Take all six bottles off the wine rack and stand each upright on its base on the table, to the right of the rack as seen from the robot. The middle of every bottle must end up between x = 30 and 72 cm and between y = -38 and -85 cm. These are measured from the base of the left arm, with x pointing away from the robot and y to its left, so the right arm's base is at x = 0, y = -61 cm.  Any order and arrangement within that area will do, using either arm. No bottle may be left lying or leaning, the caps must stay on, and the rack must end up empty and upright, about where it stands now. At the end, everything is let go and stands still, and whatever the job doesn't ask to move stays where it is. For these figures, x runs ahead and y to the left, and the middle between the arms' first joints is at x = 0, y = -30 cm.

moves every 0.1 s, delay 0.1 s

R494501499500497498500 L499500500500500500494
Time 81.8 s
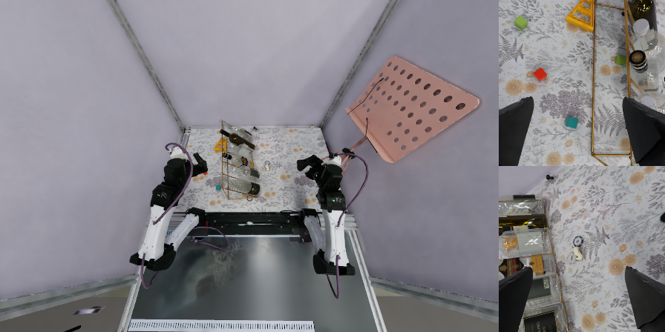C560 R570671349495534594582555484089 L431665348499542591595473514089

R487501498501494497500 L498500500500500500494
R473503496502487493495 L497500500500500500482
R464504494503482489495 L496500500500500500485
R453504492505476484492 L495500500500501500476
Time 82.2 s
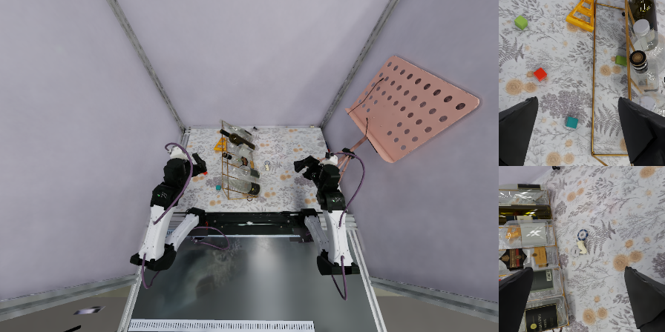C560 R562673348484536592585552495085 L430665348498542591595472515071

R448501491508474482495 L495500500500501501485
R444500492509472480491 L496500499500502501484
R443500495510472480494 L498499499501502501493
R444501499510473480491 L499499499501502501495
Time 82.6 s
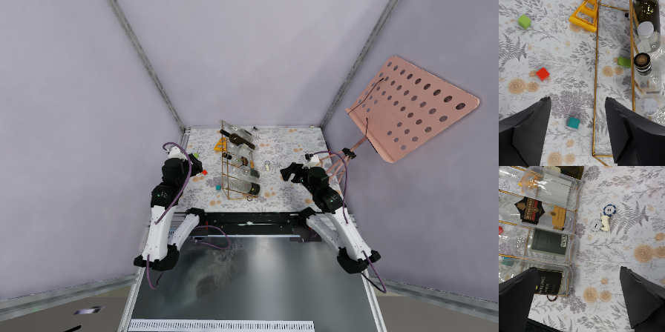C560 R542676341458538583589537528075 L429665348498542591595472516051

R443499499511472480495
R441494498513471482492 L501498499
R438488496514469484495 L500498499
R435481496514467486491 L499498499
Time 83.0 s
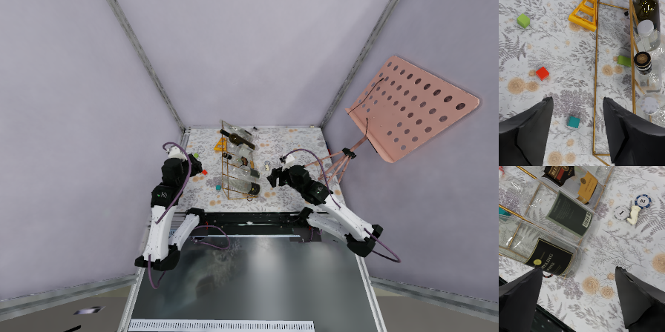C560 R524684338444549567581516556066 L429665348498543590595472515051

R433479495514466488494 L500498499
R431481493513464488491 L500497500
R430484489512463488495 L500497500
R429483487511462488492 L500498501
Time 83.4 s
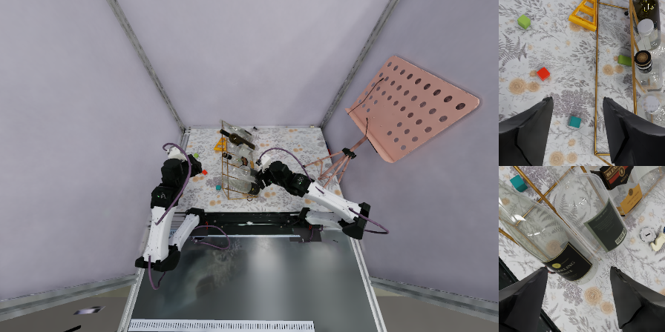C560 R507686337435556552563501578058 L429665348499542591595473514051

R429486486510461488495 L500498501
R438490486508464488493 L500498501
R447493485507467488500 L500498501
R463494486505473490495 L500498501
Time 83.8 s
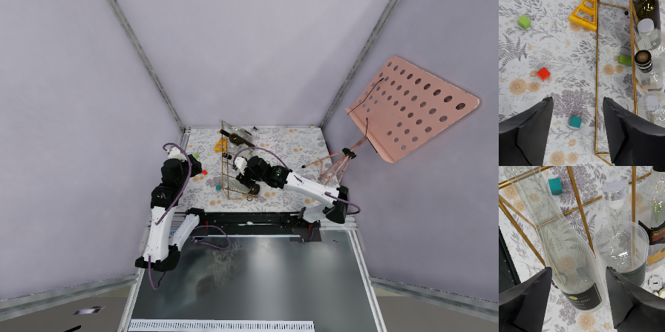C560 R486685335429563532532489594050 L429665348499542591595473514051

R473492487505478493500 L500498501
R487492489503486496500
R494491492502491499500
R497490493501494501500
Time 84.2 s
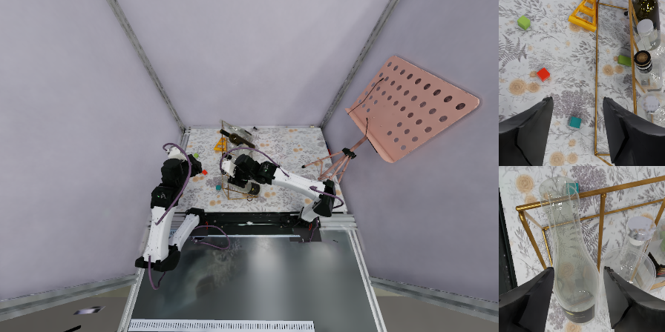C560 R478686333430569521513484598047 L429665348499542591595473514051

R497488495501495502500
R496488496501496502500
R496487496501497502500
R496489497501498502500
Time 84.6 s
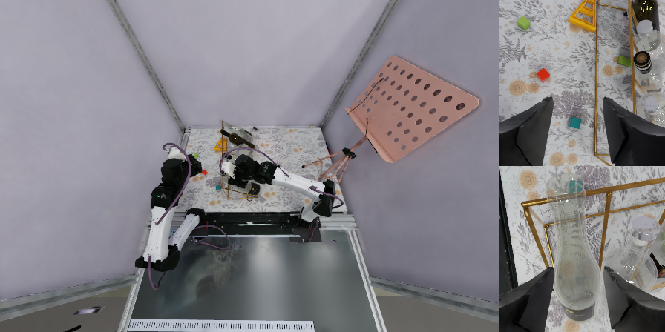C560 R478685332430569519510483598047 L429665348499542591595473514051

R497494497
R499500497
hold
hold
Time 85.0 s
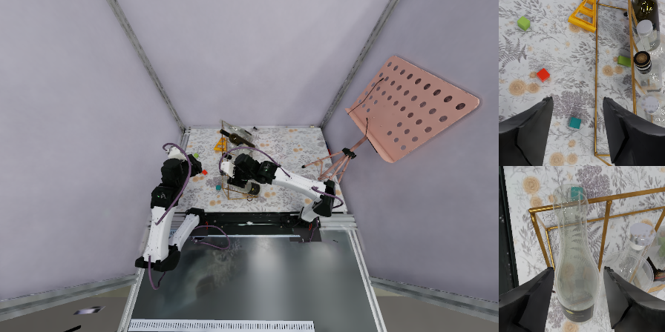C560 R477684331429568518509483598047 L429665348499542591595473514051

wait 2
R495503500499500499500
R490506499499499498500
R482516501498499496500
R477524502497499494500
R478527504497499493500
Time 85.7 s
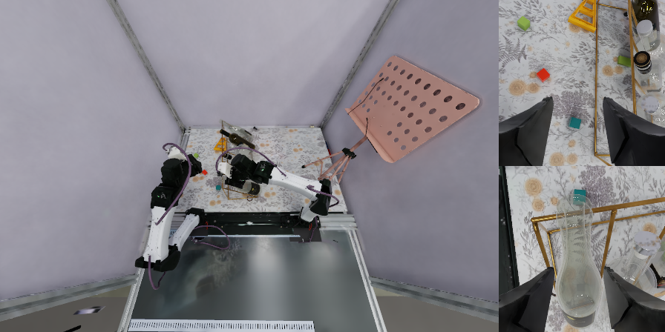C560 R474686331430570516507484598047 L429665348499542591595473514051

R480525505497500494500
R487517504498500496500
R491510503
R495503502500501500460
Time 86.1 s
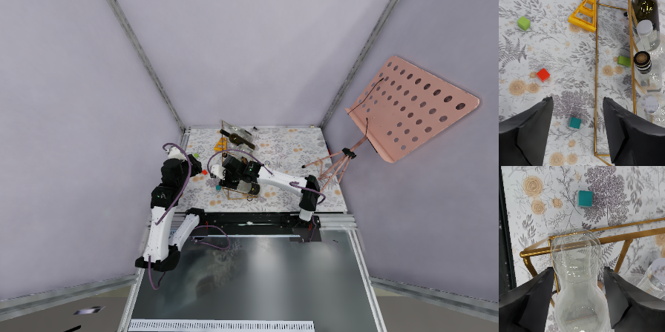C560 R467695332435575513505487599047 L429665348499542591595473514051

R498499501500501500460
R498498501500501501465
R498498501500501501466
R498498501500501501465
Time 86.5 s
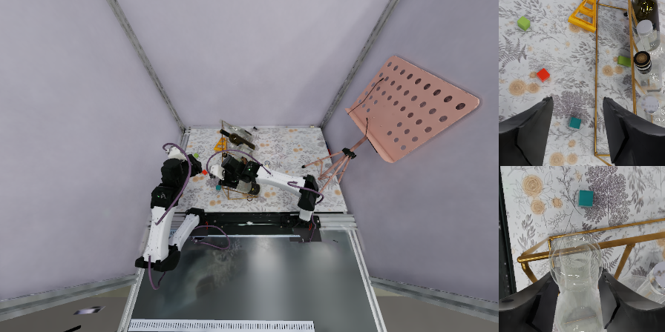C560 R467695332436576513505487599035 L429665348499542591595473514051

R498498501
R504492501500501504490
R510486502500501508490
R523476503500502515490
R535466503500503522490
R549457505500505528490
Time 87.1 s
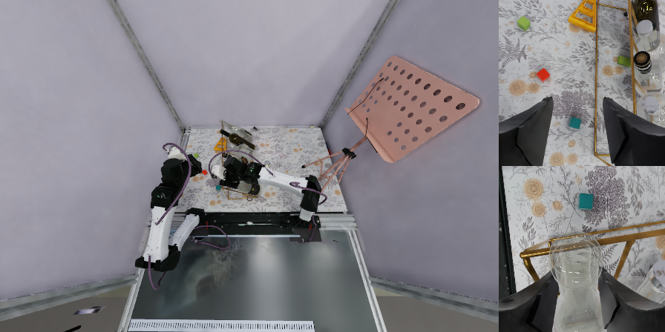C560 R470693332429569513505487599035 L429665348499542591595473514051

R558455509500508531490
R561458510500510532490
R560461510500511533490
R556463510501511532490
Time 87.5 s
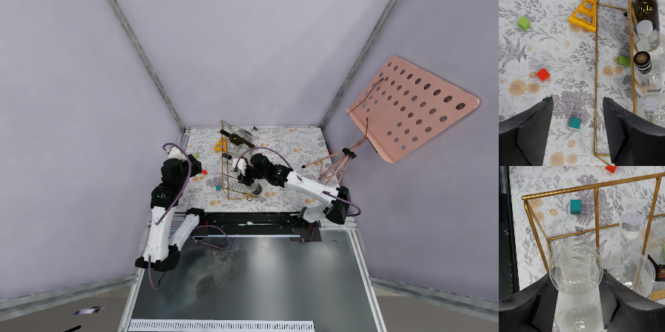C560 R489682334414547520518491598035 L429665348499542591595473514051

R551463509501511532490
R542459507501510529490
R534453506502508527490
R521447503504504523490
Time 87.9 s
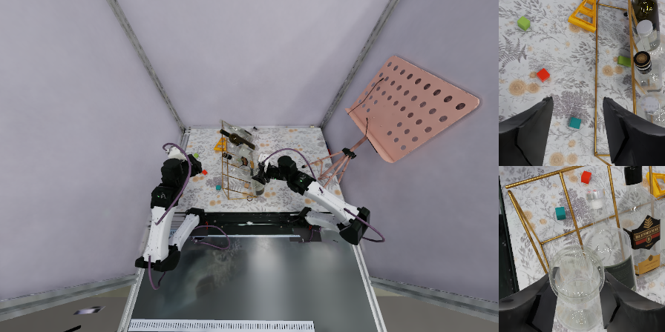C560 R505678337410530532534500594035 L429665348499542591595473514051

R513441501507502522490
R505443499510500519490
R501446498512499517490
R499450498513498516490
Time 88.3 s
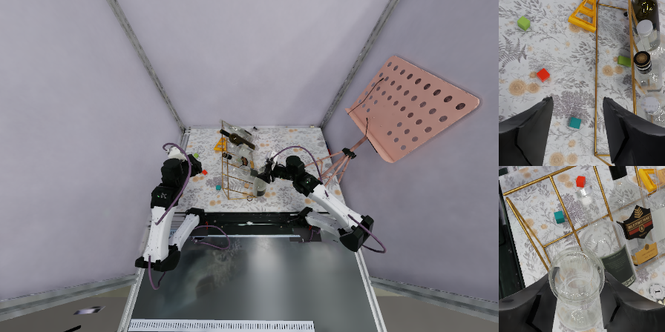C560 R509676338410527534537507593035 L429665348499542591595473514051

R499451500513499515490
R499452500513499515490
R499452500513499515490
R498453501513499514490
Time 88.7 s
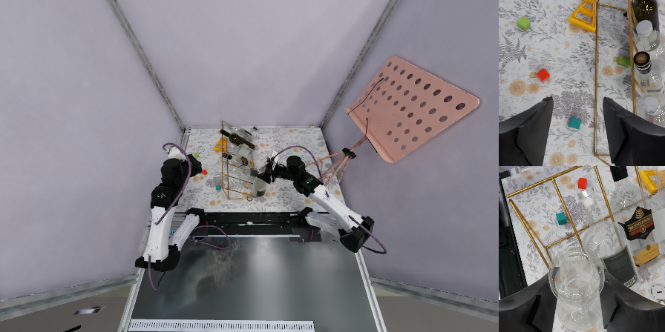C560 R509674337409525534537508592035 L429665348499542591595473514051

R496458503513499512490
R495465506512499510490
R495471507511500508490
R496475507510501507490
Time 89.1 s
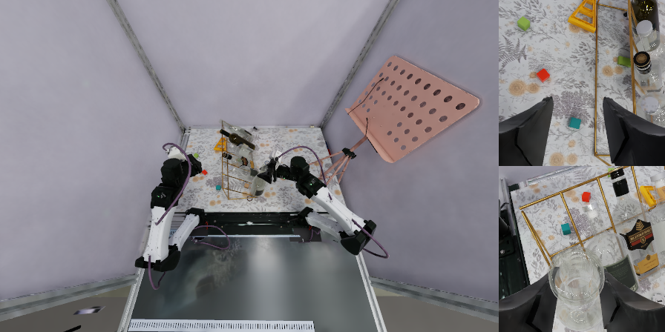C560 R509669336408519533535507593035 L429665348499542591595473514051

R496478507509501506490
R497482505507501504490
R498487504505501503490
R499493504503501501490
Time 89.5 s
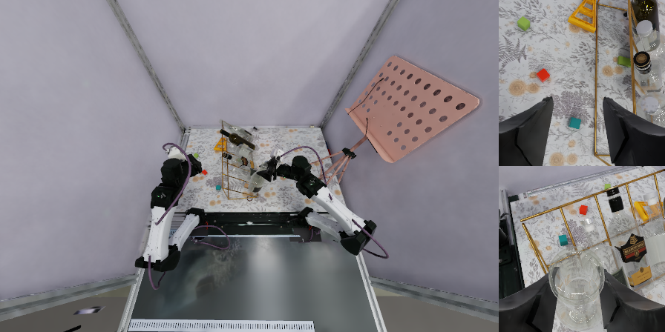C560 R509665337407513534535504594035 L429665348499542591595473514051

R499499503
R500501503
R500502503
R500502502
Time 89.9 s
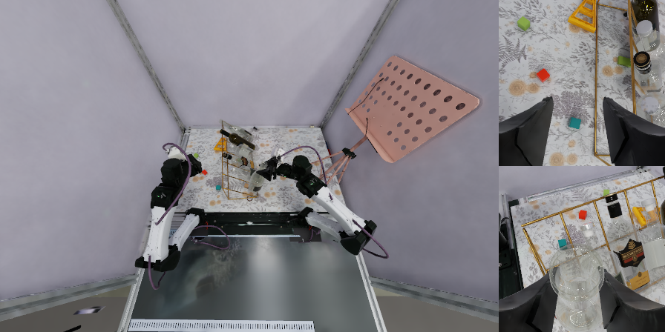C560 R508663337407511534535503594035 L429665348499542591595473514051

R500501501
hold
hold
hold
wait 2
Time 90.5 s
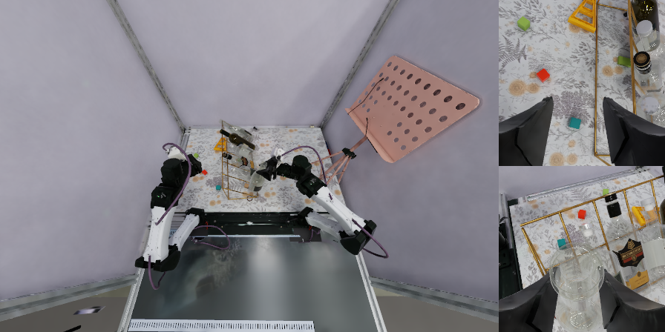C560 R508663338407511535535502594035 L429665348499542591595473514051

hold
R508501503500502500490
R516501504500504500490
R533501510499509500490
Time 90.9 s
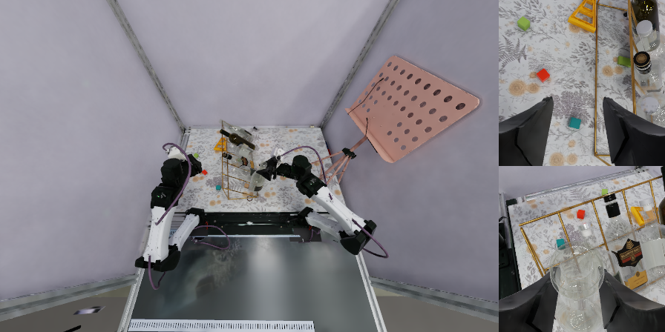C560 R509663338407511536536502593035 L429665348499542591595473514051

R549501514499514500490
R564505524498518499490
R569511530496520498490
R564520541493519498490
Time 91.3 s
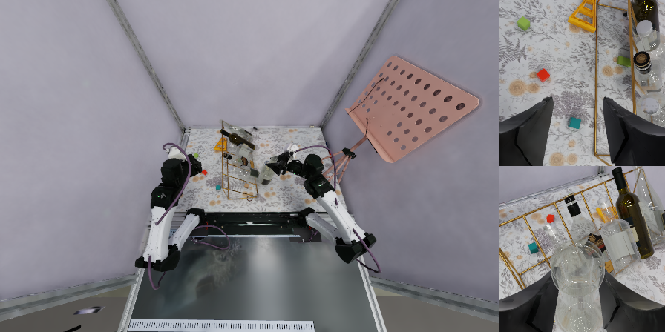C560 R528658349418506557557497582035 L429665348499542591595473514051

R556526548490517498490
R547526553490515499490
R544520558492515500490
R544509560496516501490
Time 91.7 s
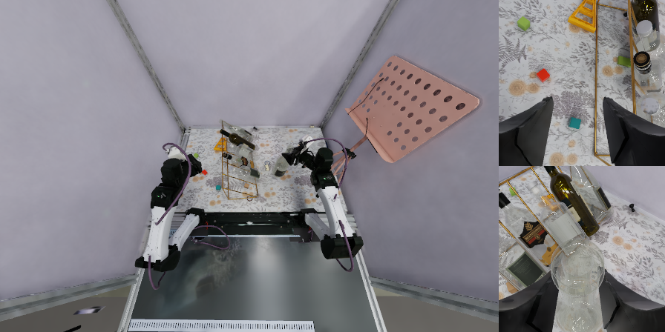C560 R547666368435514575576502565035 L429665348499542591595473514051

R546500562500518501490
R550496565502520501490
R552497566502522501490
R553499567501523501490
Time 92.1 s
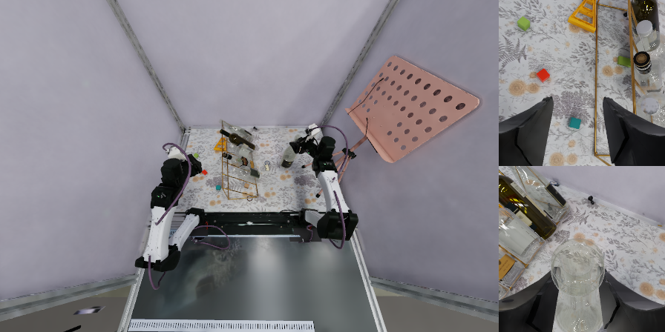C560 R560667386449515585586502551035 L429665348499542591595473514051

R554500567500524501490
R555500567500524502490
R556498566500525502490
R558497565501526502490
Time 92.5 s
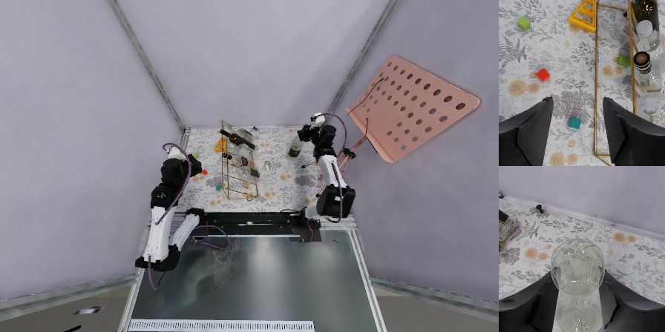C560 R576670409470517594595500530035 L429665348499542591595473514051

R558496564501527503490
R553495557502524503490
R549494550502522503490
R538497535502518503490
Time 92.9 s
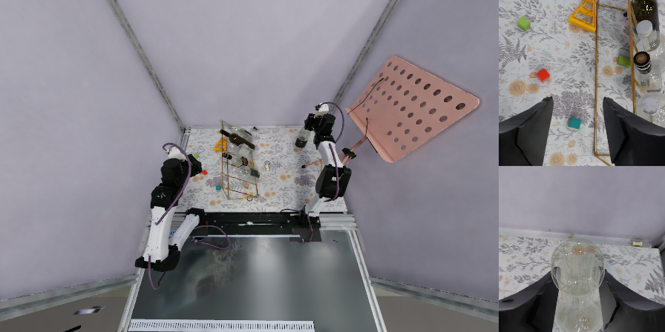C560 R593672434496518598600498505035 L429665348499542591595473514051

R529500523501514504490
R517508509501509504490
R510513501501505504490
R505515497501503504490
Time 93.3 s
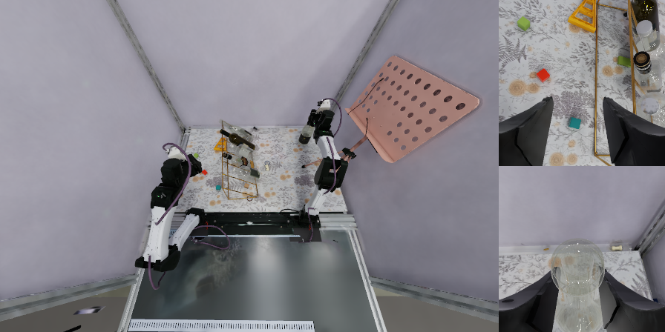C560 R599675440506518598600497495035 L429665348499542591595473514051

R503518496502502504490
R502522495501502504490
R501525495500501505490
R501522495500501505490
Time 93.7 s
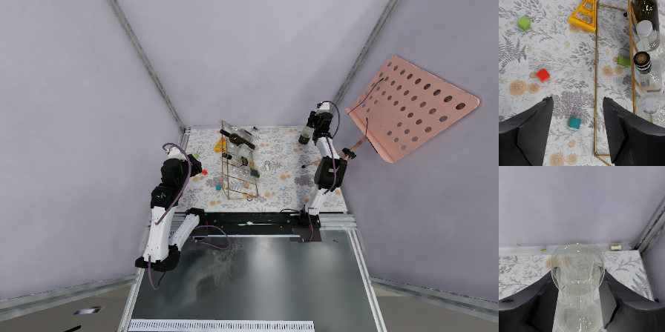C560 R600679441507517598600497494035 L429665348499542591595473514051

R501519495500501504490
R500512495501501504524
R501511494500501504524
R500511494499500504522
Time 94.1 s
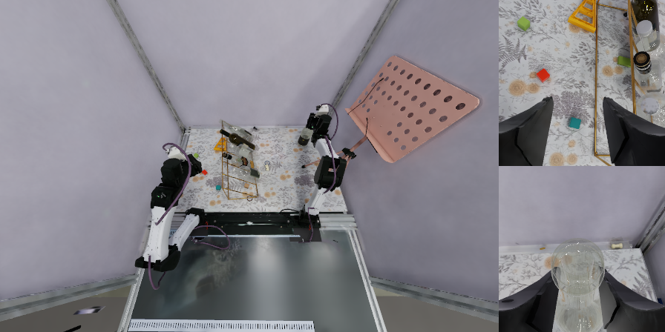C560 R600676442507508599600496493055 L429665348499542591595473514051

R499529490491500506500
R499543487485500507500
R499549487482500508500
R498551487481500507500
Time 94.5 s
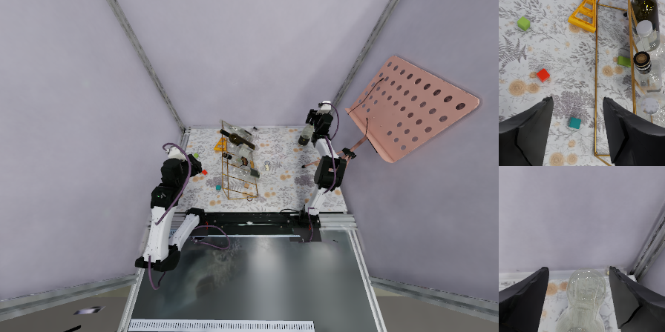C560 R600671443508500600600496492058 L429665348499542591595473514051

R498548477482500506500
R496544469482500505500
R491533452485499503500
R487518440488497501500
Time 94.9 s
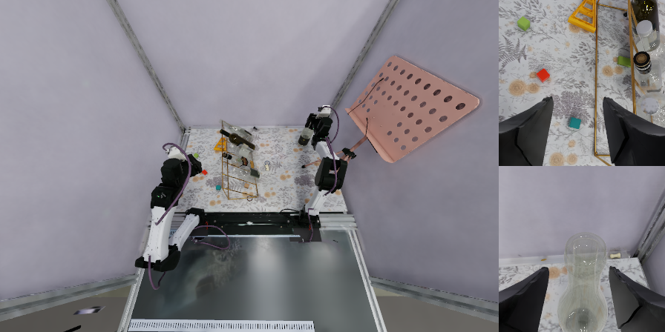C560 R600678438508507599600499492058 L429665348499542591595473514051

R465516434487490497500
R446516436486484493500
R427527443483477489500
R413541447479472485500
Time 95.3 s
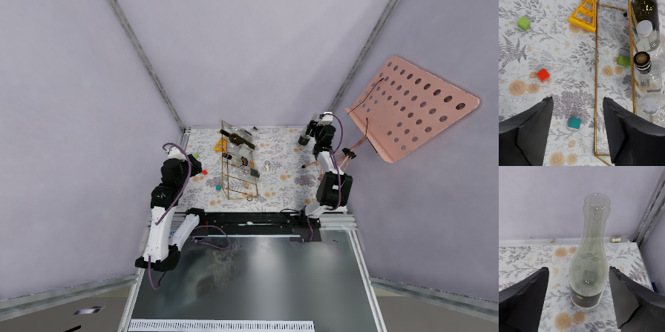C560 R591671416501507600600496499058 L429665348499542591595473514051

R408551450476470483500
R411555448475470481500
R415554446475471480495
R416553444475472479495
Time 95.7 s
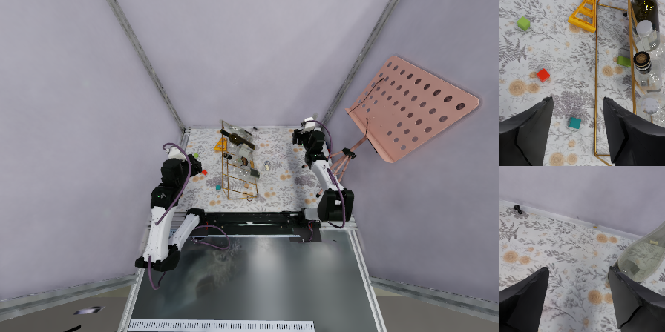C560 R563673402475516595594482528056 L429665348499542591595473514051

R417553442475472478495
R420555441475473477500
R425553441476474475500
R428547442478475474500
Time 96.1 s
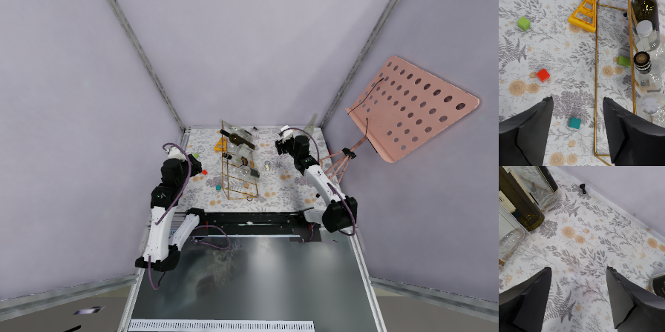C560 R534680385451532581578474557052 L429665348499542591595473514051

R430538443481475474500
R430537445482475474500
R432543445481475472500
R433547444481475471500
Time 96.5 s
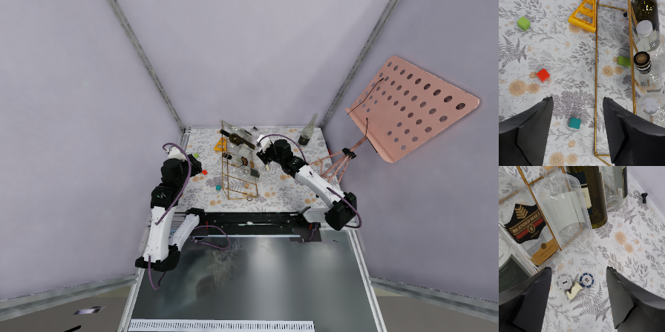C560 R511680371437544565558470576052 L429665348499542591595473514051

R442545448483478472495
R452541452485480473495
R470538462488485475500
R482534470490488478500
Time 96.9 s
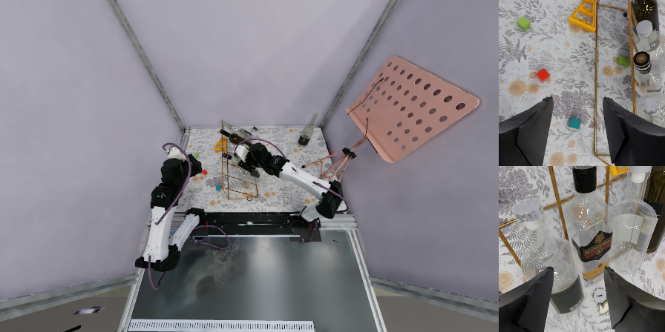C560 R488684358432558545533470590048 L429665348499542591595473514051

R497532478492492481500
R506530484493495483500
R509528488493497485500
R509526490494497486500
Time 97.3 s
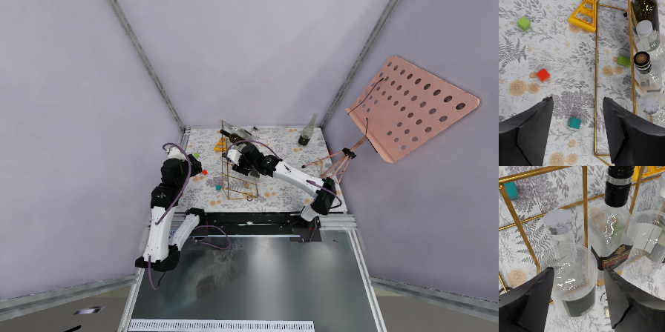C560 R484686354433564539526471592048 L429665348499542591595473514051

R508525490494497486500
R508525490494497487500
R508525490495497488500
R509521490495498490500
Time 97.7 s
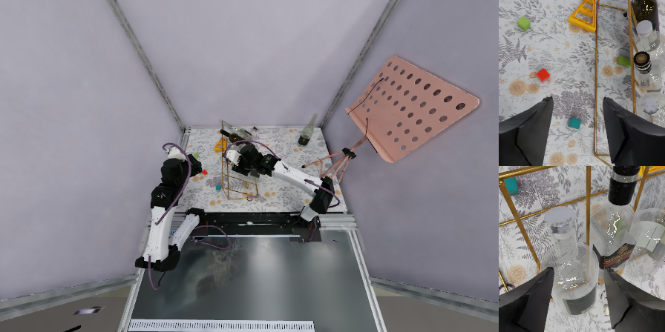C560 R484689353436568536523472593048 L429665348499542591595473514051

R509513492496499492500
R508508495497500495500
R506505497498500497500
R503502499
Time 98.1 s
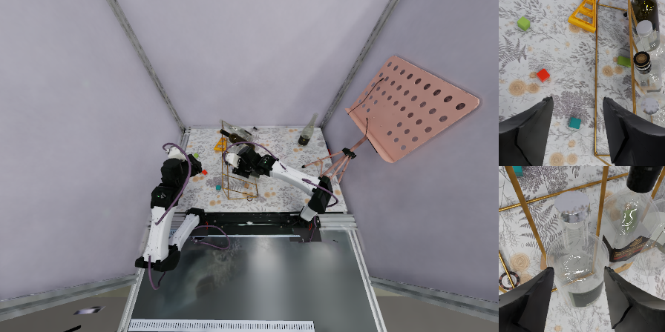C560 R486692351440573534520473594048 L429665348499542591595473514051

hold
hold
hold
hold
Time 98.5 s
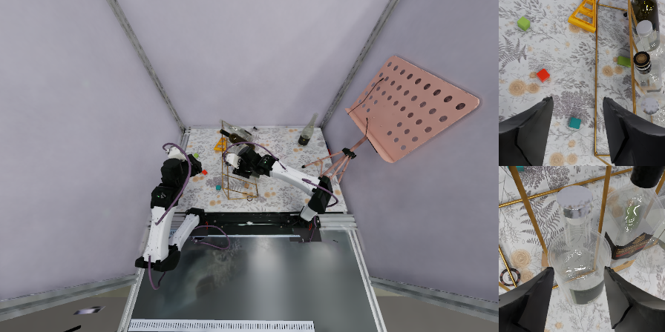C560 R486693351441573533520473594048 L429665348499542591595473514051

hold
R496505504499500499500
R492512506499500498500
R485522510497499496500
R480530512496499494500
R479528513497499495500
R481525510497499496500
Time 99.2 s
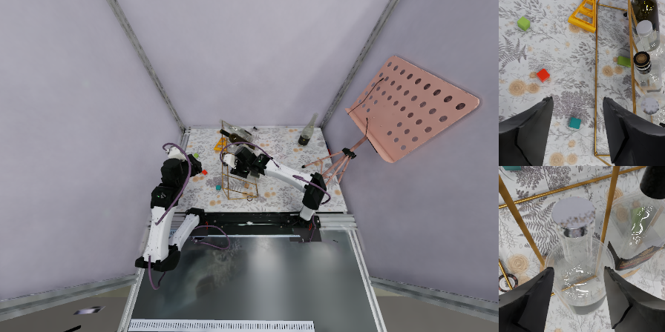C560 R482699354444577531518475595048 L429665348499542591595473514051

R486517507
R488509506499499499500
R491503503500500500460
R493500502501500501460
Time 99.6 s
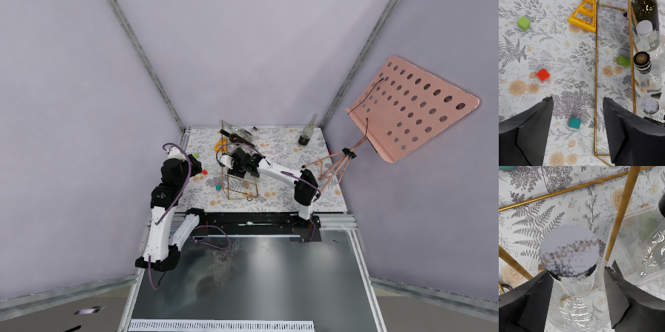C560 R478706356447580528517478596036 L429665348499542591595473514051

R496500500501500500464
R498500502501500500468
R498500502500500500468
R497500502500501500468
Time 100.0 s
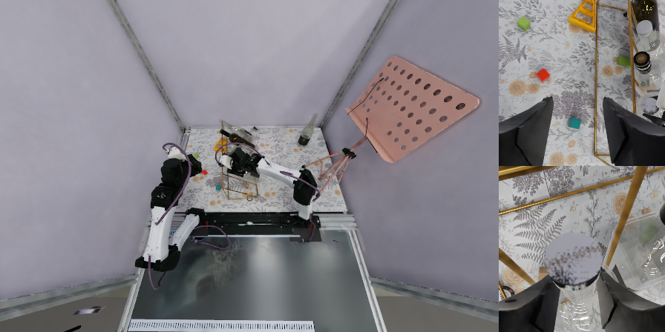C560 R478706356447580528516477596032 L429665348499542591595473514051

R502495502500501504490
R507490502500501508490
R517483503501502516490
R526476502501503523490
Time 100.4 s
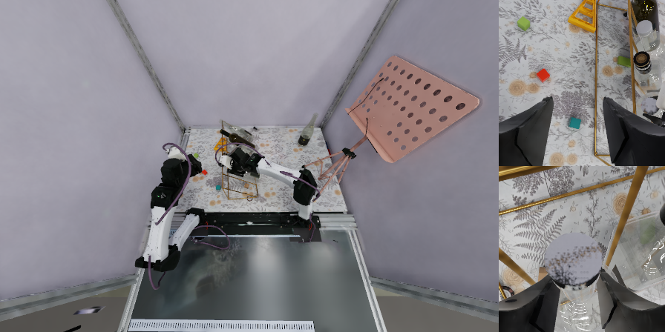C560 R478706356444578529517477596032 L429665348499542591595473514051

R538469503501505529490
R545467505500507532490
R547470505500509533490
R547472505501510534490
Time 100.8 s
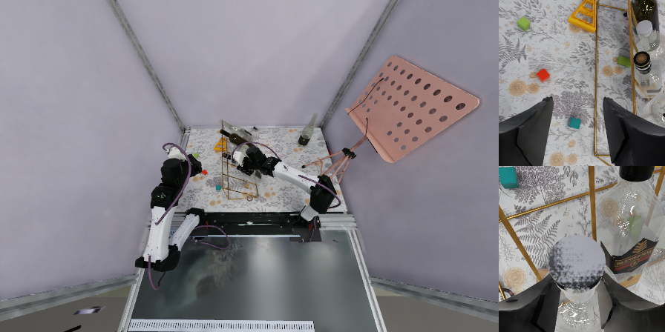C560 R488699357428561532527482595031 L429665348499542591595473514051

R544473504501510533490
R542472505501511532490
R535468504501510529490
R529462504503509526490
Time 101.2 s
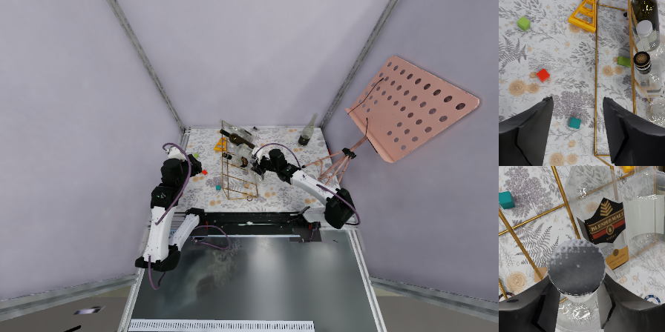C560 R504694359418538543545495589030 L429665348499542591595473514051

R519457503504506521490
R512452502506504519490
R503452501508500516490
R498453499511498515490
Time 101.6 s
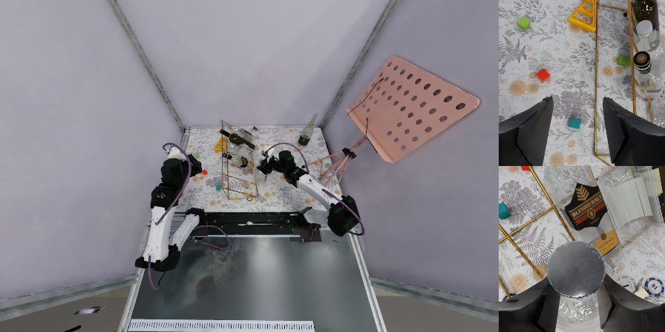C560 R511694360420535549554505584030 L429665348499542591595473514051

R495453498513497514490
R494452498513496513490
R494452498514496513490
R494453498514496513490
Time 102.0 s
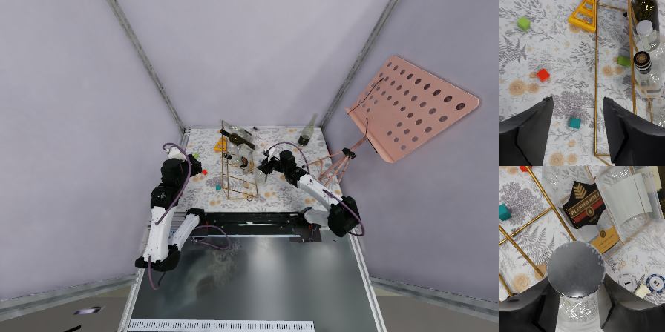C560 R511694360420535549554506584030 L429665348499542591595473514051

R494454499514496512490
R494459502513497511490
R494468506512498508490
R495476509510500506490
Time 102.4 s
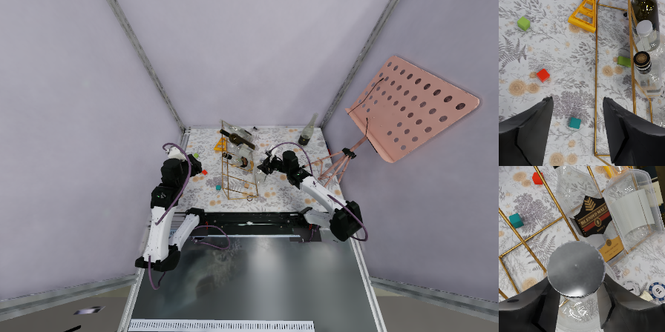C560 R511687357416527547550506586030 L429665348499542591595473514051

R496481510509501505490
R497484509508501504490
R498487508507501503490
R498491506505501502490
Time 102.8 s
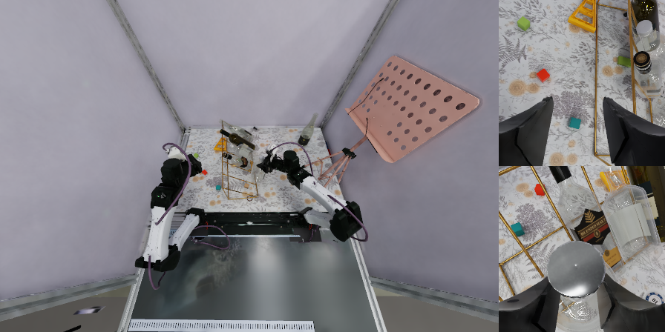C560 R510683359415522548550504587030 L429665348499542591595473514051

R499495504503501501490
R499499503
R500501503
R500501502
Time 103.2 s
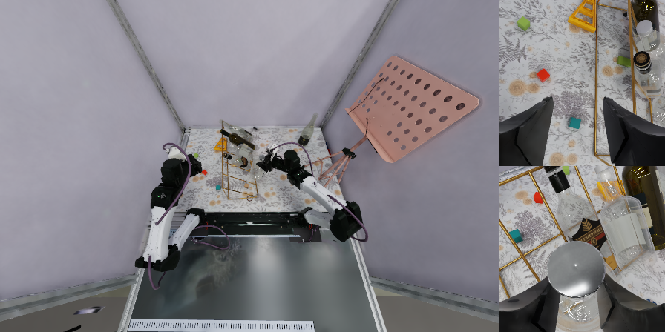C560 R509682359415519549550502587030 L429665348499542591595473514051

R500502502
R500501502
hold
hold
hold
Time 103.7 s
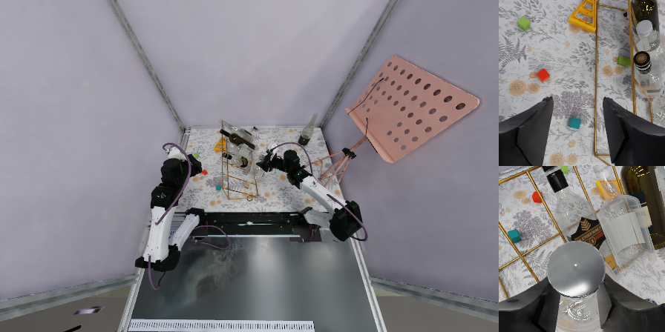C560 R510682360415520549551502586030 L429665348499542591595473514051

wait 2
R507499502500502500490
R515499505500504500490
R532499512500508500490
R548499517499512499490
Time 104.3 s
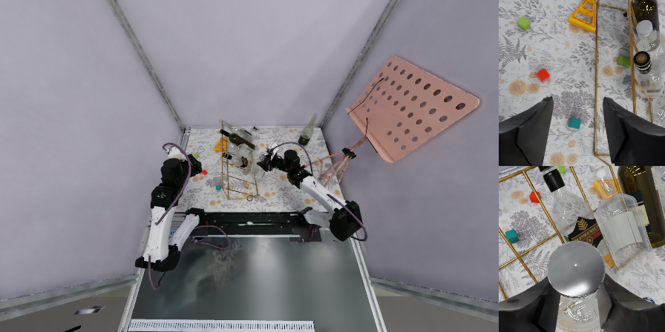C560 R512682362417520552554502584030 L429665348499542591595473514051

R560501528499516499490
R565504535498518498490
R557509546496518498490
R548512556495517498490
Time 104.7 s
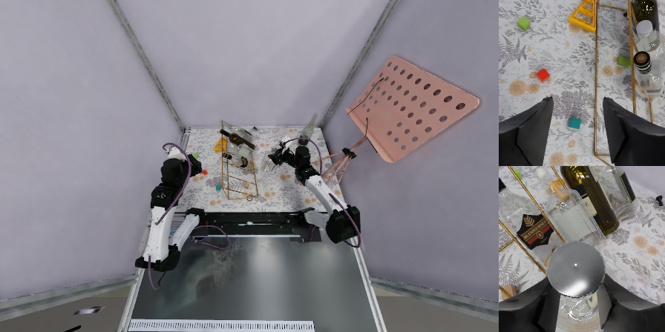C560 R533681375431519570572502570030 L429665348499542591595473514051

R538509566496516498490
R535500573499517499490
R537489577503518499490
R539482579506520499490
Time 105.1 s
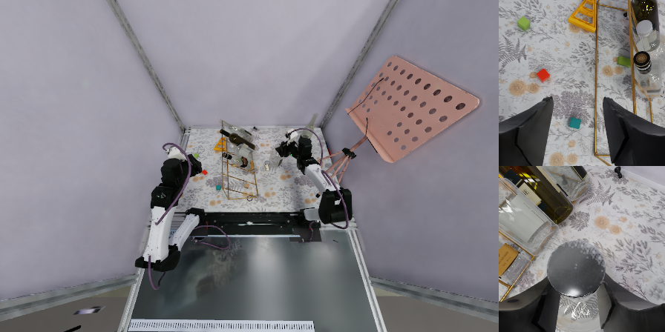C560 R542690393443529577581506558030 L429665348499542591595473514051

R541481580506521499490
R541484579505522499490
R542488578503522500490
R543490577502522500490
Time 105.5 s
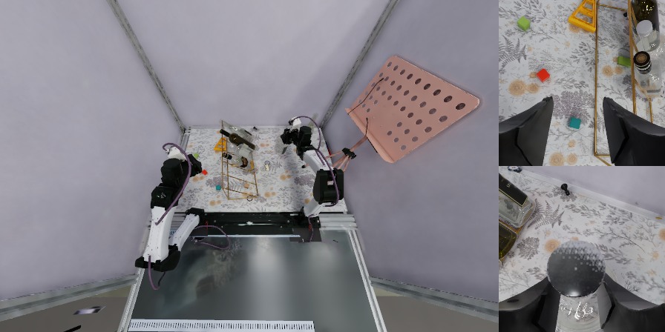C560 R553690419460528587591502541030 L429665348499542591595473514051

R541490569501521501490
R538489560501520501490
R531493542500516501490
R524497529499513501490
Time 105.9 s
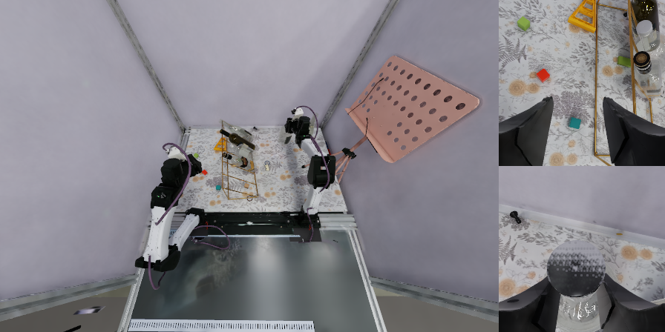C560 R563691442477526594597500524030 L429665348499542591595473514051

R515505513498508501490
R510511504498505502490
R507513499499503502490
R506513498500503502490
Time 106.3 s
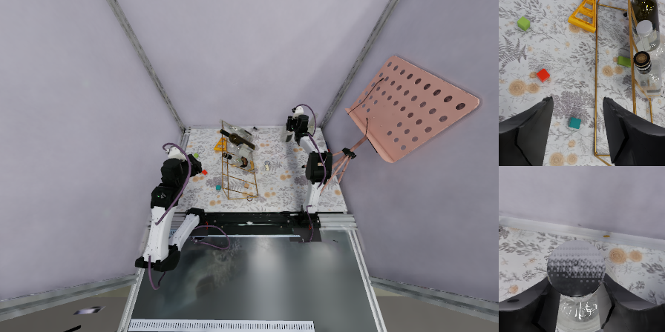C560 R567696448484528595599500517030 L429665348499542591595473514051

R506513498
R505514498
R505516498
R505519497
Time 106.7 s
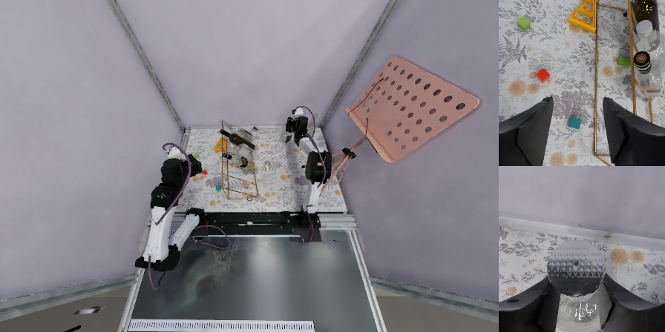C560 R566697448484525596599500517030 L429665348499542591595473514051

R505520496497502501529
R505520495496502501528
R505520494494502501527
R505536489487502501500
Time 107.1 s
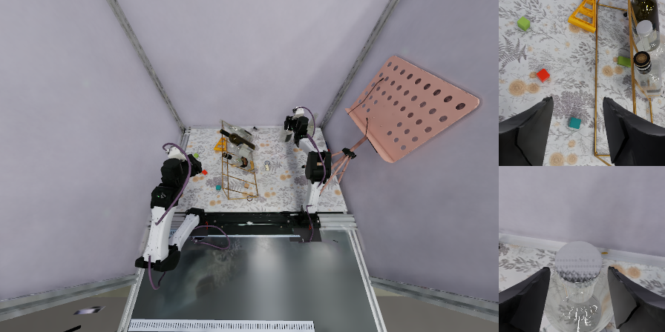C560 R566692451484514598599498517056 L429665348499542591595473514051

R505547486482502501500
R505551485480502501500
R505552485480502501500
R506549476480501500500
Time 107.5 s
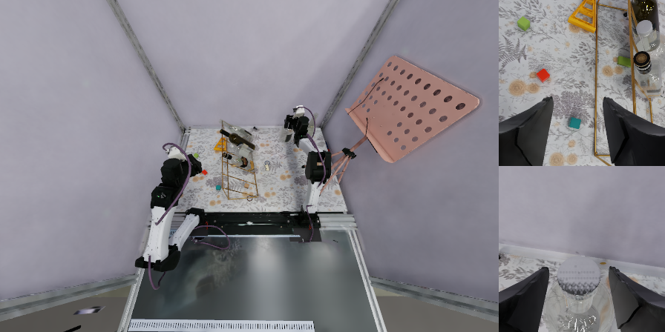C560 R567691451484511598599498516057 L429665348499542591595473514051

R507543467481501500500
R505530450484499499500
R501509438488498499500
R479497431490490495500
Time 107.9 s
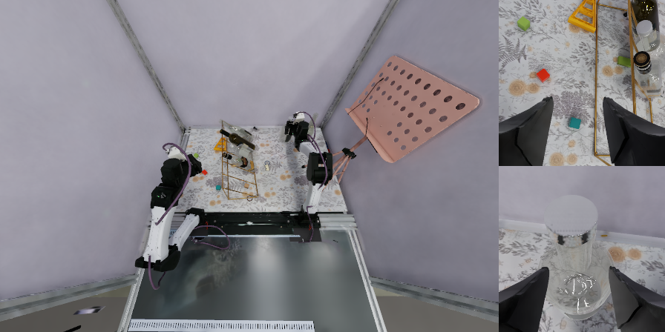C560 R569700440486522596599501515057 L429665348499542591595473514051

R458491434491482492500
R434496439489474488500
R418508441485468485500
R409520441482465483496
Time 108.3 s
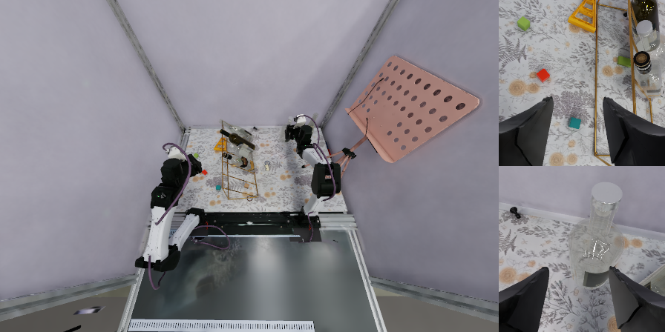C560 R557687424473519594596494528057 L429665348499542591595473514051

R412527439480464482500
R418527438480465481495
R420521438481465480500
R420511438484465481500
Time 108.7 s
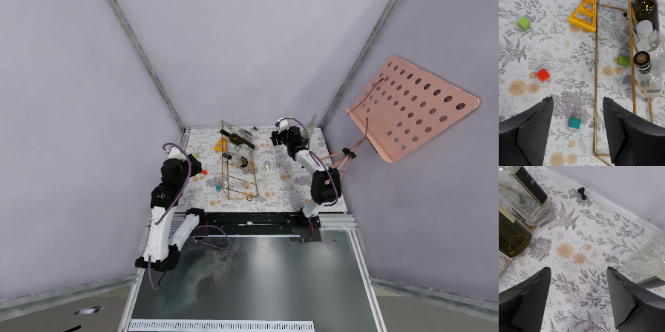C560 R531690410449534579580485558052 L429665348499542591595473514051

R421505437486465481500
R423507435485465480500
R425511434484465479500
R427518435483466478495
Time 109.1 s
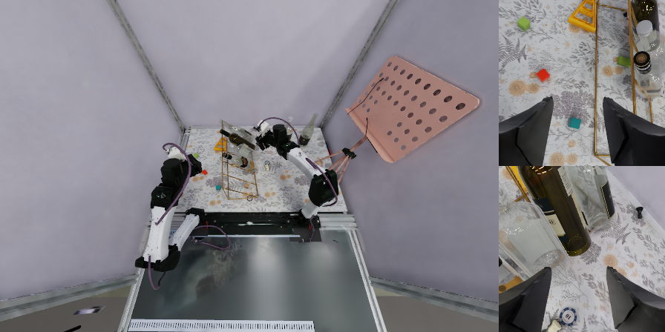C560 R509682398434540563560478577052 L429665348499542591595473514051

R429528434481466476495
R439535436481469476495
R449533439482471476500
R467532447483476479500
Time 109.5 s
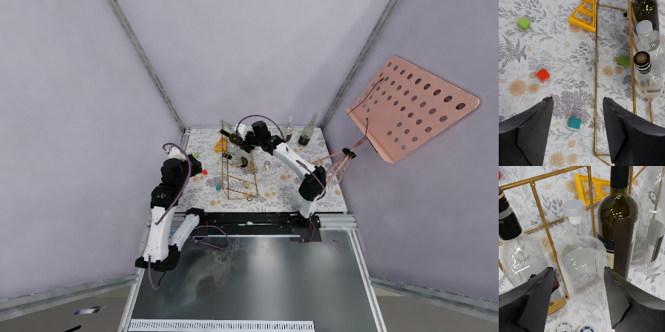C560 R481679384424553538529475593047 L429665348499542591595473514051

R480529455485481481500
R496530463486487484500
R504530469487490486500
R508528474488492488500
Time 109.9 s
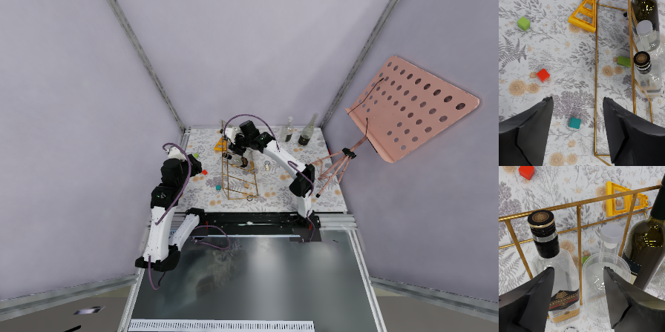C560 R475679379425559528517476596047 L429665348499542591595473514051

R506525476489493490500
R504523478490494491500
R504522479490494492500
R504521480491494492500
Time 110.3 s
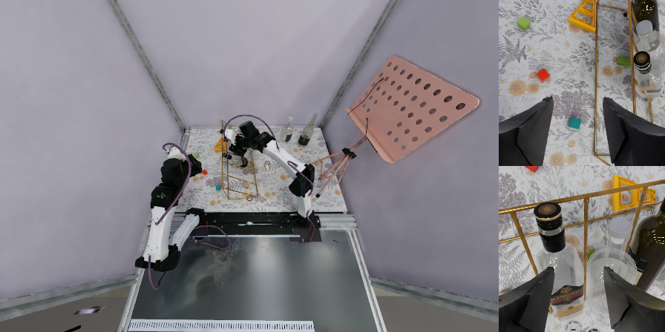C560 R475681377426562525515478596047 L429665348499542591595473514051

R505518482492496493500
R507513486493497494500
R507509490495499495500
R506506494497500497500
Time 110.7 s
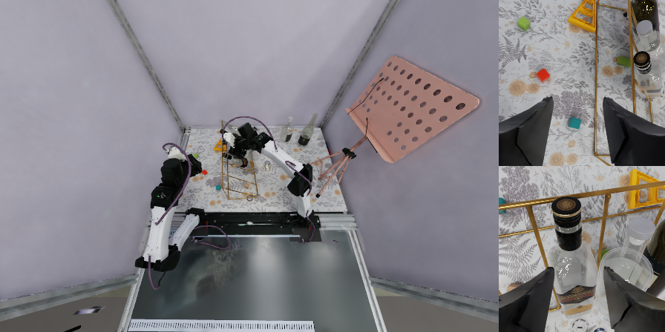C560 R475685374427566519509483598047 L429665348499542591595473514051

R505505497498501498500
R503503499
R502502499
R502502500
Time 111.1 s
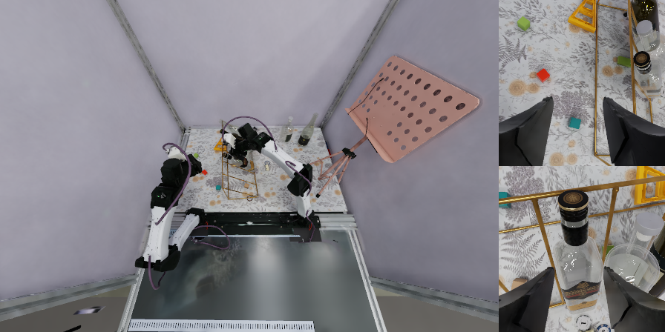C560 R476685372429568517509484598047 L429665348499542591595473514051

R502502500
R502502500
hold
R500497501
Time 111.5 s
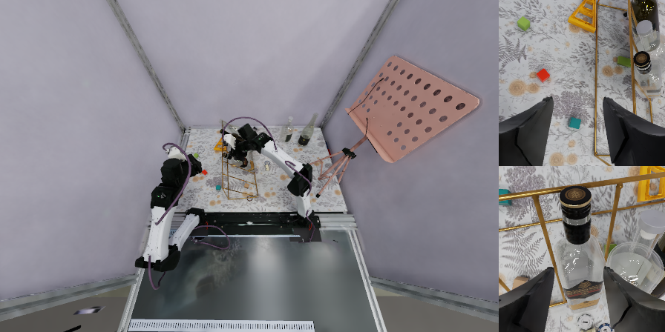C560 R477687372429569516508485599047 L429665348499542591595473514051

R500495502
R500494502
R500494502
R493500502501500500500
R487507504500500500500
R478515505499499499500
R470525507498498498500
R468531508498498498500
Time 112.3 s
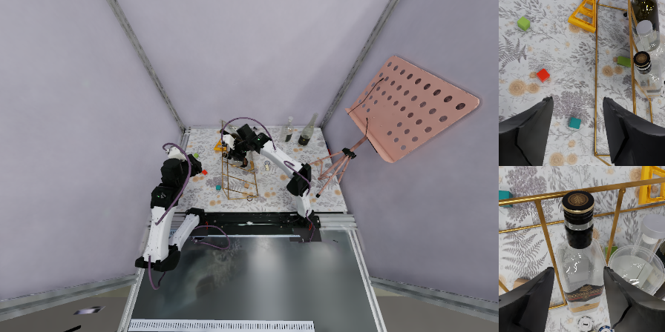C560 R474688372429569515507485599047 L429665348499542591595473514051

R472533507497498497500
R479525506498499498500
R483514507
R489507505500500500460
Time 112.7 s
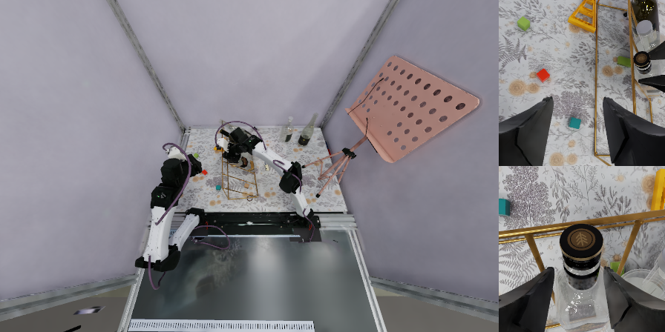C560 R466697373431571511504488599047 L429665348499542591595473514051

R492504504500501500460
R493504505500501500465
R493505502500500500472
R493505502500500500472
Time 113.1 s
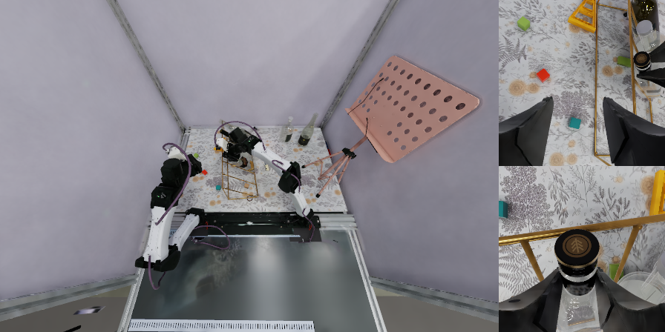C560 R466697374431571512504487599029 L429665348499542591595473514051

R493505502500500500472
R499499503500500503490
R505494504500501507490
R516484505501503514490
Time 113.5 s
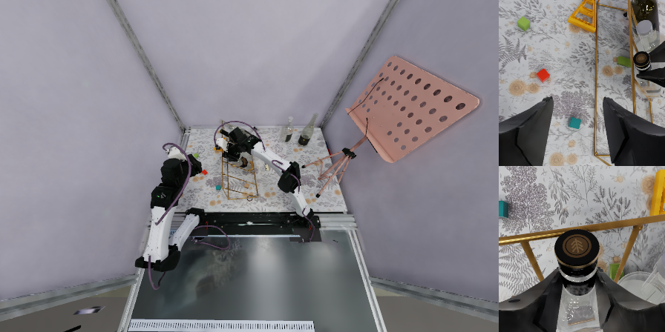C560 R466697374431571512504488599029 L429665348499542591595473514051

R527475506501504521490
R540465506501507527490
R553457510501511530490
R560457512502516532490
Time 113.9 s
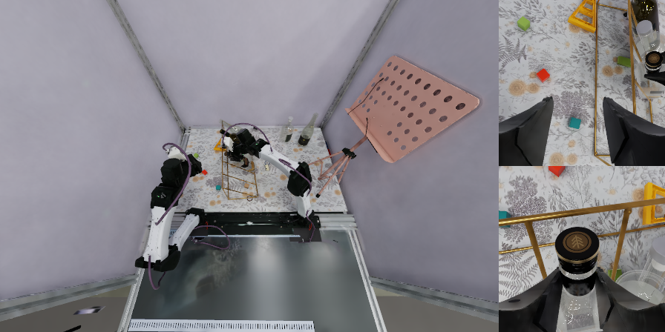C560 R473691374417554516511487599029 L429665348499542591595473514051

R562459513502518532490
R559462514502520531490
R555464514501521530490
R548461513501520527490
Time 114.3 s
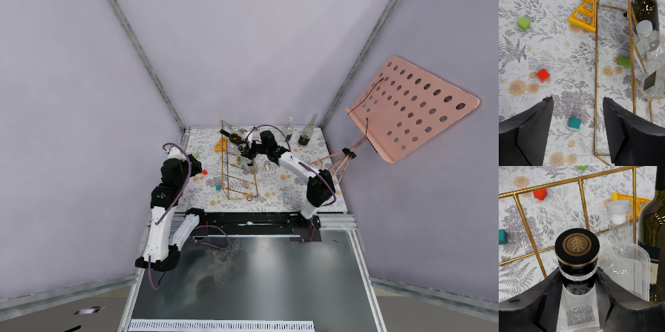C560 R488684377410532530529492595029 L429665348499542591595473514051

R543457511502519524490
R533454509502515519490
R525450505504512516490
R516452502506507513490
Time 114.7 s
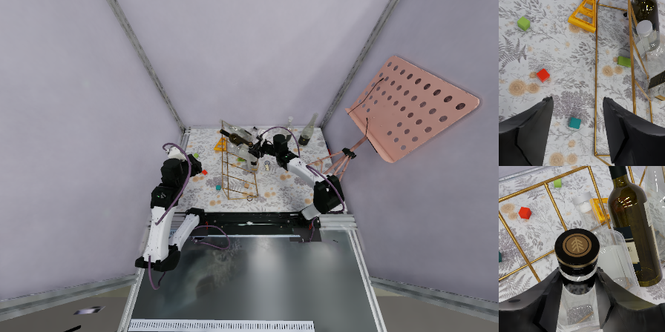C560 R499681380413520544546502589029 L429665348499542591595473514051

R510454498509504511490
R508456496510502510490
R507457495511501509490
R506457495511501509490
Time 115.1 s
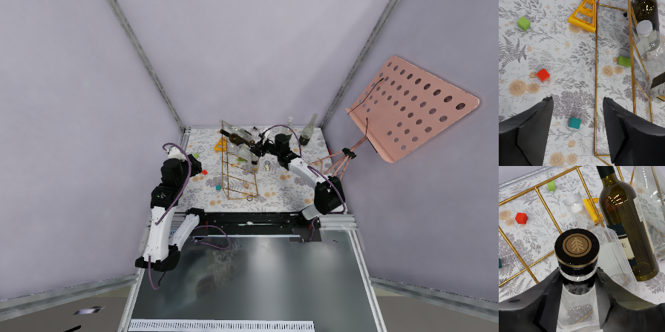C560 R500680382414519548550506587029 L429665348499542591595473514051

R506457495511501509490
R505459495511501509490
R503465498511500507490
R502474502510500505490
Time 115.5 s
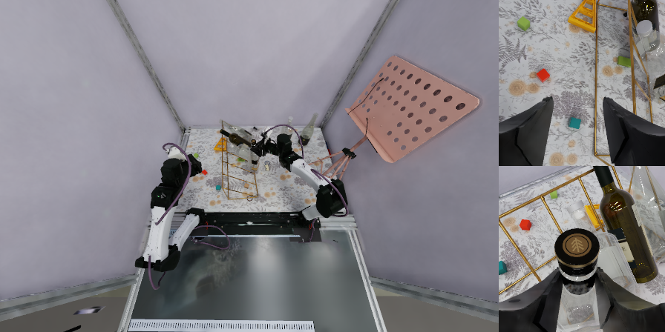C560 R501675380414515549550507586029 L429665348499542591595473514051

R501485505508500503490
R500493505505500501490
R499497503503500500490
R498501501
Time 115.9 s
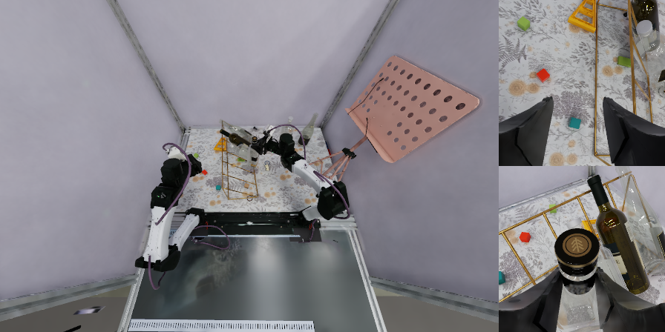C560 R502669380414507550550503586029 L429665348499542591595473514051

R499502501
R499503501
R499503501
R499503501
R499503501
R499502501
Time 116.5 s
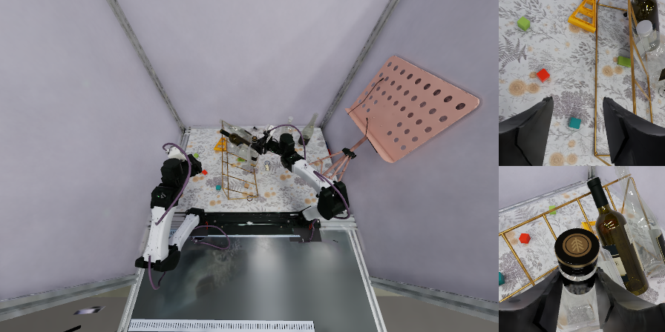C560 R502669380414507550550503586029 L429665348499542591595473514051

R499503501
R499503501
R499503501
R507502502499502500490
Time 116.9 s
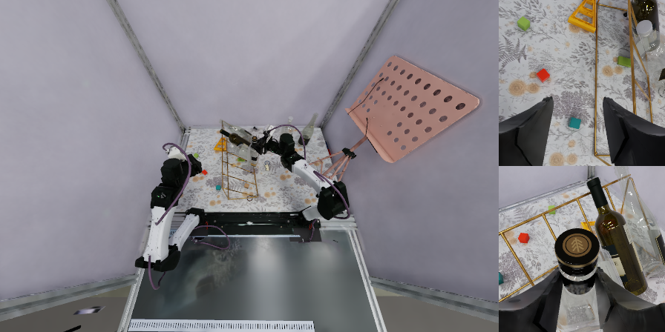C560 R502669380414507550550502586029 L429665348499542591595473514051

R515502504499505500490
R533502506499511500490
R550502509499517499490
R570498513499524499490
R581491517500529500490
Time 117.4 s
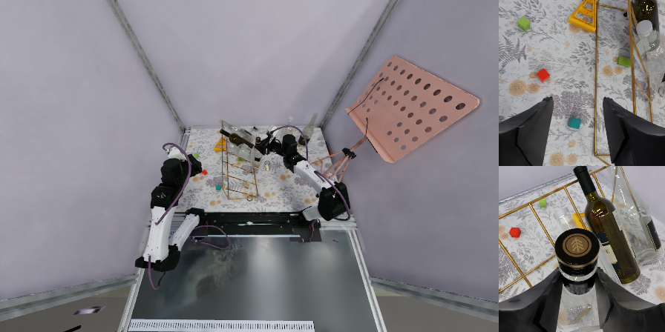C560 R512673383420510559559504581029 L429665348499542591595473514051

R586491521501532500490
R587498525499533499490
R585506528496532499490
R583511529495532499490
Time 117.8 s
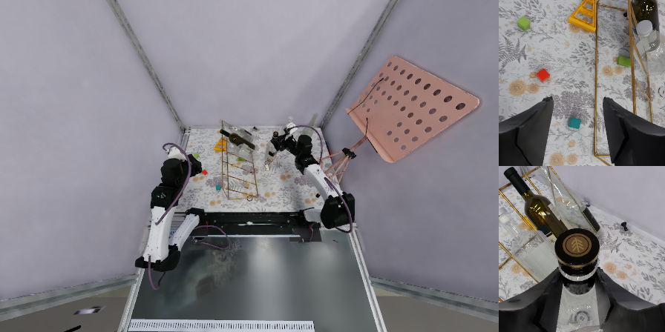C560 R537669392441508581581501559029 L429665348499542591595473514051

R583512529495532499490
R583512530495532499490
R583512532495532500490
R584510535496532500490
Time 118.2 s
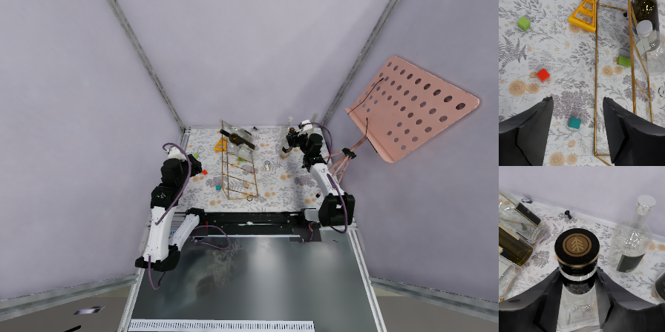C560 R562674401468513594595502532029 L429665348499542591595473514051

R578501532499530500490
R570490529501528499490
R554487522503522499490
R542487517505517499490
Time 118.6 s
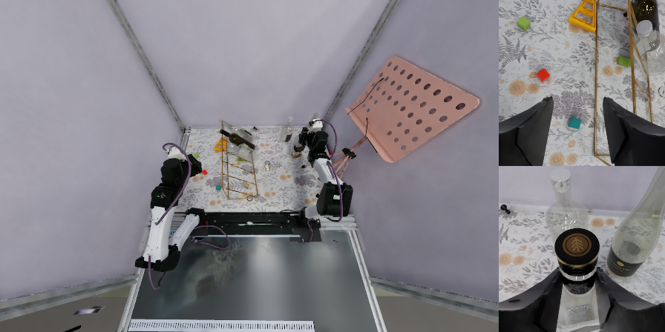C560 R583680410495519598600501505029 L429665348499542591595473514051

R526496510505511500490
R516504507505507500490
R510507504505505500490
R508513502504504501490
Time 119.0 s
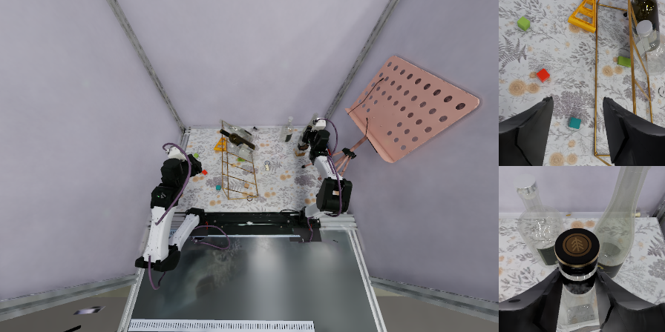C560 R587682413500517599600500499029 L429665348499542591595473514051

R507516500502504501490
R507515501502504501490
R507512500502504501490
R507514500501503501490
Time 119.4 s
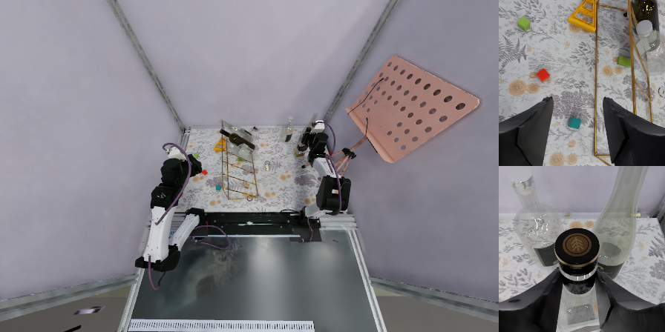C560 R587685413501515599600500499029 L429665348499542591595473514051

R506514499499503501530
R506514498498503502530
R506514498497503502528
R506525495492503502500
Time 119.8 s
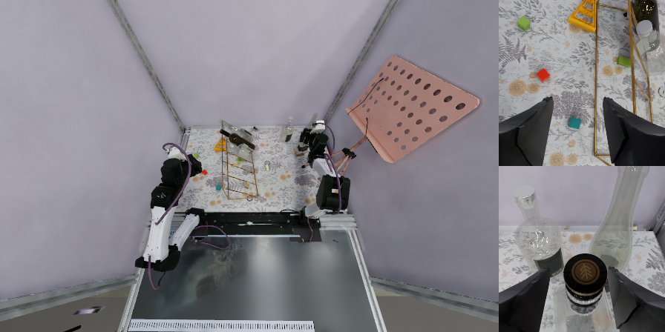C560 R587681415501506600600499499056 L429665348499542591595473514051

R506533494489503503500
R505537493487503503500
R505538493486503503500
R504535483487503503500
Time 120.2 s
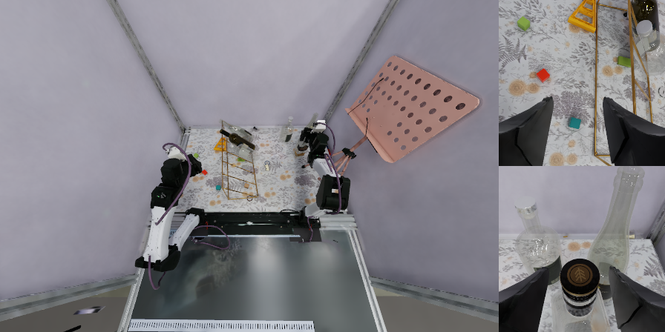C560 R588680415502504600600499498057 L429665348499542591595473514051

R502529474488502503500
R493519456490499502500
R485501443494497500500
R456494450495487494500
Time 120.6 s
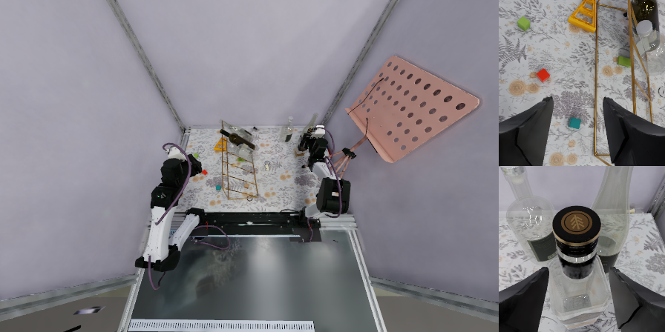C560 R588688405504513599600500496057 L429665348499542591595473514051

R430498464493479489500
R408513482488471485500
R397529490483467481500
R402529492482468479495
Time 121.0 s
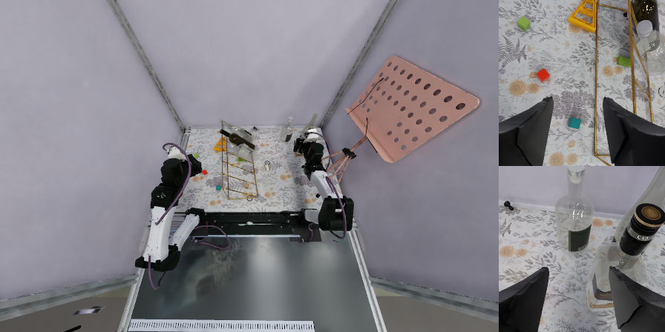C560 R566684396483515597598490518057 L429665348499542591595473514051

R404520496485468478495
R404514496488467478495
R404514494488467478500
R405517492488466477500
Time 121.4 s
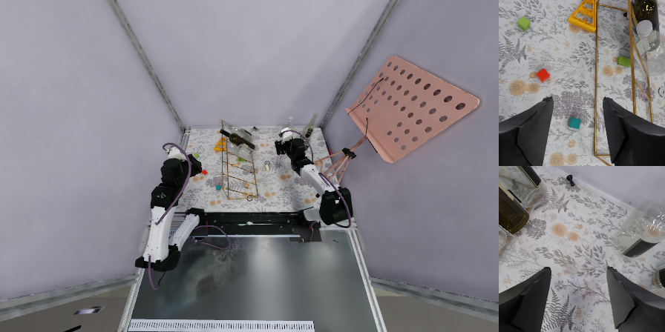C560 R540687396461528588586478545053 L429665348499542591595473514051

R404518490488466477500
R405518488488465477500
R406519486487465477500
R416519484488467478495
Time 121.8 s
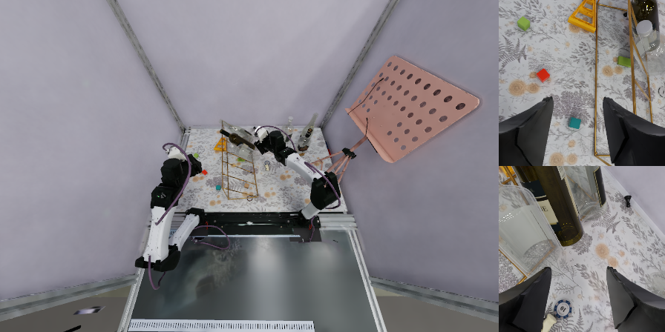C560 R509689397443542570563468571052 L429665348499542591595473514051

R426520482488470479495
R447520479489476482500
R462518479489480485500
R481516479491486489500
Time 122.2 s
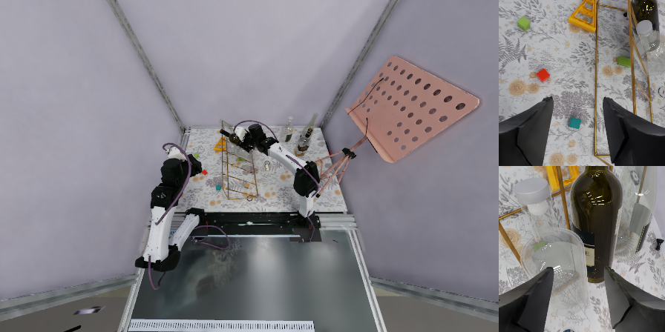C560 R485691398435556551536464586048 L429665348499542591595473514051

R492512481492490492500
R497510481494493494500
R496506484495494496500
R495503486496494497500
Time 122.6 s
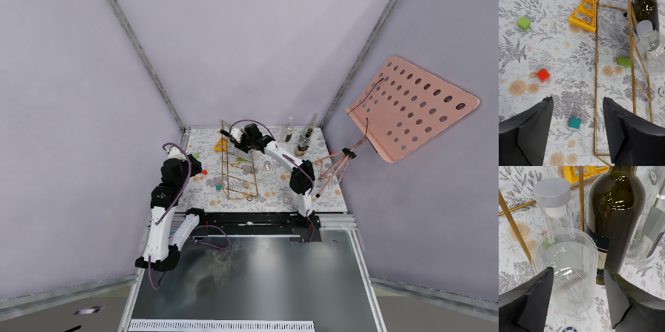C560 R485694396436561546531466589048 L429665348499542591595473514051

R494503486496494498500
R494502488497495498500
R496504490497496498500
R498505494498498499500
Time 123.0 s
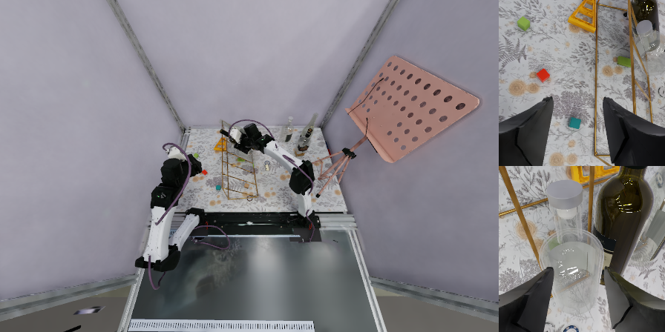C560 R483693394435563543527467590048 L429665348499542591595473514051

R501504498
R502502501
R502502501
R502502501
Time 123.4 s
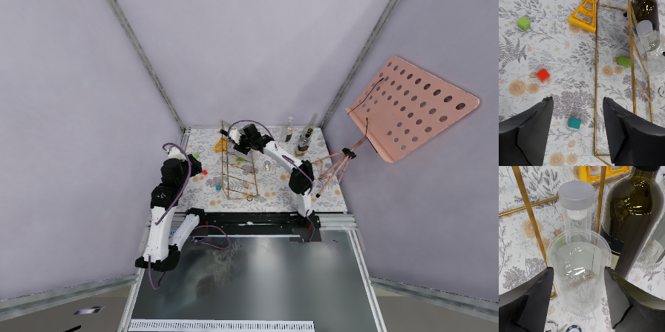C560 R483694392435564541525468591048 L429665348499542591595473514051

R502502501
R502502501
R501501501
hold
R500498501
R500498501
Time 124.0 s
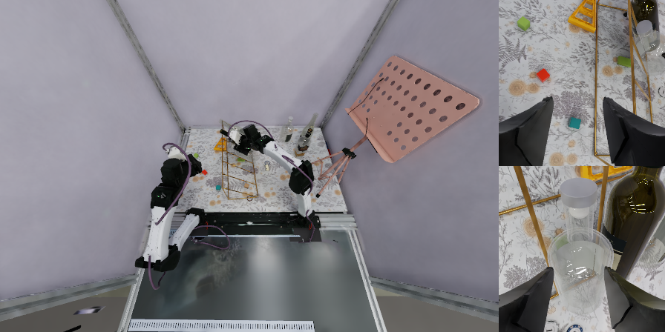C560 R483695392435564540525468591048 L429665348499542591595473514051

R500498501
R500497501
R500497501
R500497501
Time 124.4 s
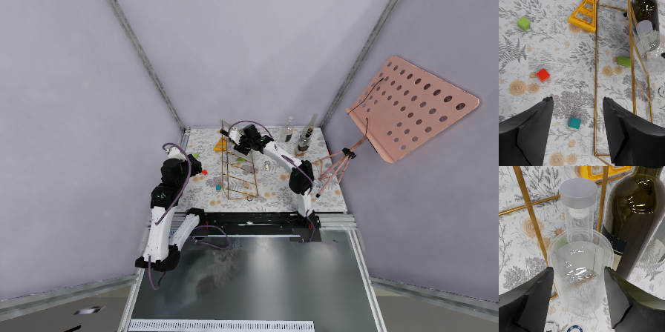C560 R483695392435564540525468591048 L429665348499542591595473514051

R500497500
R500498500
R495503504500500499500
R489508508499499499500
R481516513
R475524517498498498500
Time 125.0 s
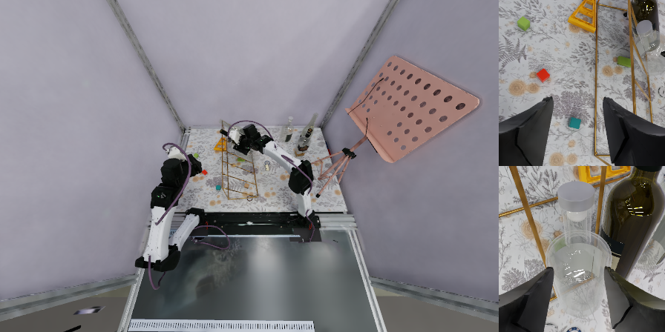C560 R482695394434563541526468591048 L429665348499542591595473514051

R474529514498498498500
R474526511498498498500
R480518506
R483509506
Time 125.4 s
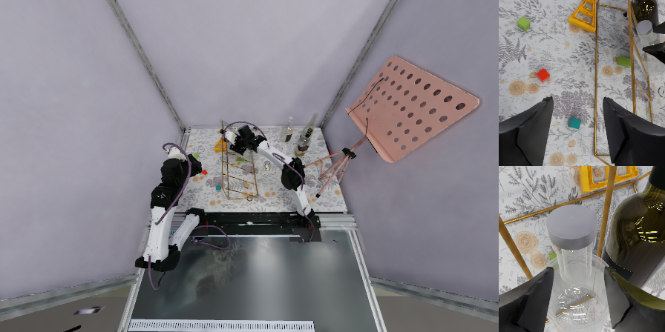C560 R474704399435565538523469592048 L429665348499542591595473514051

R490503504500499500460
R495502502500499500460
R497502501500500499463
R498502503500500499471
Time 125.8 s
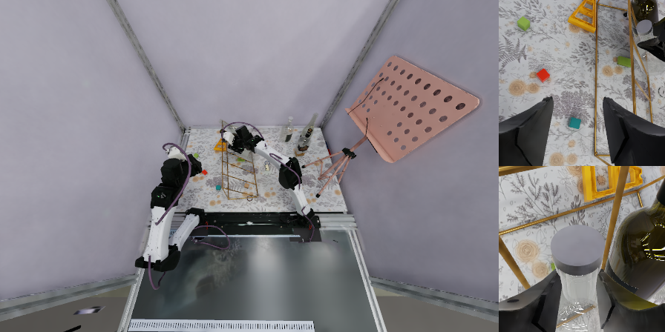C560 R472705399434565537523470593030 L429665348499542591595473514051

R498502503500500499471
R498501503500500499471
R503497503501501503490
R508492503501501507490
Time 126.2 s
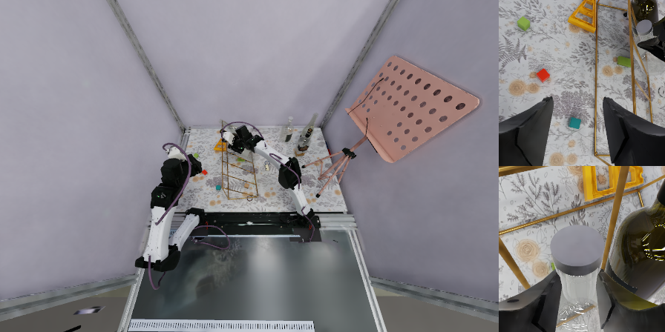C560 R472705399434566537523470593030 L429665348499542591595473514051

R518485505502503515490
R526477504502504522490
R539470506502507528490
R549465510501512533490
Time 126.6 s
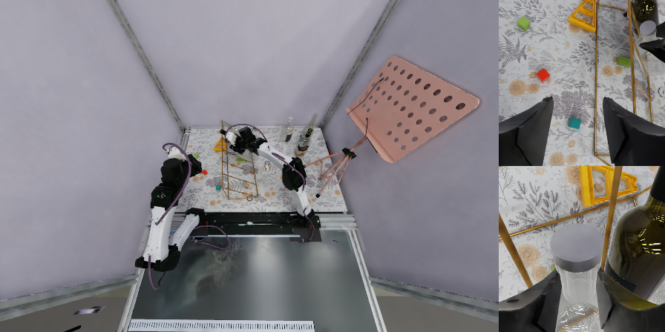C560 R475702398425554539527471592030 L429665348499542591595473514051

R554466512501517535490
R556468513502520536490
R555469513502522534490
R554469512501523533490
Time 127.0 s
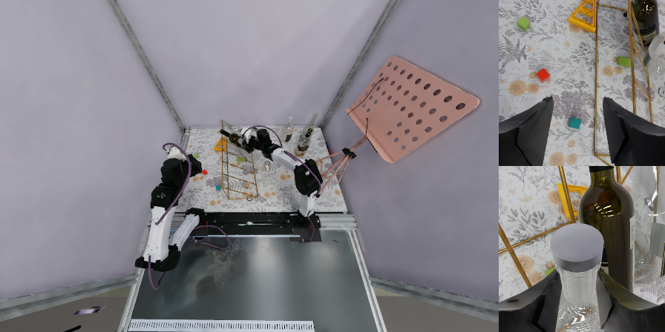C560 R487696400418530549545480587030 L429665348499542591595473514051

R548466512501522529490
R543461511501521526490
R535457509501518520490
R529452506503515517490
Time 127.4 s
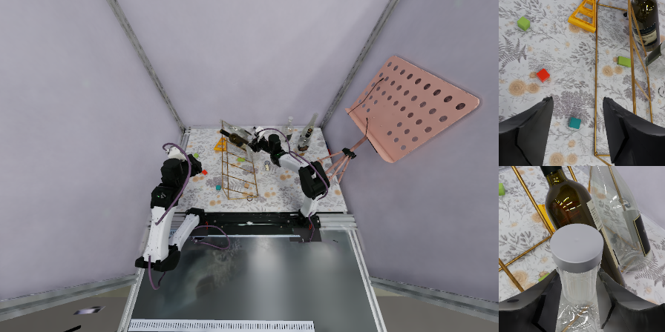C560 R499693403424513564564497577030 L429665348499542591595473514051

R521453504505510512490
R516454501507507510490
R512454500509505509490
R511454499510504508490
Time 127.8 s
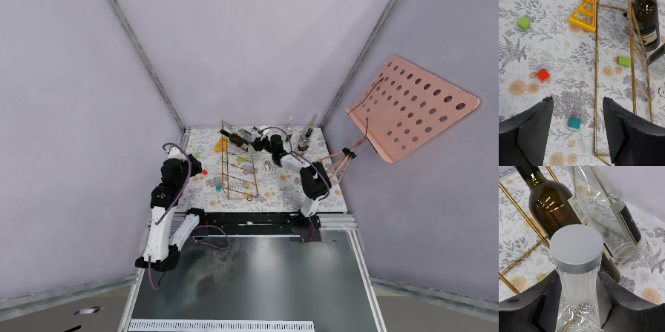C560 R502693404428514568569503572030 L429665348499542591595473514051

R510454498510503508490
R510454498510503507490
R508454498511502507490
R504454499511501507490
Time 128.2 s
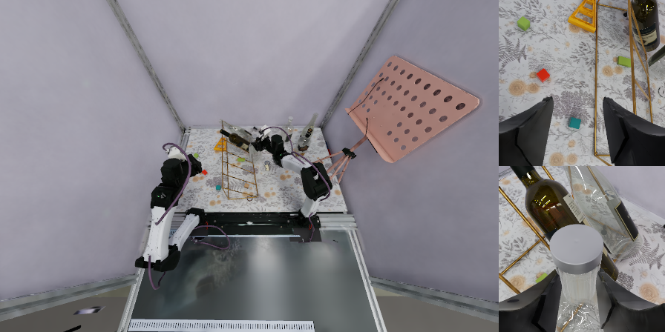C560 R504693404430515570571505570030 L429665348499542591595473514051

R500455500512500507490
R497461500512499506490
R496469501510499505490
R496478503509499504490
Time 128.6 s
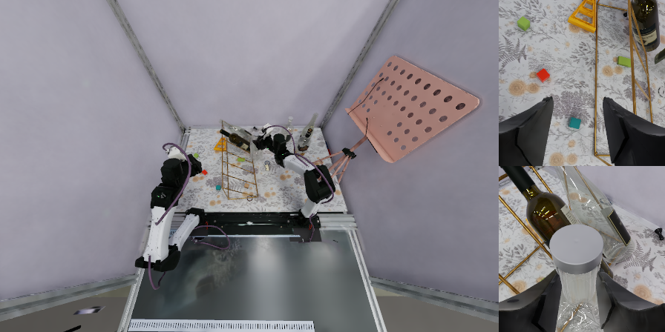C560 R506685404431509572572504569030 L429665348499542591595473514051

R496485503507499503490
R496488502505499502490
R497492502503499501490
R497496501
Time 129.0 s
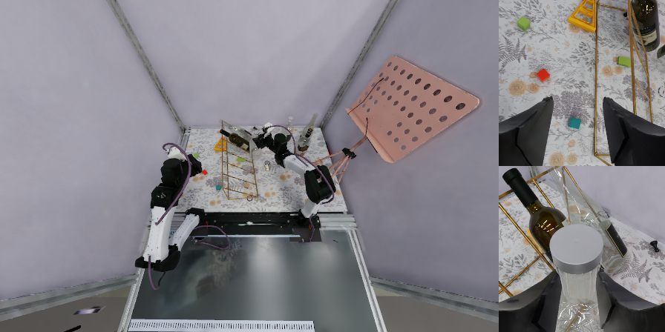C560 R505682404431504572572502569030 L429665348499542591595473514051

R497496501
R497496501
R497497501
R498496502
R499497502
R499498502
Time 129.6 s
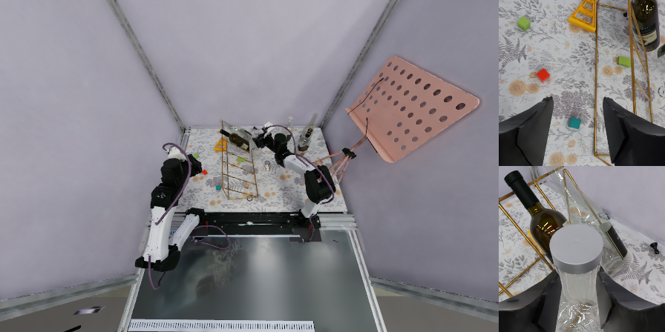C560 R505682404430504572572502570030 L429665348499542591595473514051

R499502501
R500503501
R500504501
R501504501
R500504501
R508504502500503500490
R516504503499506500490
R535505506499512499490
R553506510498518499490
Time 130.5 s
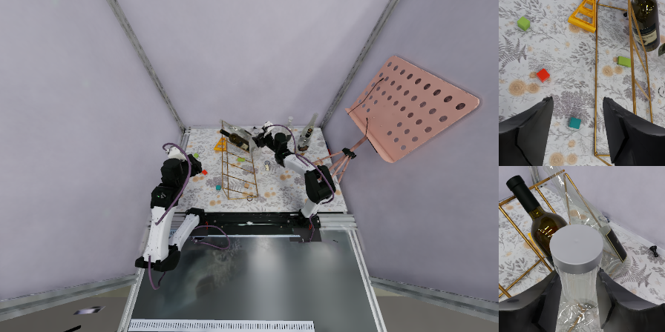C560 R505680405430503572572502570030 L429665348499542591595473514051

R576509515497525498490
R592509517497531498490
R599509518497534498490
R599511518496534498490
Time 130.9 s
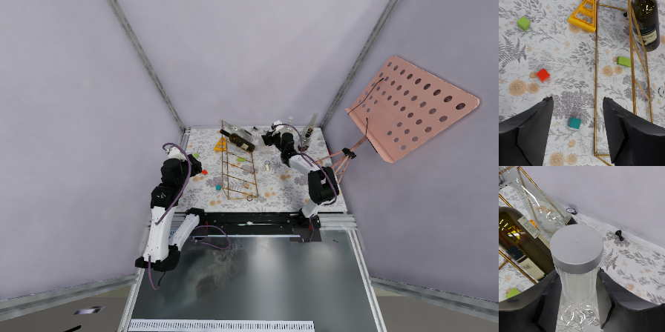C560 R524682411446505584584502554030 L429665348499542591595473514051

R588514515495531498490
R578517512495528498490
R559522505494522498490
R545527501494517498490
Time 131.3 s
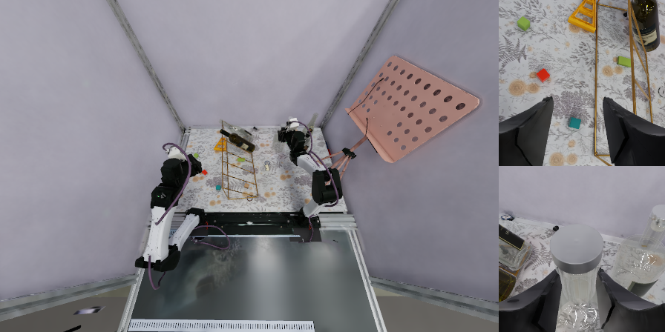C560 R549682419473505596596501527030 L429665348499542591595473514051

R527535498494510499490
R517543495494506499490
R510547495495504499490
R508548496495504499490
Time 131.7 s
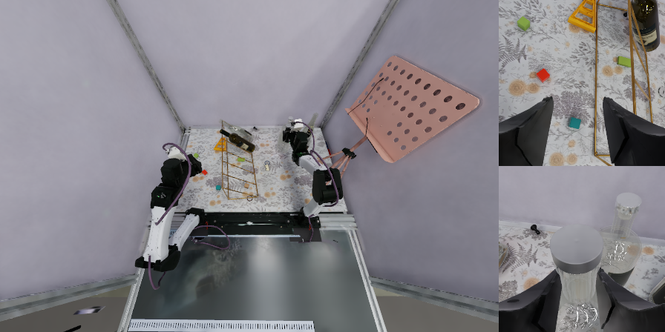C560 R556687420481507598598501518030 L429665348499542591595473514051

R508543497496504499490 L502501506501499499500
R508536496498503499490 L504502513501498498500
R507528496499503499490 L508504527503496495500
R507524496499503499490 L511506541505494493500
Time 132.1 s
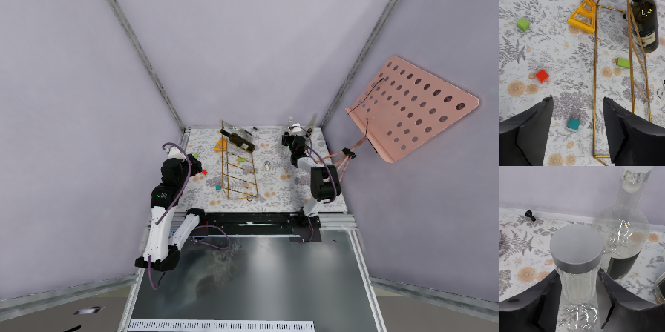C560 R556695420482509598598502518030 L429664350499541591595471514051

R507520496499503499529 L515509556506490490500
R507519495498503499529 L517507566509488487500
R509518485498503499527 L519502572512486485500
R510537473488503498500 L518499573515485484500
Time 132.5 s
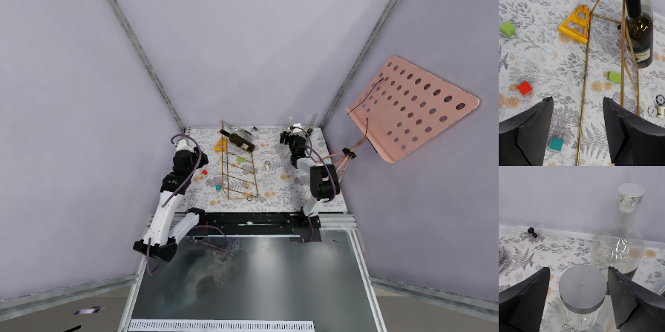C560 R556686421482493598598501518058 L435671367495541591590463521051

R513551453481503497500 L518495573517484483500
R516563438476503497500 L518493572517484483500
R521565424473502496506 L518490571518484482500
R524561419472502496506 L518489570518484482500
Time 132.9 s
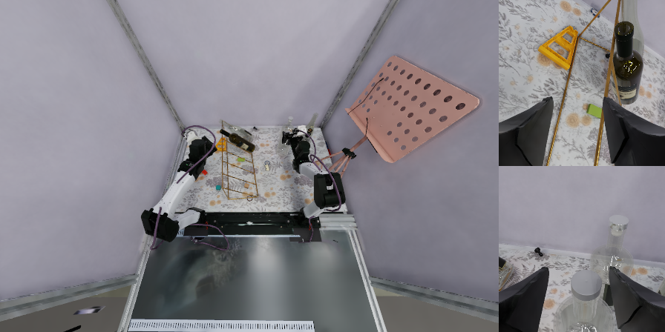C560 R558677410482484597598500518058 L440676386489537592583452529051

R527560417469501496513 L517482564518485483504
R526563419466499496509 L516473559519486484500
R524573423462498496515 L512469545518489487500
R522586428457497496509 L508470534516491489500
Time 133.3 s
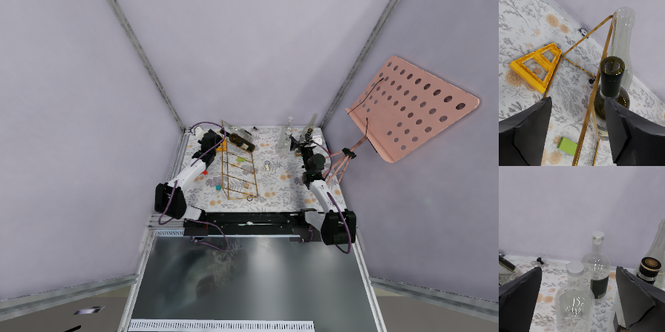C560 R566658384484472595599497516072 L445681405481532593572440535054

R517598439453496497512 L504475519512494493500
R515605449451496499507 L503478510509496495500
R511605462451496501508 L502480504507497497500
R508598470454496503500 L503482503505498498500
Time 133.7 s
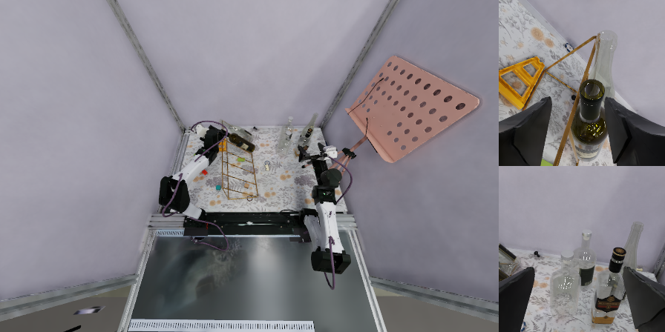C560 R574652361483476596598490515086 L446678411478526594566433534054

R502593485459495505500 L503484502505498498500
R499595498460496507500 L503484502504499499500
R499596506462497509500 L503488501503499499500
R501591507464499509500 L501493501
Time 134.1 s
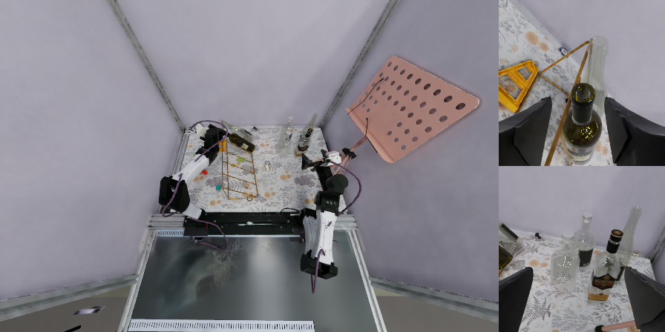C560 R574654355480483597598488518088 L447675412477523595565431532054

R503586507466500508500 L500497500
R503584507467500508500
R504581507468500508500
R503573504471500508500
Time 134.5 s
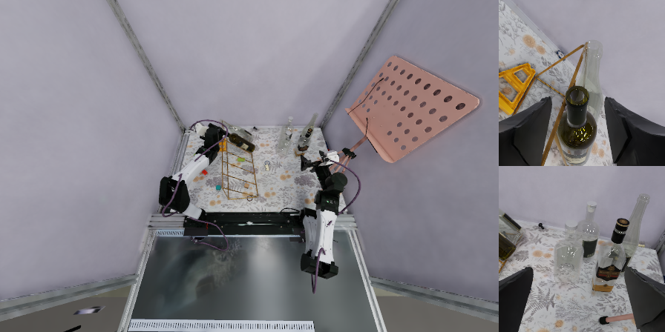C560 R574661357479491597598491520088 L446674412477522595565431532054

R501559499476501507500
R500541495483501505500
R499527493488501503500
R499520494491501503500
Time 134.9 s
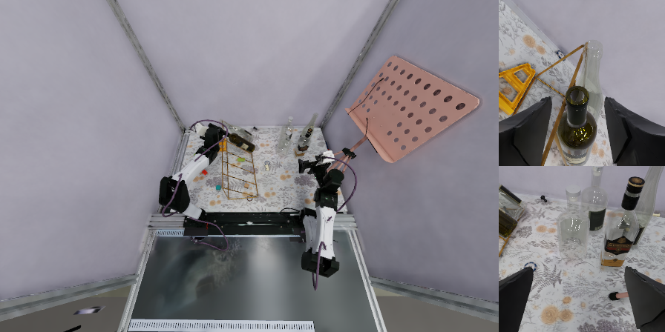C560 R574672358479505598598498521088 L446674412477522595565431532054

R499515495492500502500
R499512496494500502500
R500509498496500501500
R500504499
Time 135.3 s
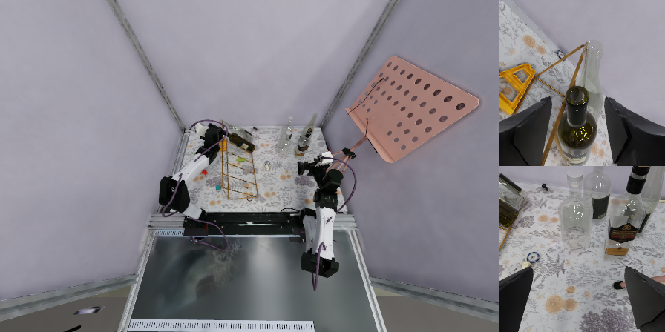C560 R574675357479510597598501521088 L446674412477522595565431532054

hold
hold
R500498500
R500498500
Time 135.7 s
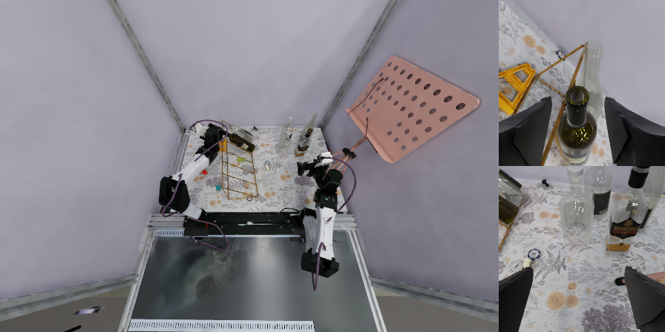C560 R574676357479511597598501521088 L446674412477522595565431532054

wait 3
L502504505499499500500
L504506510498498501500
L504513521496497501500
L503520530495496502500
L501524530495496502500
L499525527495496502500
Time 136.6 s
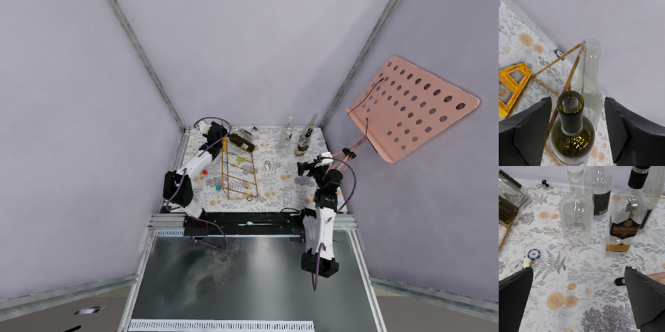C560 R574676356479511597598501521088 L450679420476525594565433535054

L498519518496497502500
L498510512498497501500
L497504506
L496502504
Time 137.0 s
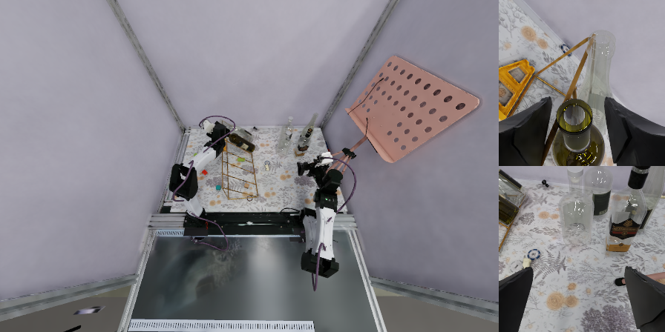C560 R574676356479511597598501521088 L451684424475529593566435538054

L496502503500498501460
L496501502500498501460
L497500502500499500460
L500502502500500499473
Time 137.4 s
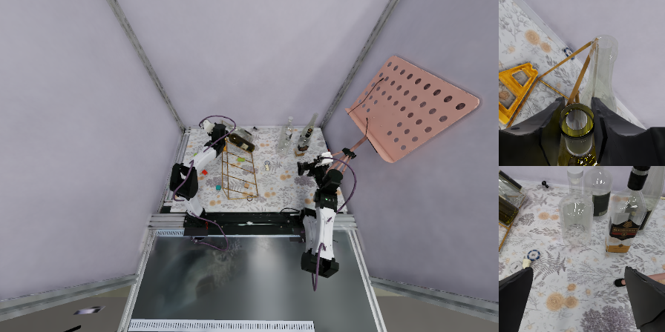C560 R574675357479510597598501521088 L450684424473528592566436539028

L500502502500500499473
L500502502500500499473
L508493502500501502490
L515485502500501506490
L530472503503504513490
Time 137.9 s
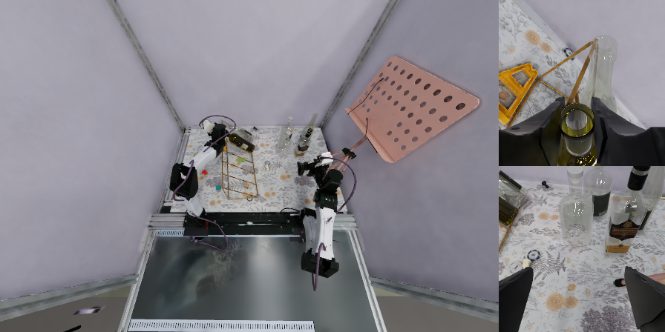C560 R574675357479510597598501521088 L450684424473528592567437539028

L545460501506508520490
L563451501509514526490
L572448501511519529490
L580451503513525531490
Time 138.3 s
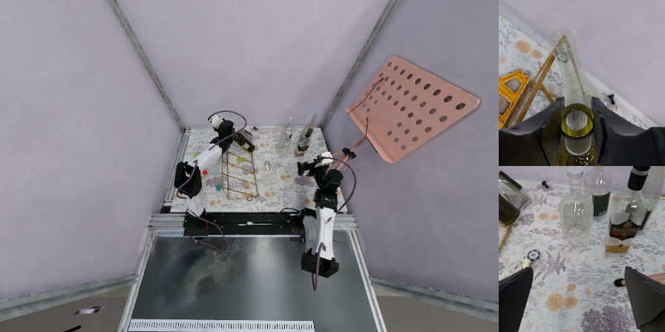C560 R574675357479510597598501521088 L465674426476520595583453531028

L584454503514530531490
L584458503514535529490
L585461502513538527490
L576461500510537523490
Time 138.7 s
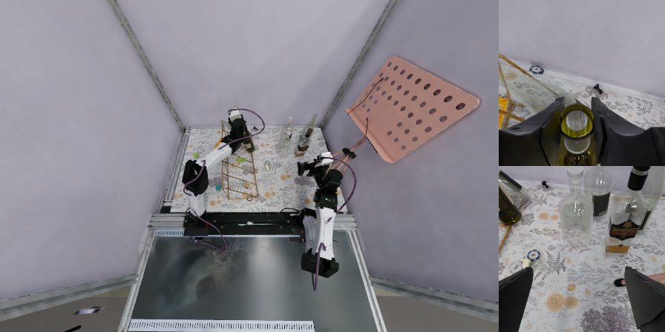C560 R574675357479510597598501521088 L484667427495510599597477507028

L569459498509535519490
L553458495507528513490
L539455493507522508490
L523456492508515503490
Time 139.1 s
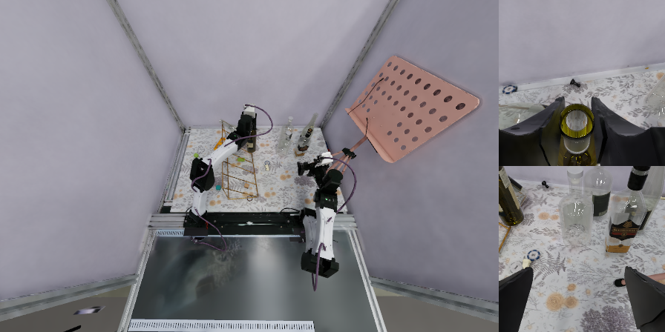C560 R574675357479510597598501521088 L504666429525514596597498475028

L512455492509509499490
L506455493511505496490
L503455494511503495490
L502455494511503494490
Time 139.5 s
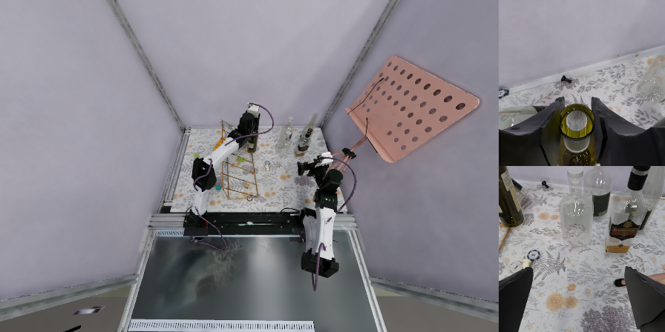C560 R574675357479510597598501521088 L507666428530517594595501469028

L502455494511502494490
L502455495511502494490
L501456495511501494490
L499457496510501494490
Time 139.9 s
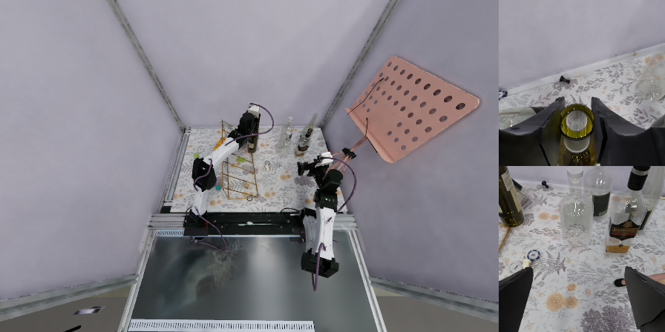C560 R574675357479510597598501521088 L509665428533516593594501467028

L496461497510500494490
L494465499509499495490
L493469499508498496490
L493476499506498497490
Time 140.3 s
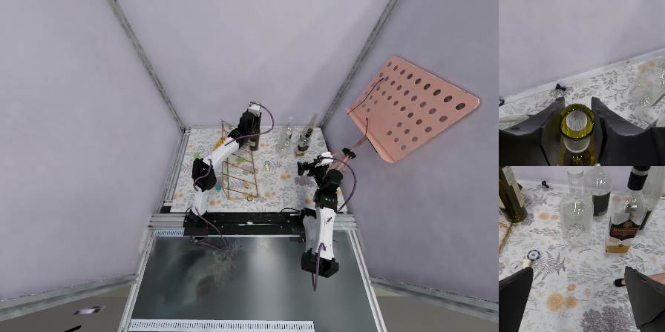C560 R574675357479510597598501521088 L510660427534511593594500465028

L494484499504498498490
L496492501
L497501502
L498507503
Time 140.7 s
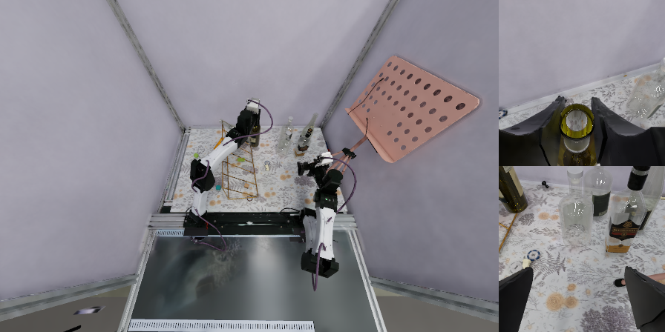C560 R574675357479510597598501521088 L509653426534505594594499466028

L499510503
L500510502
L501510502
L501509501
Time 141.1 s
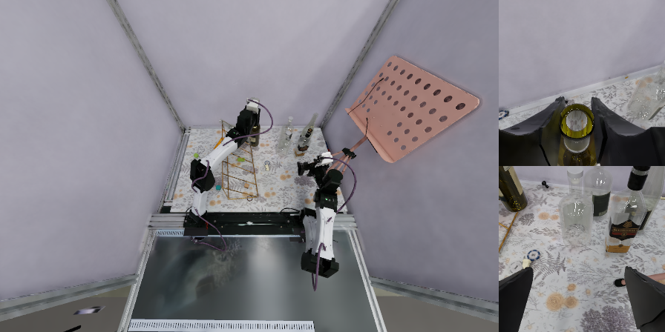C560 R574675357479510597598501521088 L508653427533505594594499467028

L501509502
L502509501
L502509501
L508509496498502501490
L513509492497504501490
L526509482497508501490
L540510471497512501490
L557511457497517501490
L568512447497520501490
L572514442497523502490
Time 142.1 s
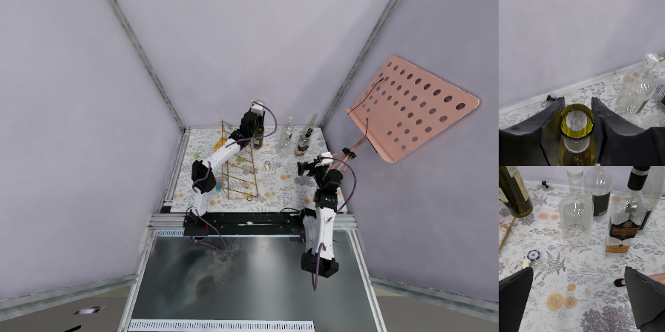C560 R574675357479510597598501521088 L518653420540505591592500460028

L570514441497523502490
L566513443497522502490
L564515445497521502490
L558516452497519502490
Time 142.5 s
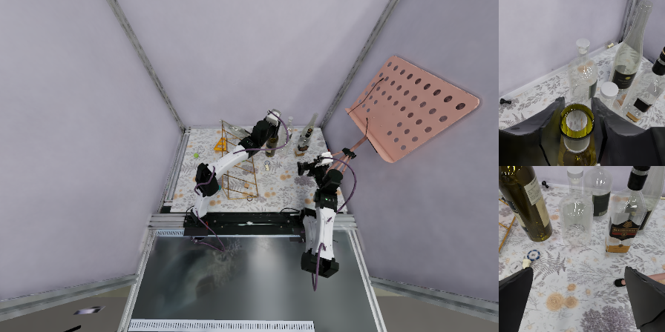C560 R574675357479510597598501521088 L541655401561506579579500439028

L555517457497518502490
L545521469497514502490
L537526478497511502490
L524536489497507503490
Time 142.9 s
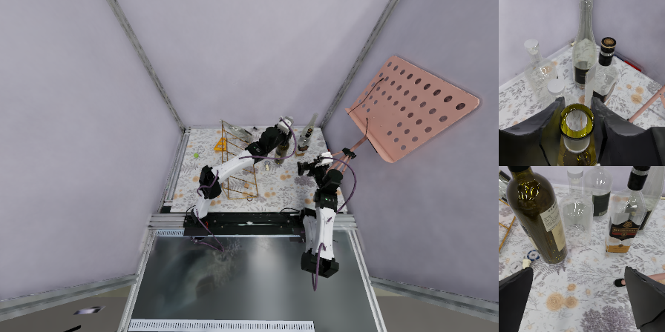C560 R574675357479510597598501521088 L553655389571507570570499429028

L516541496497504502490
L512544499497503502490
L510547500497503502490
L509543499498503502490
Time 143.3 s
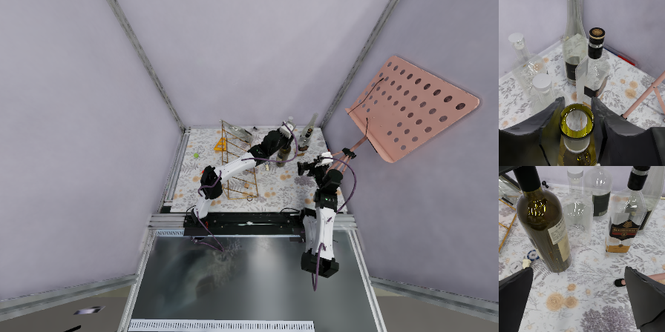C560 R574675357479510597598501521088 L556663388573509568569500427028

L509537499
L508529498
L508525498
L508520498499502499531
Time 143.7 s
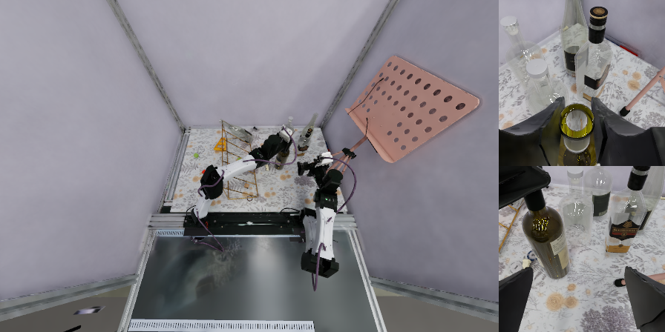C560 R574675357479510597598501521088 L556668388573510568568500427028

L507518498499502499531
L507518498499502500529
L505534496495502506500
L504547496491502511500
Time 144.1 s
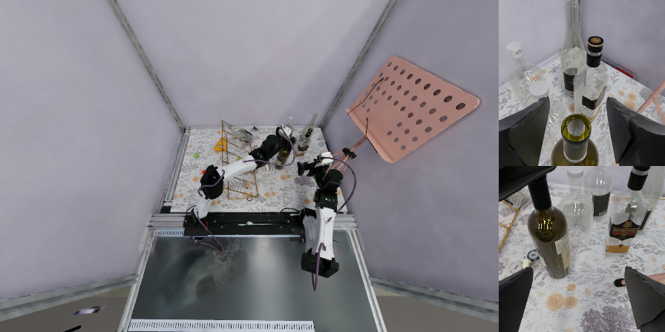C560 R574675357479510597598501521088 L557660388573495568568498427058

L503553495490502513500
L503554496490502514500
L496549490490502513500
L490541484491502512500
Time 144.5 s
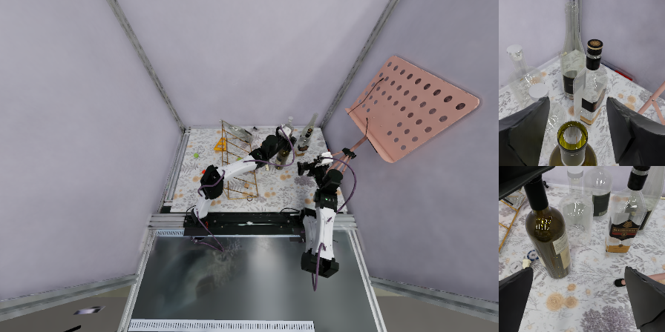C560 R574675357479510597598501521088 L557663388573499568568498427058

L474522474492501509500
L461494466495500505500
L440479479495492497500
L426476497495484490500
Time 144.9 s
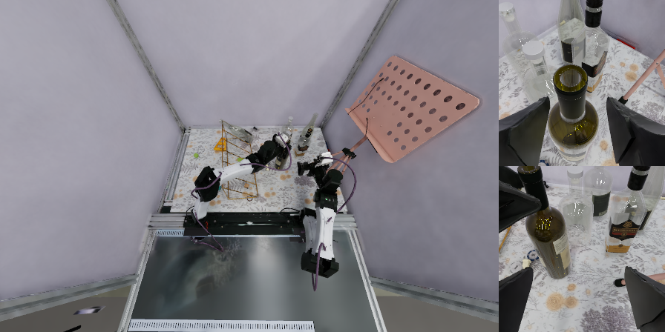C560 R574675357479510597598501521088 L550670381574509567567499426058

L419493523492476487500
L418512544489471486500
L417523558487467485500
L418527558486467484500
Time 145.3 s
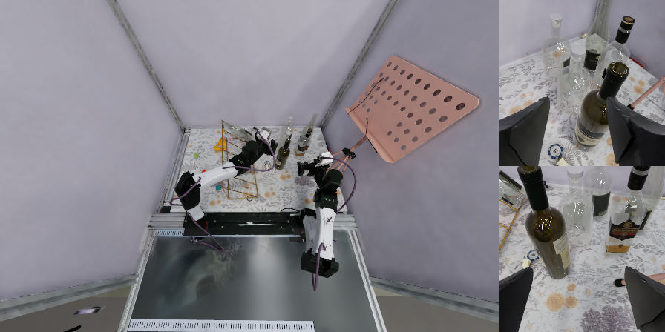C560 R574675357479510597598501521088 L524663387558502582581484443058

L419522552486467483500
L418513549488467481500
L416510548489467481500
L415512547489467481500
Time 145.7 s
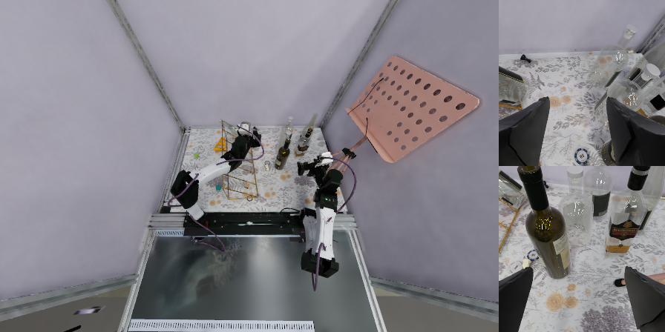C560 R574675357479510597598501521088 L504667401534503594589467469058

L414518547488467481500
L415522546486468482500
L417524546485468482500
L419524548485468483500
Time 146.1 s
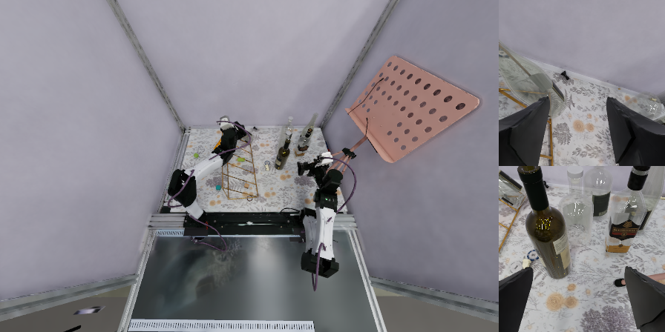C560 R574675357479510597598501521088 L478666414504505600585448499058

L428529545485471485500
L434535540483474487500
L449537529484479490500
L460534521486484493500
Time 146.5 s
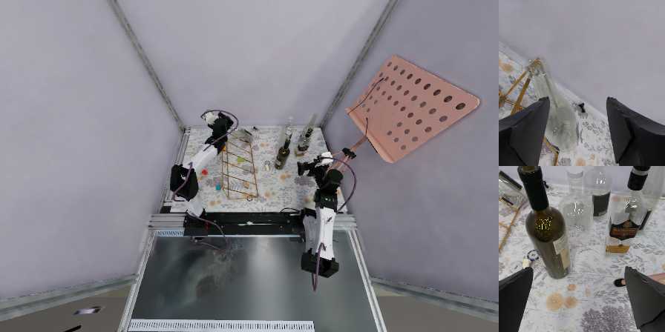C560 R574675357479510597598501521088 L456666428480513597571434524058

L475530511488489496500
L485527506489493499500
L489524504491495501500
L491523504492495502500
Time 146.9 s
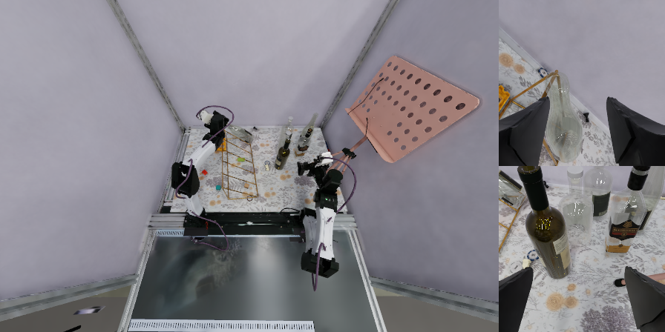C560 R574675357479510597598501521088 L451669431473519594564431532058

L490522504492495503500
L491522504492496503500
L491521503492496503500
L493516501494497502500
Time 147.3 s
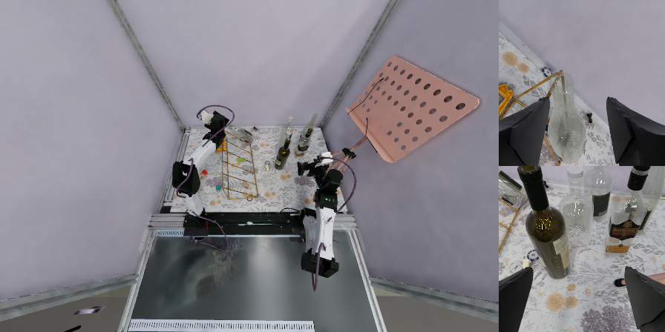C560 R574675357479510597598501521088 L449672432471523593564433537058

L495507500497498501500
L498499499
L500496500
L500496500
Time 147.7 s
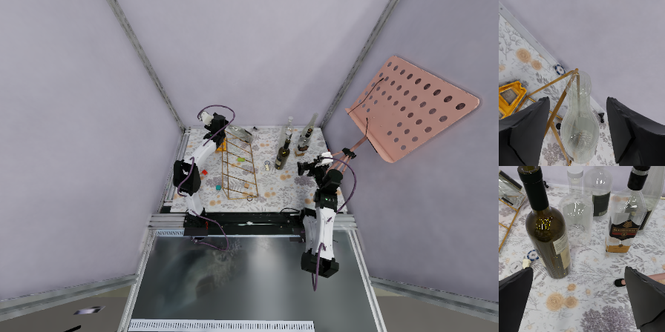C560 R574675357479510597598501521088 L448675432469526591564435541058

L500497500
L501497500
L501497500
L501497500
L500497500
L501497500
L501497500
L499500507
L497504514500499500500
L497512525499498500500
L498522534498498501500
L500532533496498501500
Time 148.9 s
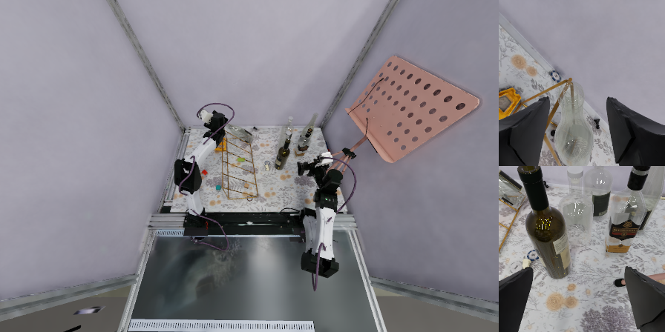C560 R574675357479510597598501521088 L447674437467524591563434540058

L502535528495499502500
L504527519496500501500
L505518512
L505511506
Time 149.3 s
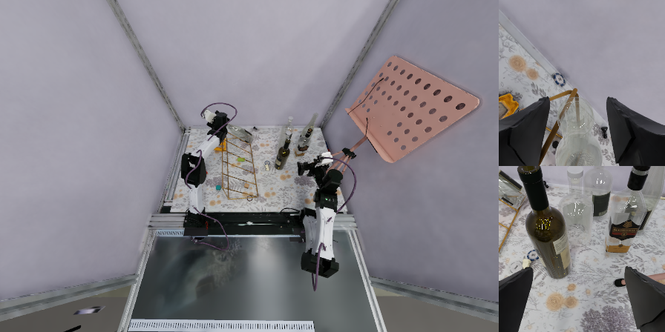C560 R574675357479510597598501521088 L448683445466527590563436543058

L505509504498501501500
L504508503499501501460
L504509503498501501460
L504510502498501501460
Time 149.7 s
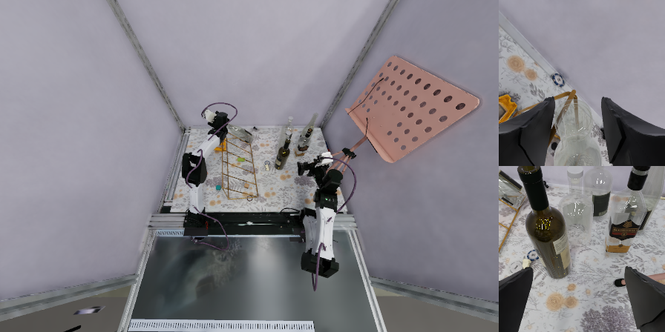C560 R574675357479510597598501521088 L448683445466527590563436543031

L504509502498501501470
L504510502498501501470
L504510502498501501470
L511501501499501504490
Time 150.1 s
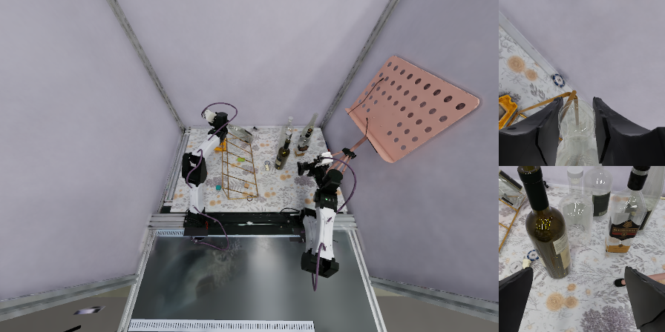C560 R574675357479510597598501521088 L448683445466527590563436543031

L517492500499501508490
L532479497502504515490
L548467494504507522490
L564460491508514528490
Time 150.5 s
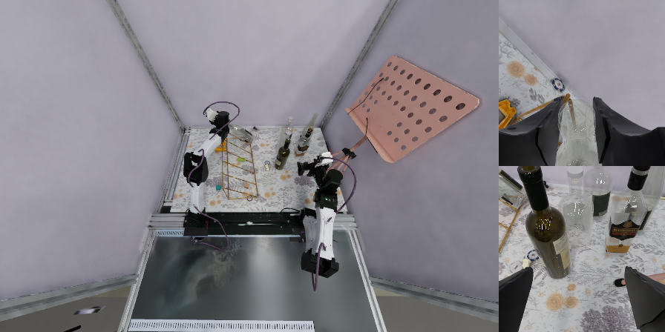C560 R574675357479510597598501521088 L450681446463524590567440543031

L575456492511519533490
L582458494513526535490
L589460495514532535490
L591463496513538535490
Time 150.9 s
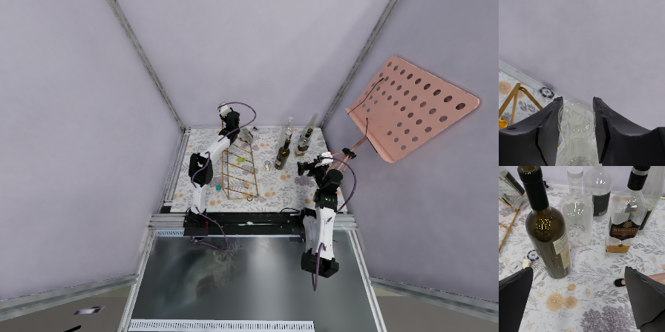C560 R574675357479510597598501521088 L471669445475504597590463525031

L592466496512542535490
L583466495509541531490
L574464493508538528490
L556463492506530521490
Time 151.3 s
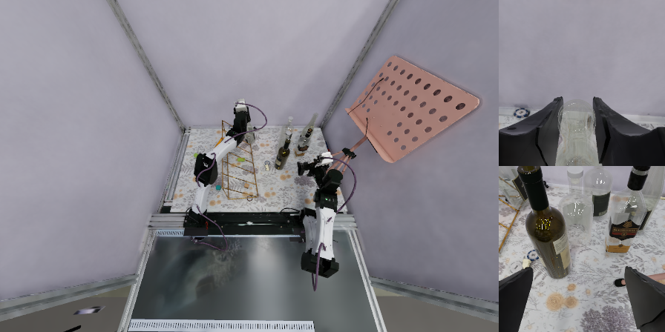C560 R574675357479510597598501521088 L492664446506496600599487494031

L540459490506523516490
L524460489506515510490
L512460489507510505490
L505460489509506502490
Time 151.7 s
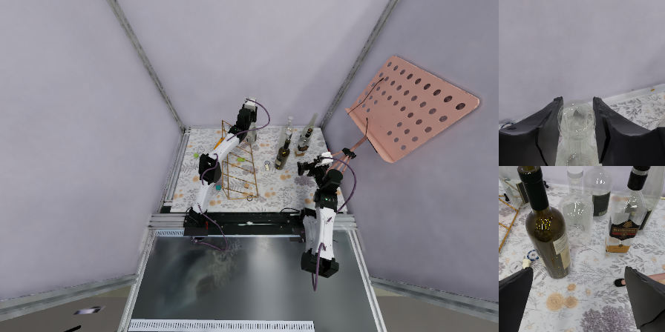C560 R574675357479510597598501521088 L504664446529503596596502471031

L502459490509504500490
L501459491510502499490
L500459491510502499490
L499460492510501498490
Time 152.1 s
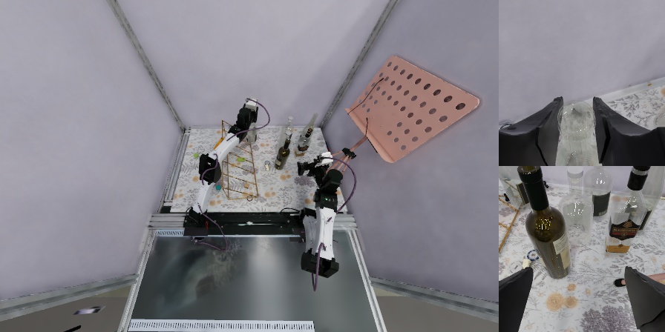C560 R574675357479510597598501521088 L505664445531504595595503469031

L498461493509501498490
L496461494509500497490
L495462494508500496490
L496463495508500494490
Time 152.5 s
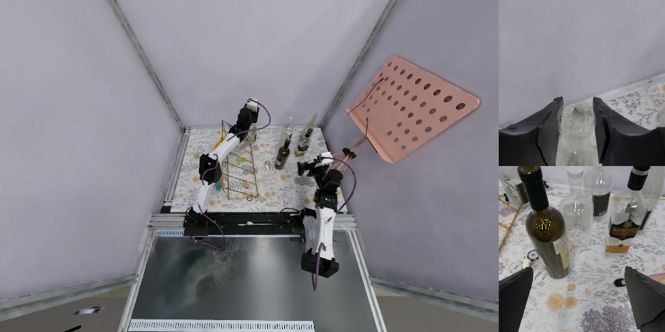C560 R574675357479510597598501521088 L506664445532504595594507468031

L496463495508500493490
L496464495507500493490
L496465495507500493490
L497468495507500494490
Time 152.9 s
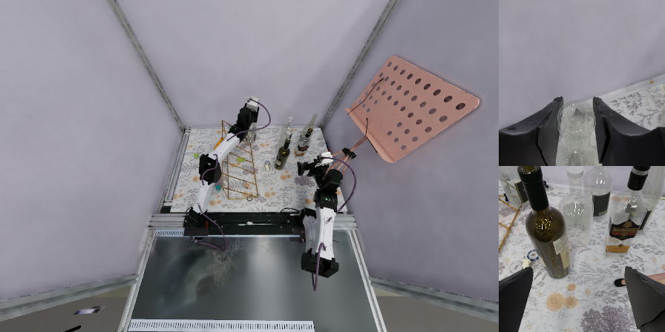C560 R574675357479510597598501521088 L506661444532502595594507468031

L498476496505500494490
L500486499504500496490
L502498502502500497490
L503507504
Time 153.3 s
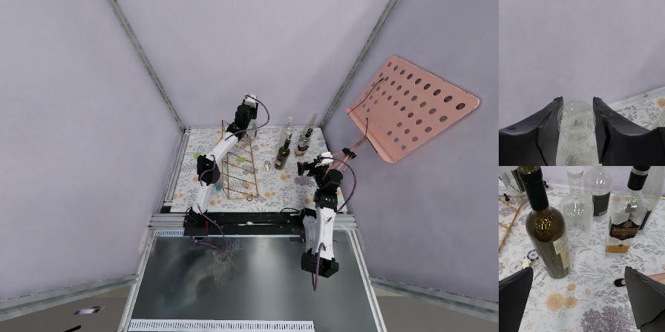C560 R574675357479510597598501521088 L505652442532495595595505468031

L503511504
L502511504
L502511504
L502510504
L502510504
L502510504
L502510504
L503509504
L503509504
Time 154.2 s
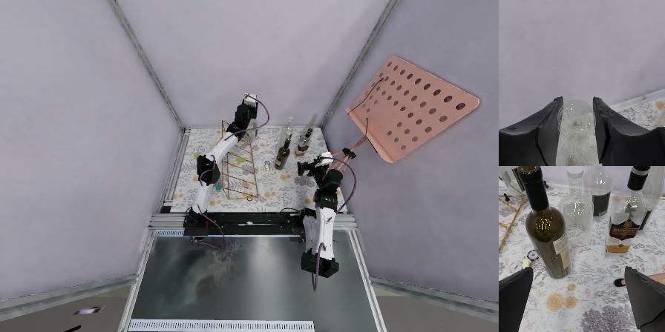C560 R574675357479510597598501521088 L505652442532496595595504468031

L502508504
L502507504
L502506503
L502503503
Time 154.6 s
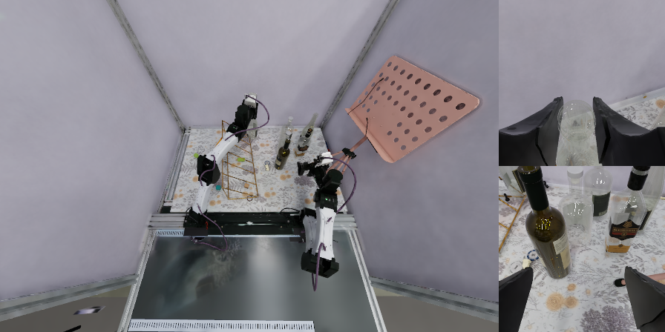C560 R574675357479510597598501521088 L505654443532497595595504468031

L501500502
L500496501
L500492500
L500491499
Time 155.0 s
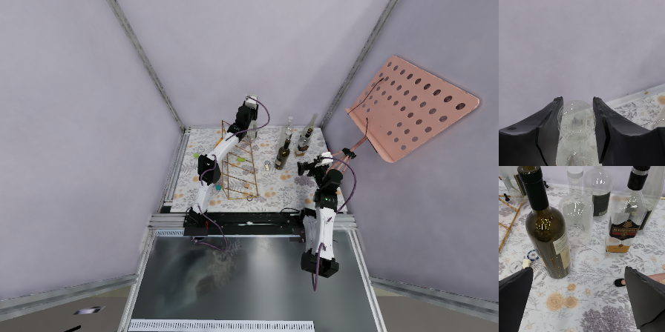C560 R574675357479510597598501521088 L505656443532498595595505468031

L500491499
L505491495502502499490
L510491492501503499490
L523493484498507499490
L535494475496511500490
L552497464493517500490
L564497455491521500490
L565493453491522499490
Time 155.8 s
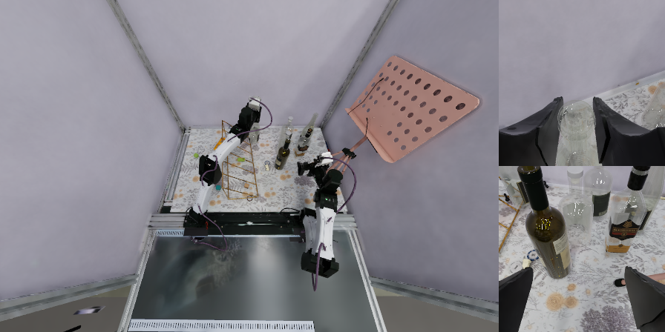C560 R574675357479510597598501521088 L515660437540506591591504460031

L560492456492521498490
L545499467494516499490
L530508477494512500490
L515519488495506501490
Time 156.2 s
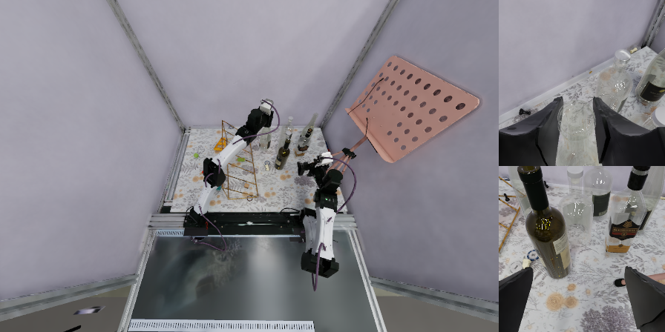C560 R574675357479510597598501521088 L532659425557509582582499443031

L506526494497503501490
L502530498
L499524496
L496508494
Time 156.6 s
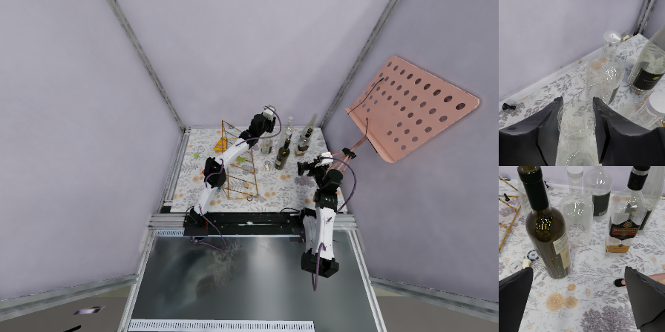C560 R574675357479510597598501521088 L534668425559511580581499441031

L495513494
L496516494496501503490
L496519494495501504490
L496519494494501504528
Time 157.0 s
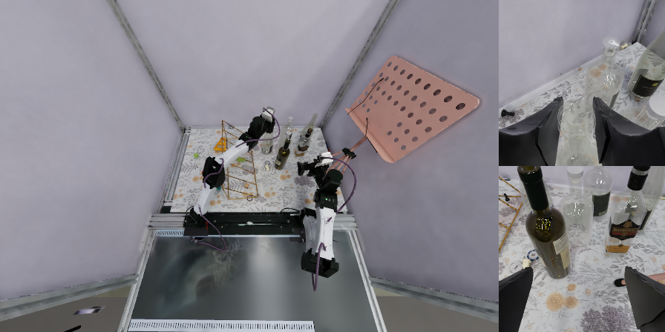C560 R574675357479510597598501521088 L534668425559505581581498441031

L496520494494501505528
L496519494493501505526
L496529494490501508500
L498543495487501511500
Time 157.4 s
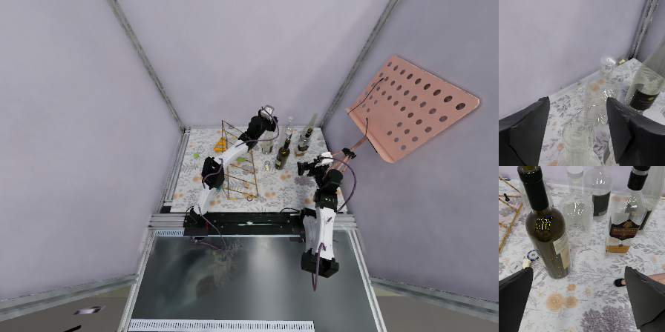C560 R574675357479510597598501521088 L534659425559494581581497441058

L499553496485501513500
L499555497484501513500
L494548490485501512500
L489536483487500511500
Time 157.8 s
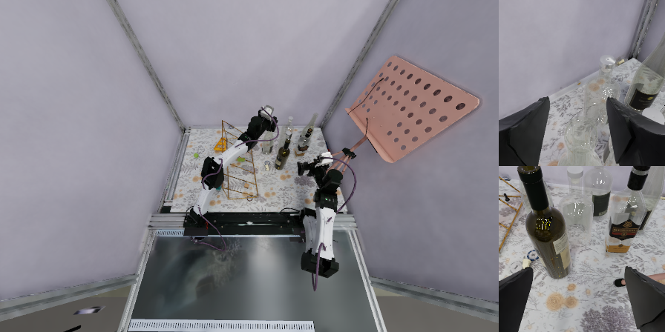C560 R574675357479510597598501521088 L534662425559498581581498441058

L478519469489500509500
L470496459493500506500
L460479447497500503513
L456470440500500500512
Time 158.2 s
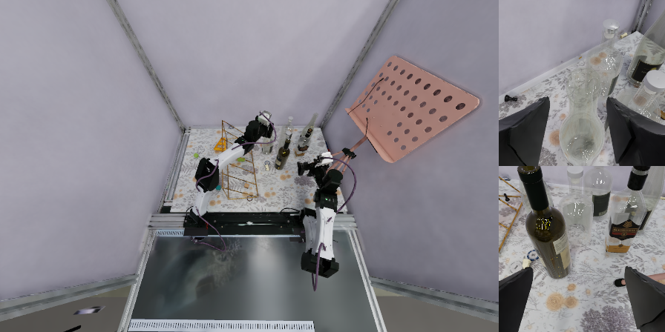C560 R574675357479510597598501521088 L527668417559508580581498441059

L459477442502500499523
L466486448502500499514
L478499462500500501516
L487511474498499503507
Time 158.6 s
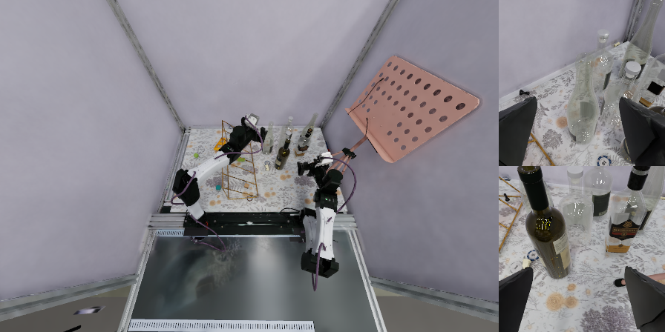C560 R574675357479510597598501521088 L512653397560498580580497440084

L495519488496499505505
L500524496494499506500
L502525500494499506500
L503524501494499506500
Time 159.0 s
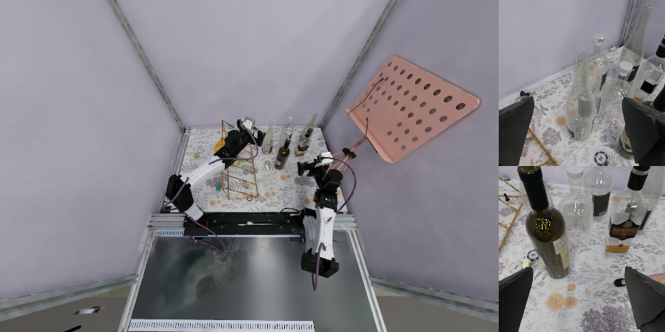C560 R574675357479510597598501521088 L510652393560496580580497440089

L502524501494499506500
L502524501494499507500
L502524501494499507500
L502523501494499506500
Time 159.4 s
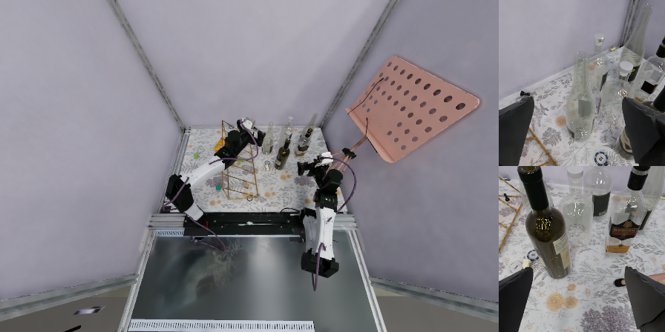C560 R574675357479510597598501521088 L510652393560496580580498440089

L502521501494499505500
L502517502496499504500
L502513502497500503500
L502508502
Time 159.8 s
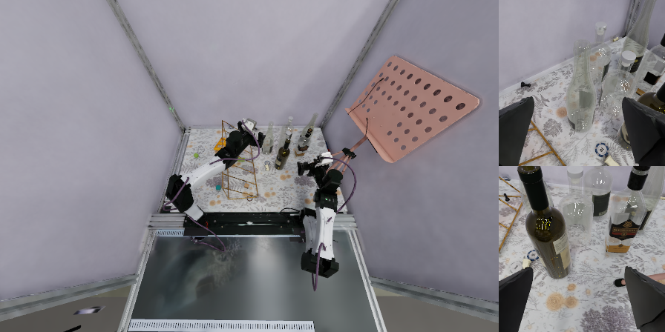C560 R574675357479510597598501521088 L510657393559502581581498441089

L501504501
hold
L500496500
L500496500
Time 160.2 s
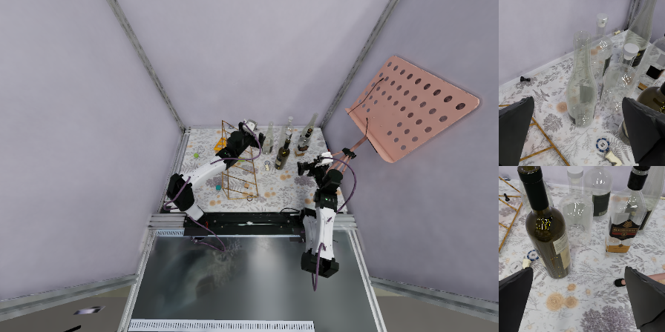C560 R574675357479510597598501521088 L511659393559504581581499441089

L500496500
L500496500
L499496501
L500496501
L500497500
L500496501
L500497501
L500497500
L500497500
L500498500
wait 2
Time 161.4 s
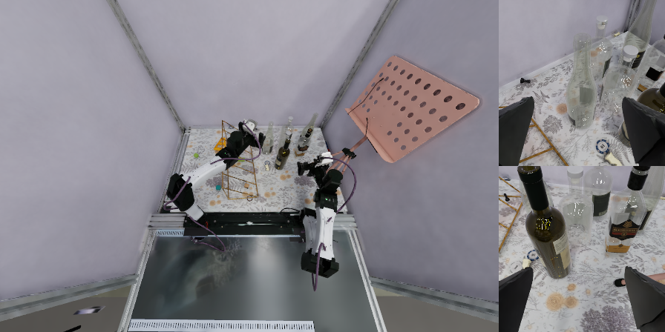C560 R574675357479510597598501521088 L511658393559503581581498441089

hold
hold
hold
hold
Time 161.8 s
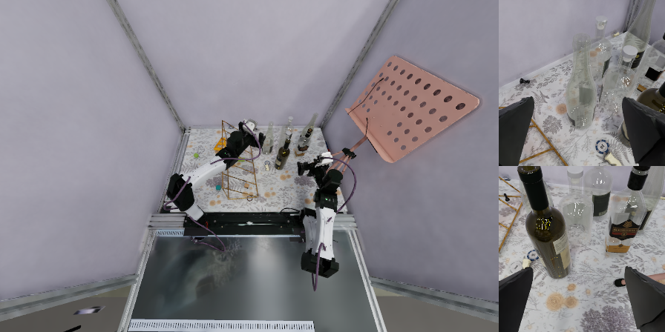C560 R574675357479510597598501521088 L511658393559503580580498441089

done
